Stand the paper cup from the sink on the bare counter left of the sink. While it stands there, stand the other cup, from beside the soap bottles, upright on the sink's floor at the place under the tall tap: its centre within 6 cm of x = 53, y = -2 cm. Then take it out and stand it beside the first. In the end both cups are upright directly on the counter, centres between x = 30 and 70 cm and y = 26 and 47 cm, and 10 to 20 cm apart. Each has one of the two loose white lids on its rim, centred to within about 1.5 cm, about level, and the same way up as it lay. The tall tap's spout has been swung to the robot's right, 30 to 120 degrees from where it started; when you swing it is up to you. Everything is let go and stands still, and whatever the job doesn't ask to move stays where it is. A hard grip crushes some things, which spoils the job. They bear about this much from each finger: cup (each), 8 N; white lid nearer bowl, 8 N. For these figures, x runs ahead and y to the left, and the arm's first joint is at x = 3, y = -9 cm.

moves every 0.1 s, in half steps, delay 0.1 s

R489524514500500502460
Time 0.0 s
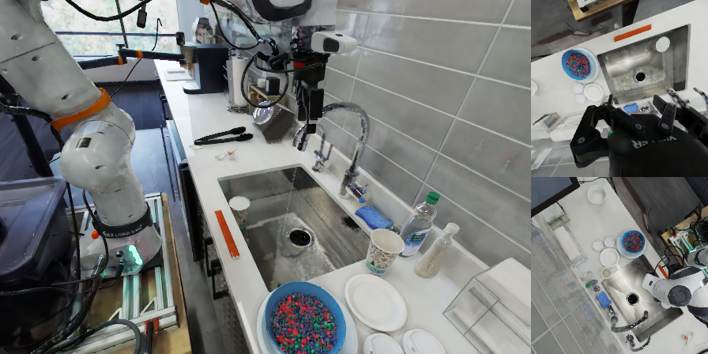C534 R526565400506600495491506599088e405488377

R479550527501502504460
R474562536501502506460
R472574544503504505460
R471578549503504505460
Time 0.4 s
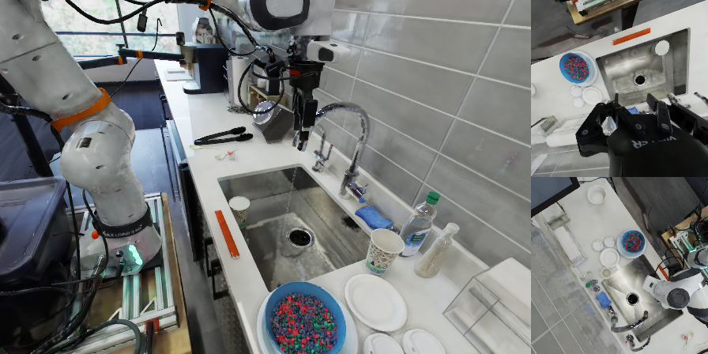C534 R523571403503600494490506599061e405488377

R471576549505504503468
R471578551505506503478
R469578551505506503488
R471576549505506503500
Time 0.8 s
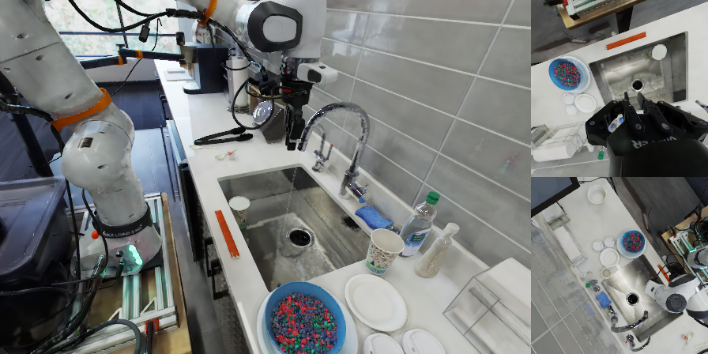C534 R518583409499600494491506599026e407488378

R471578549505506503500
R469580549505506505500
R471578549505506505500
R471578549503506505500
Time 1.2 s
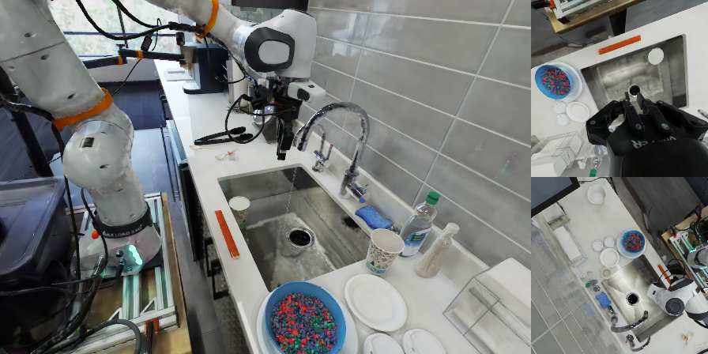C534 R513594415495600495493504600024e409488380

R471578551503506505500
R471576549505506503500
R471578551505506503500
R469580549505506505500
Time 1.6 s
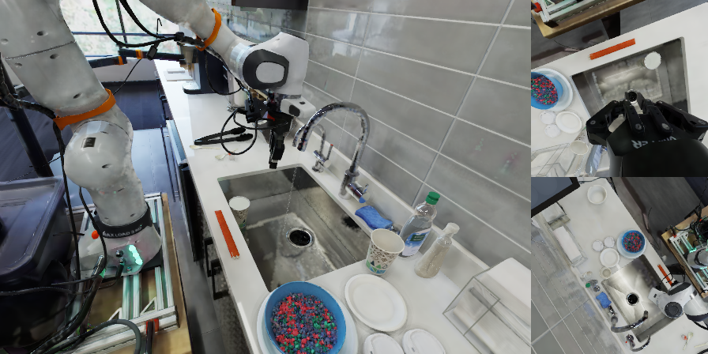C534 R508606422492600496494504600024e414488382

R471578549503506505500
R471578549503506505500
R471580551503506505500
R471578551505506505500
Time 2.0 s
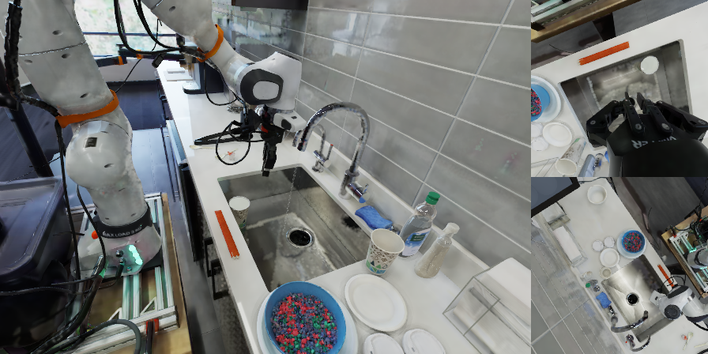C534 R503617428488599496495503600024e420489385

R469580551505506505500
R469580551503506505500
R471578549503506505500
R469580549503506505500
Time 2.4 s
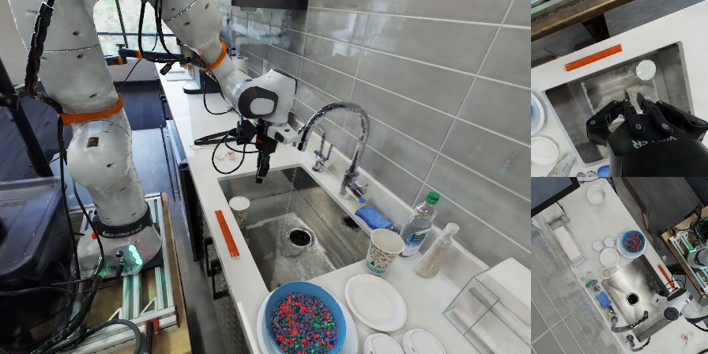C534 R498629435484599497496502600024e428490389

R469582551503506505500
R471580549503508505500
R471580551503506504500
R471582551503506504500
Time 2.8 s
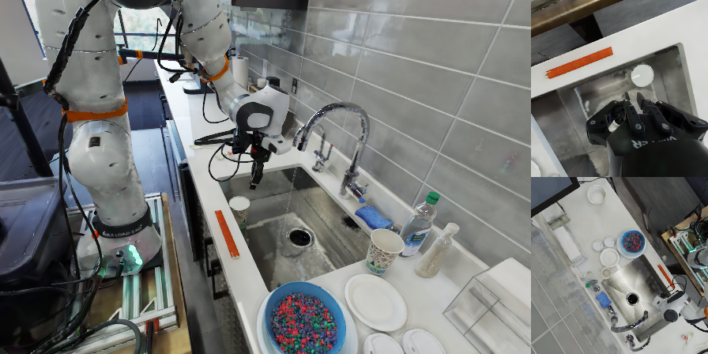C534 R493641441481598498497502600024e436493394

R474578552503506504500
R483554540504506501500
R489548539504506501500
R492540534504506499500
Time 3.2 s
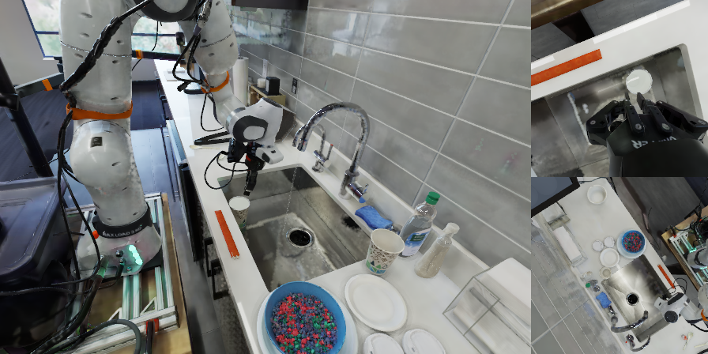C534 R488651446479598498497501600024e444497399

R492538534
R490536533
R492532530
R495526527
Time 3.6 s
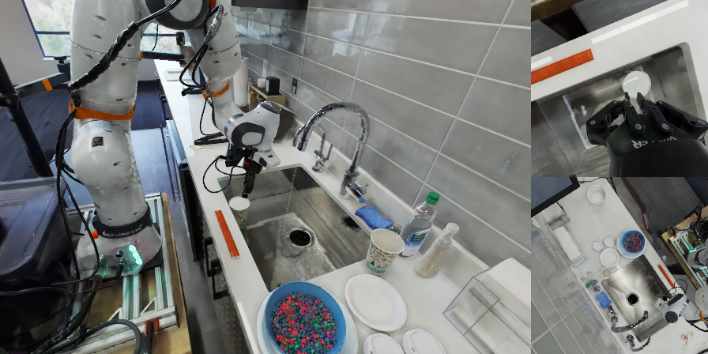C534 R486656449479598499498501600024e448500402

R498522523
R500518520
R500518520
R498516521
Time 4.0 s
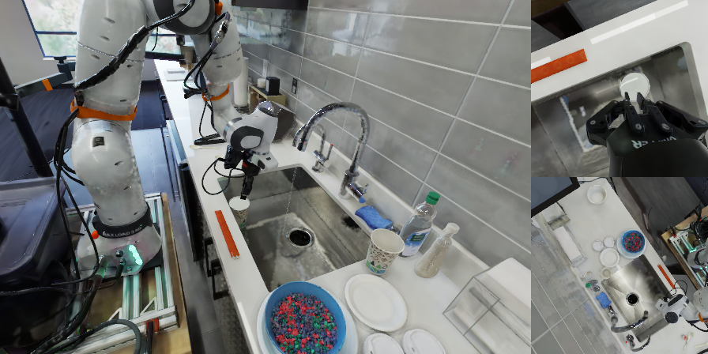C534 R485660451478598499498500600024e450501404

R498516521
R501510516
R503506514
R504504511
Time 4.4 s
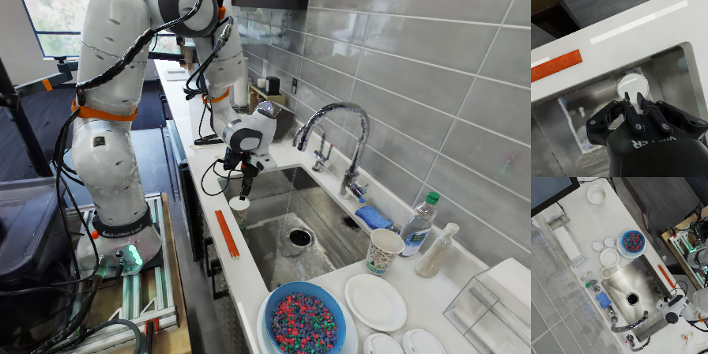C534 R484662452478598499498500600024e451503406

R506502511
R504502509
R504502507
R501500506
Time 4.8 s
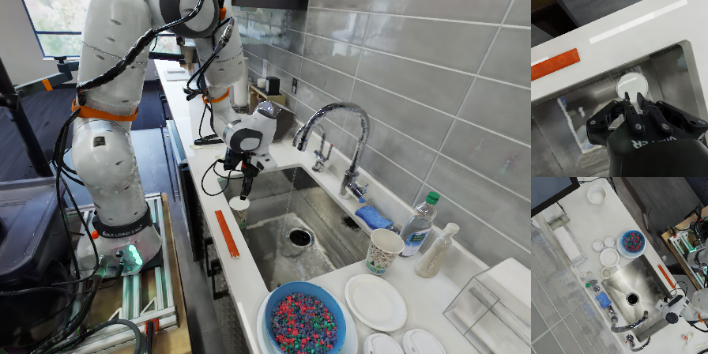C534 R485662453479598500499500600024e451503406

hold
hold
hold
hold
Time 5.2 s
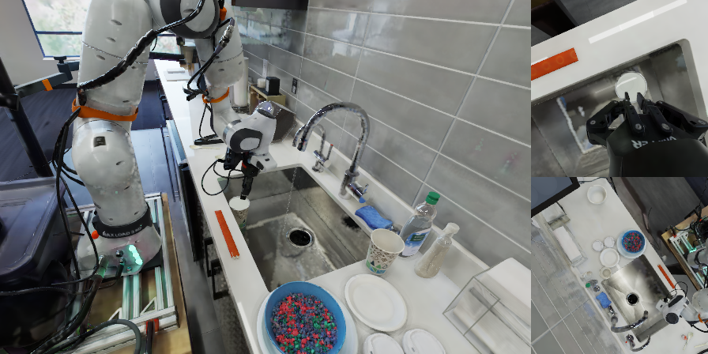C534 R485662454479598500500500600024e452503406

hold
R484520503
R471538506
R466552505
R466558503
R477554498
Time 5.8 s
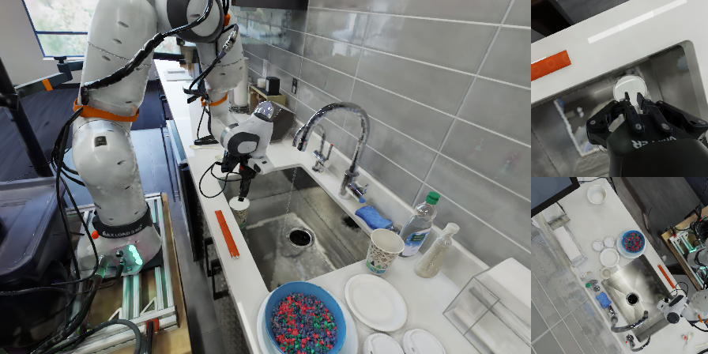C534 R482666455479598501500499600024e454505408

R489548496
R497532495
R503518495
R505506497
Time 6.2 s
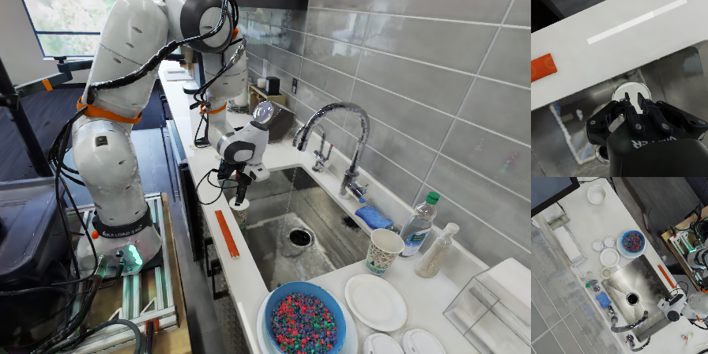C534 R479673455479598501500499600024e457509411

R507502496498498500526
R507500495498498500526
R505500495498498500523
R501500494498498500514
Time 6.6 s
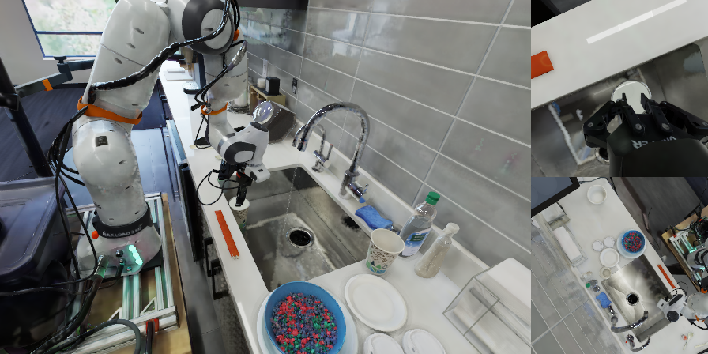C534 R480673455479598501501499600041e458510412

R499500494498498500505
R497500496
R497500496
R497500496
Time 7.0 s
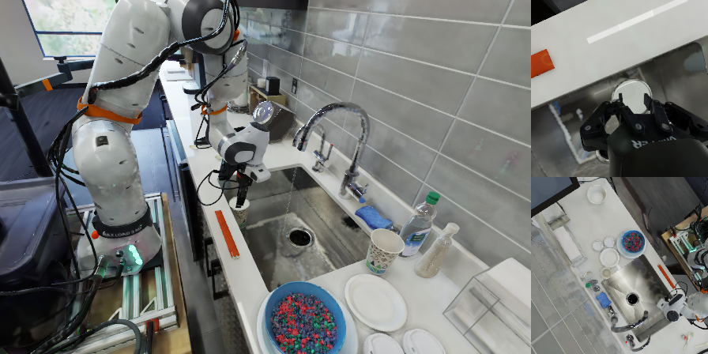C534 R480674455479598501500499600050e458510412

hold
hold
hold
hold
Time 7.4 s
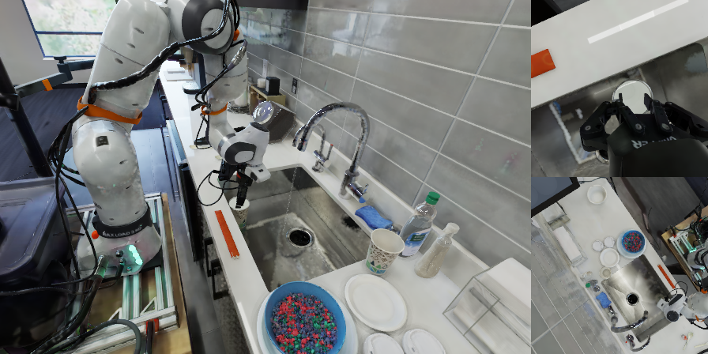C534 R480674455479598500500500600050e458510412

R500506500
R500514500
R500516500
R502520502
R503522505
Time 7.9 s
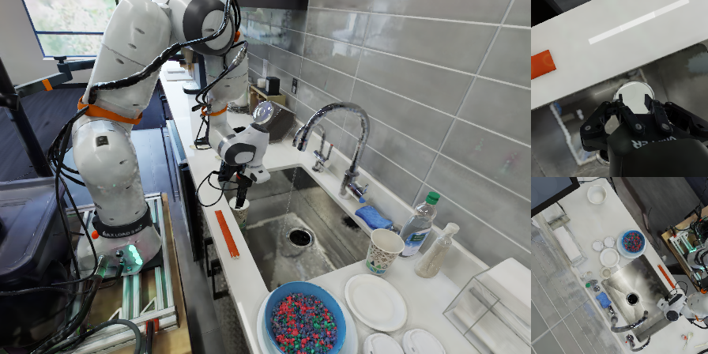C534 R479675454478598499500501600050e458511412

R505524507
R505520507
R505520505
R505522503
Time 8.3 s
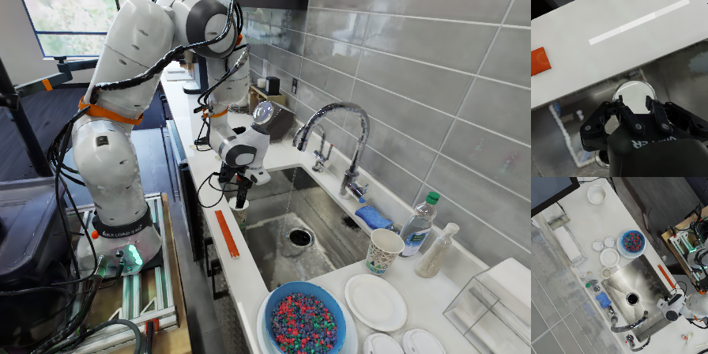C534 R479676454478597499499501600050e459512413

R503520504
R503520504
R503518504
R503518504
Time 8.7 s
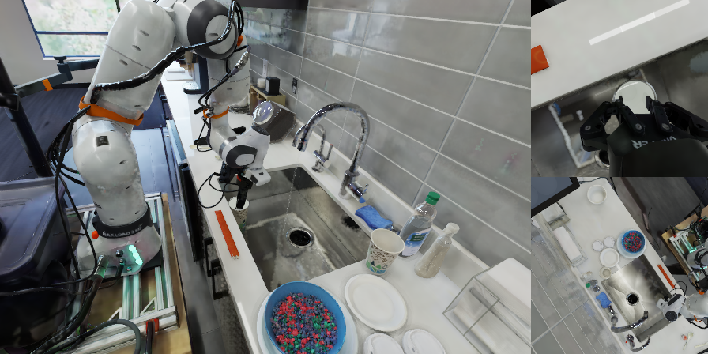C534 R480677454478597499499501600050e460512413

R503518504
R503518504
R503516504
R501514504
R500512502
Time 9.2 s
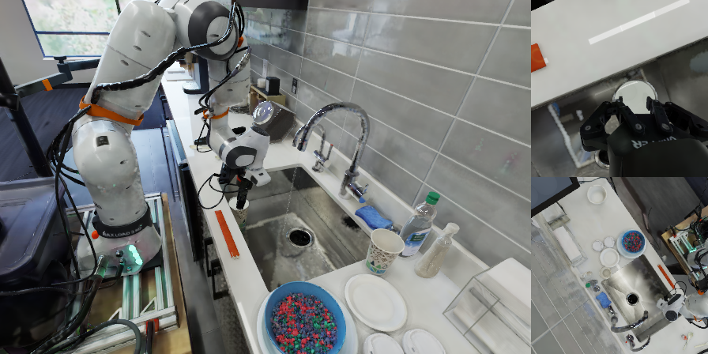C534 R480678454478598499500501600050e460513414

R500512502
R500512502
R500512502
R500512502
R500512502
R500512502
R500512502
R500512502
R500512502
R500490502
R500470502
R500446502
R500420502
R498424500
R491434498
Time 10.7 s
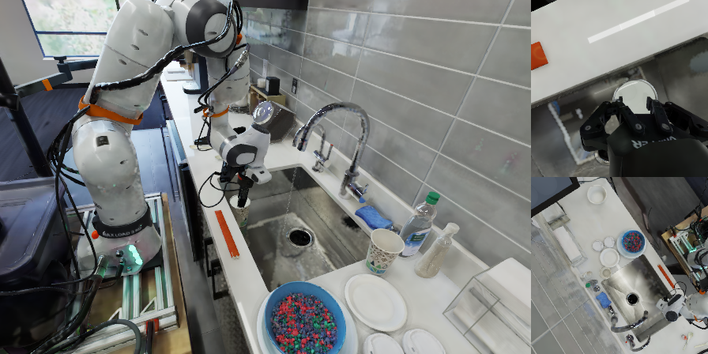C534 R481675455479598500499500600050e459511413

R486452493
R484466491
R484474491
R484474493
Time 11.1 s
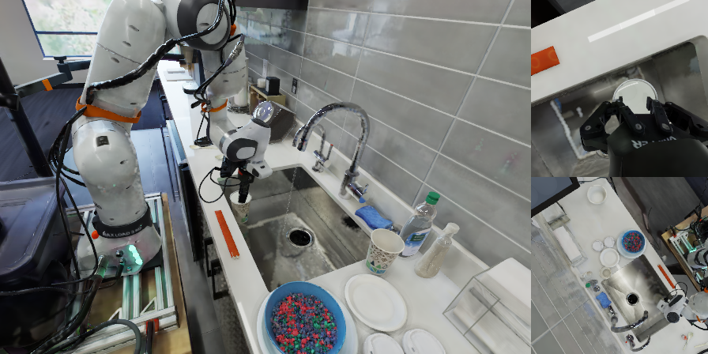C534 R481671455480598500499500600050e456508411

R489476496
R493480497
R498486498
R500496498
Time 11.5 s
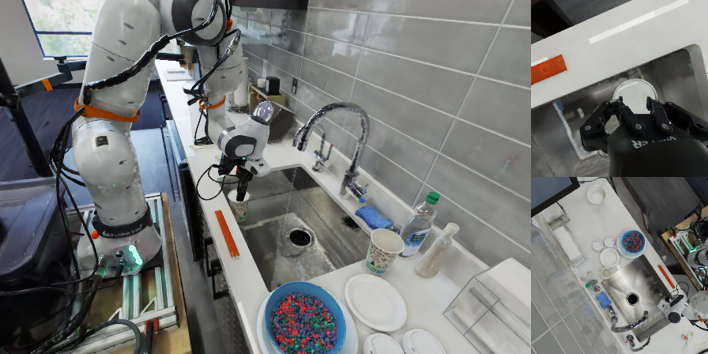C534 R480668455479598500500500600050e454506410

hold
R500506500
R500506502
R501506504
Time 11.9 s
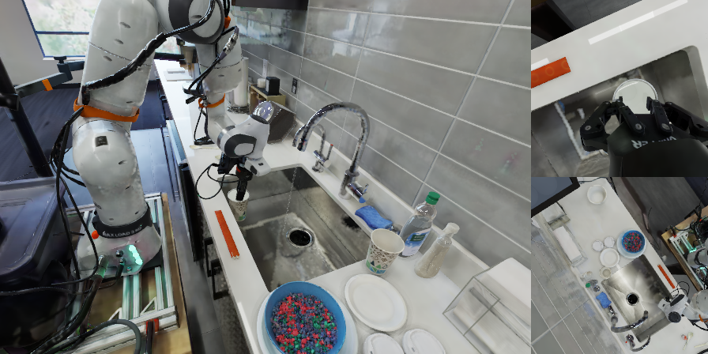C534 R479667454479598500500500600050e453505409

R503506504
R503506504
R503506504
R503506504
R503504504
R503504504
R505504503
R505502503
R505502503
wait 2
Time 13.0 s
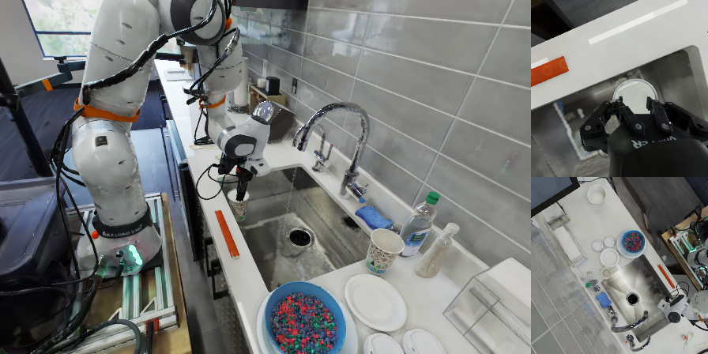C534 R480668455479598500500500600050e454506409

hold
hold
R502472510
R502444522
R498402539
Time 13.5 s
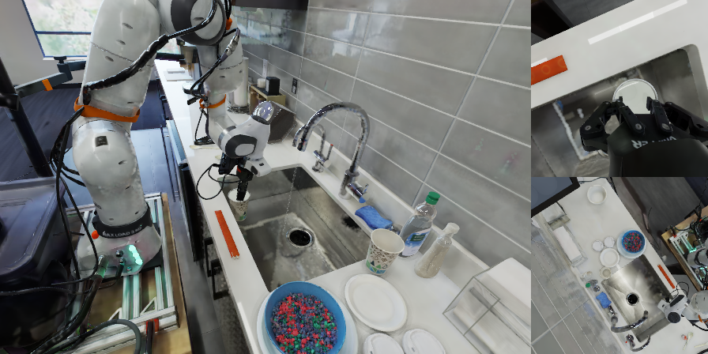C534 R480667456479598500500500600050e453505409

R489364549
R476338554
R466328554
R454336556
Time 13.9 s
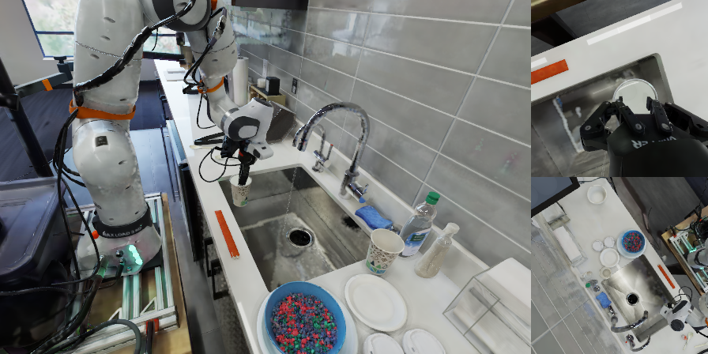C534 R481652464478598501499498600050e445499405

R444350558
R441388563
R441420565
R444444566496504501500
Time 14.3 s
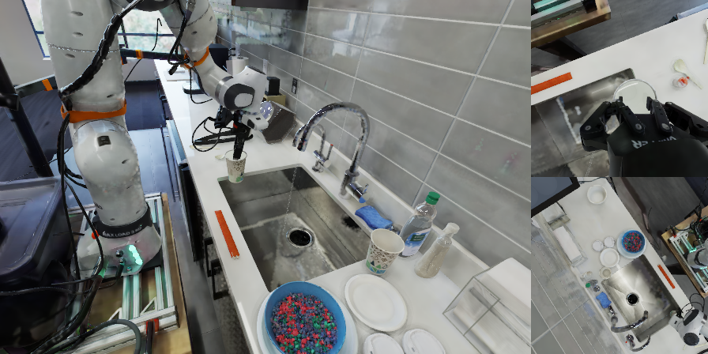C534 R474631475479598502498498600050e432493400

R460468545494504501500
R461480549494504501500
R458488557494504501500
R456492566494504501500
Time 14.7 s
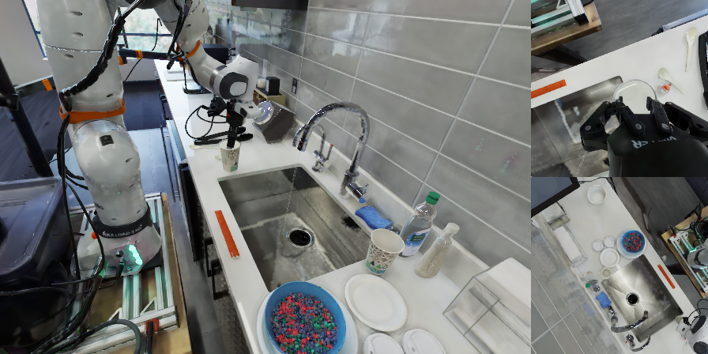C534 R468626484480598502498498600050e429493401

R453502572494504501500
R458510567494504501500
R465516560494502499500
R478516545494502499500
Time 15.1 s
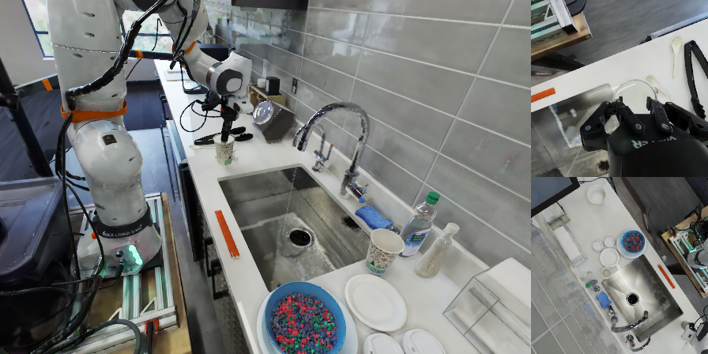C534 R461626494478598503499497600050e431494405

R489524529493502497500
R497528515493502497500
R501532506495502497500
R503528505495504495500
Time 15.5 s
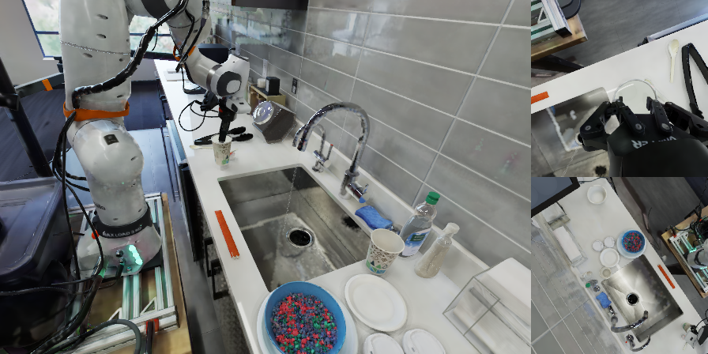C534 R458629498477597501498498600050e434496408

R503526505497504495500
R503522505497502495500
R503520505499502494500
R505520505498502492500
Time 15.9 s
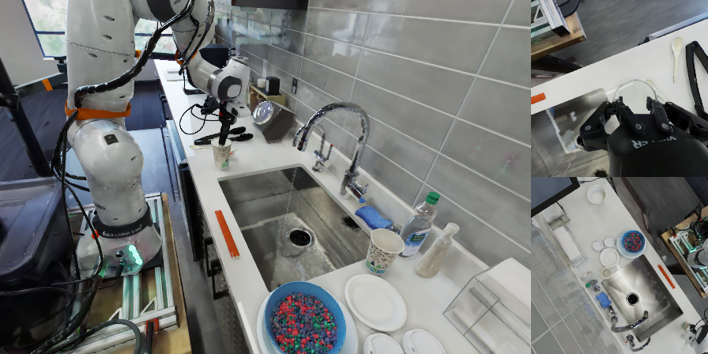C534 R458632499476597501499499600050e436498410

R505520503498502492500
R502516502496502493500
R502510502497502495500
R502506502497502495485
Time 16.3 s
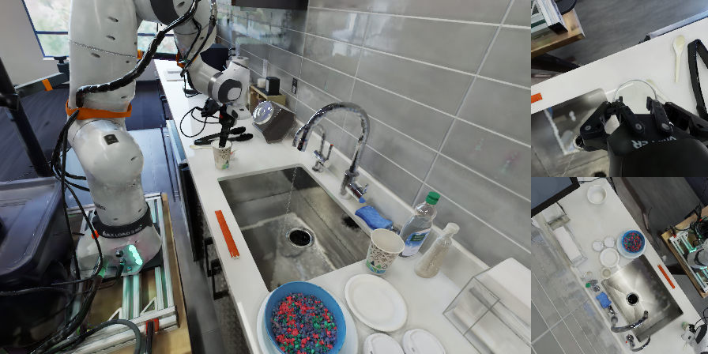C534 R458635499476597501498499600050e437499411

R504504501497502495485
R504504501497502495488
R504504501497502495500
R502502502499502494500
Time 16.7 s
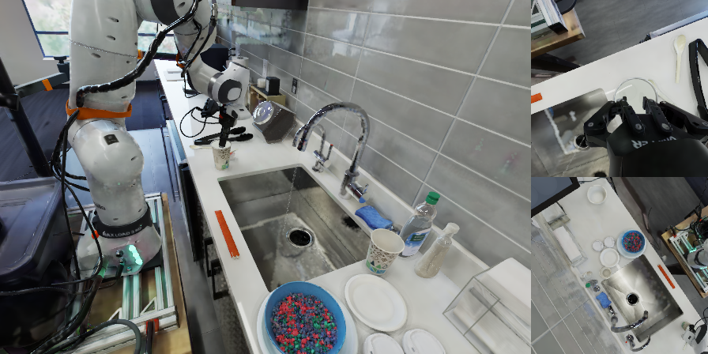C534 R458635499477597500498499600035e437499411

R500500500500500500500
R500500500
hold
hold
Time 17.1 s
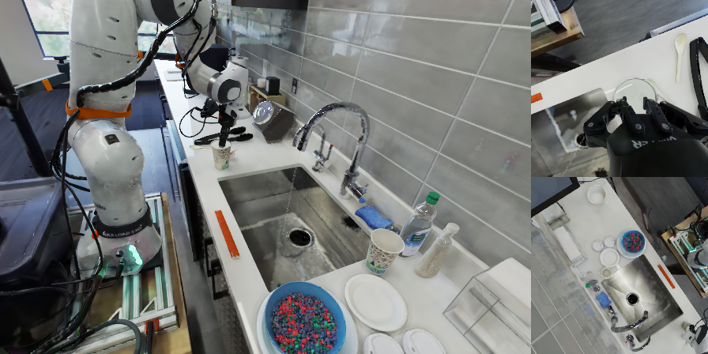C534 R458635499478598500499500600036e437499412

R500476498
R500452498
R512426498
R521402492
R522408488
R521426484
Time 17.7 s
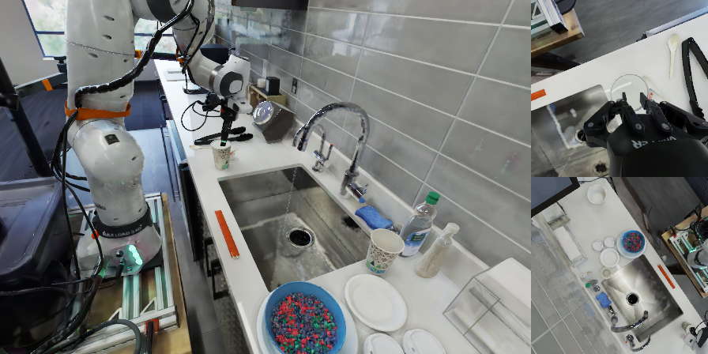C534 R461628501479598501499499600036e435497410

R509454482
R499476484
R493486485
R491490485
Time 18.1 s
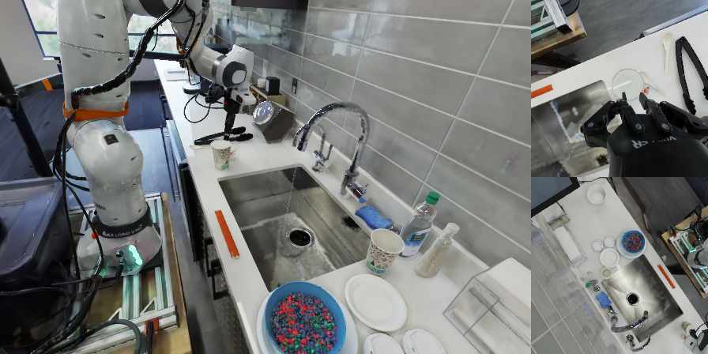C534 R464621501480598501500499600036e433496407

R491488485
R491488485
R494488489
R496490493
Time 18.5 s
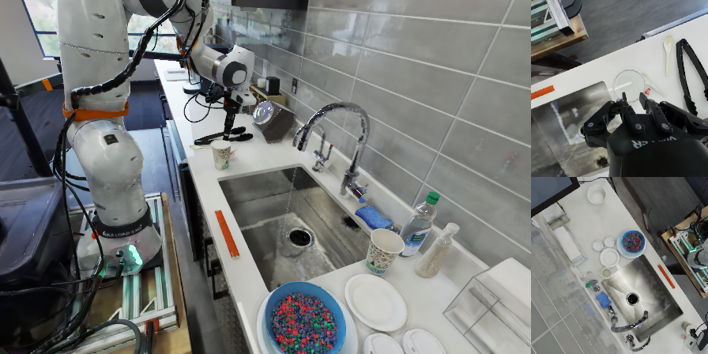C534 R464621500478598500499500600036e433496407

R495492497
R496496499
R496500499
hold
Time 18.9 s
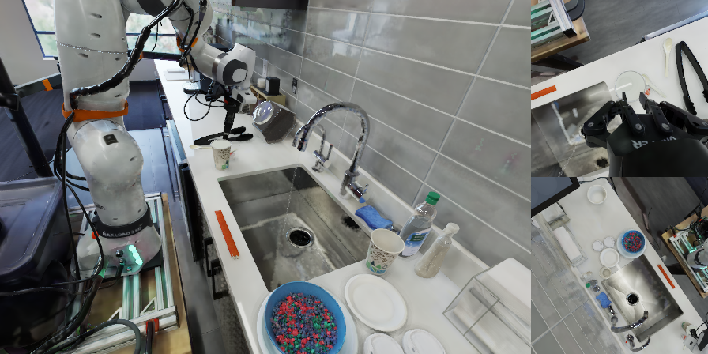C534 R463620499477597500498500600036e433495406

R500504498
R500504498
R500504498
hold
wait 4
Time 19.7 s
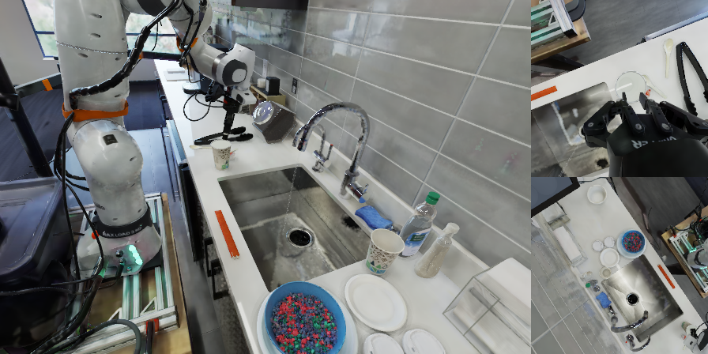C534 R463620499477597500498500600036e433495406

R536478487499508494465
R572456474498516490465
R606432459497522486467
R626416449495526485477
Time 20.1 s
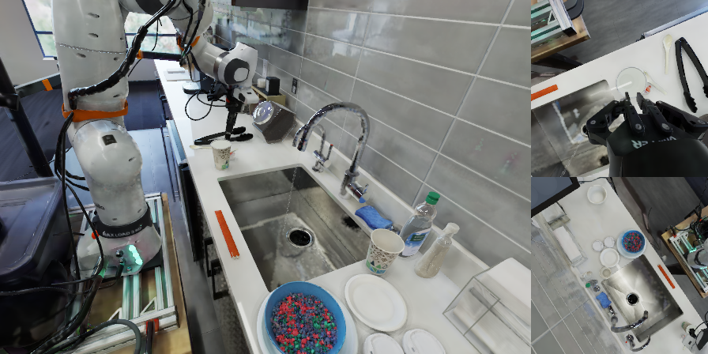C534 R468618497478598501502499600018e432494405

R634408443493528483487
R634408445493528483500
R632410445493528485500
R630414448493528485500
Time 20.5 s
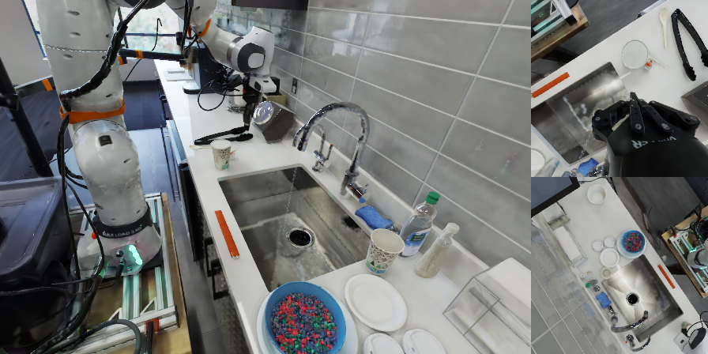C534 R488605489486599503516499599000e430492399

R630416448491528485500
R633416449491528485500
R633416449491528485500
R635416449491528485500
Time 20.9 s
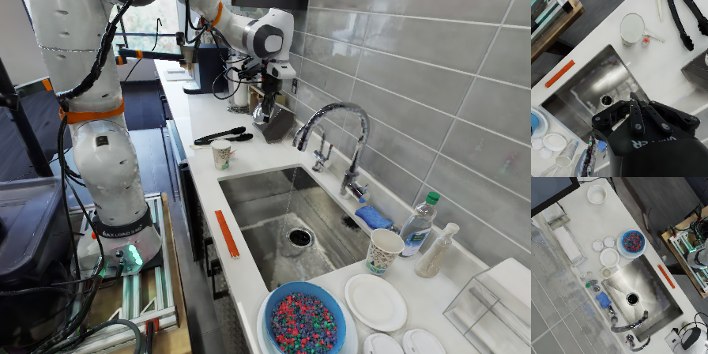C534 R507592481493600503529499596000e431492396

R635416451492524489500
R637420453492520491500
R623438449493514495500
R608458448493508497500
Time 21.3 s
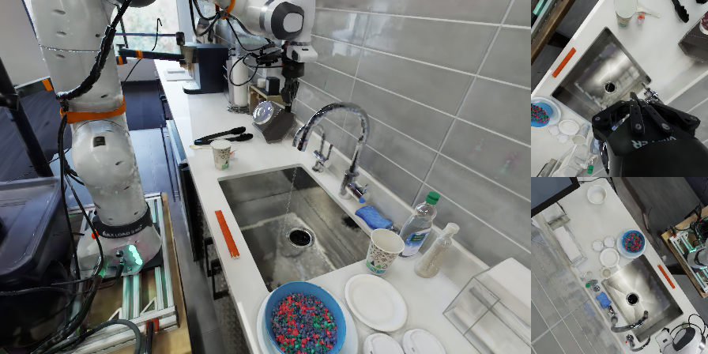C534 R524578472500600503540498592000e433492395

R592476447494504499500
R575490436
R565498426494498501500
R554502422494498501500
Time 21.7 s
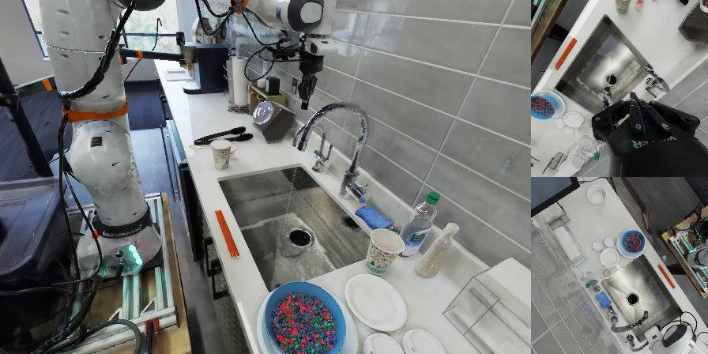C534 R536574463500600502543498590000e437493394

R546502424
R538502425
R532500426
R530500425
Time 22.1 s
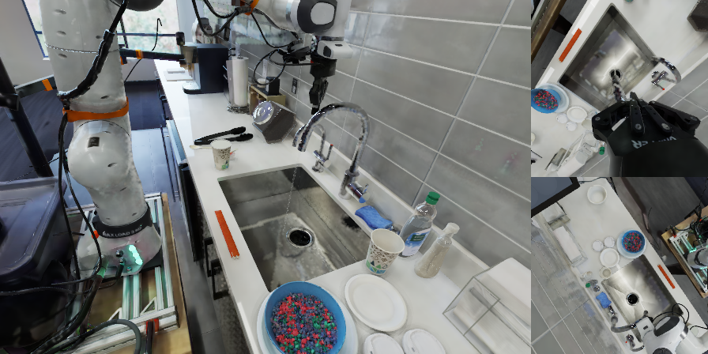C534 R542574452500600502543499590000e438493392

R531500418
R532502414
R534502416
R537502417
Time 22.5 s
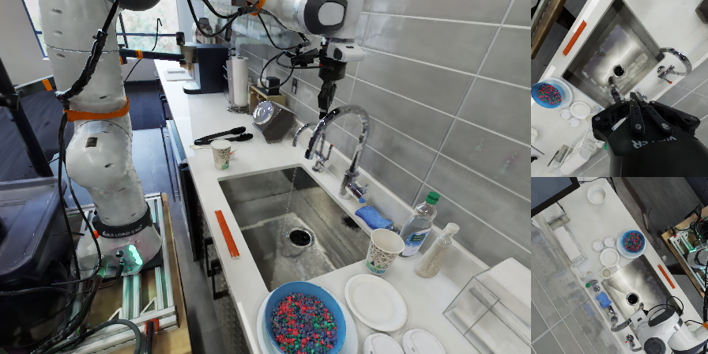C534 R547573442500600501543499590000e438493391

R537502421
R540502423
R537502417
R535502409
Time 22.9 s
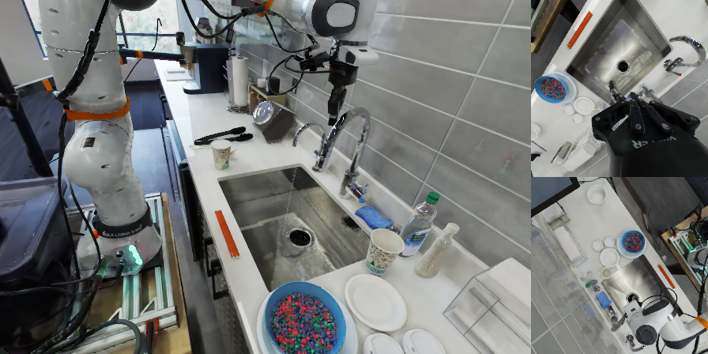C534 R552573431500600501543499590000e439493389

R530502417
R518502415
R506502419
R499502425
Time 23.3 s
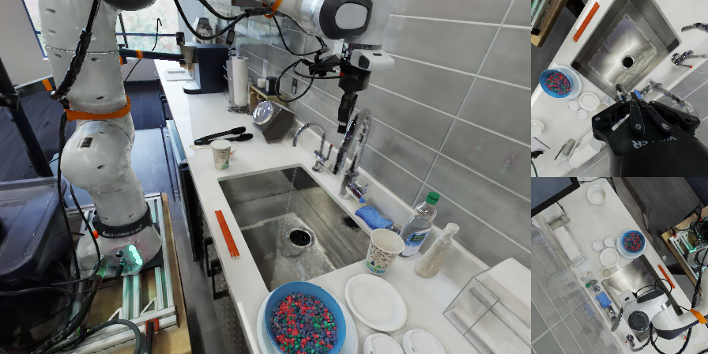C534 R555574418500600500543500590000e439493387

R493502434
R491500457
R491502467
R493502473
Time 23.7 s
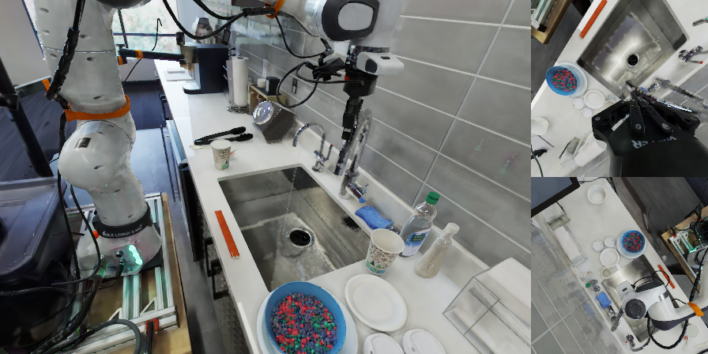C534 R555573409500600500543500590000e438492385

R495502473
R497502472
R497502472
R497502474
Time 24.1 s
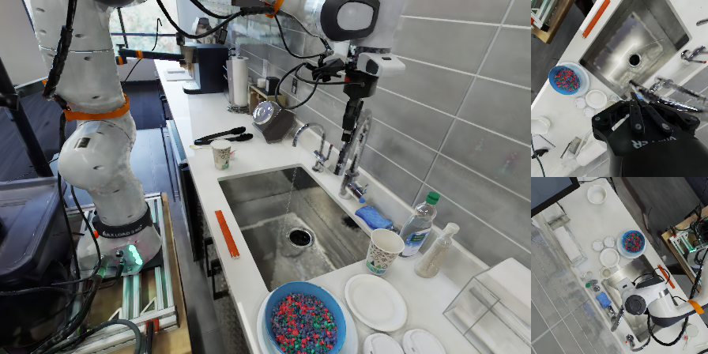C534 R554573405499600500543500590000e437492384

R497502476
R498502480
R499502486
R500504490
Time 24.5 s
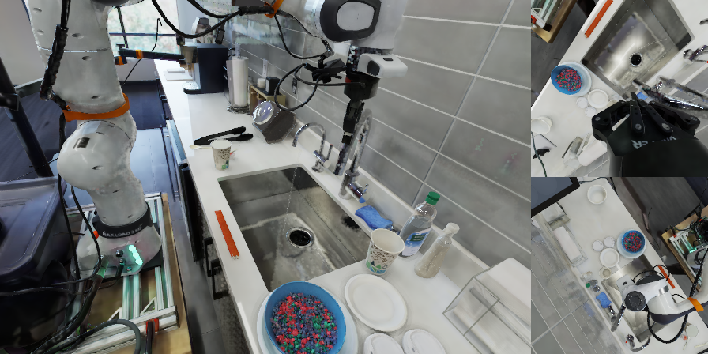C534 R554573403499600500543500590000e436492384

R503504493
R503504493
R503502495
R503502495
R503502495
R504502499
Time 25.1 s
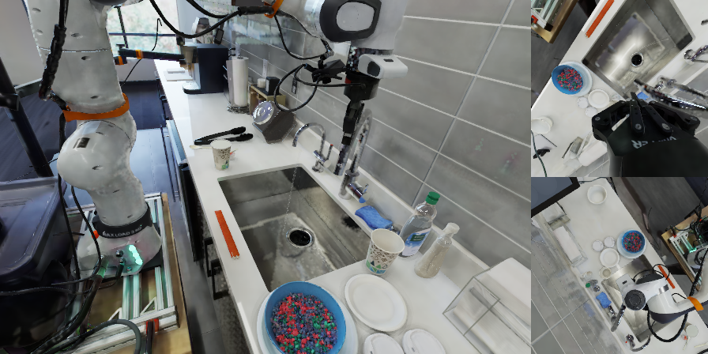C534 R554573402499600500542501591000e436491383

R504502501
R503500504
R501500504
hold
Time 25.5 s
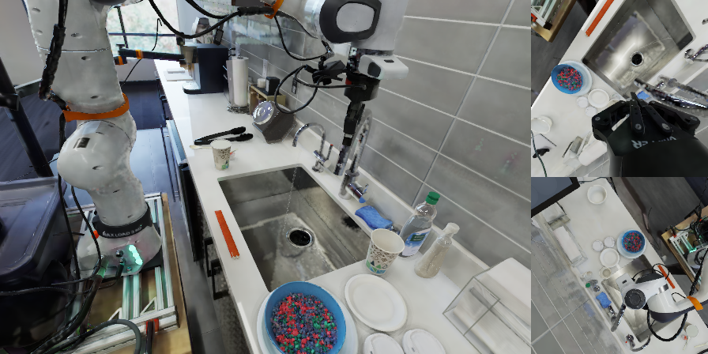C534 R554574401500600500542500591000e436491383

hold
hold
hold
hold
R510518478500494500524
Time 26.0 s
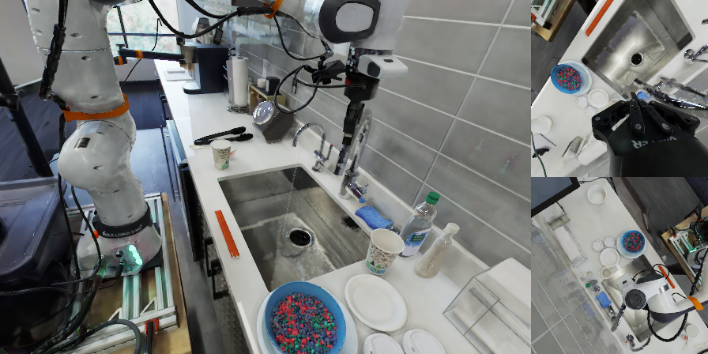C534 R554574401500600500542500591000e436491383

R520536455500486502524
R526544444500484502521
R539556441501482504512
R550566445501480504500
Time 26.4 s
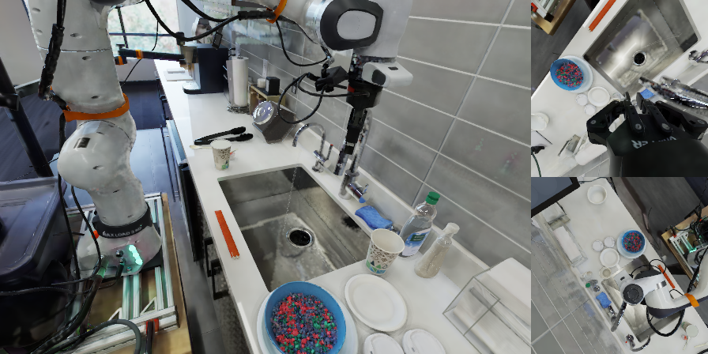C534 R555577396500600500537500593023e437492383

R556568452501480504500
R565570457501480506500
R571570459501478506500
R574566463501478504500
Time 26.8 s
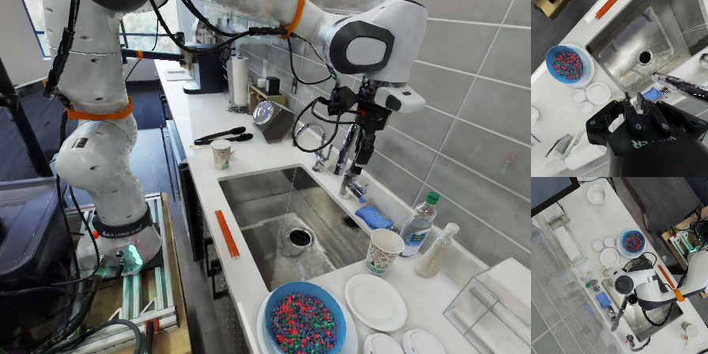C534 R560587388498600500527500596024e444494383

R579570464501478504500
R581572466501478504500
R579570466501480506500
R581572466501480506500
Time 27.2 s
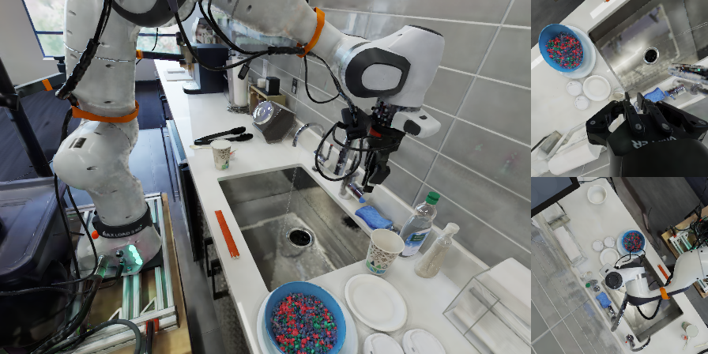C534 R568596383497600500516500599024e454499383

R583574465501480506500
R581572468501480504500
R578572470501482504500
R572566474503486504500
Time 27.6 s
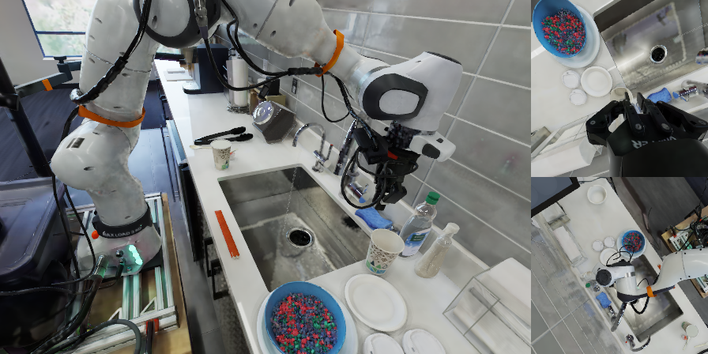C534 R576606378495600499507501600024e464506382

R567558477503490504500
R559550480502492502500
R550542486502494502500
R543536490502496502500
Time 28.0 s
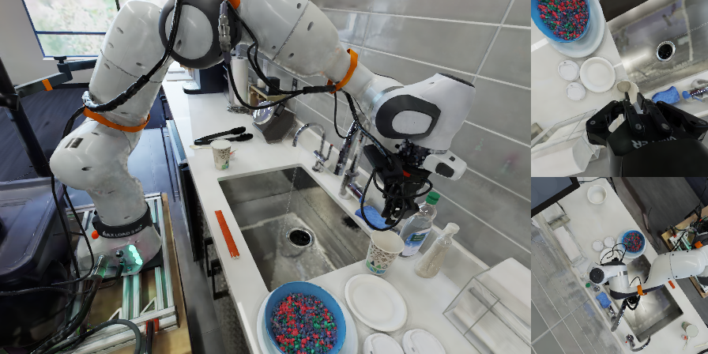C534 R583614374494600499502502600024e471513381

R537530493
R533526493
R529524494
R527524495
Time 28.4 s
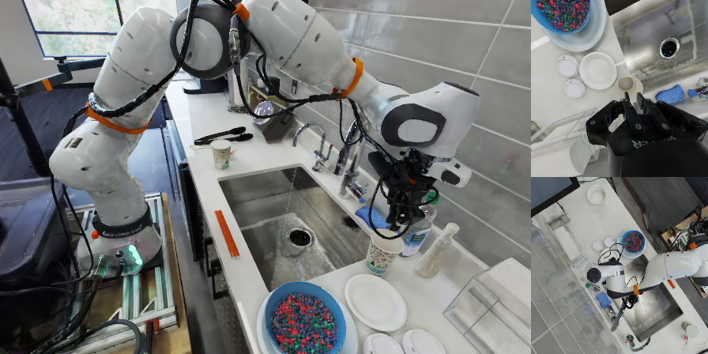C534 R587617373494600498501502600024e475517381

R525526493
R524524495
R520520496505498503500
R516516499505498503500
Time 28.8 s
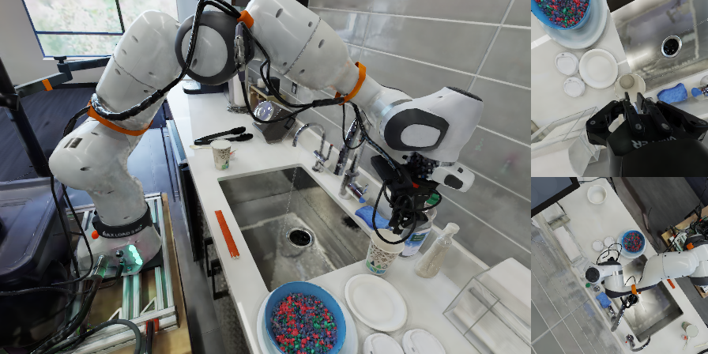C534 R589619372495600498500502600024e476519381

R512512500
R510510500
R509510502
R506510501
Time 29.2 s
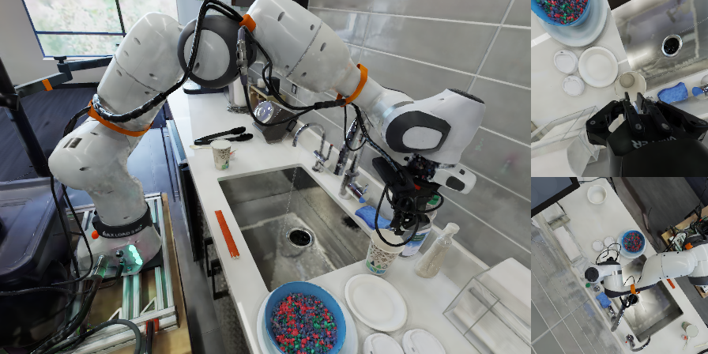C534 R590620372495600499500501600024e477520380

R504506499
hold
hold
hold
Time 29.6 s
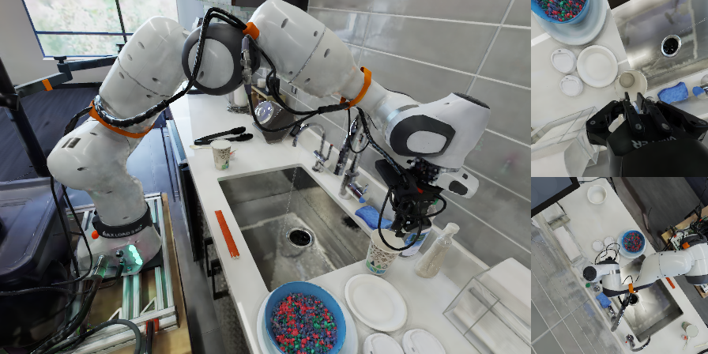C534 R591621371493600500500500600024e479522379

R496498503
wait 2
R496500499
R496500499
R496500499
R496500499
R484518499
R469538500
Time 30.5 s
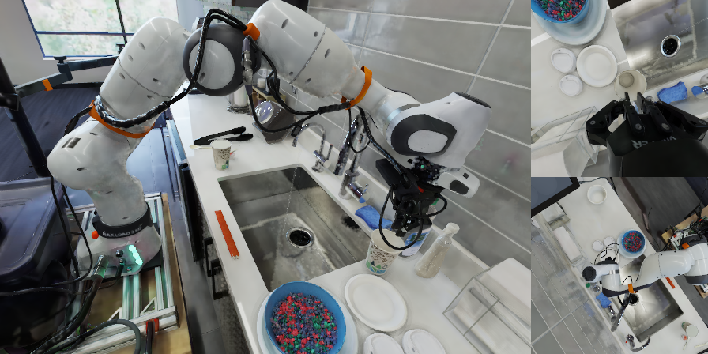C534 R591621372493600500499500600024e479523379

R467550500
R474550501
R484544503
R493536504
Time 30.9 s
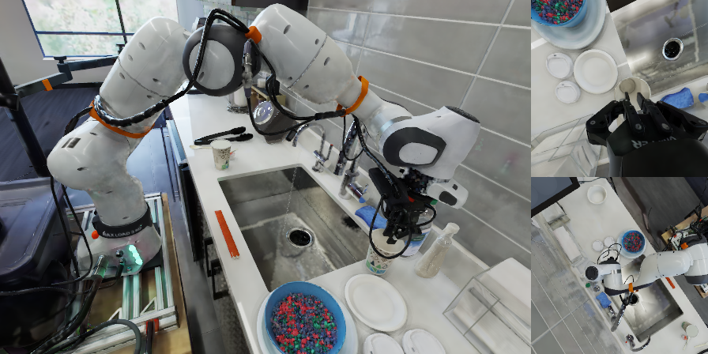C534 R587628371491600500500500600024e479522379

R499522504
R503512504
R505506503
R507502505499500494525
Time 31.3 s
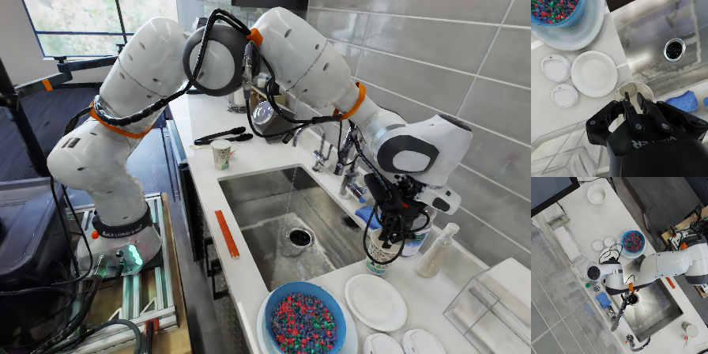C534 R585632371491600500500500600024e479523379

R505500503499500496525
R501498504500500498523
R498498500500500498513
R498496498
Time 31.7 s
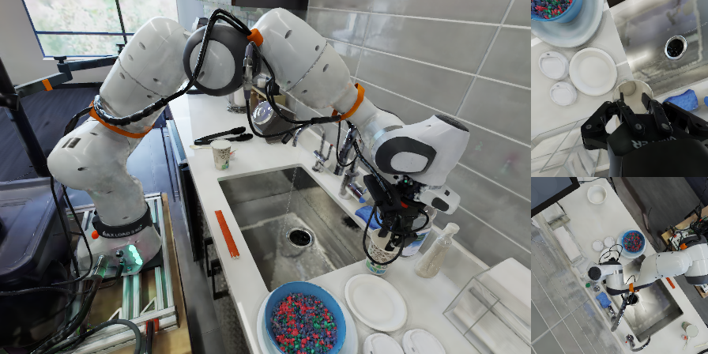C534 R586633372493600500499500600048e479522380

R498496498
R498496498
hold
hold
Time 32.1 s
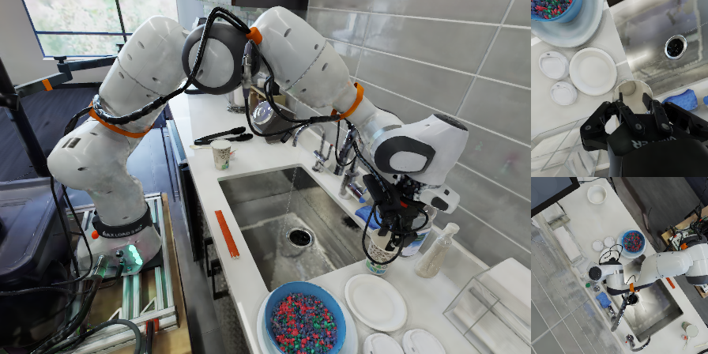C534 R586632372493600500500500600049e479522380

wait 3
R500510498
R500516500
R502518500
R502522500
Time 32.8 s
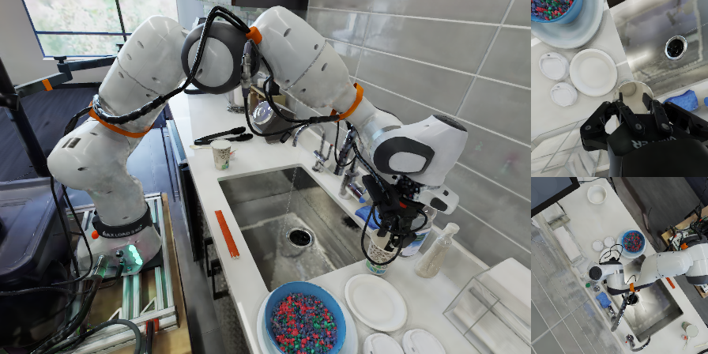C534 R586633372493600500500500600049e479522380

R504526501
R502530502
R504528501
R506526501
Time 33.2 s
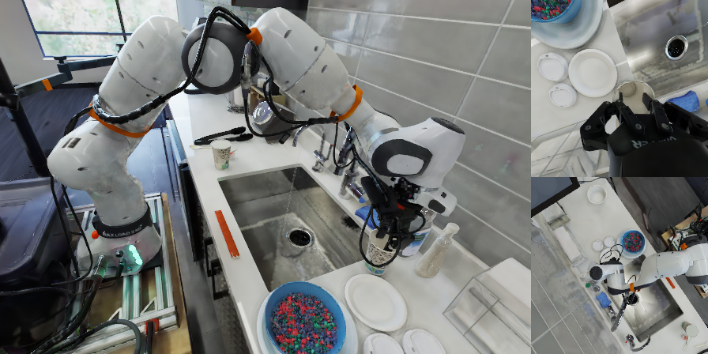C534 R585634372493600500500500600049e479522380

R508524500
R508522500
R508522500
R508520500
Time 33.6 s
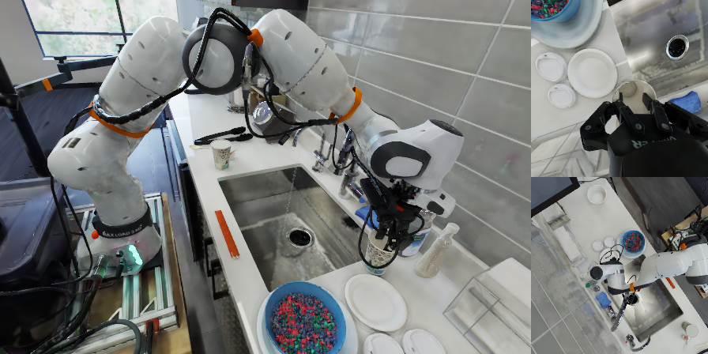C534 R585635372493600500500500600049e479522380

R508520500
R506520501
R506518501
R506516501
R505514503
R503512504
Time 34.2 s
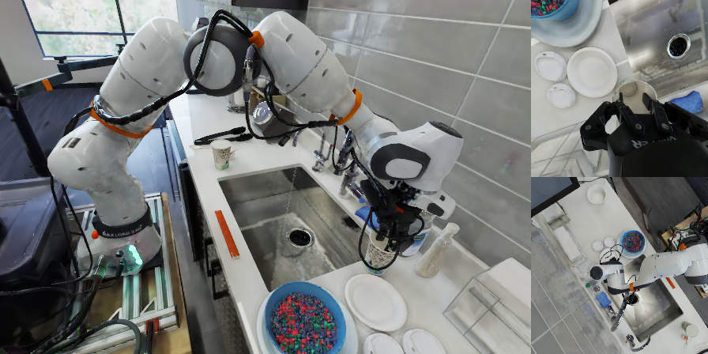C534 R586636371494600500500500600049e479523380

R503510504
R503508504
R503508504
R501508504
R501508504
R501508504
R501508504
R501508504
R501508504
R501508504
R501508504
R501488504
R501468504
R501444504
R500420502
R498424500
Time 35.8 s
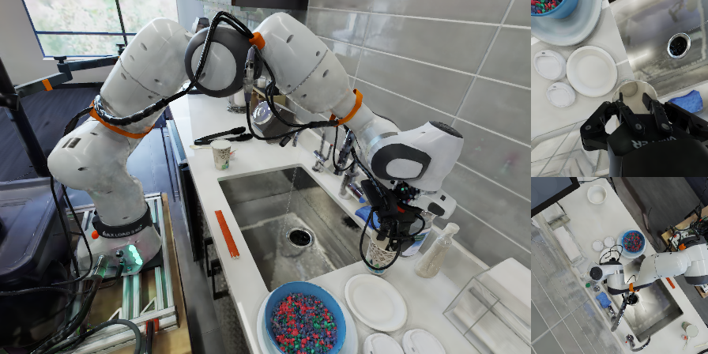C534 R587636372494600500500500600049e480523380

R492434500
R489450498
R487462496
R487466496
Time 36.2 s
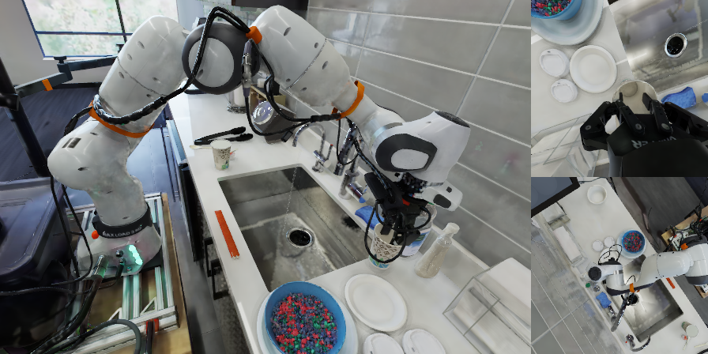C534 R588631372495600500499500600049e479522380

R487466496
R489468498
R491476498
R494486499
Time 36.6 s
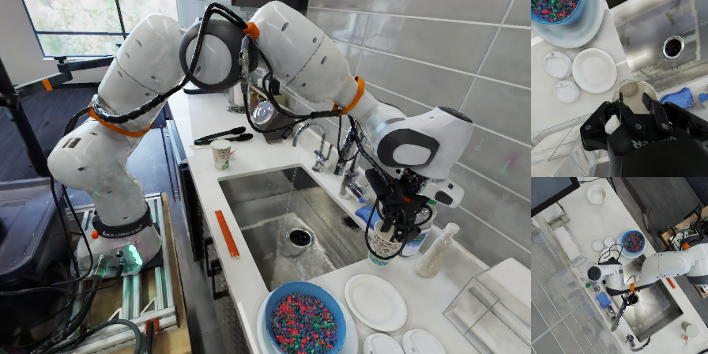C534 R587628372493600500500500600049e478521380

R496498499
R498506498
R498508498
R498508498
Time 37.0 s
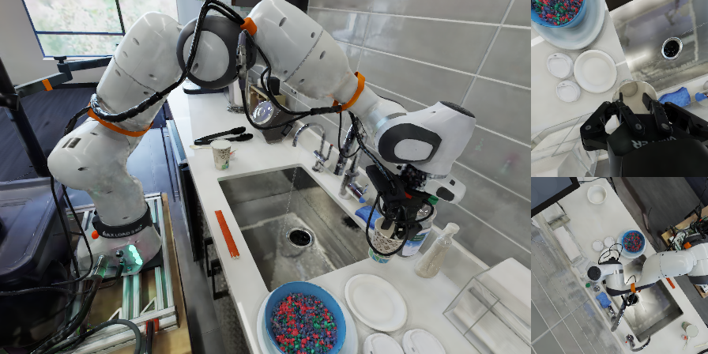C534 R586626372493600500500500600049e477520380

R500506498
R502504498
R504502497
R504502497
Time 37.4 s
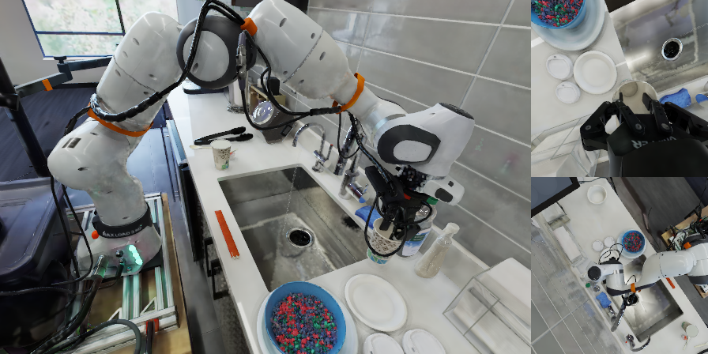C534 R586626372493600500500500600049e477519380

R504502497
R504502497
R474502505
R445502511
R430500516
R411496522
R399494524
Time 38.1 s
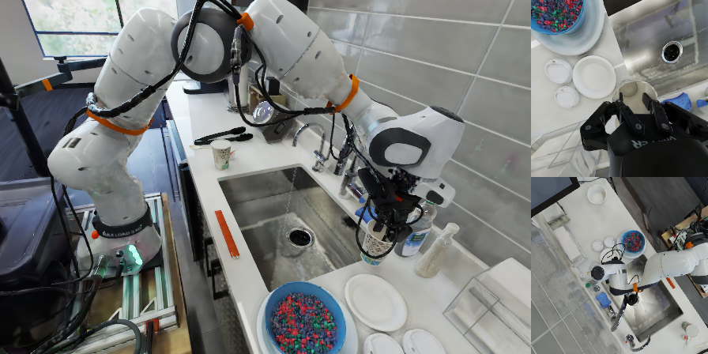C534 R580629373492600500499500600049e474516380

R397494524
R393500527
R394504529
R398508530
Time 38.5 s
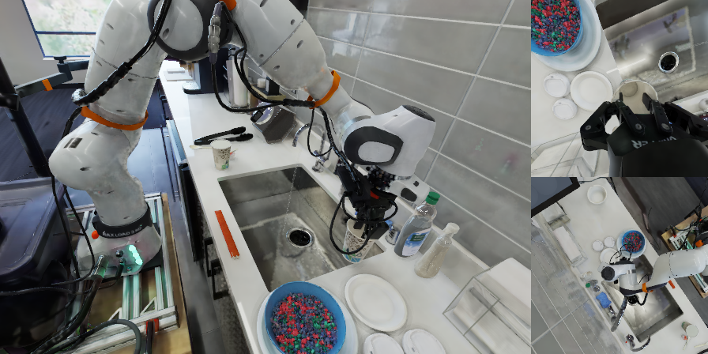C534 R568630376492600500499500600049e467509381

R401512536
R404516539
R410516540
R413518544
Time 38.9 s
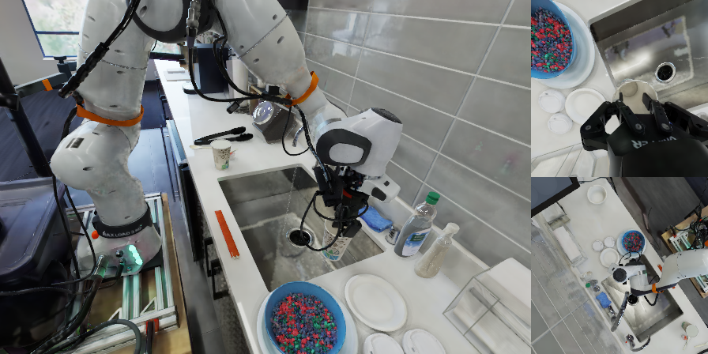C534 R554634381492600500499500600049e460503382

R413520546
R419520545
R422522548
R424524550
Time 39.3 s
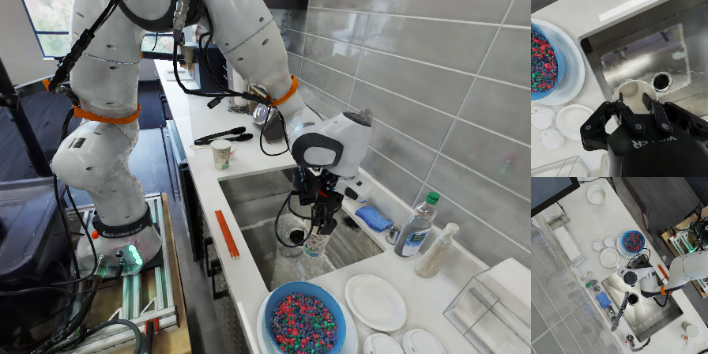C534 R542639387491600500499500600049e455500384

R428524549
R433526552
R436528557
R442526558
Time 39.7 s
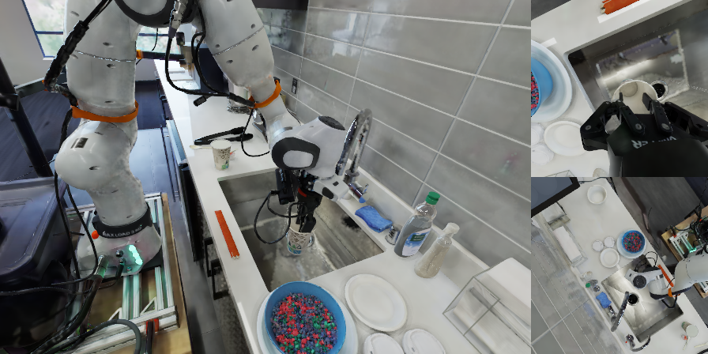C534 R531645394491600500499500600049e452498386

R452528565
R459530569
R467532570
R476538576
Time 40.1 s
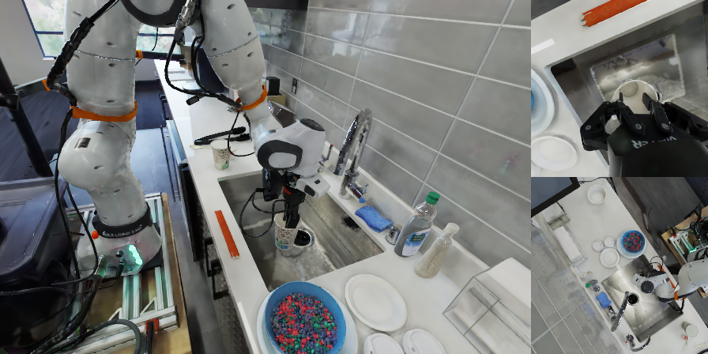C534 R522650404492600500498500600049e451498388

R485544580
R493546579
R498548584
R505550587
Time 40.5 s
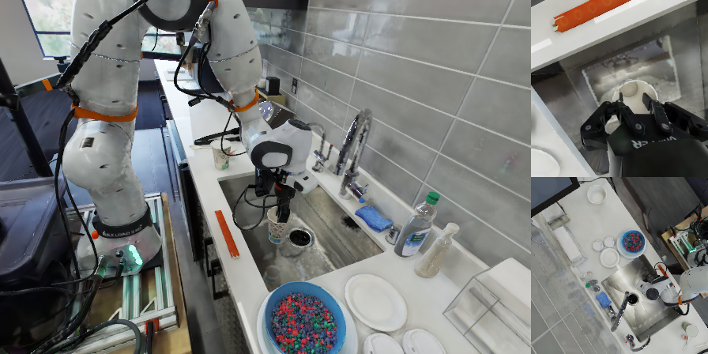C534 R517656415492600500498500600049e453500393

R513548587
R516550591
R518552592
R520552590
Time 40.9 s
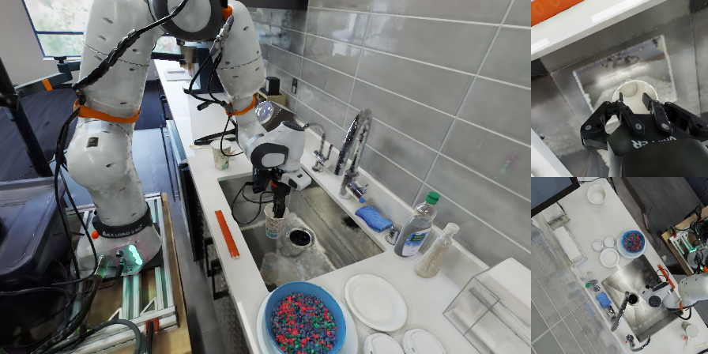C534 R516662427493600499498500600049e458504399

R520554580
R519554568
R520546551
R519544535
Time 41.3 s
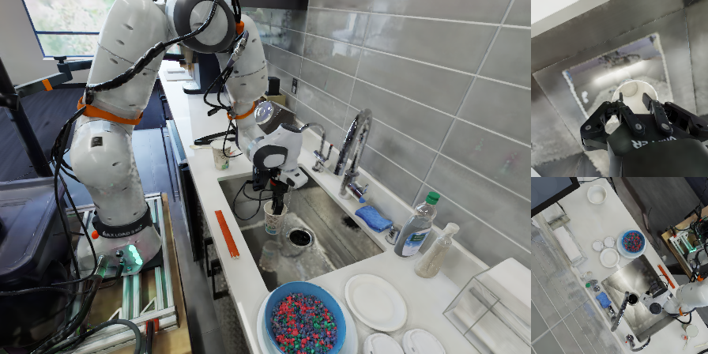C534 R516668437493600499498501600049e462510405

R519542523
R518538517
R517534515
R515530513
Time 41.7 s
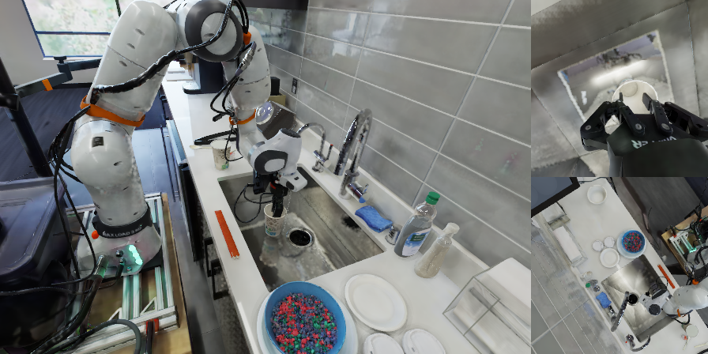C534 R516673439492600499498501600049e465514407

R515528513
R515524513
R515524513
R515524513
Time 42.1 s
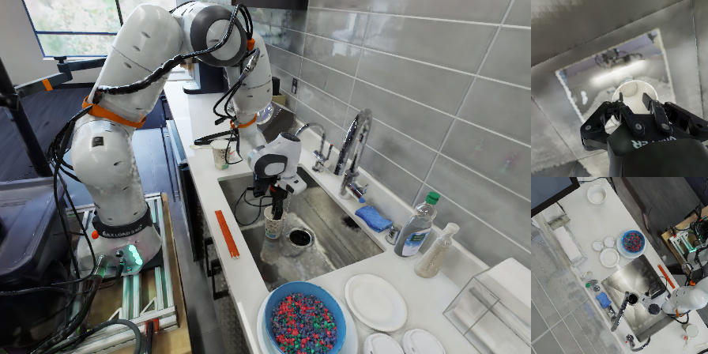C534 R516676439492600499498501600049e467516408

R514520511
R513514512
R513510512502504498487
R513506512502504498487
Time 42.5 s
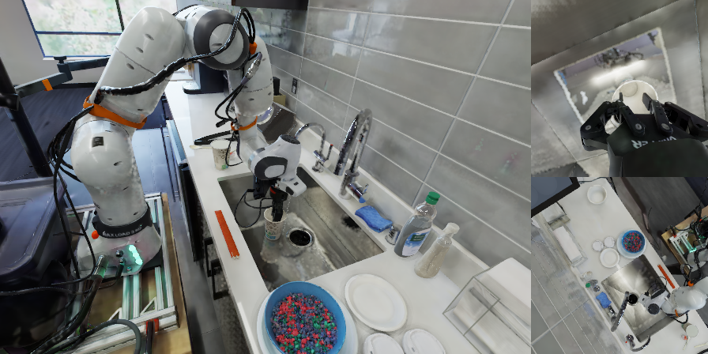C534 R516678439492600499498500600048e468517409

R513506512502504498489
R513506512
R510506510
R500500500500500500500
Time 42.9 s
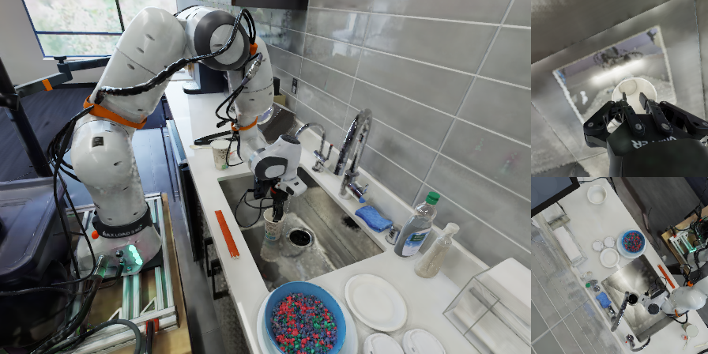C534 R517678440493600500500500600035e468518409

R500500500
hold
hold
R500474498
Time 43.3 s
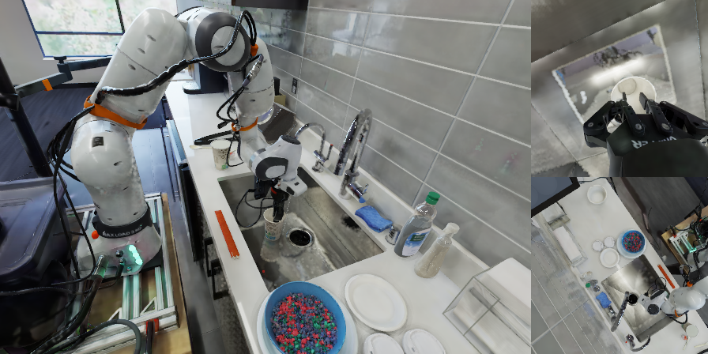C534 R518679440493600500500500600035e468518409

R500450498
R498440498
R493434495
R486448491
R479462488
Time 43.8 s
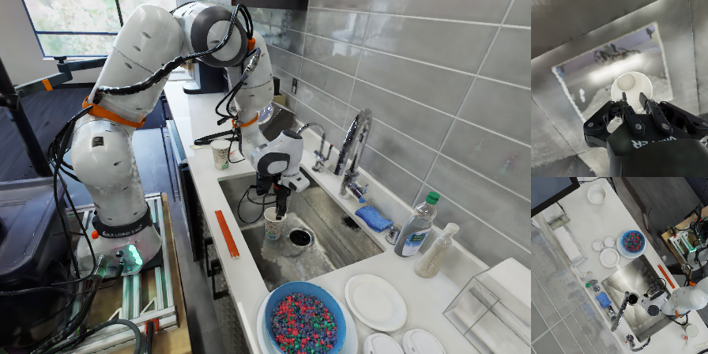C534 R520674442495600501499499600035e467516408

R477474486
R477482486
R477482486
R482484489
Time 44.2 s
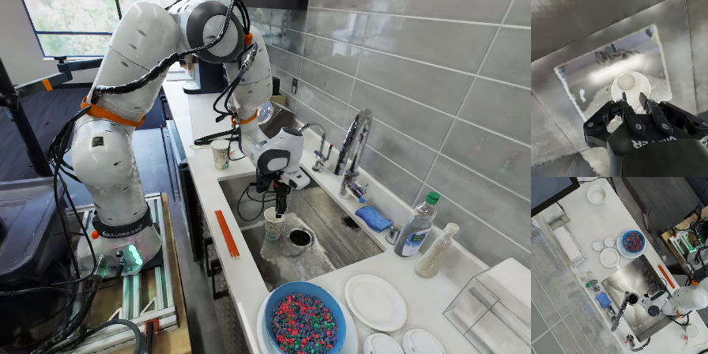C534 R520672441495600500499500600035e465514407

R489486494
R495490497
R500496498
hold
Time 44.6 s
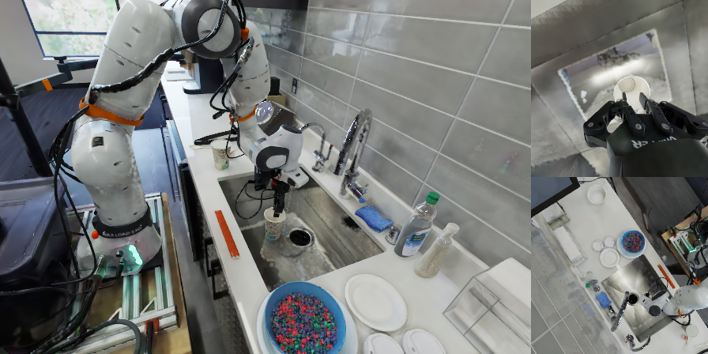C534 R518670440493600500499500600035e464512406

R502504500
R502504502
R502504502
R502504502
R502504502
R502504502
R502504502
R502504502
R499518504
R495532505
R495536507
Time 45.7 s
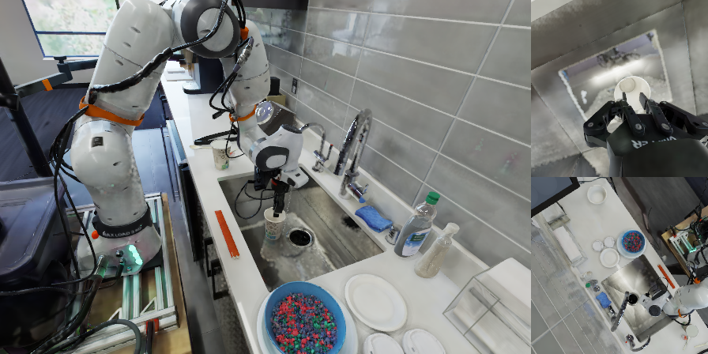C534 R517670440493600500500500600035e464512406

R500536508
R508526509
R512516510
R514510509503502495514
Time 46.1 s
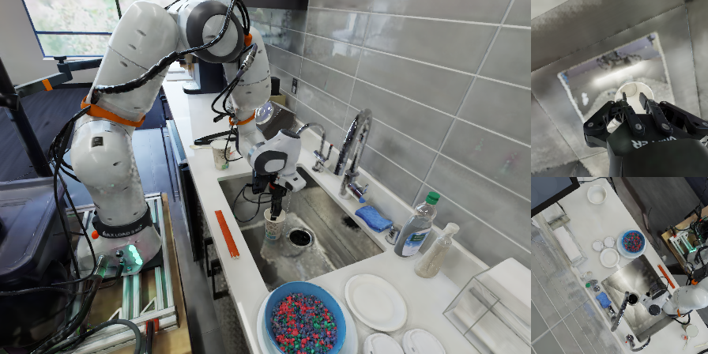C534 R515674440491600499499501600035e465514407

R514506509503502495514
R512506510503502495511
R509506506
R505506505
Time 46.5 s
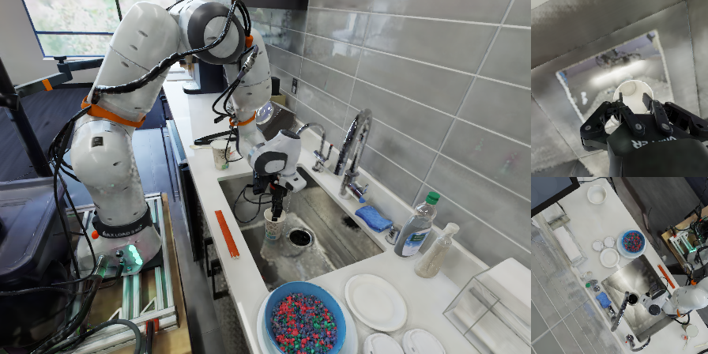C534 R516674440492600500499500600050e466514407

R503504504
hold
hold
hold
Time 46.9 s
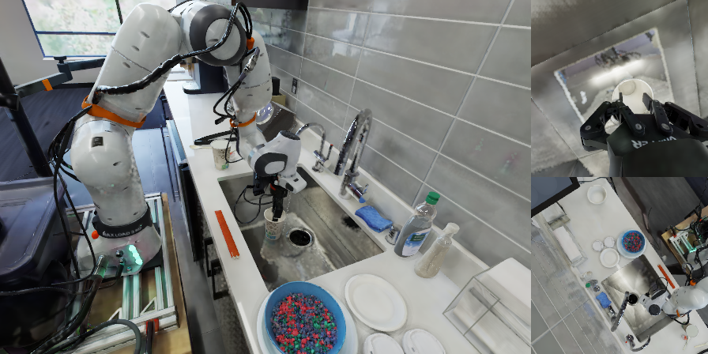C534 R517675441493600500500500600050e467515408

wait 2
R498508500
R498514500
R498516500
R500520500
R500520500
R500522500
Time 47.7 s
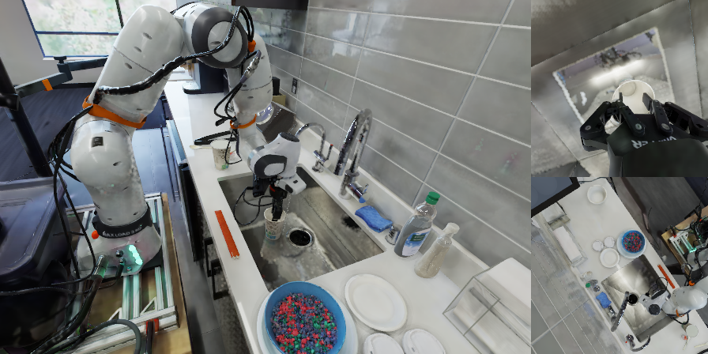C534 R516677441493600500500500600050e467516408

R500518500
R500518500
R500520500
R500520498
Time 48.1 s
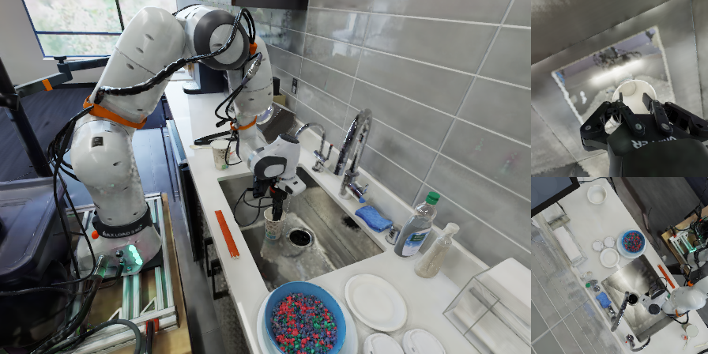C534 R517678441493600501500499600049e468517408

R498518498
R498518498
R498516498
R498516498
R498516498
R498516498
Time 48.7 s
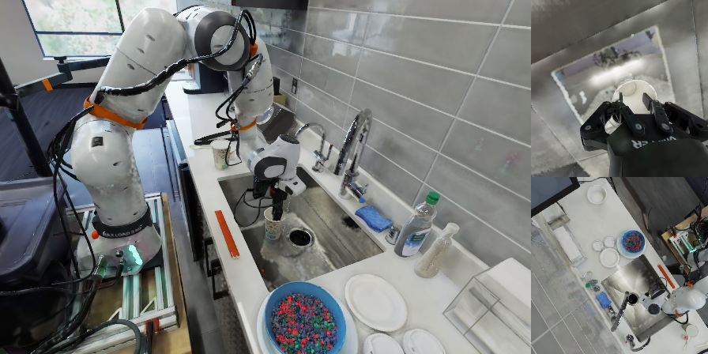C534 R517679441493600501500499600049e468518409

R498514498
R498514498
R498512498
R498512498
R498512498
R498512498
R498512498
R498512498
R498512498
R498512498
R498492498
R498472498
R498446498
R498422498
R495424497
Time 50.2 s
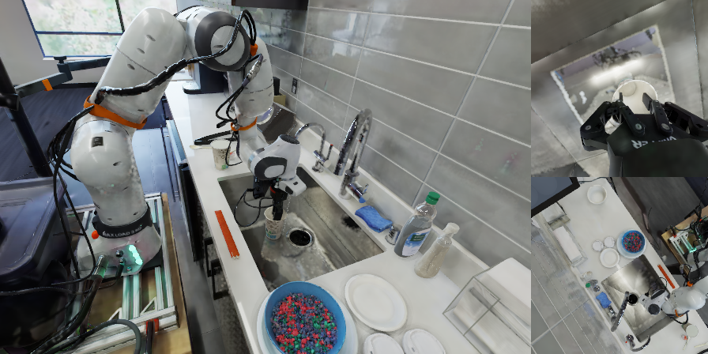C534 R517678441494600501500499600049e468517409

R488436492
R482452489
R477466486
R477472488497498505500
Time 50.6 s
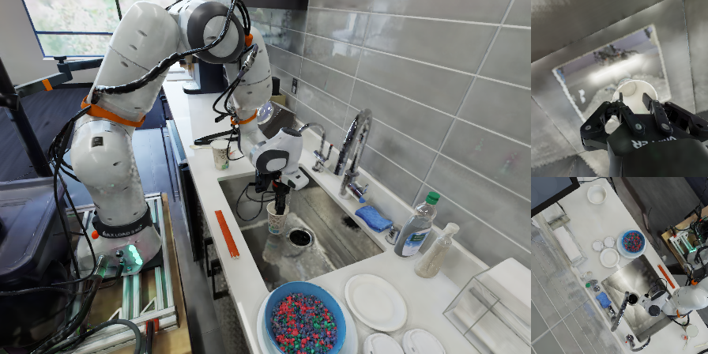C534 R519672442495600502500498600049e465514407

R479474488
R486474491
R491478494
R495486497
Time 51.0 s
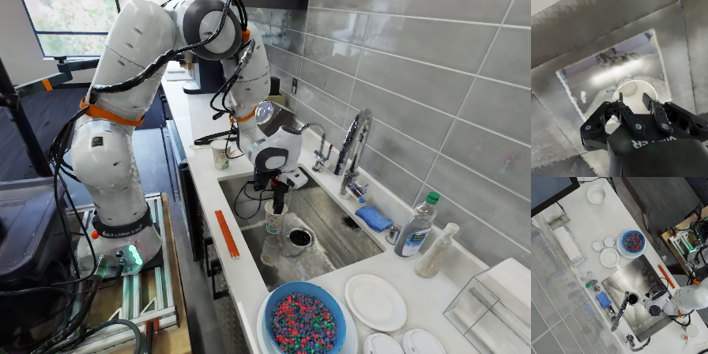C534 R517670441493600500500500600049e464512406

R498496498
hold
R502506502
R502506502
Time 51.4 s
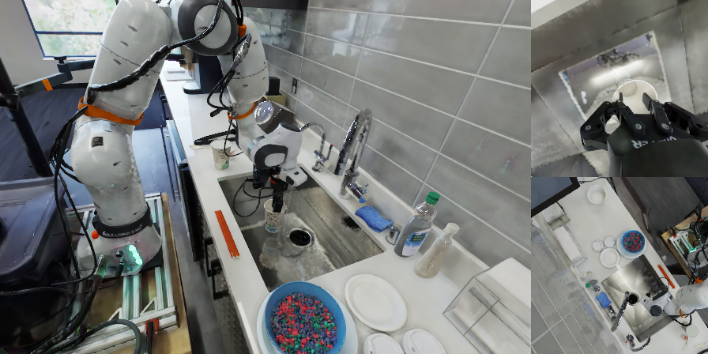C534 R516668440493600500500500600049e462510406

R505506503
R505506503
R505506503
R505506503
R505506503
R505506503
R505506503
R507504503
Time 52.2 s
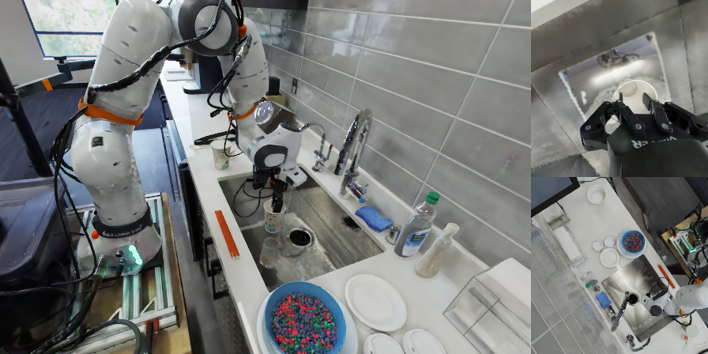C534 R516669441493600500500500600049e463511406

R504502501
hold
hold
hold
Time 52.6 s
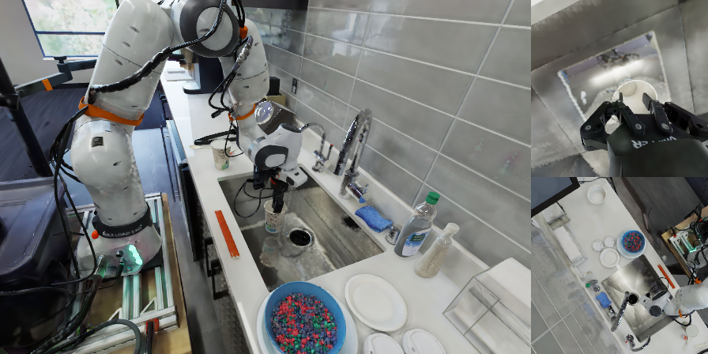C534 R516669441493600500500500600049e463511406

hold
R493478518
R483458538
R471432561
R460410575
R453396583
R451392581
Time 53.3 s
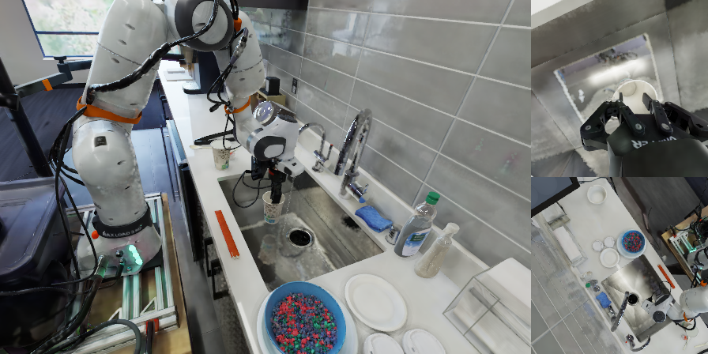C534 R514663450494600501498499600049e458508408

R452394577498506502500
R451398573498506502500
R453404570496506503500
R453410570496506503500
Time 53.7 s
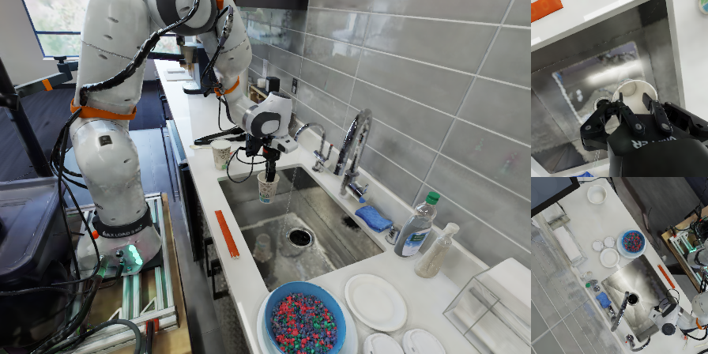C534 R508649464494600501497499600049e449502408

R455416572496506503500
R455420572498506502500
R457432572498506500500
R459440569496506501500
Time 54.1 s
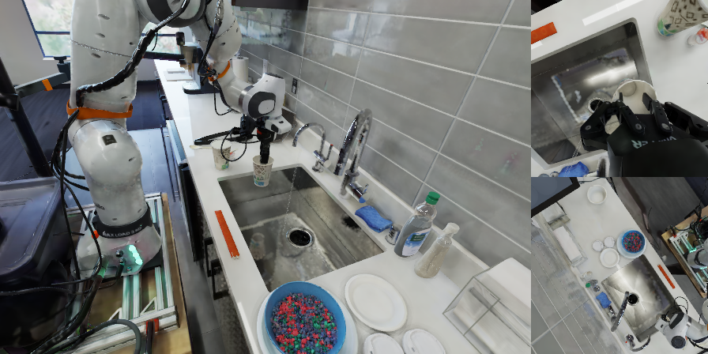C534 R502637477494600501498498600049e443499408

R459446569496506503500
R470462547496504501500
R473470548496504501500
R470476555496504501500
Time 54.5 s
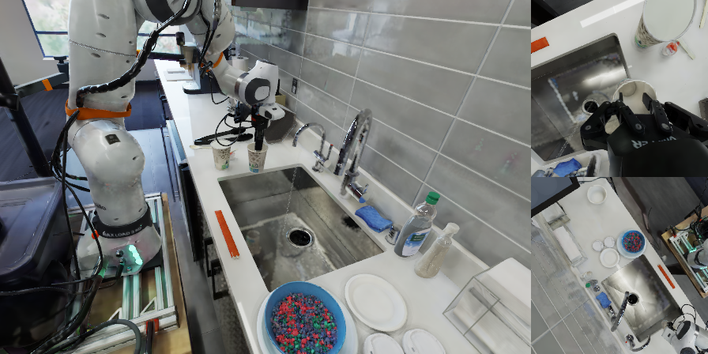C534 R496630488493600502498498600049e441499409

R468480563494504501500
R464486576494504501500
R467494580494504501500
R472500575494504499500
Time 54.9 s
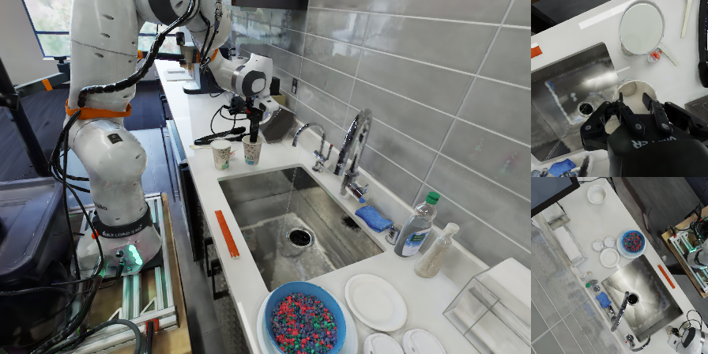C534 R491627499493600502498498600049e440500412

R482504553494504499500
R491516536494504499500
R496526523494504499500
R501528514494504499500
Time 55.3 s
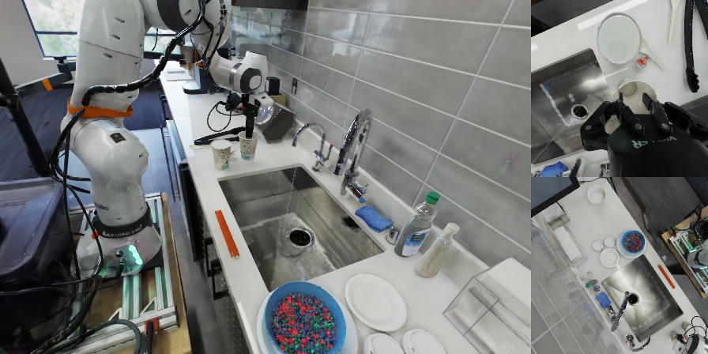C534 R487628508493600502498498600049e441502416

R502530508496504499500
R503526505496504499500
R505524503
R507520503
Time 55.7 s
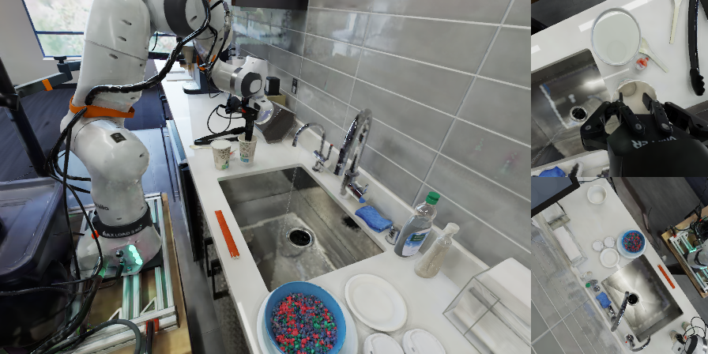C534 R486632509492600500498499600049e442505419

R507520505
R507520505499504496500
R507514505501504496500
R507512505501504496500
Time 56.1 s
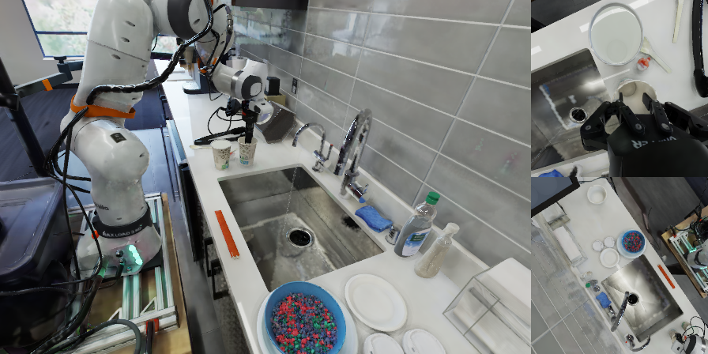C534 R486635509491600500498500600049e443506420

R507510503501504496500
R507508503499504496500
R506506501499504496500
R506504501499504496486
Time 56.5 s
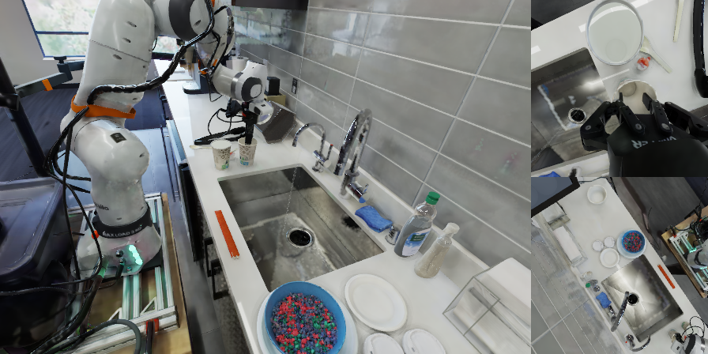C534 R486636509491600500498500600049e444506421

R506504501499504496486
R506504501499504496489
R506504501499504496500
R506502501
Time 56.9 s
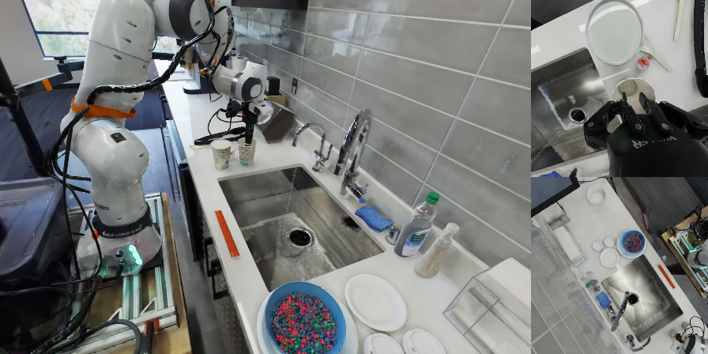C534 R486636509492600500499500600035e444506421

R500500500500500500500
R500500500
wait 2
R500476500
R500454500
R508424498
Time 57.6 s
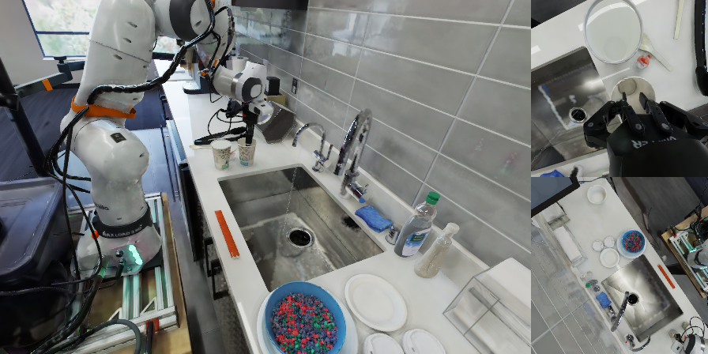C534 R487636510493600500499500600035e444506421

R513400491
R513406485
R511422482
R500452482
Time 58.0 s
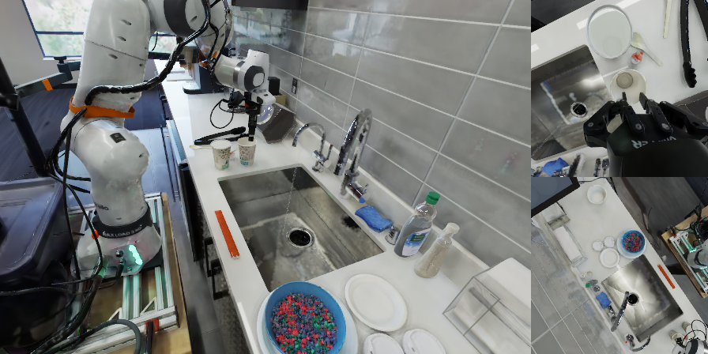C534 R490625511494600501500499600035e442504418

R493476483497498505500
R489488484497498507500
R487492484497498507500
R487492484497498507500
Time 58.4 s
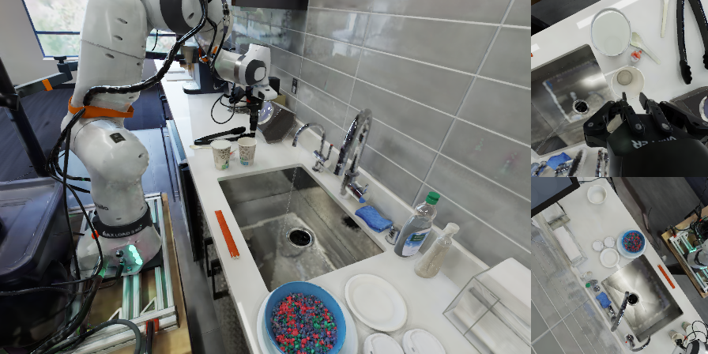C534 R491622511495600501500499600035e441503417

R489492484497498507500
R489490488
R492490491
R495492495
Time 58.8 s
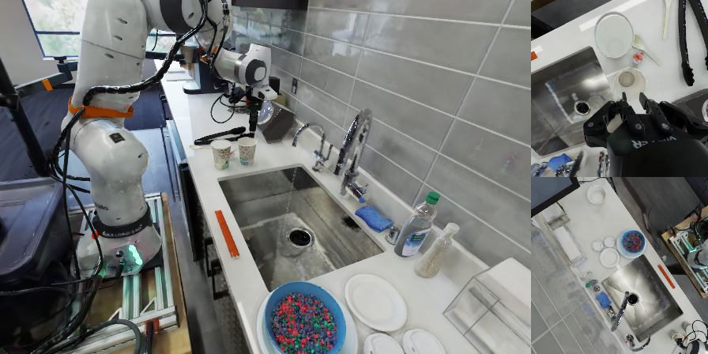C534 R490621510493600500500500600035e442503417

R497494496
hold
hold
hold
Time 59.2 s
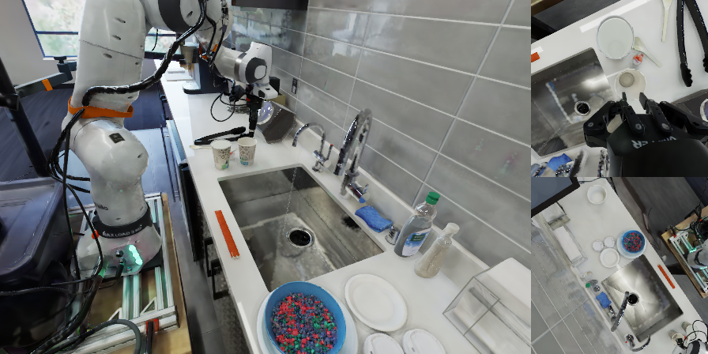C534 R490620509492600500499500600035e441502416

R498504498
hold
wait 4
R511502473
R522504445502502498500
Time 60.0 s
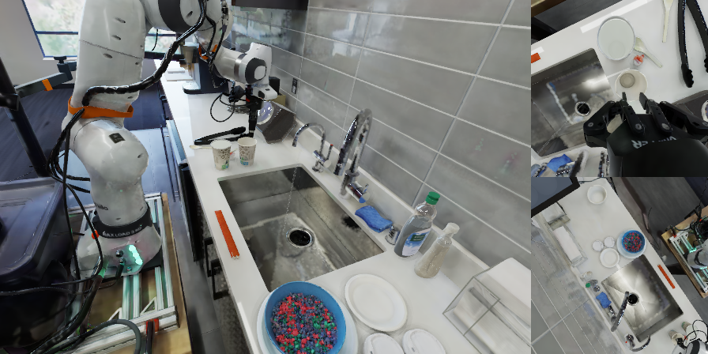C534 R490621509491600499499501600035e441502415

R527506431
R533504418501504496500
R534504414503504495500
R530504417503504495500
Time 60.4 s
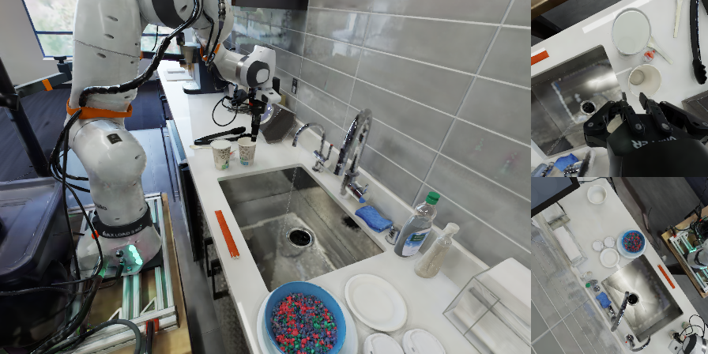C534 R493622499491600498501502600035e440500412

R530504415503504495500
R532504412503504495500
R530504417503502495500
R532504414503502495500
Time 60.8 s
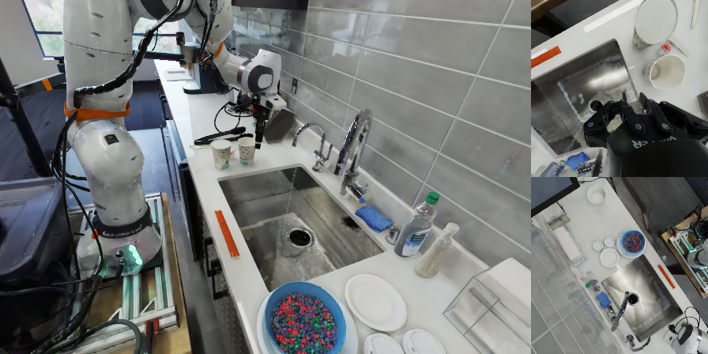C534 R498623485492600498503502600035e439497406

R534504414503502495500
R533504418503504495500
R534504416505504495540
R534504416505504495540
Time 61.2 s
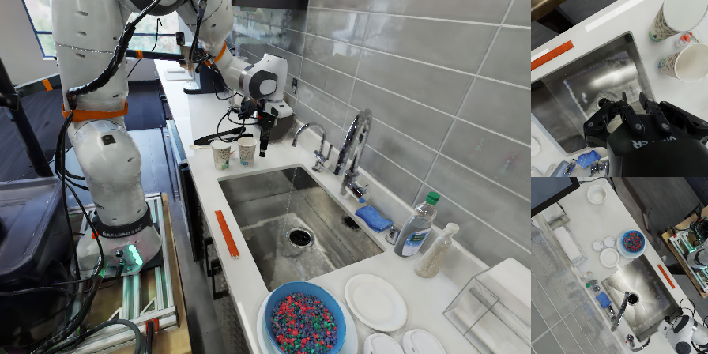C534 R503624472492600498505502600037e437495401

R533504420503502495540
R535504418503502495540
R537504419503502495532
R536504422503502495523
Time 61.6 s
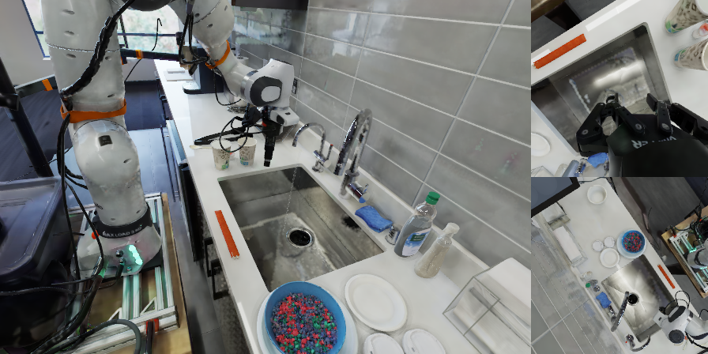C534 R507625458493600499507502600070e435493397

R537504419503502495513
R539504419503502493500
R540504423503502493500
R541504420503504493500
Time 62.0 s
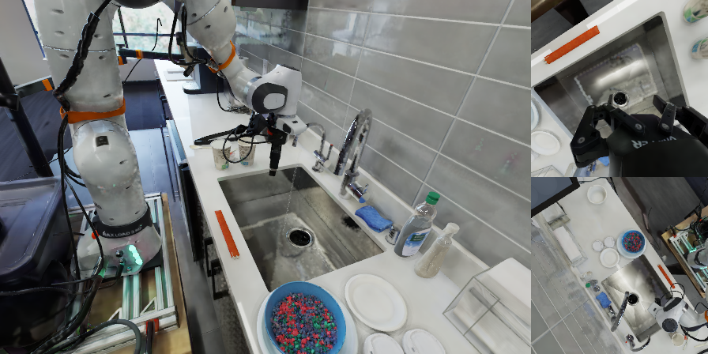C534 R512627445493600499509502600088e435492393

R541504419503502493500
R541504420503502495500
R543504420501502496500
R547504419501502494500
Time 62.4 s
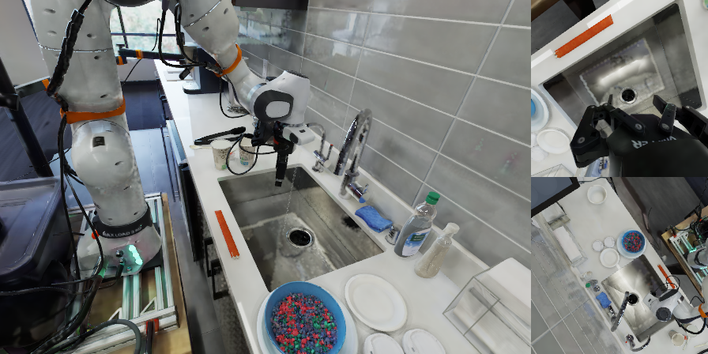C534 R517628432494600499511501599088e435492391

R548504423501502494500
R550506421501502494500
R552508421501502494500
R552510422501502494500
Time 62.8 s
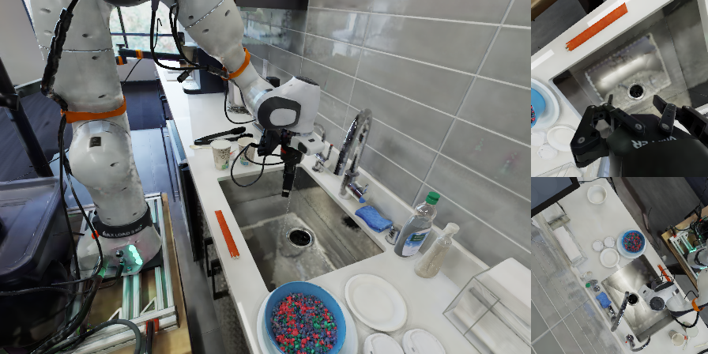C534 R522628420494600500513501599088e436492388

R556514422
R560516423501502496500
R563518426
R571520425499502496500
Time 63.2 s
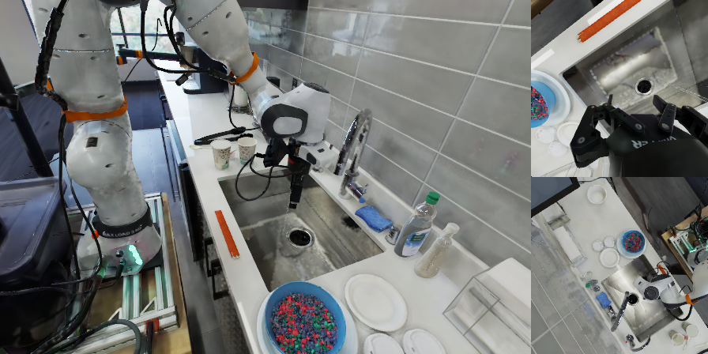C534 R527629407495600501515500599088e438492386

R577520426
R579520427499502494500
R581522427
R583524425497502495500
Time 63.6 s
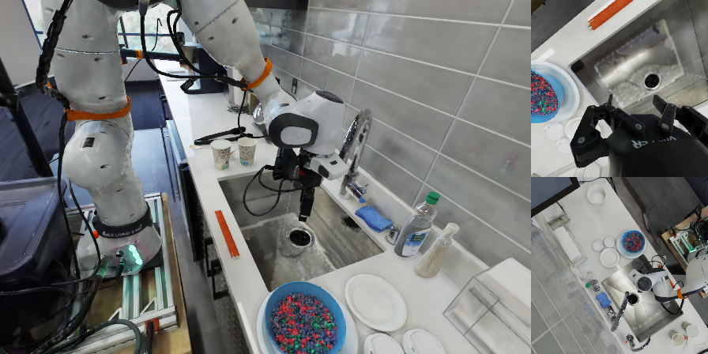C534 R533630396496600501517499599088e442494385

R581522427
R585524426497502496500
R587524424
R585524424497502496500
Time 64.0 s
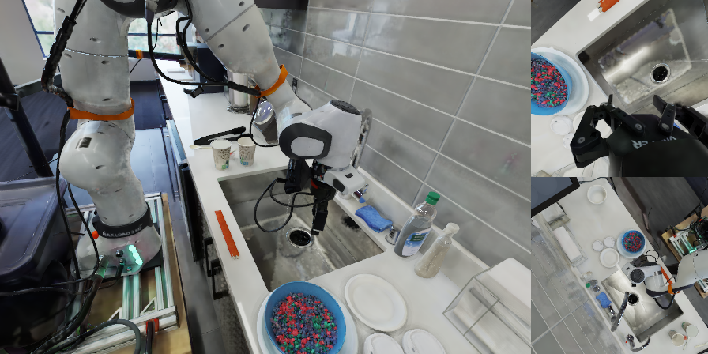C534 R541632385497600501519499598088e448496384

R585524422
R585524422498502498500
R581524425
R581524423498502500500
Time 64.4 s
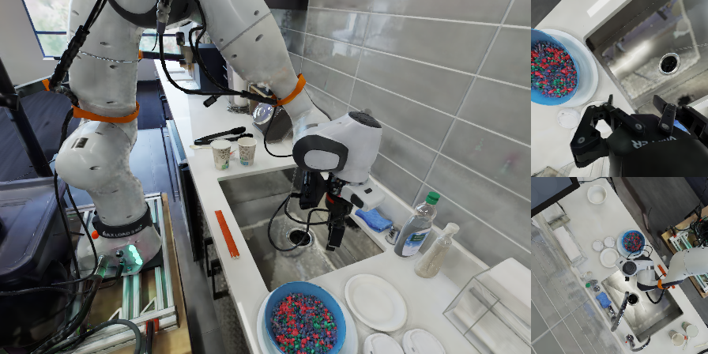C534 R550634373499600501521499598088e454500382

R580526421
R577524424498502500500
R579524423
R578526421498502502500
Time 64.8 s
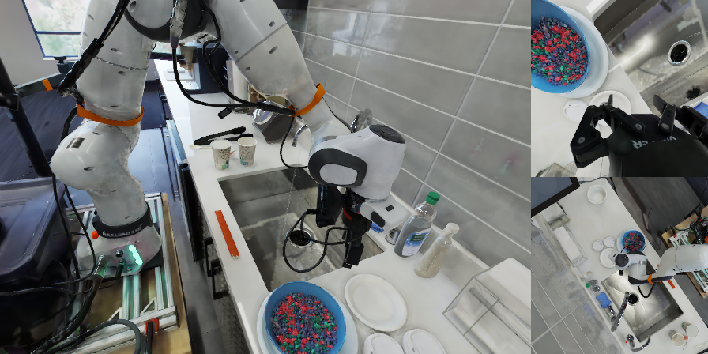C534 R558636362500600501523499597088e461504380

R577524424
R579526423
R580526421496500503500
R579528423
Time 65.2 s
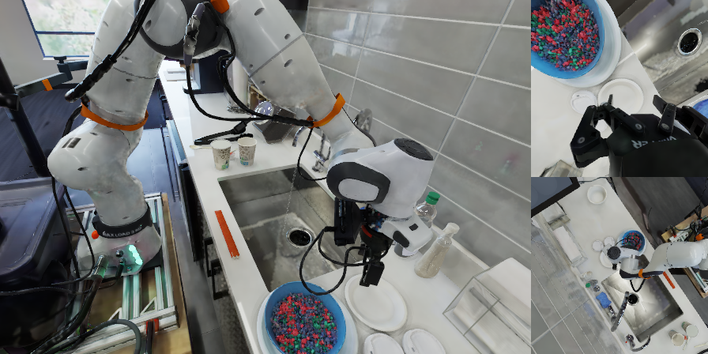C534 R566638351500600501525499597088e468510376

R581528423
R580530421498500500500
R579528423
R579530423
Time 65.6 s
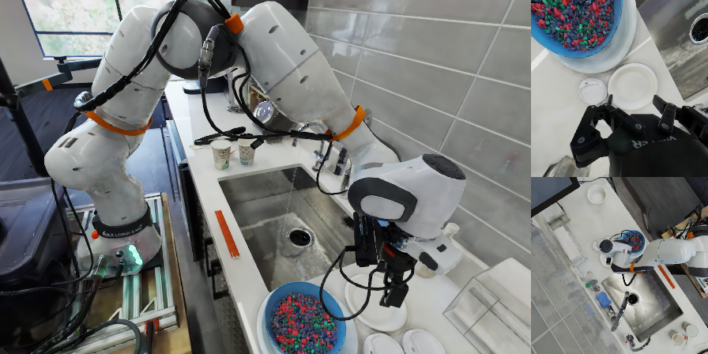C534 R575640340501600501526499597088e474517372

R581530423
R579530427
R563526449
R559526456
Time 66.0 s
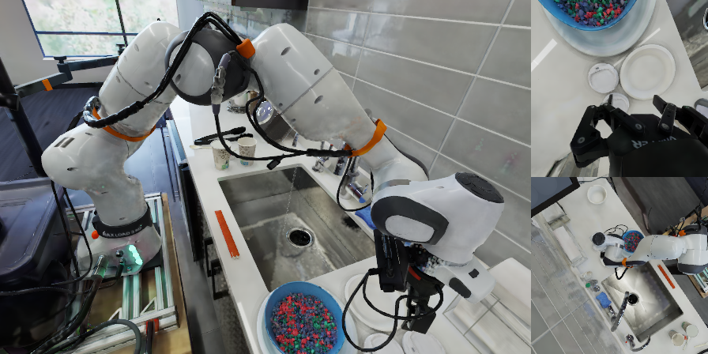C534 R582641328501600501527499596088e480525367

R554524465
R552522465
R549522468
R543522471
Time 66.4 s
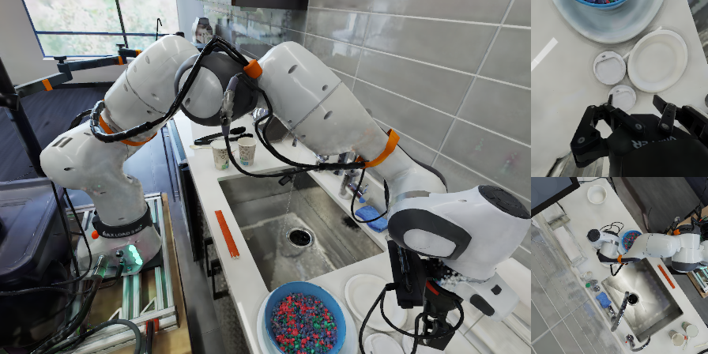C534 R588643322501600500527499596088e483532364

R538522478
R533520483
R530518486
R528518486
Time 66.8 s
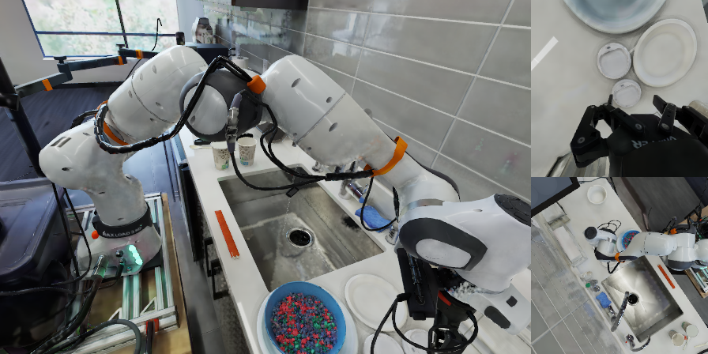C534 R591644319501600500527499596088e485537362

R528518486
R526518489
R521518494
R518516498
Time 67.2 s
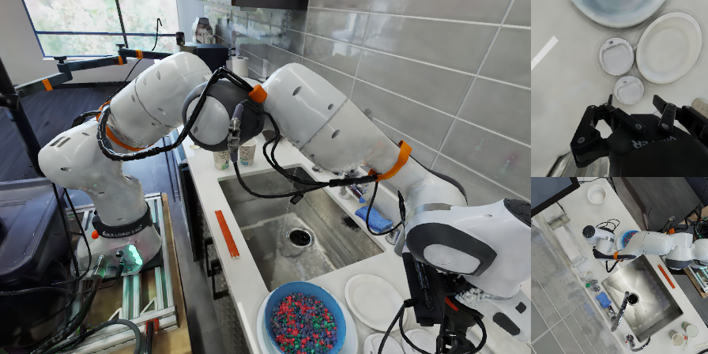C534 R593644316501600500527499596088e486540360

R515516501
R513514504
R511514502
R511512502
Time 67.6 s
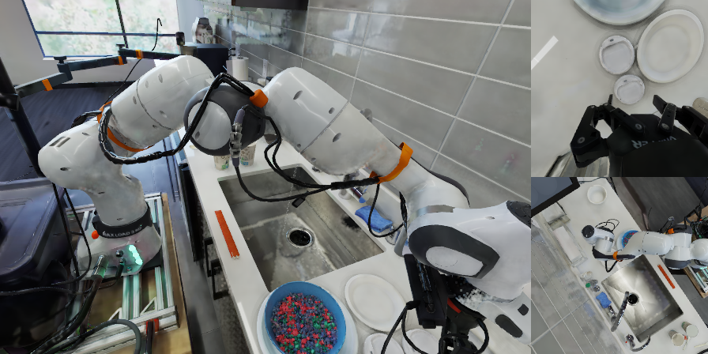C534 R593645316501600501526499596088e487542360

R510508498
R506502499
R504498497
R500496498
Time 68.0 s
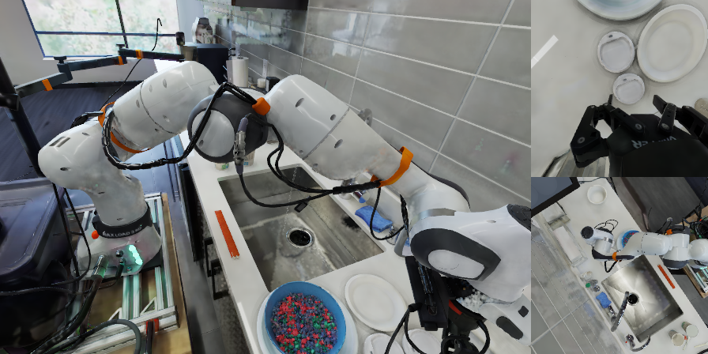C534 R595646316500600500525499597088e488545360

R498496498
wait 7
R492518502
R490532502
R490538502
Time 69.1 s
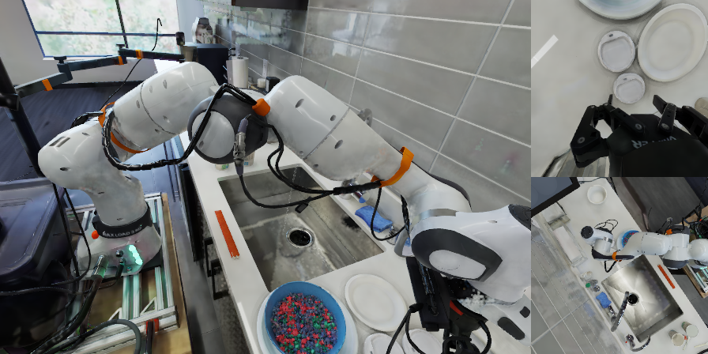C534 R595647316500600501525499597088e488545360

R496540501
R502538498
R505534497
R507530495
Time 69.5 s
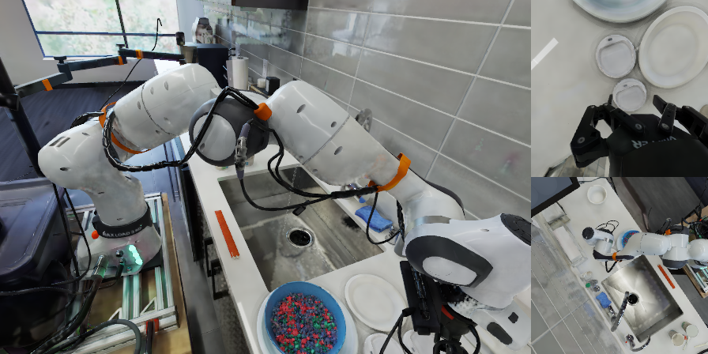C534 R592651317498600501525499597088e488546360

R509526494
R509522494
R511522496
R511524496
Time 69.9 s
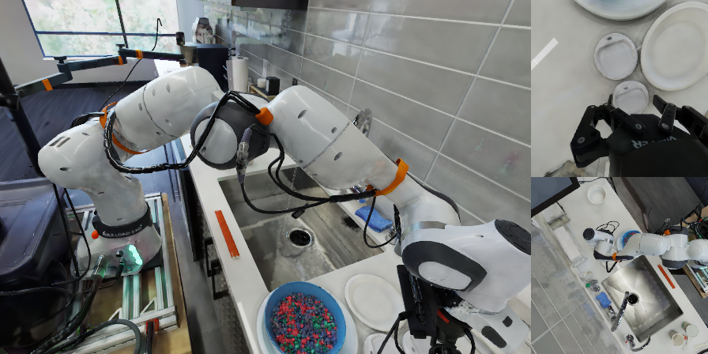C534 R592654317498600501525499597088e489548359

R511520496
R511516494
R513510493
R513508493
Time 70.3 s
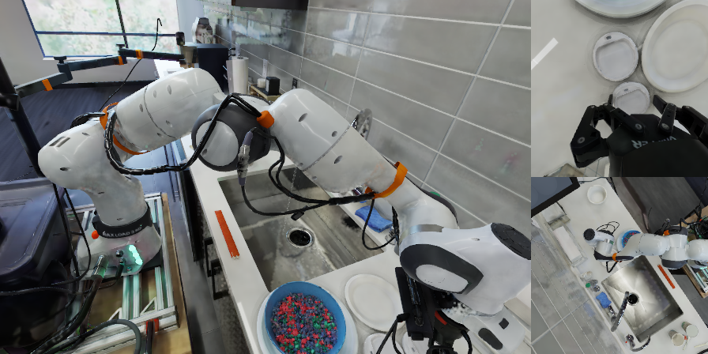C534 R592656317498600501525499597088e489548359

R513506493
R509506496497500496480
R505506497500500498480
R504504499500500500483
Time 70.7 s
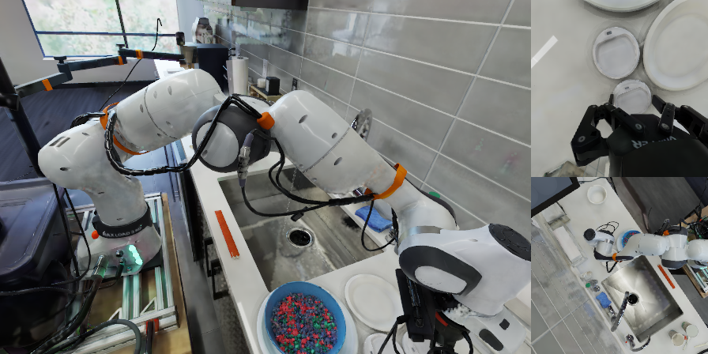C534 R593657317500600500525500597082e489549359

R502502500500500500491
R502502500500500500491
R502502500500500500491
hold
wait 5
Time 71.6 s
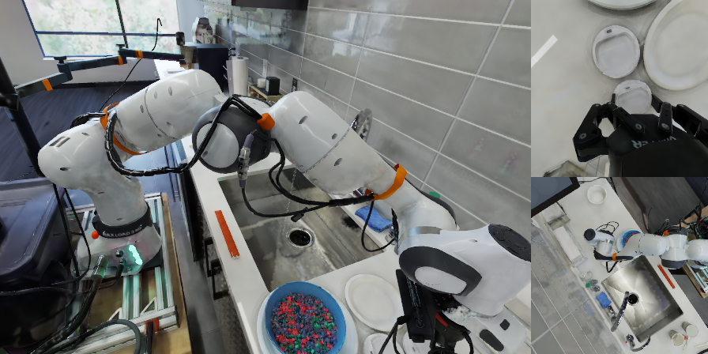C534 R593657317500600500525500597078e489549359

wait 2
R498470500
R498440500
R496412501
R492390502
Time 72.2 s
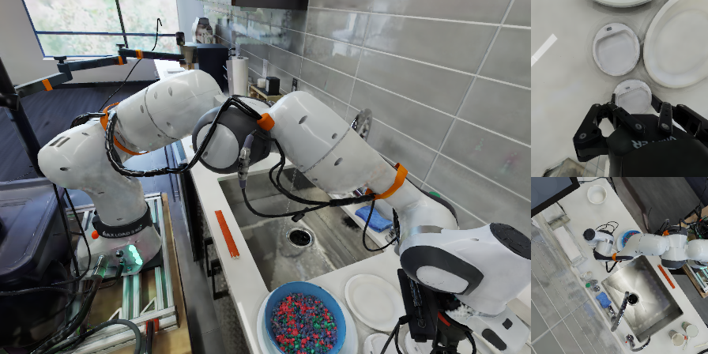C534 R595655316501600500525500597078e489549359

R467404527
R445428550
R426454570499502506490
R415470584499502506490
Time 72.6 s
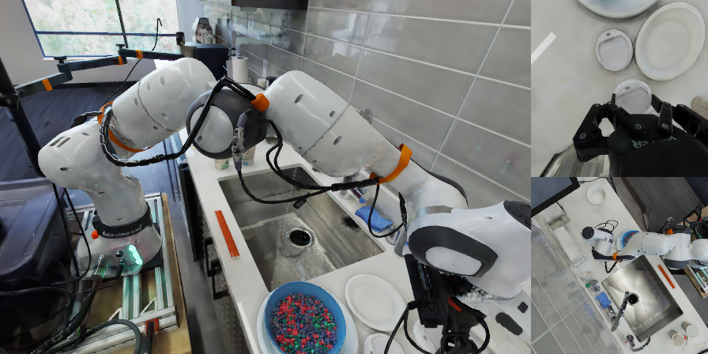C534 R595645319502600501525499597078e487542361

R410472589497502505490
R406470584
R404468582
R402464581
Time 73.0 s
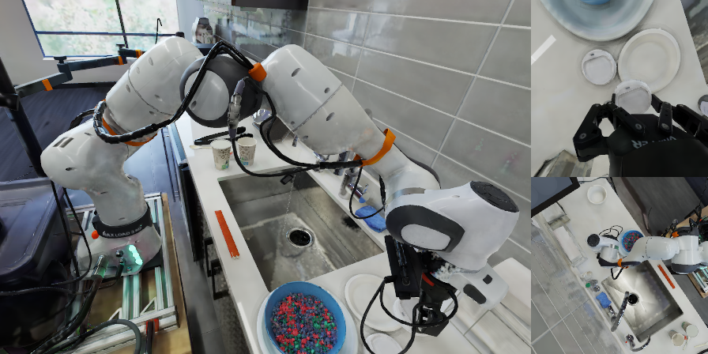C534 R588645331501600501524499597078e483531367

R403464574
R403464576
R401466577
R404466574
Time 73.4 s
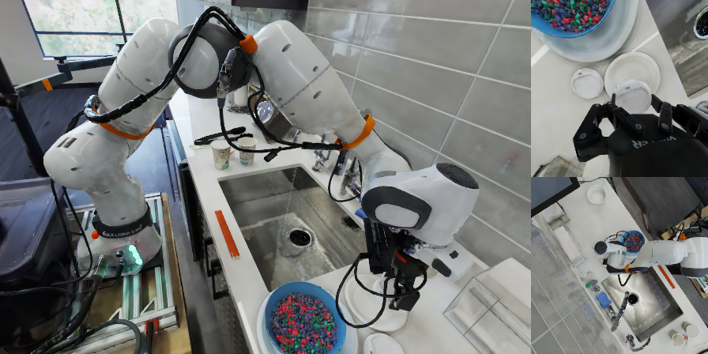C534 R579643342500600501524499597078e478522372

R405468576
R405466576
R408468571
R408466573
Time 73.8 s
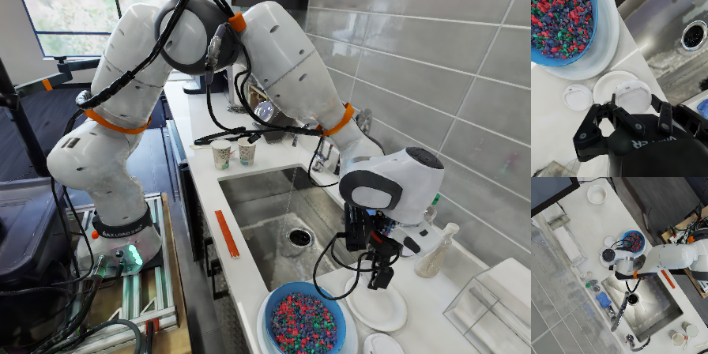C534 R571642354500600501524499597077e472514377

R409466575
R412468572
R410468573
R411468575
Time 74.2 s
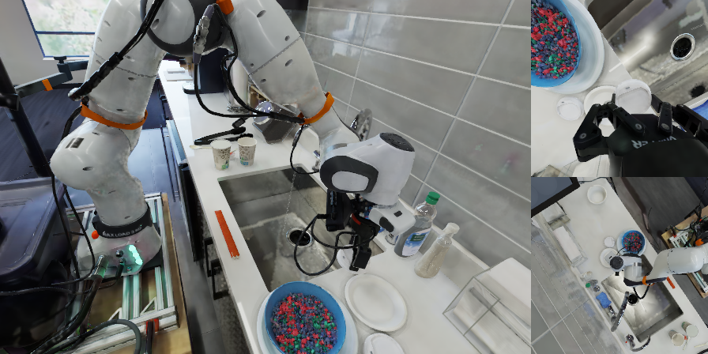C534 R562640365499600500524500597077e466508381

R414468572
R415468574
R415468574
R416468572
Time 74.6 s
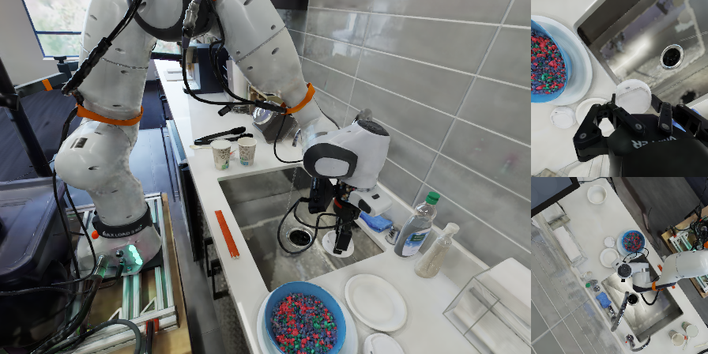C534 R554639377499600500524500597077e460503384

R416468572
R417468574
R420468571
R422468570
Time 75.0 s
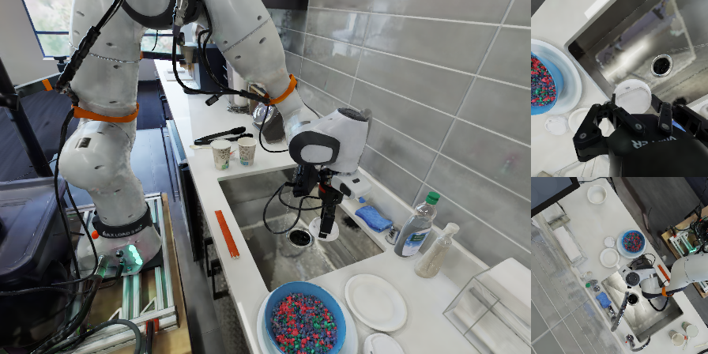C534 R546637389499600500524500597077e453499386

R423468572
R424470570
R424470570
R426470572
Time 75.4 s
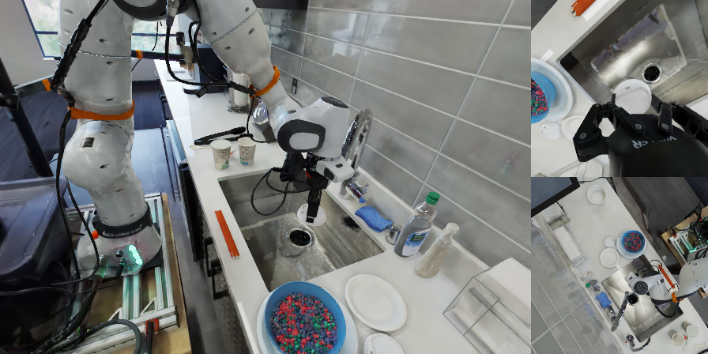C534 R539634402499600500524500597077e447496388

R430472567
R430472569
R430472571
R432472567
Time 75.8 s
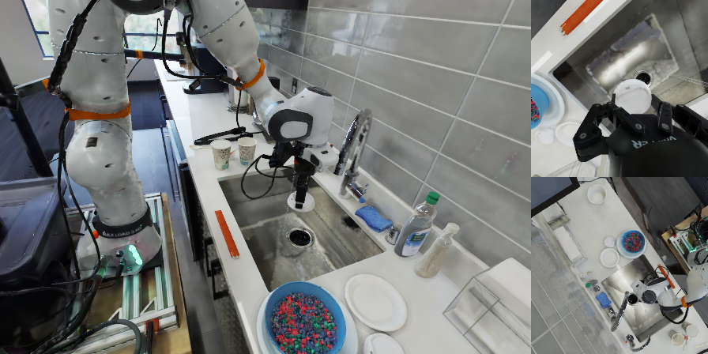C534 R532632414499600500524500597077e443494389

R432472568
R432472568
R435474564
R433474564
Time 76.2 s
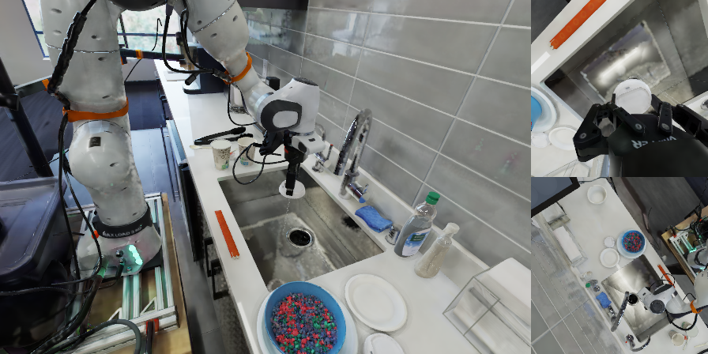C534 R526630427500600501524499597077e439493391

R433474564
R434476560
R434474560496504503490
R434474560496506503490
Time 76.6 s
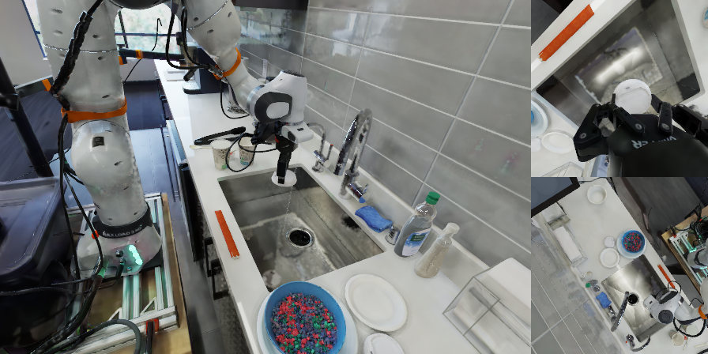C534 R519628441501600501523498597077e436493393

R440474559496506503490
R443474562496506503490
R445474564496504503490
R449476561495504503490
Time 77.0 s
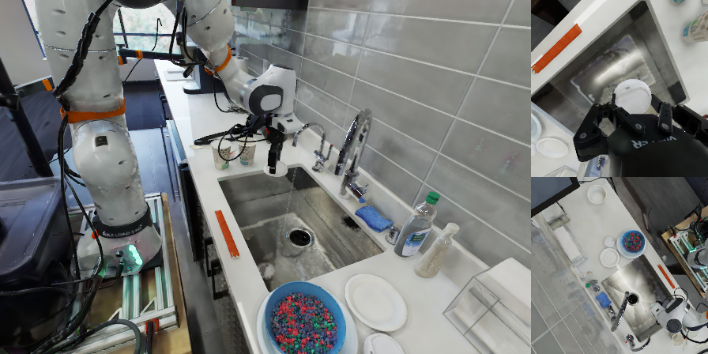C534 R513626453501600502524498597077e435492395

R449478563494504501490
R450482565494506501490
R453486562495506503490
R454490566495504503490
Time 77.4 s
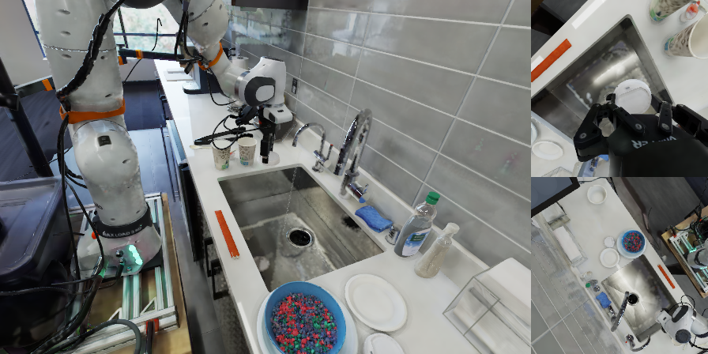C534 R506624466501600503524497597077e433493397

R456492568495504503490
R460494565493504504490
R458494567492506502490
R459496569492506502490
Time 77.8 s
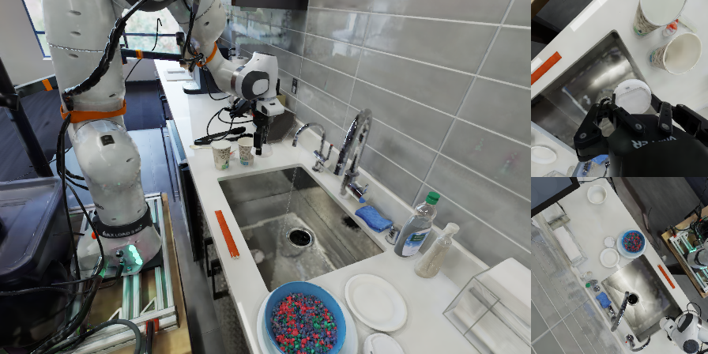C534 R500623478501600503523497597077e434494400

R460496565494504501490
R460498567494504501490
R463500569492504502490
R464500566492506502490
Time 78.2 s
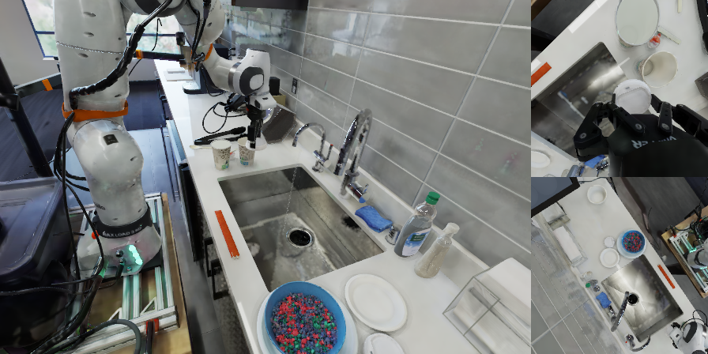C534 R494622491501600503523497597077e436496405

R465502562492506502490
R472502552492504502490
R476502542492504502490
R481500530492504502490
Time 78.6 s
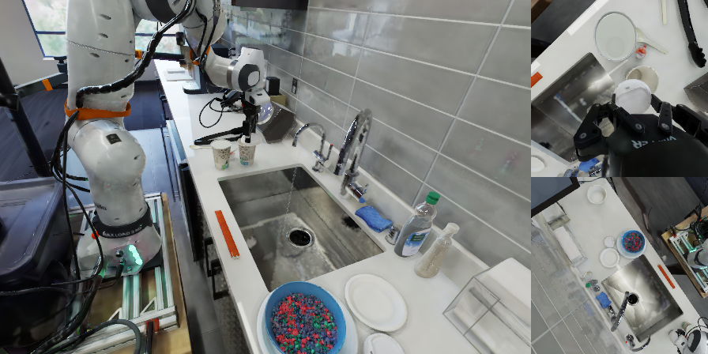C534 R489623502500600503524497597077e438498410

R484500522492504500490
R487498515494504499490
R489496504494504499490
R490498500492504500490
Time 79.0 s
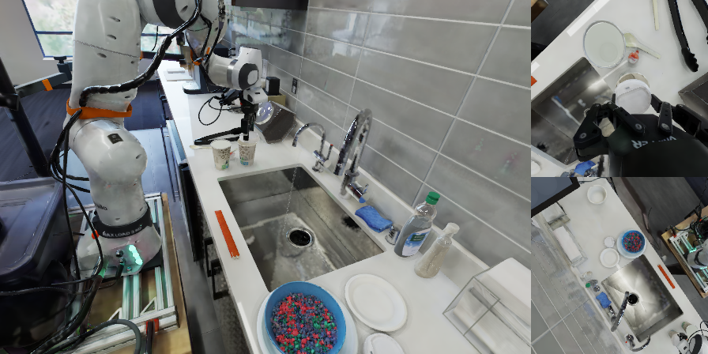C534 R487624508500600503524497597077e439500414

R491502496492504500490
R489504498492504500490
R487506498494504499490
R487506498494504499490
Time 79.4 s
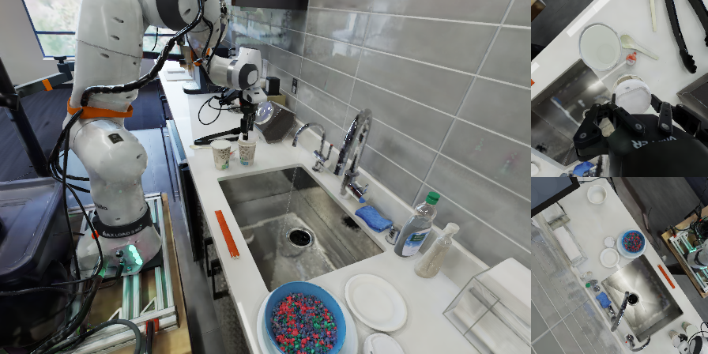C534 R486624510499600503524497597077e440501415

R491502496494504499490
R494498491494504499490
R496496489493504497490
R495494487493504497490
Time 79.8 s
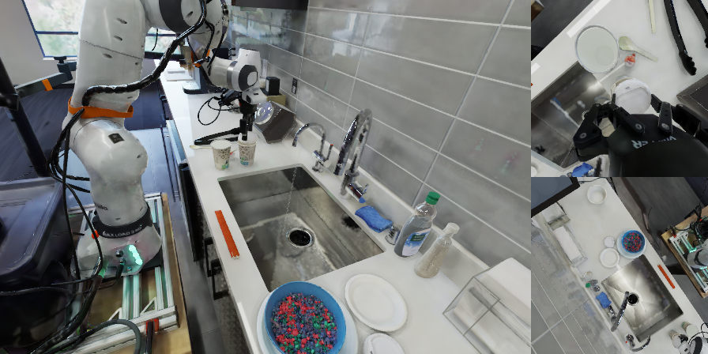C534 R486626512499600503524498597077e441502416

R495494487493504497490
R495494485494504499490
R495494487494504499490
R500494488
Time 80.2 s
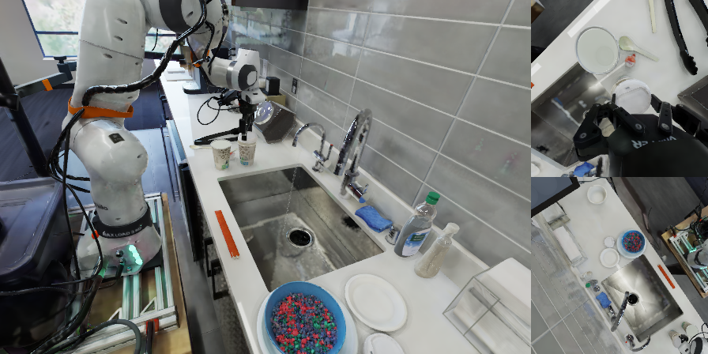C534 R485626511499600501525499597077e440502416

R500494490
R500494492
R501494494
R499496496
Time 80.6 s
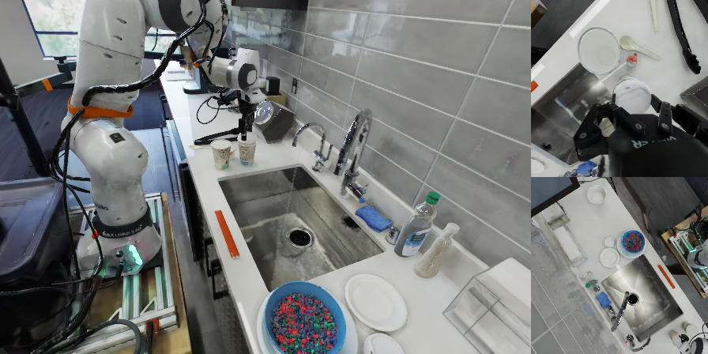C534 R485625510500600500526500597077e440502416

R499498496
hold
R497502496
R497502496
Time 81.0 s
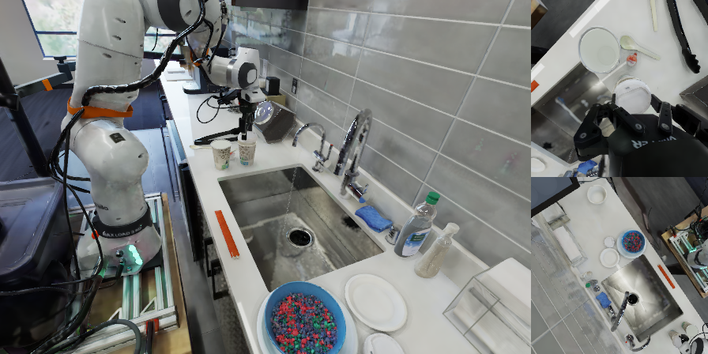C534 R485625510500600500526500597076e440502416

R497502496
hold
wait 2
R500510500
R500518502
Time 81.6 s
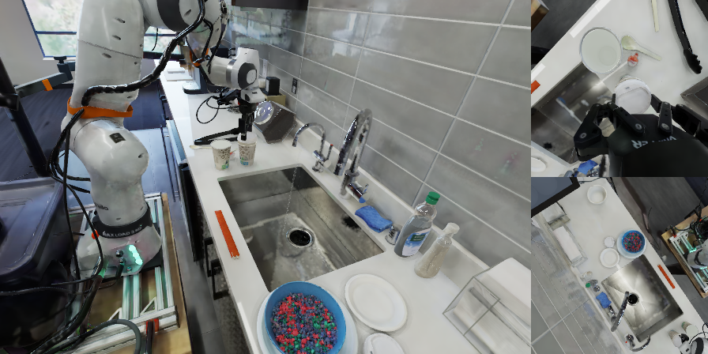C534 R485625510500600499526501597076e440502416

R500518502
R503522505
R504524509
R507528513
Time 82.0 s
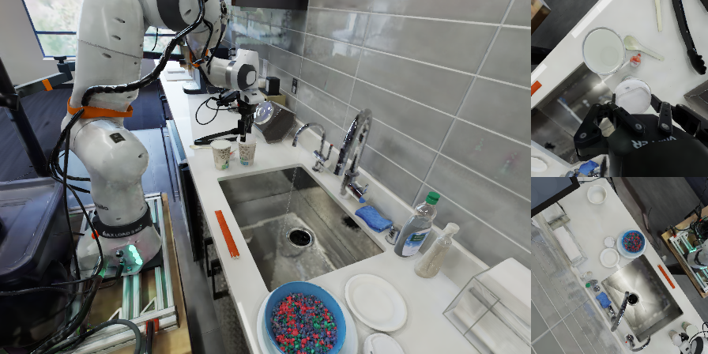C534 R484626508499600498526502597076e440502416

R507528515
R507528517
R507528517
R505524517
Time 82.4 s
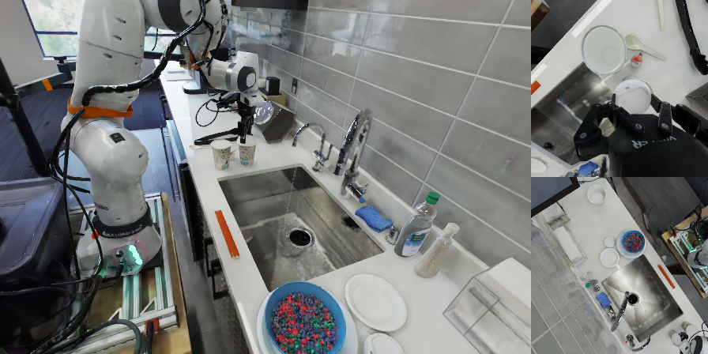C534 R484628508499600498525502597076e440502416

R505524515
R505524513
R505524513
R505524513
R504524511
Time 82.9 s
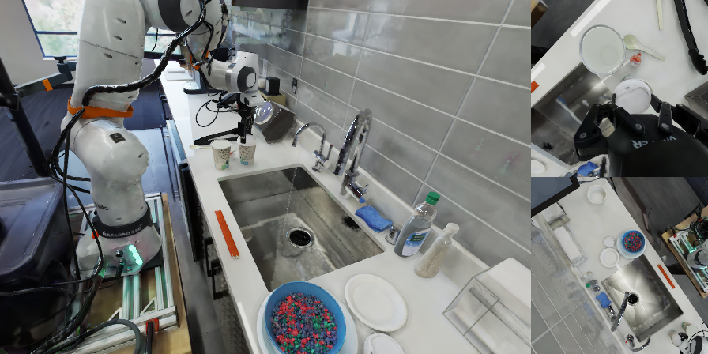C534 R485628509500600499526501597076e440502417

R504524507
R503524505
R503524505
R503524504
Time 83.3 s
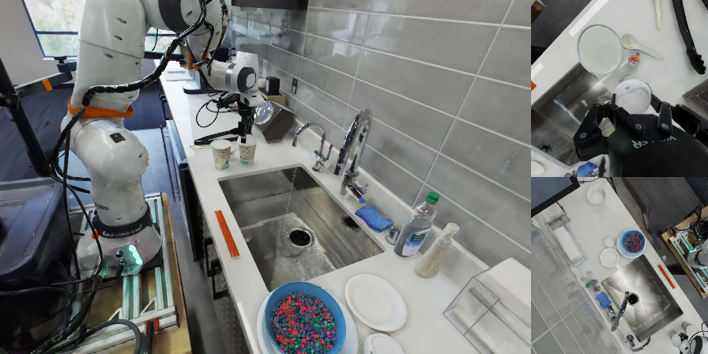C534 R485628509500600500526500597076e440502417

R503524504
R501524504
R501524504
R501524504
R501524504
R501524504
R500512502500500502514
R498500500500500502513
R498484500500500502513
R500466502
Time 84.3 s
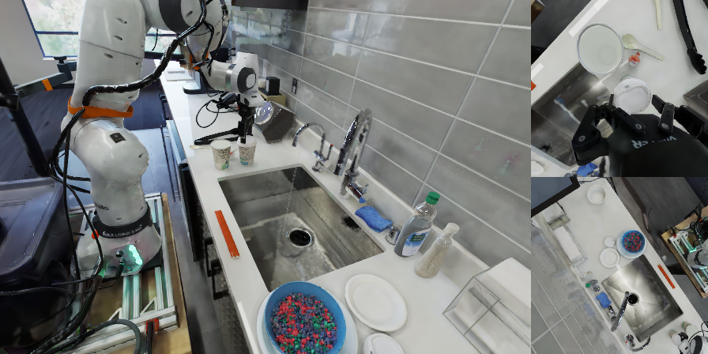C534 R485628509500600500526500597087e440502417

R501434504
R500406502
R498406500
R494416499
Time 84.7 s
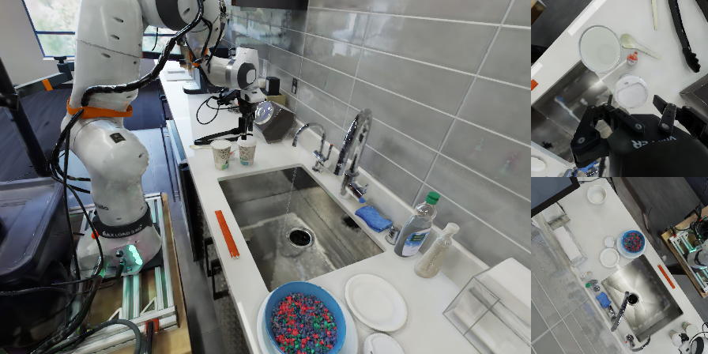C534 R486623510502600500526499597089e439501415

R489444498
R487466498499498506500
R485480499499498506500
R486484501499498506500
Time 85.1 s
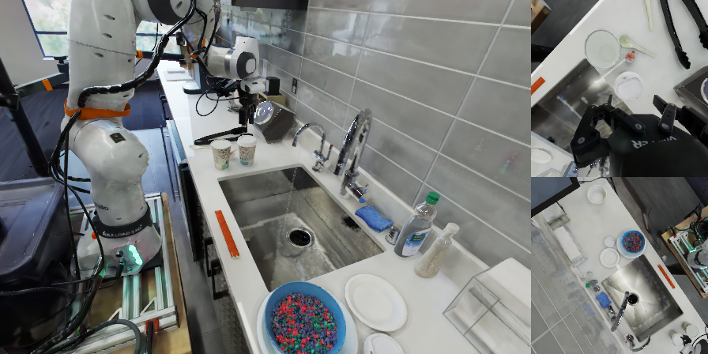C534 R487616509503600501527499596089e436499413

R486484501499498506500
R486484501499498506500
R490484500499498506500
R496486501
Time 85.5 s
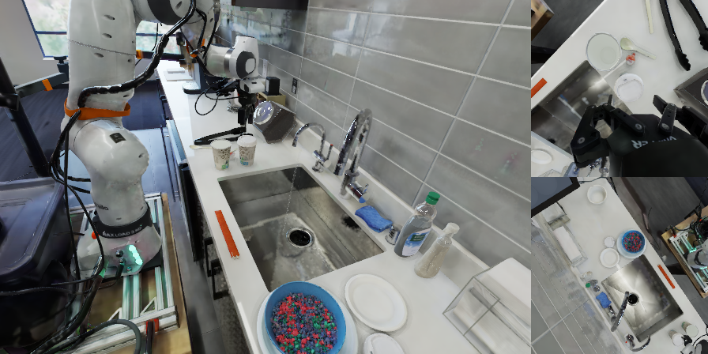C534 R485615510501600500526500596089e436499412

R502490500
R504496499
hold
hold
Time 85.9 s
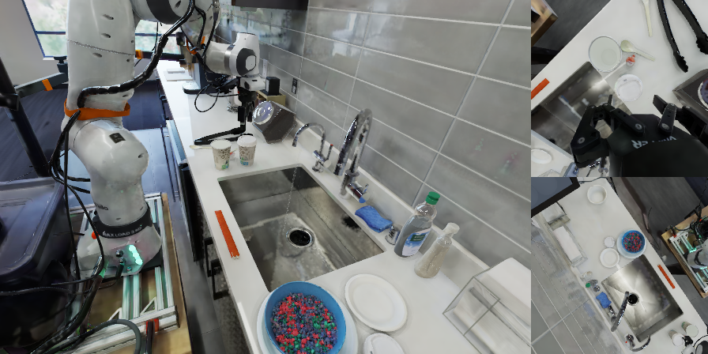C534 R485614510500600500526500597089e436498412

hold
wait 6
R511506473500504500500
R522508445500508500500
R527508429500508500500
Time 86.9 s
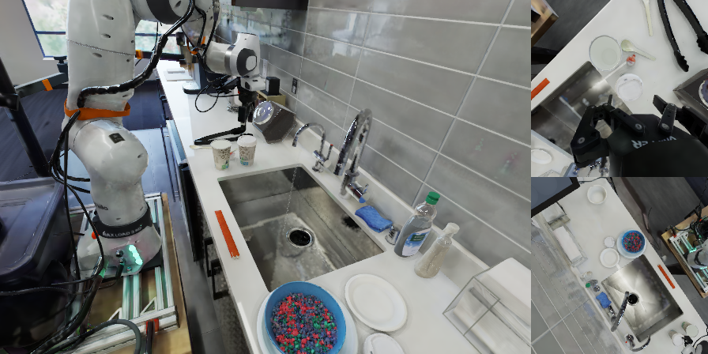C534 R485614508499600500527500596089e436498411

R532504414502510498500
R533500410504510497500
R531498410505510495500
R531498408505510495500
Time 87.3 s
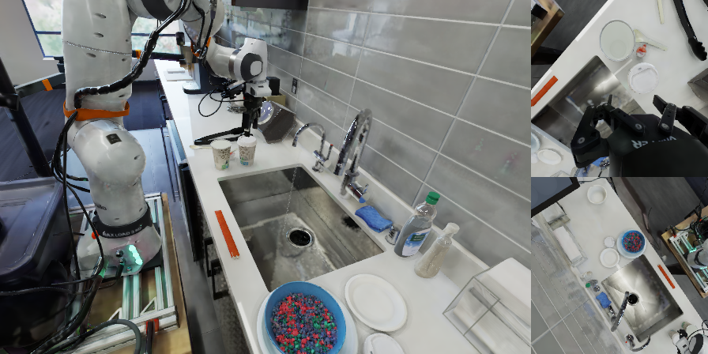C534 R491616497497600498532503595089e436497408

R530498406505510495500
R529498411505510495500
R529498411505510495500
R531500410505510493500
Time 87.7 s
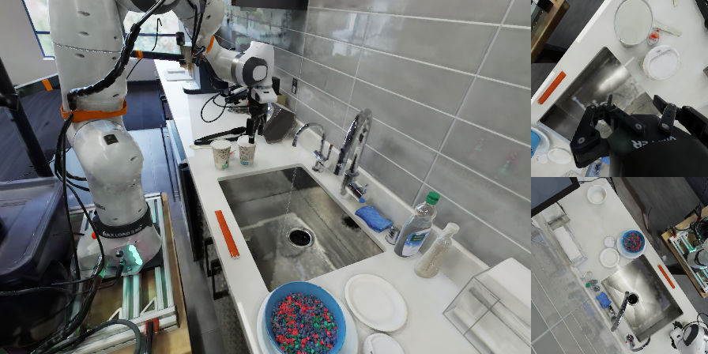C534 R496617484497600497537503593089e434494402

R530500413505510493500
R532500412507510493500
R531498410507510495500
R530498415505510495500
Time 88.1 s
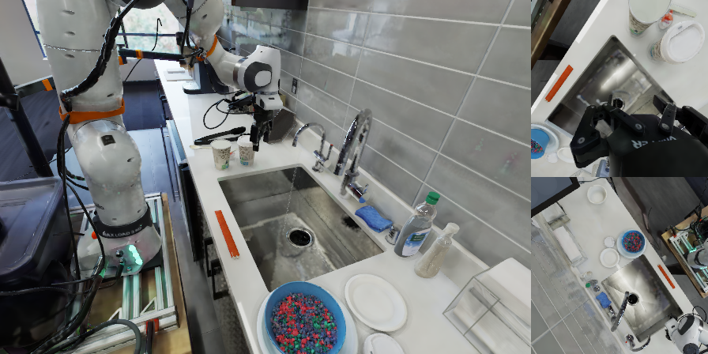C534 R501618471497600497542503591089e432492398

R532498412505510495500
R534498412505510493500
R532500416505510493500
R532500414505510493500
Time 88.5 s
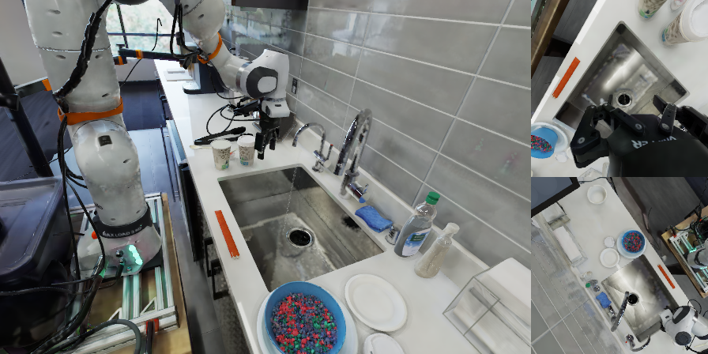C534 R506619458497600498547504588089e430491394

R532500414505510493500
R533500418505510493500
R534500416505510493500
R534500416505510493500
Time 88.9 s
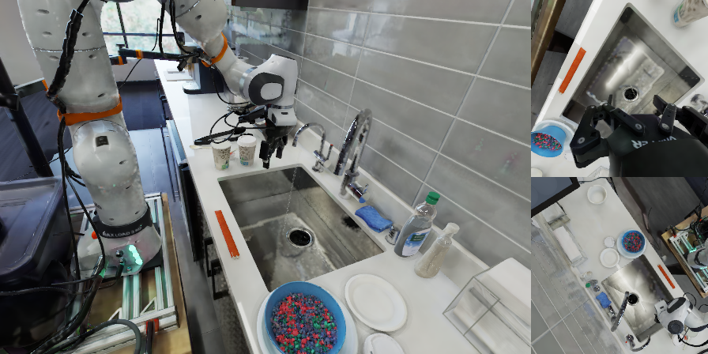C534 R511620445497600498552504585089e430491391

R533500418505510493500
R535500418505510493500
R536500415505510493500
R535500420505510493500
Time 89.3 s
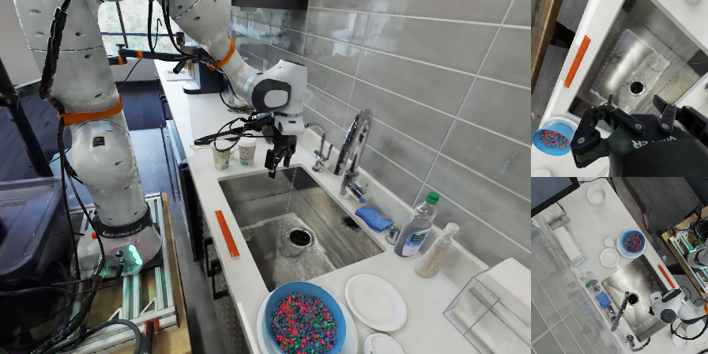C534 R516621432497600498557503582089e430490388

R537500417505510493500
R539500417503510493500
R537500421503510493500
R539502421503510493500
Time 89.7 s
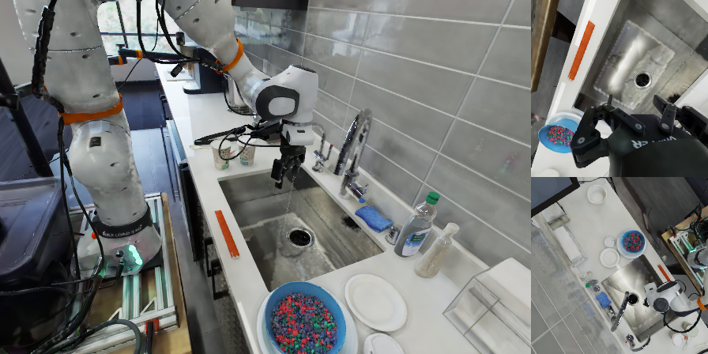C534 R522622419497600499562503578089e431490386

R543504420503510493500
R544506424503508493500
R550508423503510493500
R556510422501510494500
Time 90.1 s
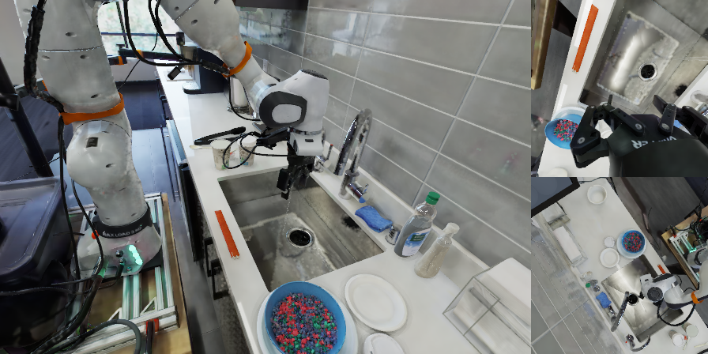C534 R526622406498600499566502575089e432490384

R559510425501510496500
R562512422501510496500
R566514422501510496500
R565514424499510496500
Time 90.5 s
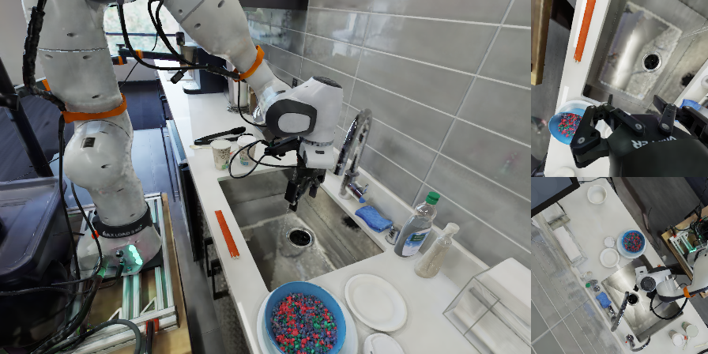C534 R532623395498600500571501571089e435491383

R566514422499510496500
R568514421499510496500
R565512424499510496500
R566512422497510496500
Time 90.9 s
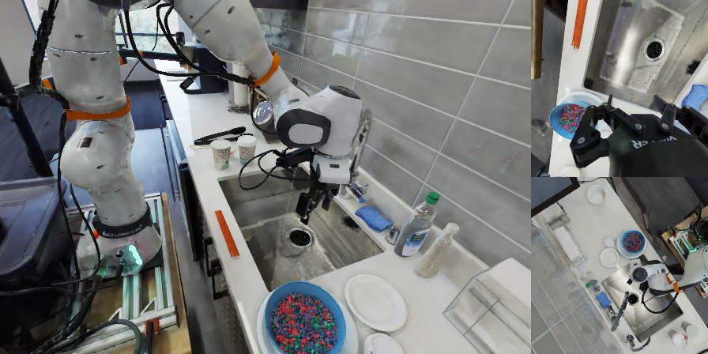C534 R539624383498600501575501567089e441493382

R566514420497510496500
R564514422498510498500
R564516420498510498500
R565516418498510498500
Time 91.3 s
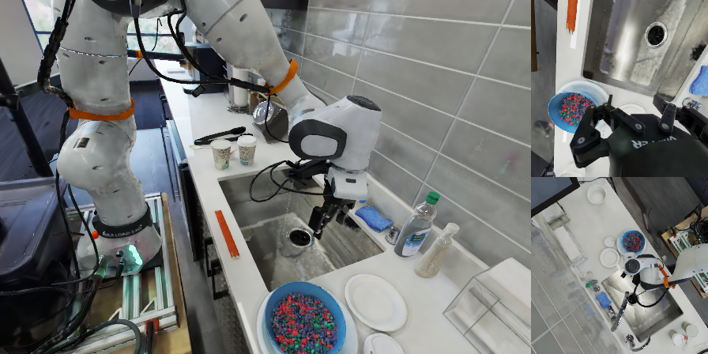C534 R546626371500600501578500562089e447496381

R562516421498508500500
R559516419498508500500
R561518415498510500500
R557518419498510500500
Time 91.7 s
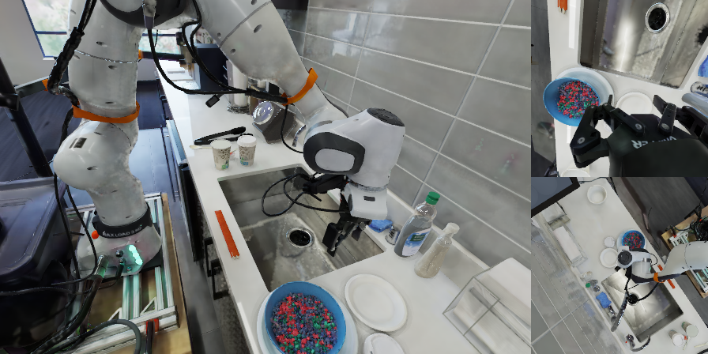C534 R554628360500600501582500558089e454500380

R557520415498508500500
R556522413498506500500
R553524416498506500500
R550528415
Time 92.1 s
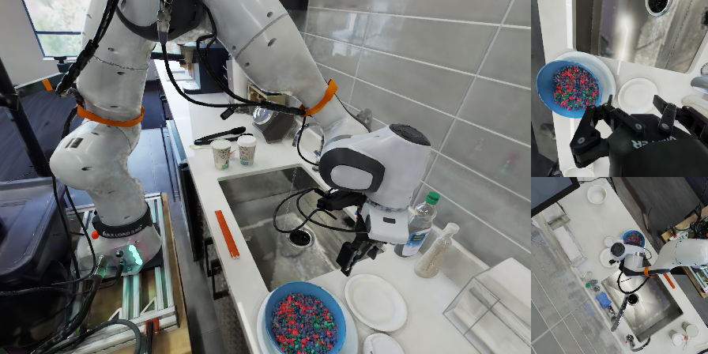C534 R560630348500600501584499554089e461504377

R548532413498504502500
R545532416
R542536412498504500500
R537538411
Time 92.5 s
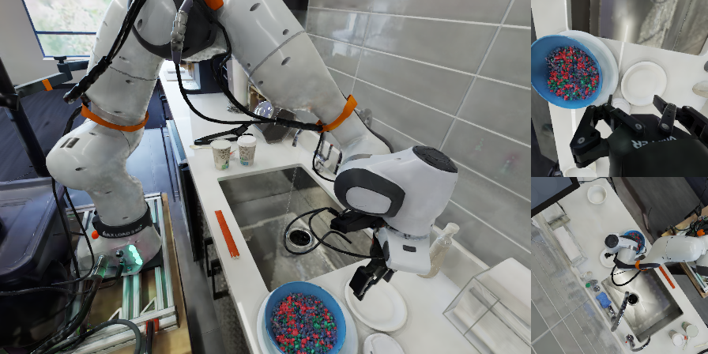C534 R565635336500600501586500551089e468510373

R534538414
R528536423
R526532436
R522526449
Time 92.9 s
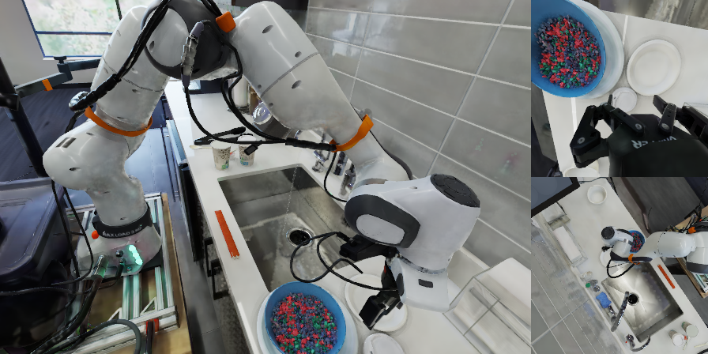C534 R568640323500600501587500550089e473516369

R521522459
R520516467
R517512474
R516510478
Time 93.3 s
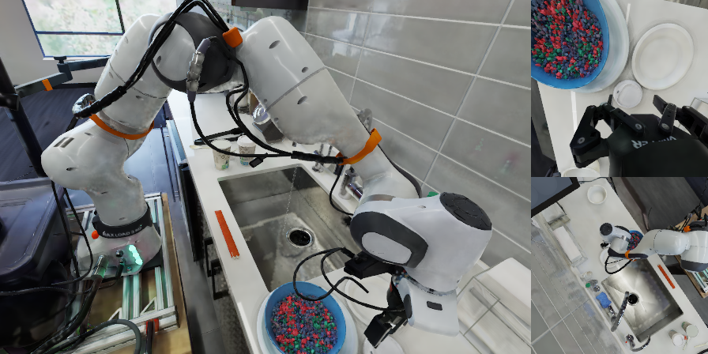C534 R569644317500600500587500550089e476520366

R515508481
R513508481
R513510481
R513508483
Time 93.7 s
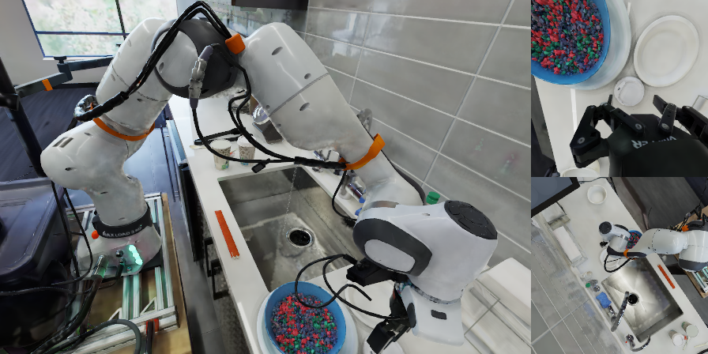C534 R569645315500600500587500550089e477522365

R512506487
R511502492
R509500494
R509500496
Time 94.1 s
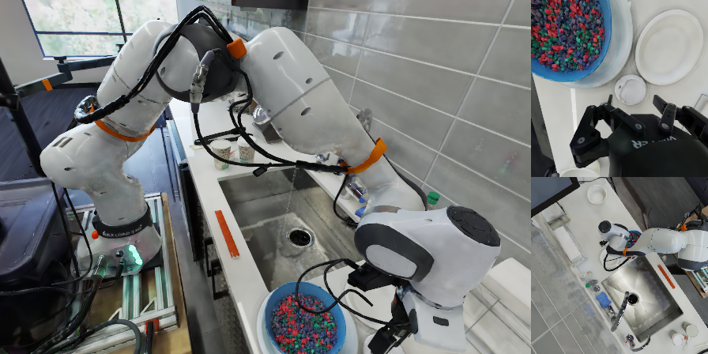C534 R570646313500600500587500550089e478523364

R509498496
R507500496
R505500497
hold
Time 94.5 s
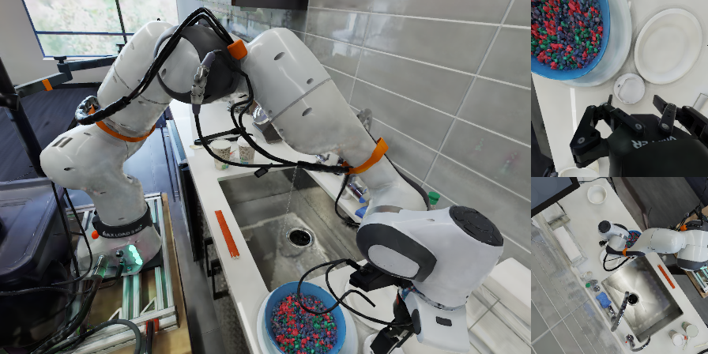C534 R571646313500600500586500550089e478524364

hold
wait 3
R496516503
R495528505
R495536507
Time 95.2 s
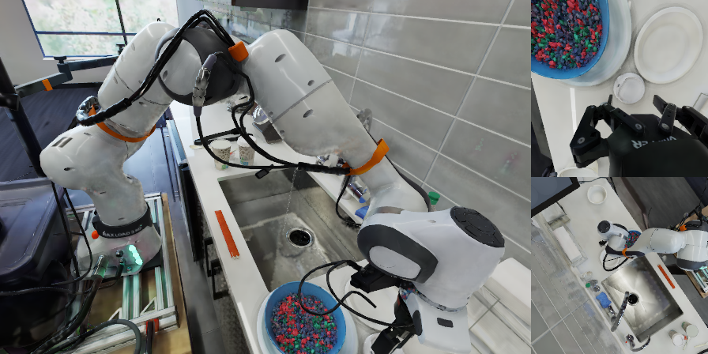C534 R571647313500600500586500550089e479524364

R497530505
R500526502
R504522499
R505522497
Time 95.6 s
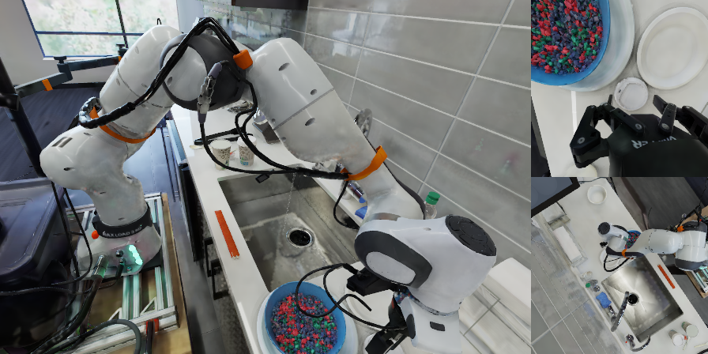C534 R569651314498600501586501551089e480526364

R507518496
R507518496
R507518496
R507514496
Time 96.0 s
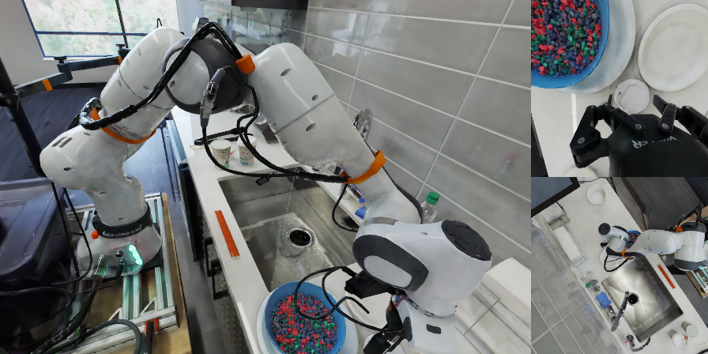C534 R569653315498600501586501551089e481527363

R507514495
R509512494
R509510494
R509506494
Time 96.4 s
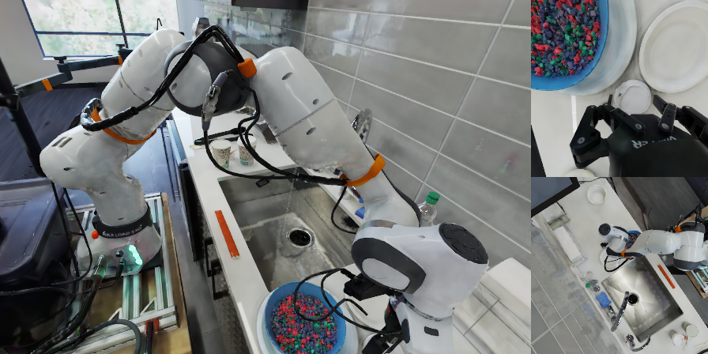C534 R569655315498600501586501551089e481528363

R509504494
R509502496
R505502497
hold
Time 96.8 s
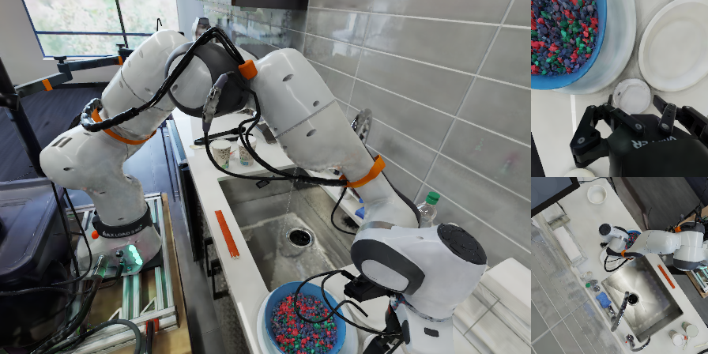C534 R570656314499600501586500550089e481528363

hold
hold
R496500503
R496500503
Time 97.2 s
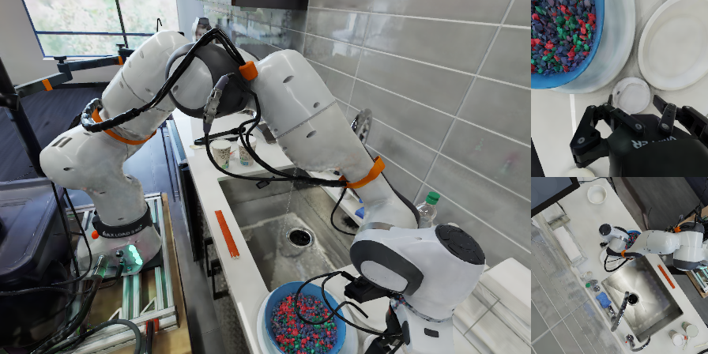C534 R571656314500600500586500550089e481529363

R496500503
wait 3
R498496500
R498496500
R498496500
R498496500
R498496500
R498496500
hold
R498498500500500502490
R498498500500500502490
R498500500500500502493
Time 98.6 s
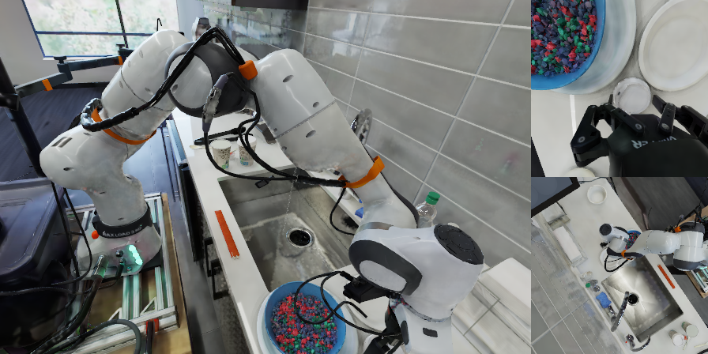C534 R570656314500600500586500550083e481528363

hold
hold
hold
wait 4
R500504500
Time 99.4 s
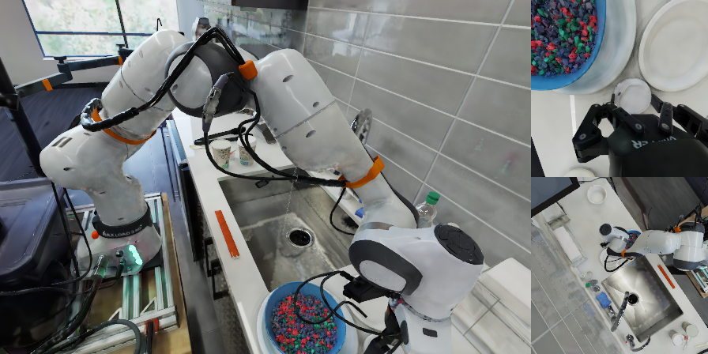C534 R570656314500600500586500550079e481528363

R502510500
R502512500
R504514499
R504516499
R504518499
R504516497
R504514499
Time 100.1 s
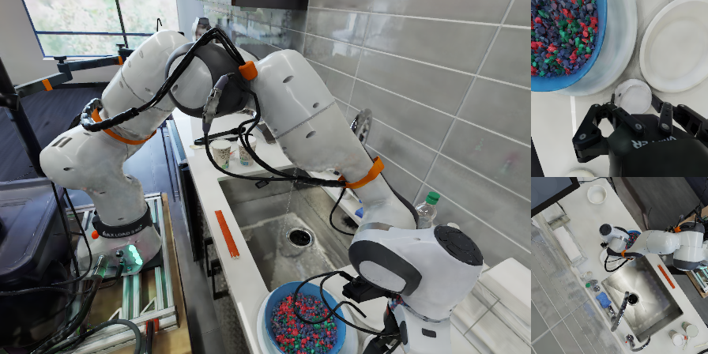C534 R569657314499600501586500550079e481529363

R506514499
R506512499
R506512499
R506510499
R508508498
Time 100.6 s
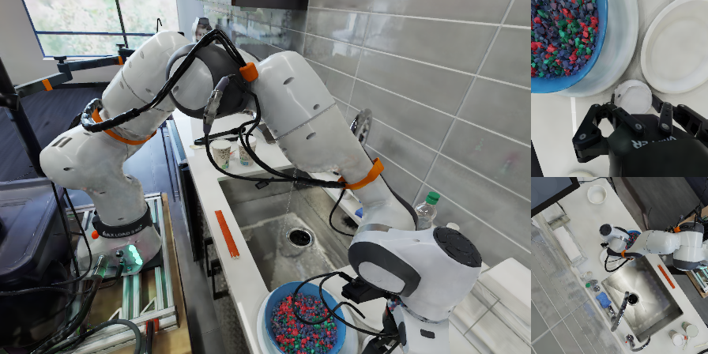C534 R569657314499600501586501550079e481529363

R509506496
R509506496
R507506496
R505506497
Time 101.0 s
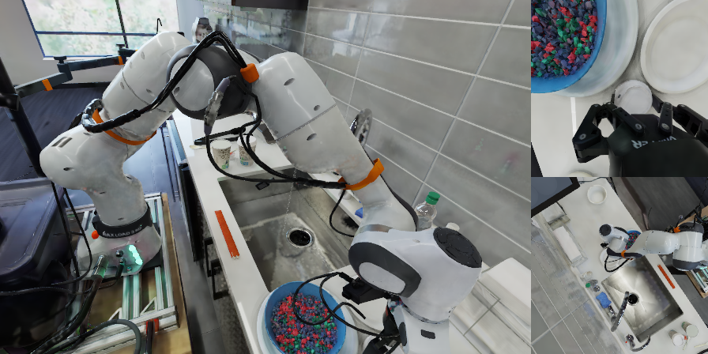C534 R570658314499600501586501551080e482529363

R504504497
R502504498
R502504498
R500504498
R500504498
R500504500
R500504500
R498504500
R498504500
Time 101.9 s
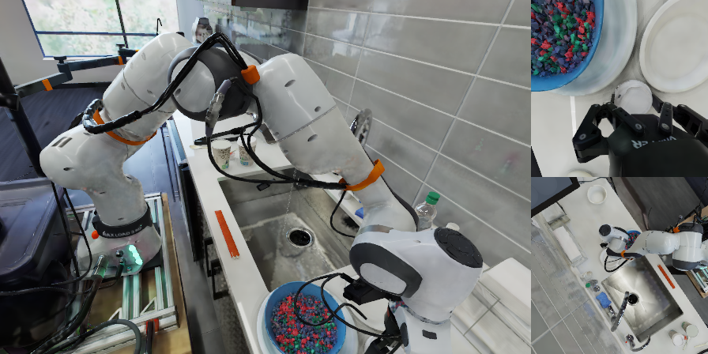C534 R570658314499600500586500551080e482530363

R498504500
R498504500
R498506500
R498510500
R498510500
R498508500
R498508500
R498508500
R498508500
R498508500
R498508500
R498508500
R498508500
R498508500
R498508500
R498508500
R498508500
R498474500
R498440500
R498412500
R494388501
R477364527
R459352553
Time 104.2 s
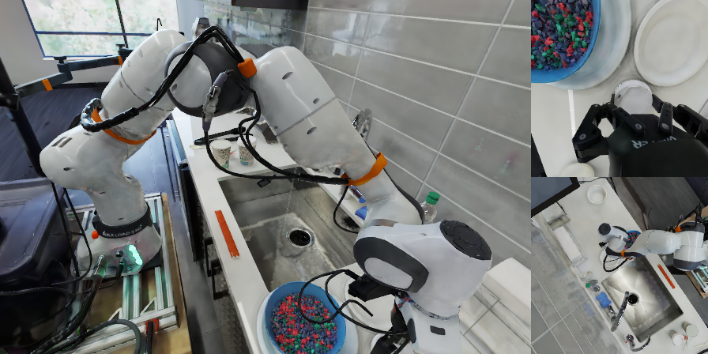C534 R573651313502600500586498551080e480527364

R437356574499500506500
R435392564500500508500
R420402569500502508500
R405418564500502508500
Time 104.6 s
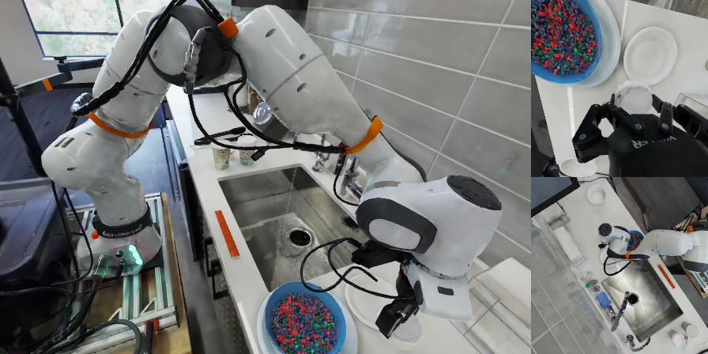C534 R572636321503600500586497551080e474517368

R393426566500502508500
R385428570500502508500
R404440552
R402448552
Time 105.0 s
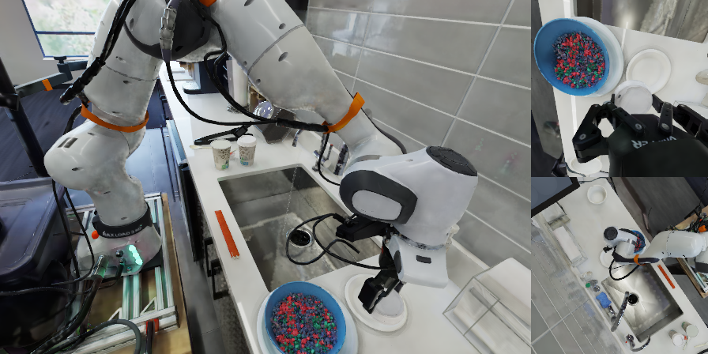C534 R564629329501600500586499551080e466509371

R398456551
R394460553
R389464559
R384466562
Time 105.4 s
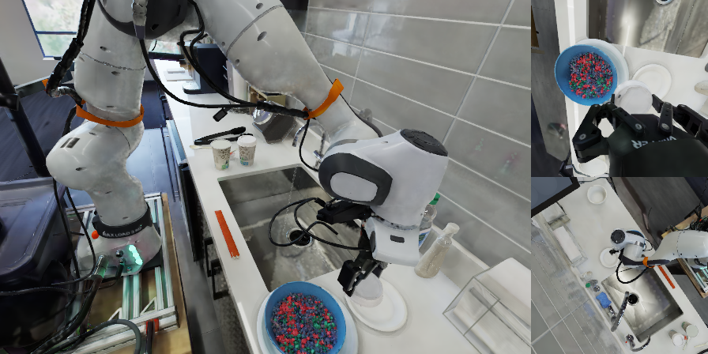C534 R554626335499600500586500550080e458502374

R385470559
R383474560
R383478560
R387482557
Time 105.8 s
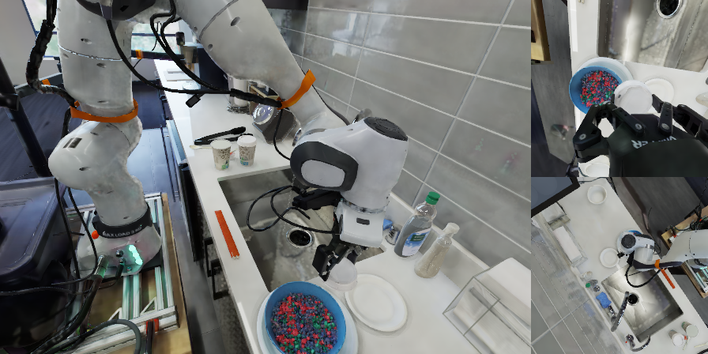C534 R542625343499600500587501550080e448496375

R387488557
R385492557
R390494554
R390500554
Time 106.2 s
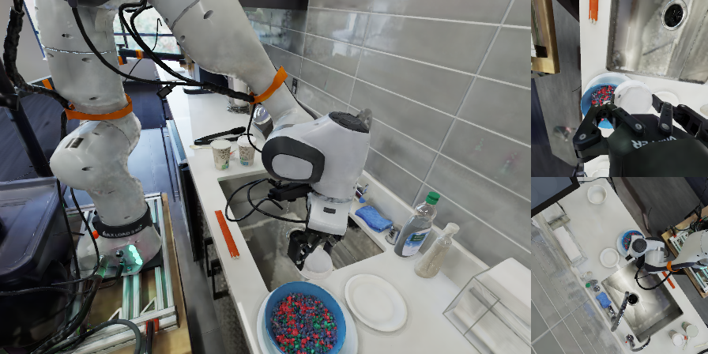C534 R530627350498600499587502550080e438492375

R390506554
R394510551
R397522545
R399530538
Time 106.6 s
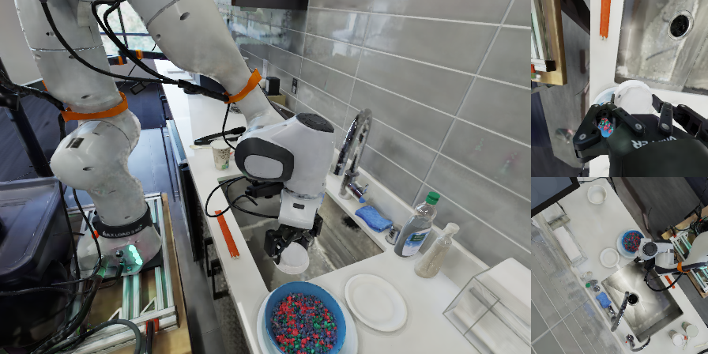C534 R518630356498600499587502550080e430490375

R405534533
R409544526
R414550521
R420552516
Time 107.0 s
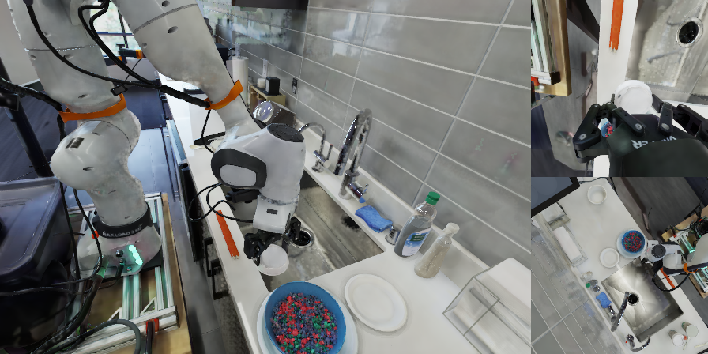C534 R507638359499600500587501550080e428490375

R424558509
R433558501
R440556497
R449548498
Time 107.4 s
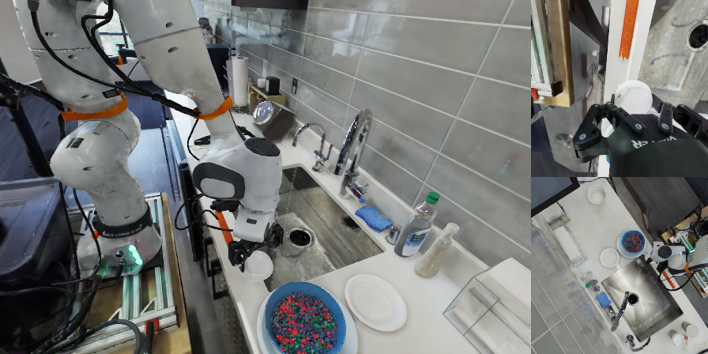C534 R498647361500600499587501550080e431490375

R461532500
R472526501
R480522504
R483522507
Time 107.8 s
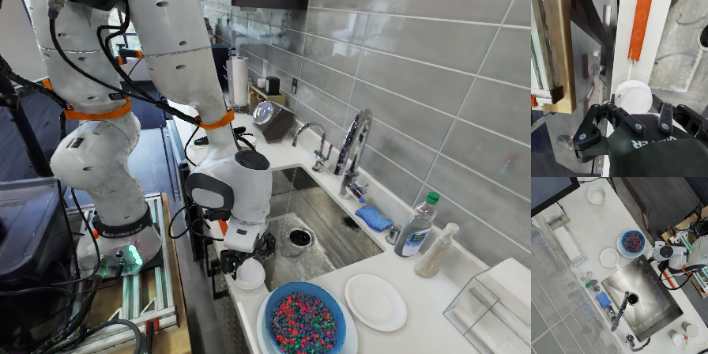C534 R494653359500600499587501549080e437492376

R484520509
R485518509
R487516509
R491514506
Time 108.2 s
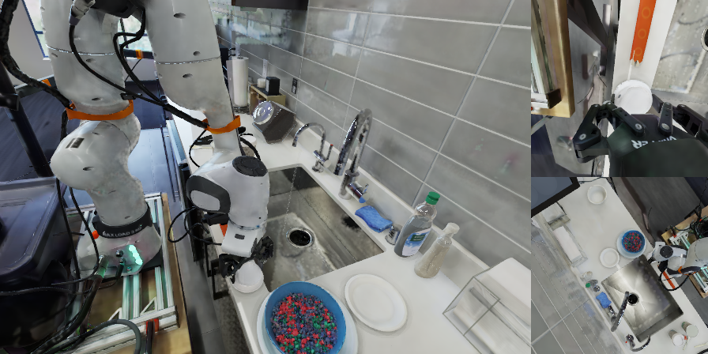C534 R493657360500600499587501549080e442493377

R492514502
R494508499
R492506500
R492506500
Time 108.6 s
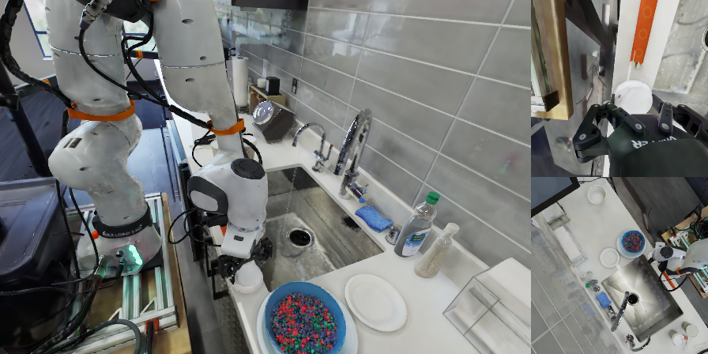C534 R493658360500600499587500549080e444494377

R492506500
R492506500
R492506500
R492506500
R492506500
R492506500
R492506500
R492506500
R492506500
R492506500
R492470500
R492436500
R488428533
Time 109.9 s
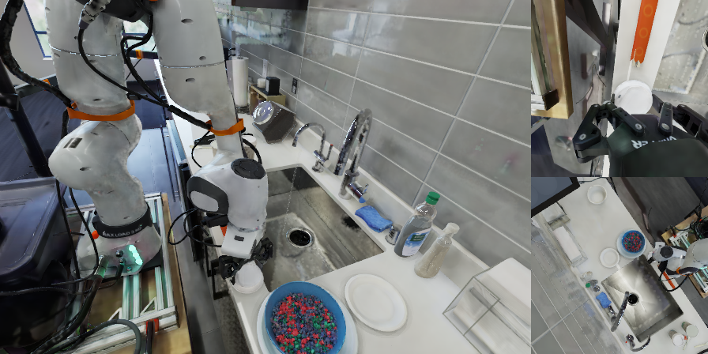C534 R493657359500600498587501550080e443494377

R484426573
R479434602506500501500
R471444612506500501500
R465450613
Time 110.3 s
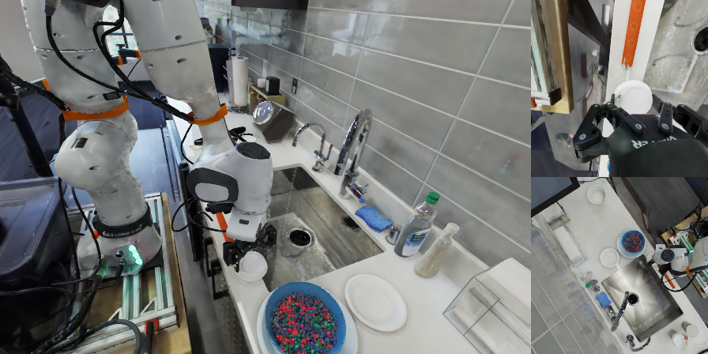C534 R495650366501600498587500550080e433491376

R464452607
R461454603
R461452600
R460454596
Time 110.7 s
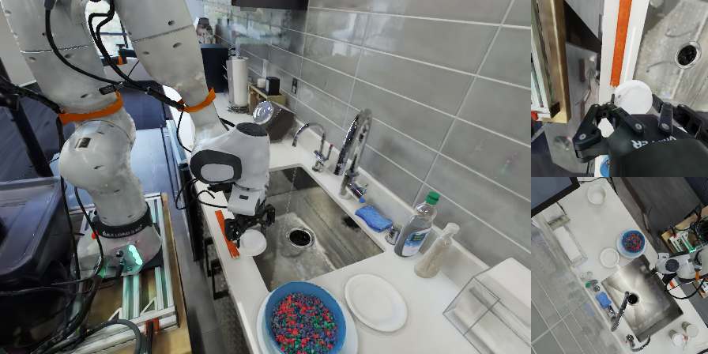C534 R494645382502600499586499550080e425489378

R457454594
R455454592
R453456591
R451456591
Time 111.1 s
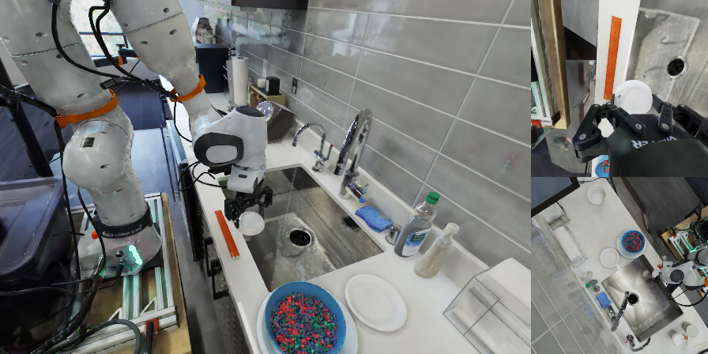C534 R493640396502600500586499551080e418488379

R448456590
R450458585
R452458585
R453458585
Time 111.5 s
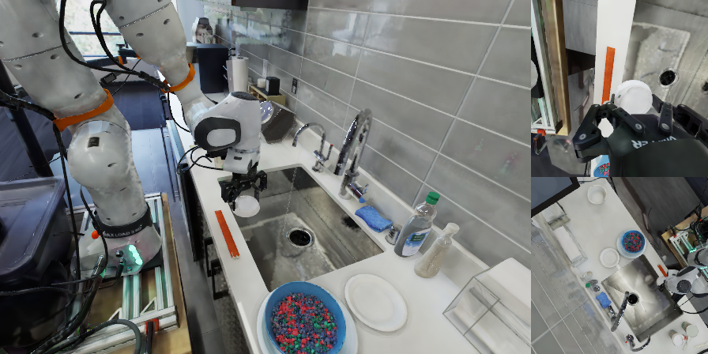C534 R488636411502600500586498551080e413488379

R453458583
R453458583
R453460583
R454460578
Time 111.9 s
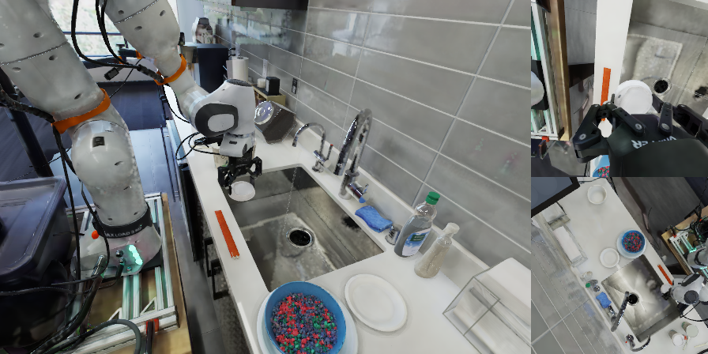C534 R484632425502600501586498551080e410488379

R454462578
R454464578497502505500
R454466576497502505500
R454468578497502505500
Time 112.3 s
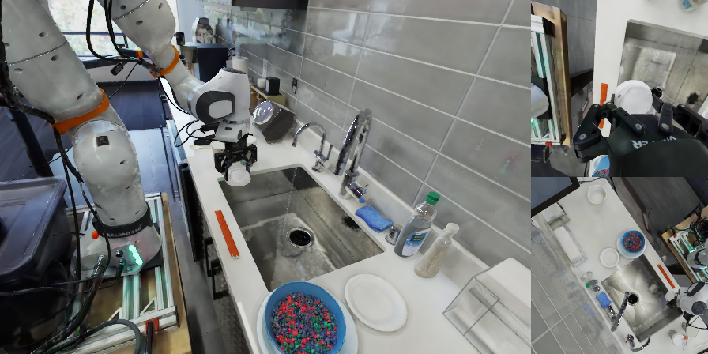C534 R480628438502600501586497551080e408488381

R454472578497502507500
R458474576495502507500
R458478578495502507500
R459480580495504507500
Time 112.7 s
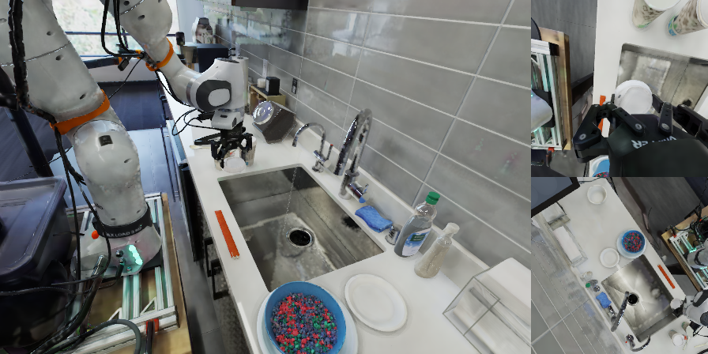C534 R475624452503600502586497551080e409488383

R458482578495504507500
R459484580495502507500
R459484580495502505500
R460486575493502505500
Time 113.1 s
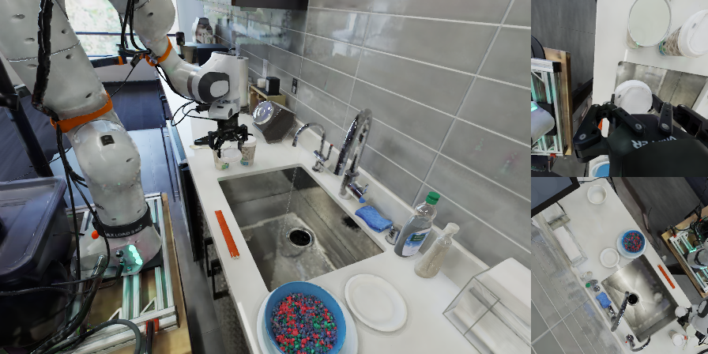C534 R471622465502600503586497551080e412488387

R462488575493502505500
R464490576493502504500
R469494571492502502500
R469498571490502502500
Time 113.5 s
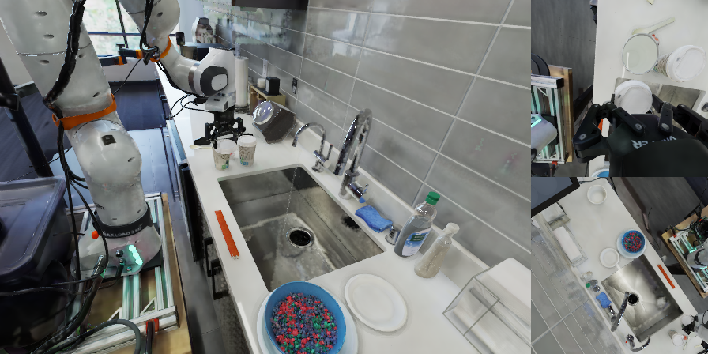C534 R465621479500600504586497551080e416489392

R471502569490502502500
R474502564490500502500
R482502544490500500500
R487502535490500500500
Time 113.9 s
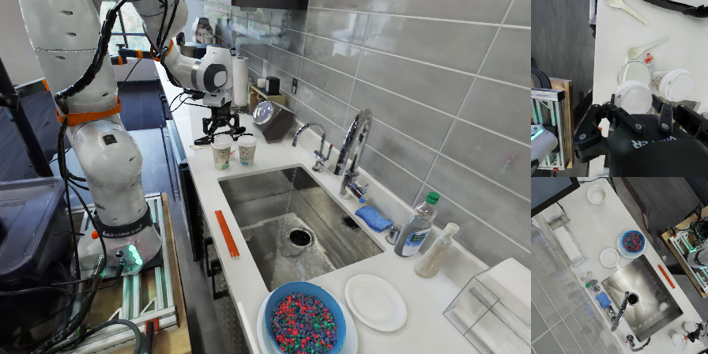C534 R461622492499600504586498551080e422491399

R489500527489502498500
R490498522491502498500
R491498516491500498500
R492496510491500498500
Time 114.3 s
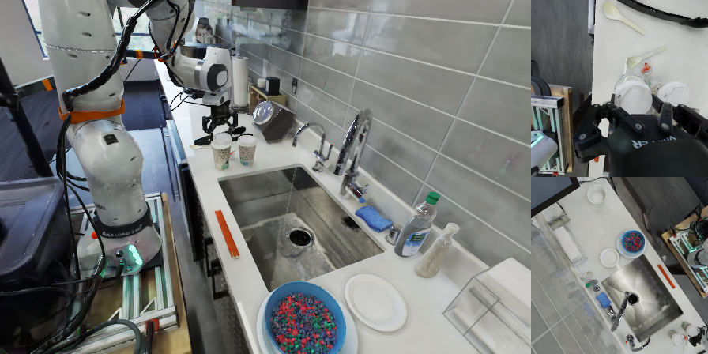C534 R459623499499600504586499550080e426493403

R496500501491500498500
R497504495489500496500
R500506490489500496500
R500508490491500496500
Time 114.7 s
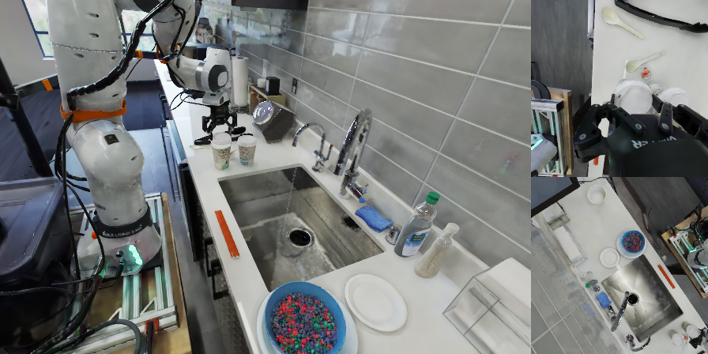C534 R458625502498600504586500550080e428494406

R500504488491500496500
R502500487493500495500
R502494487493500495500
R504492487493500495500
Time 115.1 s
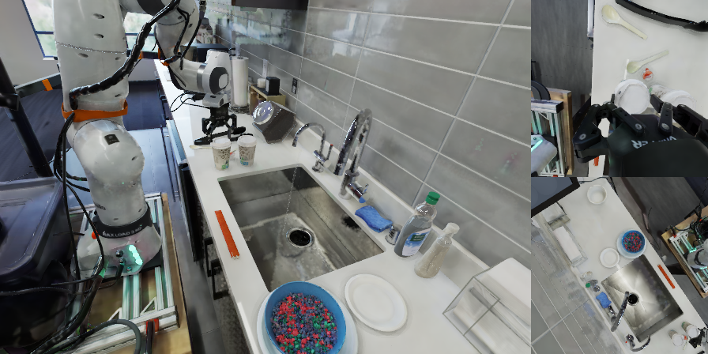C534 R457627502497600503586501550080e430495407

R503490485493500495500
R503490485493500495500
R503490483493500495500
R503490485495500497500
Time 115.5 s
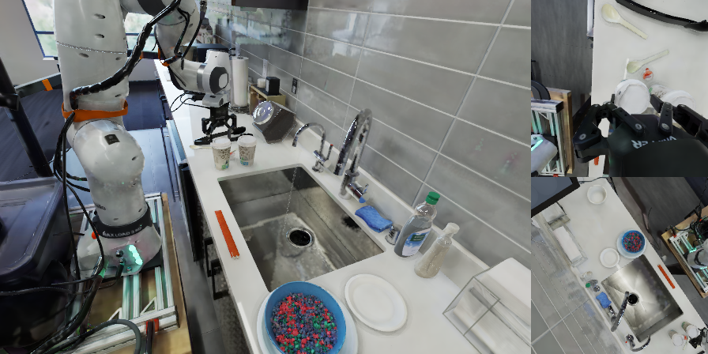C534 R457627502498600502586501550080e430495407

R504490489
R504492491
R503494493
R501498496
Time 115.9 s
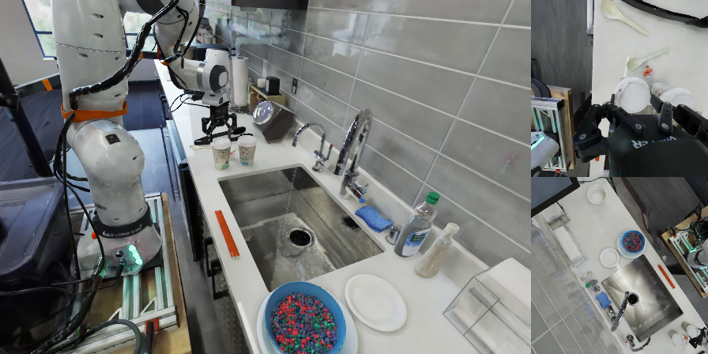C534 R458626501499600500587501550080e429495407

R499500496
R497502496
R497504496
R497502496
hold
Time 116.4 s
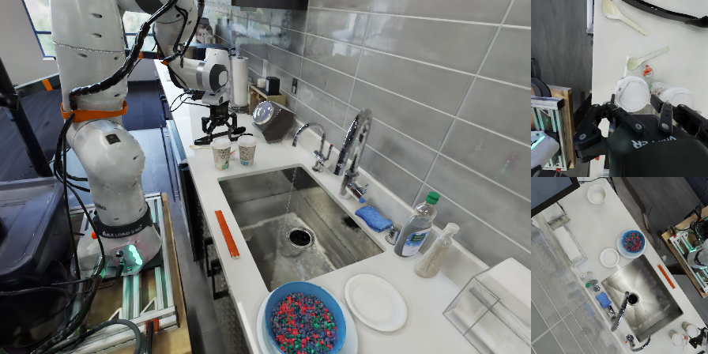C534 R458626501499600500587501550080e429494407

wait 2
R500508502
R500514502
R500520502
R501524504
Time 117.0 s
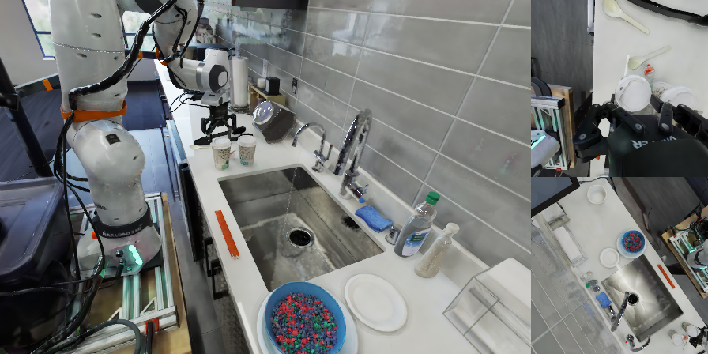C534 R458626500499600499586501550080e429494407

R502526508
R502530512
R503526516
R501522516
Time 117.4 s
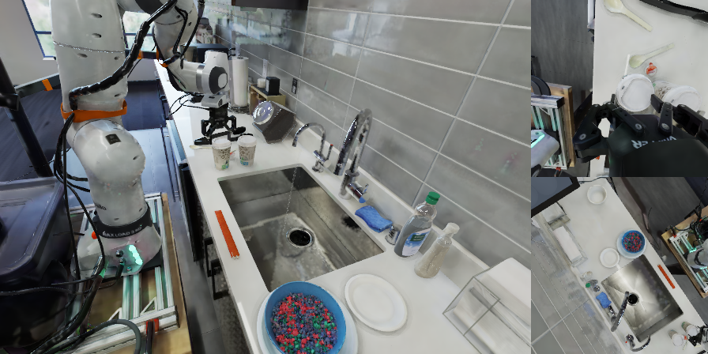C534 R458628499500600499586501551080e429494407

R499520515
R499520515
R499520515
R499520515
R498520513
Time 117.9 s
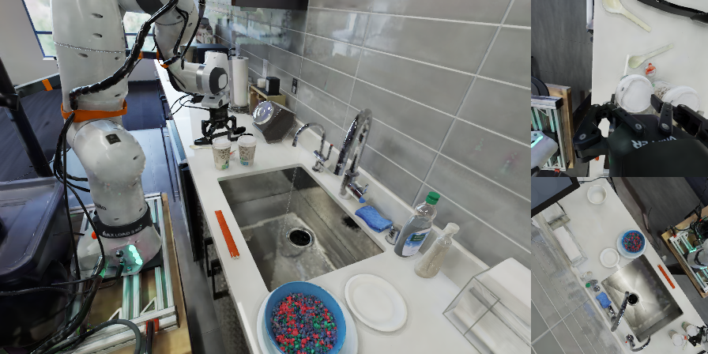C534 R458628499500600499586500551080e429495407

R500516508
R497514505
R496514503
R496512503
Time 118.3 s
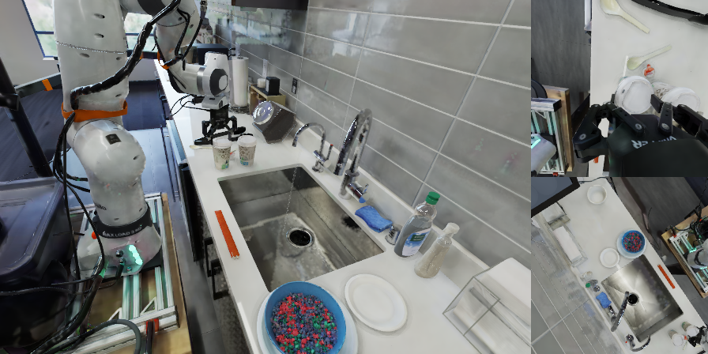C534 R458629500501600501586499550080e430495408

R496512503
R496512503
R496512501
R496512501
R496512501
R496512501
R496512501
R498506500498500502509
R498500500498500502509
R498482500498500502507
R503460504
R503426504
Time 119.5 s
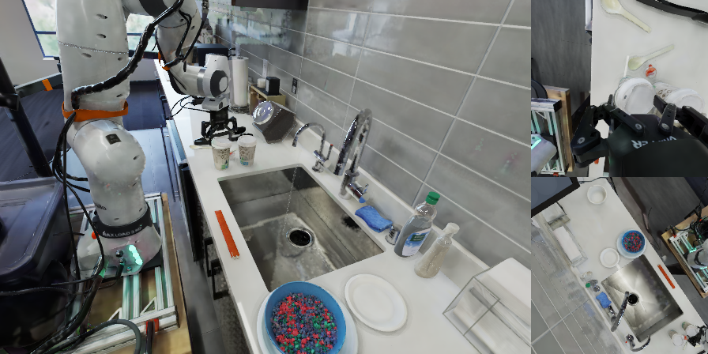C534 R458630500500600500586500550089e430495408

R502400500
R499398496
R495408493
R492434489
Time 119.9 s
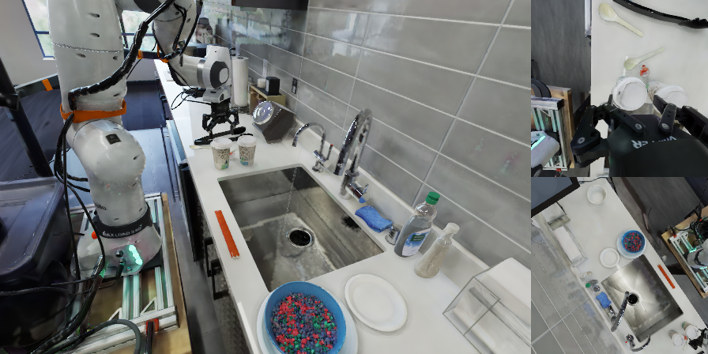C534 R459622502500600501587499549089e428494406

R490456490
R490468490
R490474490
R490474490
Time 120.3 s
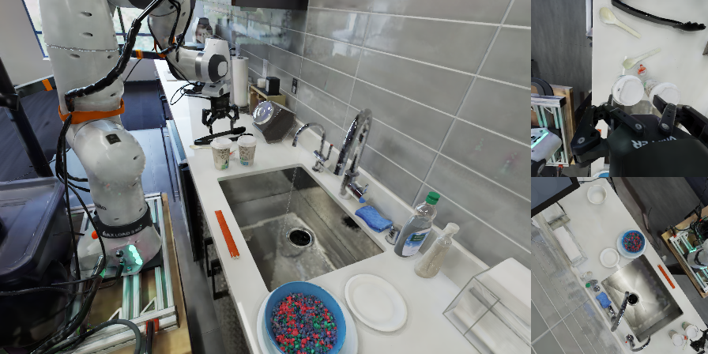C534 R459618502501600501587498549089e426493404

R490474492
R493476493
R497480496
R501488496
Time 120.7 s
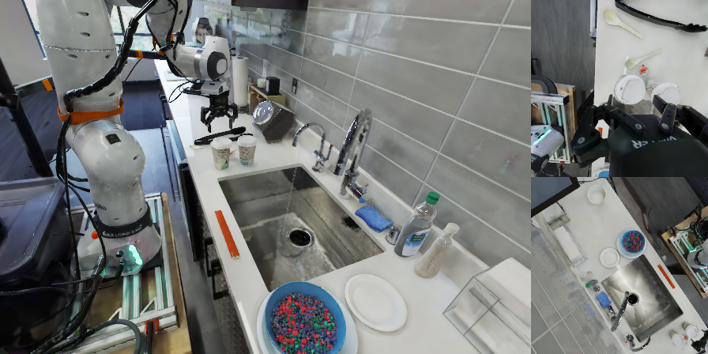C534 R458616501500600500587500550089e424492403

R504498497
R504504499
R502506500
R500506500
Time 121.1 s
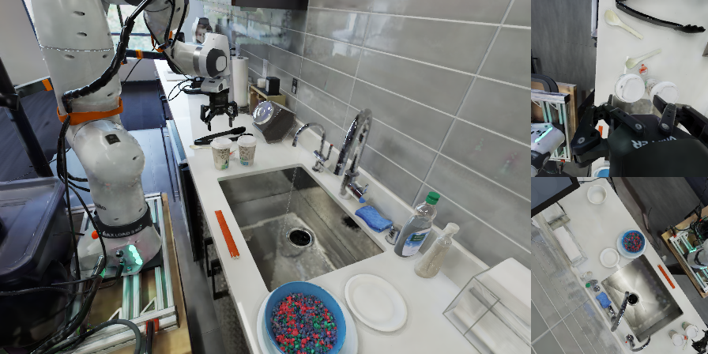C534 R458614500500600500586500550089e423492402

R498506500
R498506500
R498506500
R500506500
R500504502
hold
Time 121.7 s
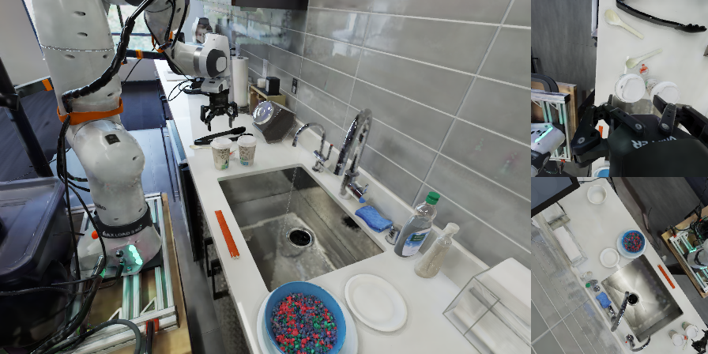C534 R458615500499600500586501550089e424492402

hold
hold
hold
R504500507502488498460
R506502511502474498460
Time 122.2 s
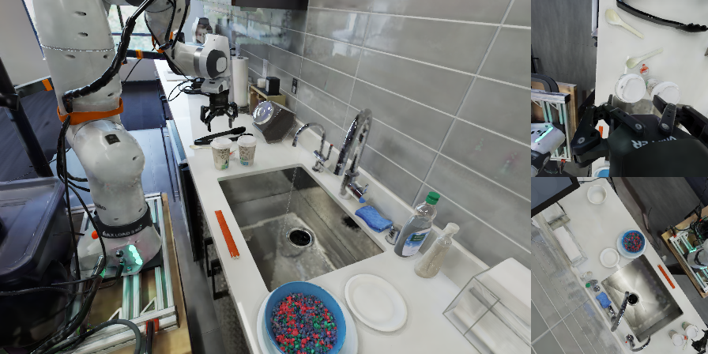C534 R458615500499600499586501551087e424492402

R509504515502460498460
R512504520502452498460
R515506526502446498460
R518506527502444498460
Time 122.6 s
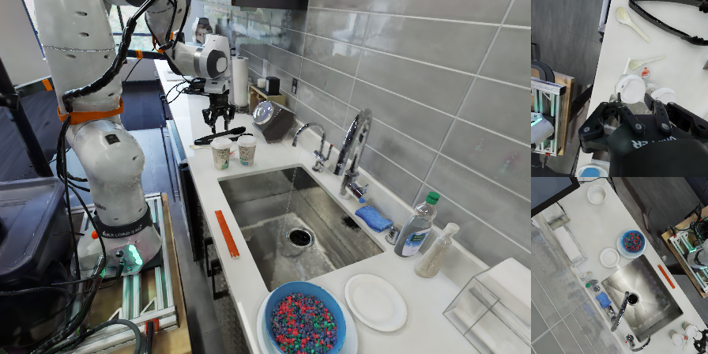C534 R458615501499600499575501566051e424492402

R518508529502444498460
R518508529502444498464
R518508529502444498474
R518506527502444498484
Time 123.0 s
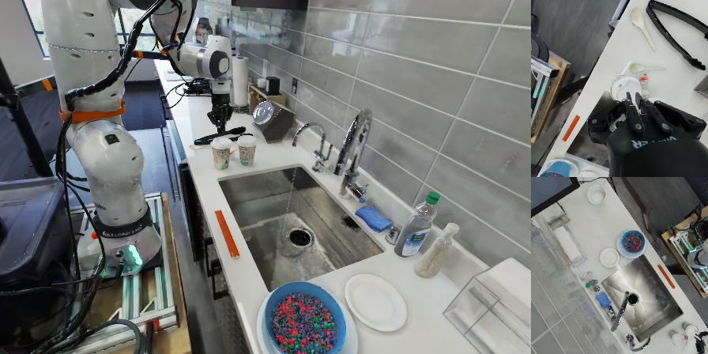C534 R459616503498600500554501584012e427493404

R518506527502444498493
R518506527501444496500
R518506527501442496500
R518506527501442496500
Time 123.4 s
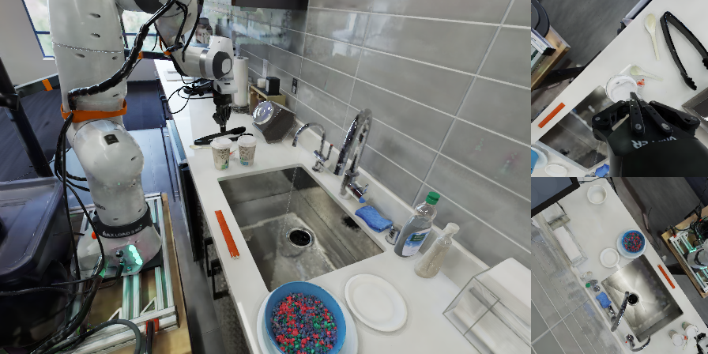C534 R460617506498600500529501596001e429494406

R518506527502442498500
R520506527502444498500
R520508527502444498500
R518508527501444496500
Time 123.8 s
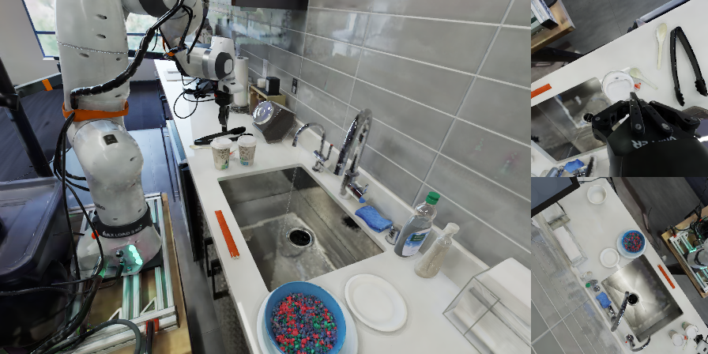C534 R462617508498600500501500600001e431495408

R517508525499444496500
R517506525499444496500
R517506525500442498500
R517506525500442498500
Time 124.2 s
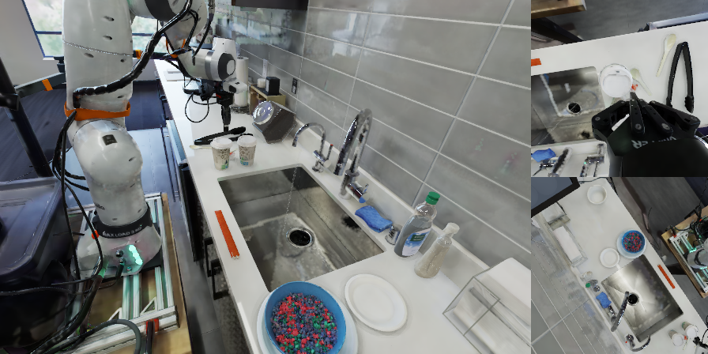C534 R463618511499600500473500596001e434497410

R517506523500444498500
R517508523499444496500
R516510521499444496500
R516514521499442496500
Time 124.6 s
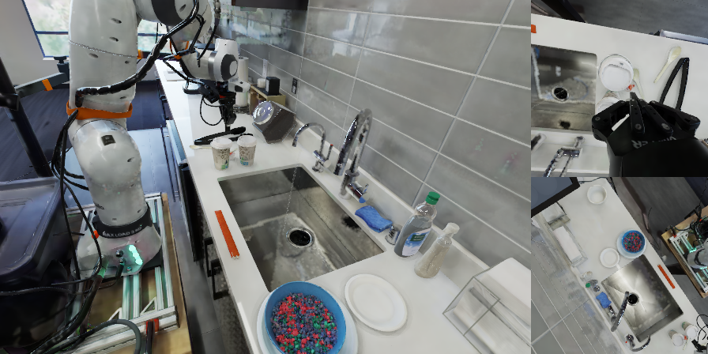C534 R464619514499600501448499585001e436498411

R516524519499452496500
R516534517499462496500
R513544514500476498500
R511550514500486498500
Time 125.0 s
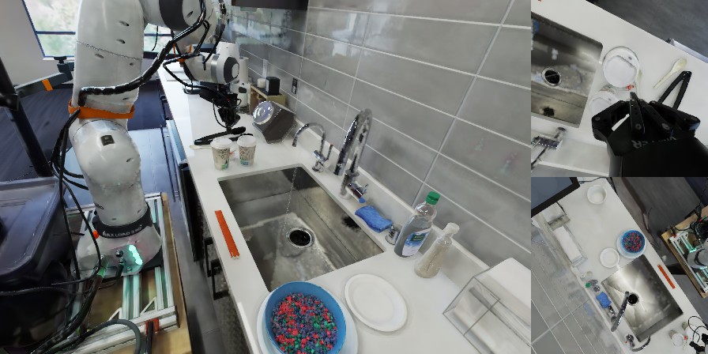C534 R465622515499600500430499571001e439500413

R512546510502492498500
R513540506501494496500
R518526498503496495500
R521514492503498495500
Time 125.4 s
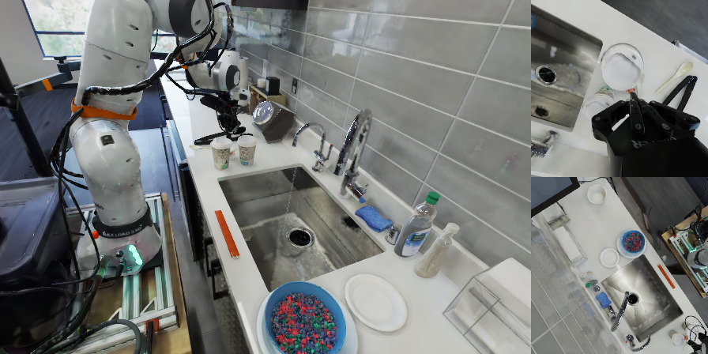C534 R465629515498600499428499569001e443503416

R520506488503498493500
R515502483503498493500
R509502484501496494500
R505500483501496494500
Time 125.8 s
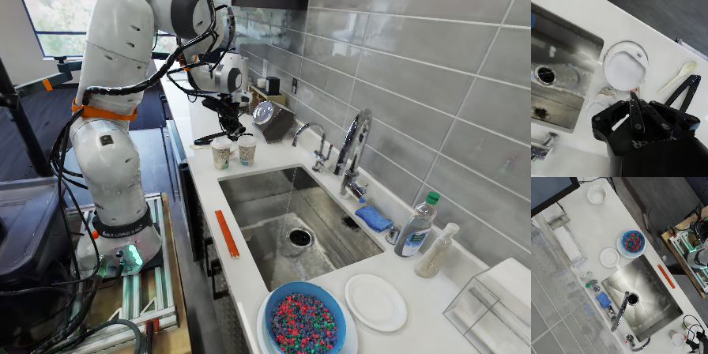C534 R467630514497600499428498569001e444503416

R503496483503496493500
R502494481503498493500
R502494479503498493500
R500492480503498493500
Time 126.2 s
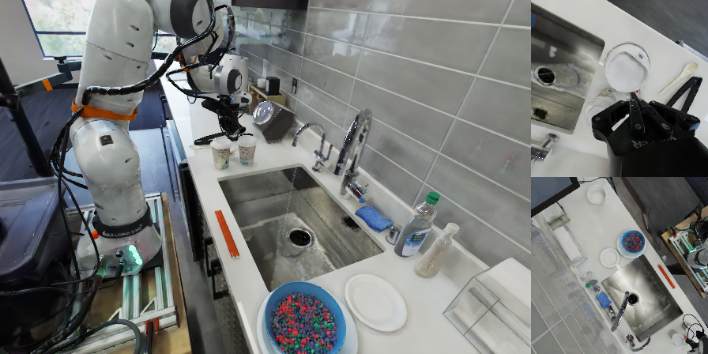C534 R466631513497600499427499569001e443503415

R498492482501498494500
R499492484501498494500
R500492488503498495500
R500492490503498495500
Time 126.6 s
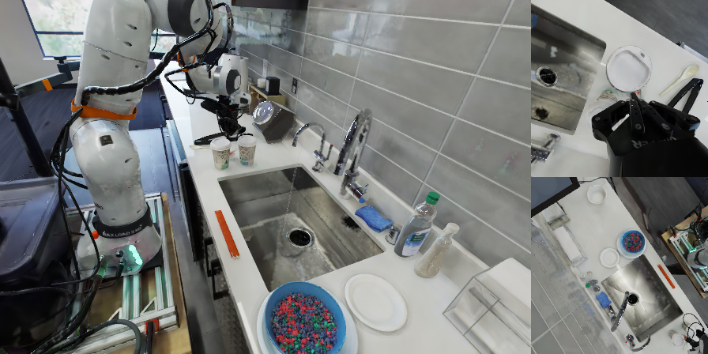C534 R466631512498600499427499569001e443502414

R500492492
R502492491
R502492491
R503494493
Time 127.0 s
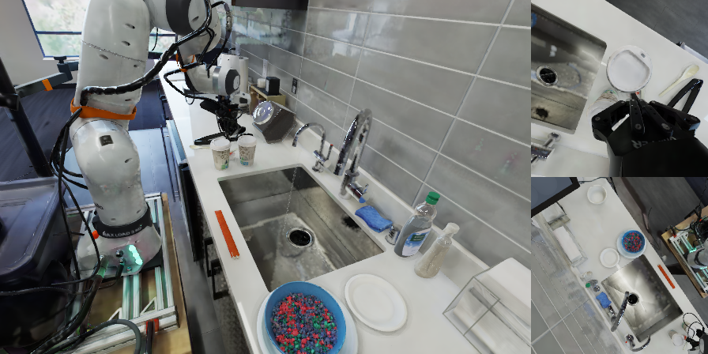C534 R466631511499600500427499568001e442502414

R501496496
hold
hold
hold
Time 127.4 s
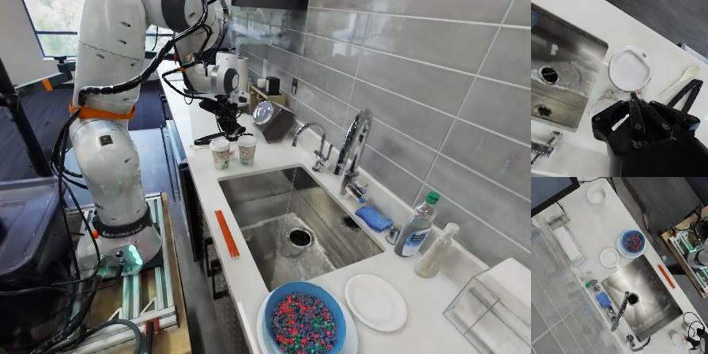C534 R466630510500600500427500568001e440501413

R502502502
R502502502
R502502502
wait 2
R499502504
R502502510
R505500517
R506484519
R506470519
R500450510498500500540
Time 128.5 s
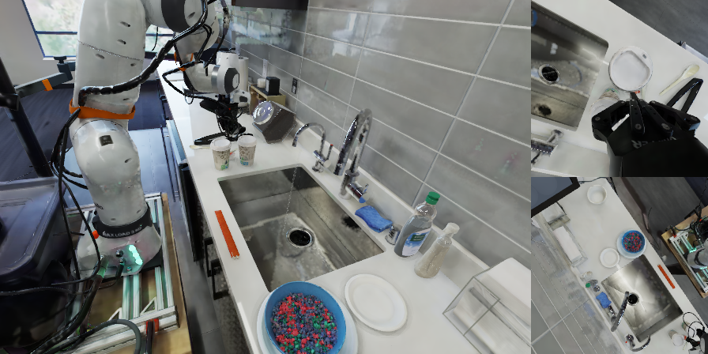C534 R467629511500600501427499568001e440500413

R492432500496500501540
R477432474494500501540
R467440456494500501540
R462456444494500501540
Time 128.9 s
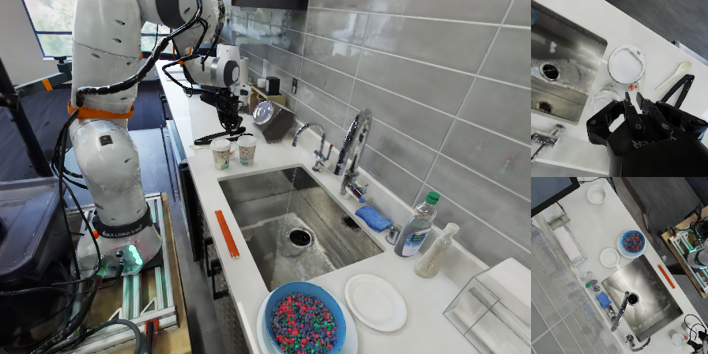C534 R467622512500600503427498568027e438498411

R463470438494500499540
R468478441494500499540
R477484454494500499539
R480486461496500499530
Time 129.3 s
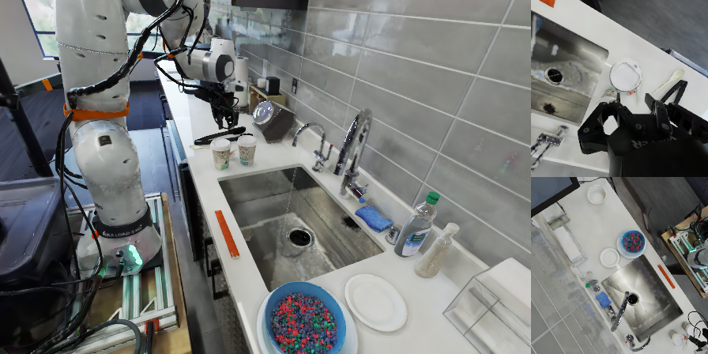C534 R463618507500600502427499568063e431495406

R483486467496500501520
R482488469496500501511
R482486471
R482486471
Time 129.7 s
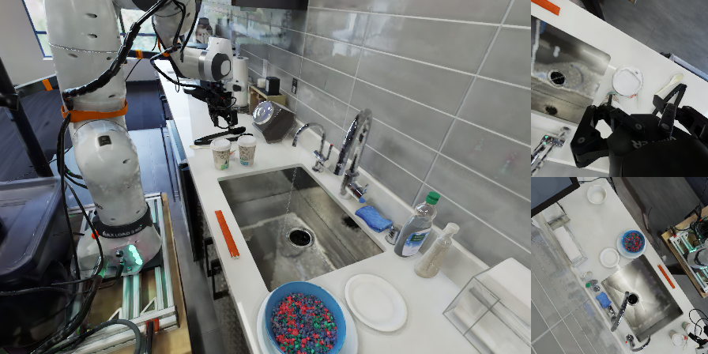C534 R461617504500600501427499568088e428493404

R482486473
R485488476
R488490482
R491492485
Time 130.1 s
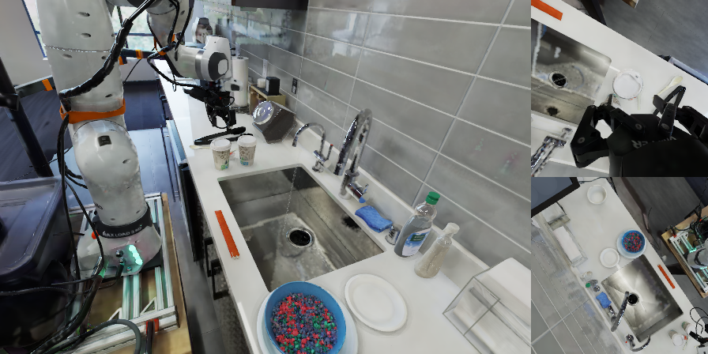C534 R459616501500600501427499568088e425492402

R492494489
R492494489
R492494491
R492494491
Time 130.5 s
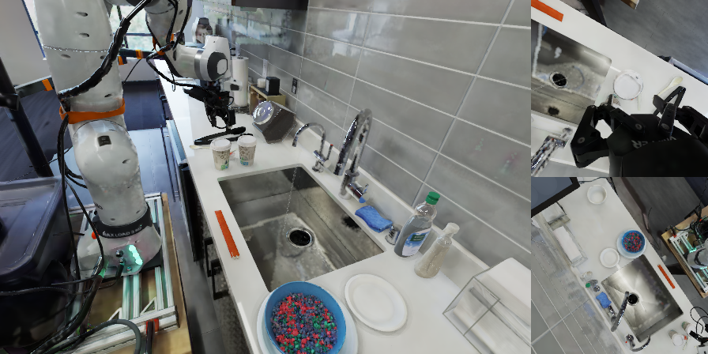C534 R459616501500600501427499568088e425492402

R494494491
R497496495
R499498496
hold
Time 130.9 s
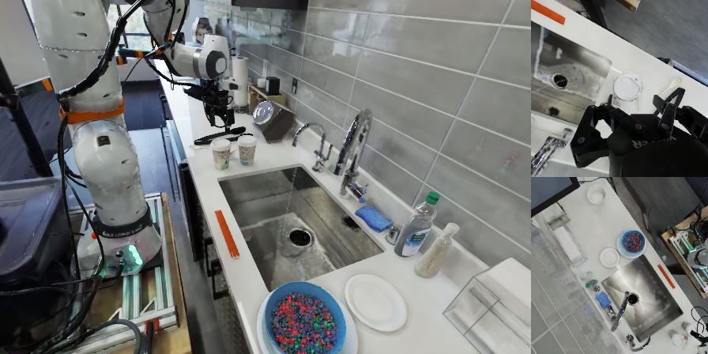C534 R458615500500600500427500568088e424492401

hold
hold
hold
hold
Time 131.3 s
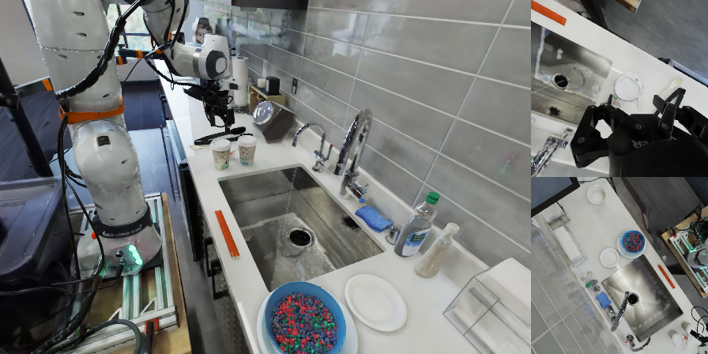C534 R458615500500600500427500568088e424492401

hold
hold
hold
hold
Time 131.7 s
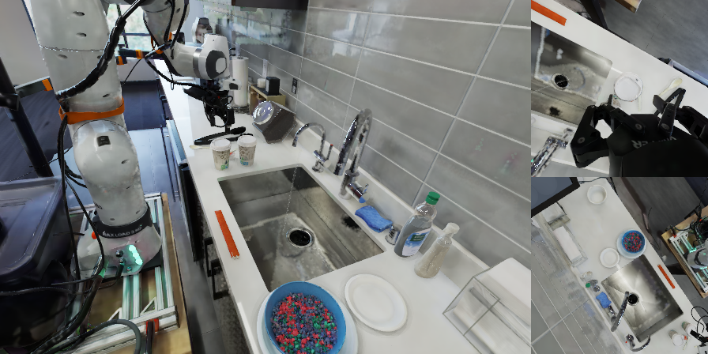C534 R458615500500600500427500568088e424492401

hold
hold
hold
hold
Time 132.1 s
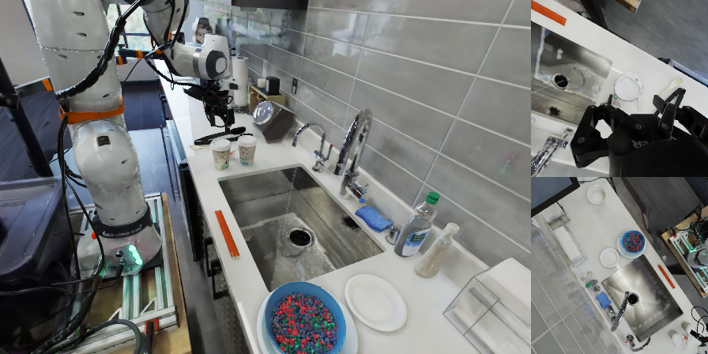C534 R458615500500600500427500568088e424492401

done
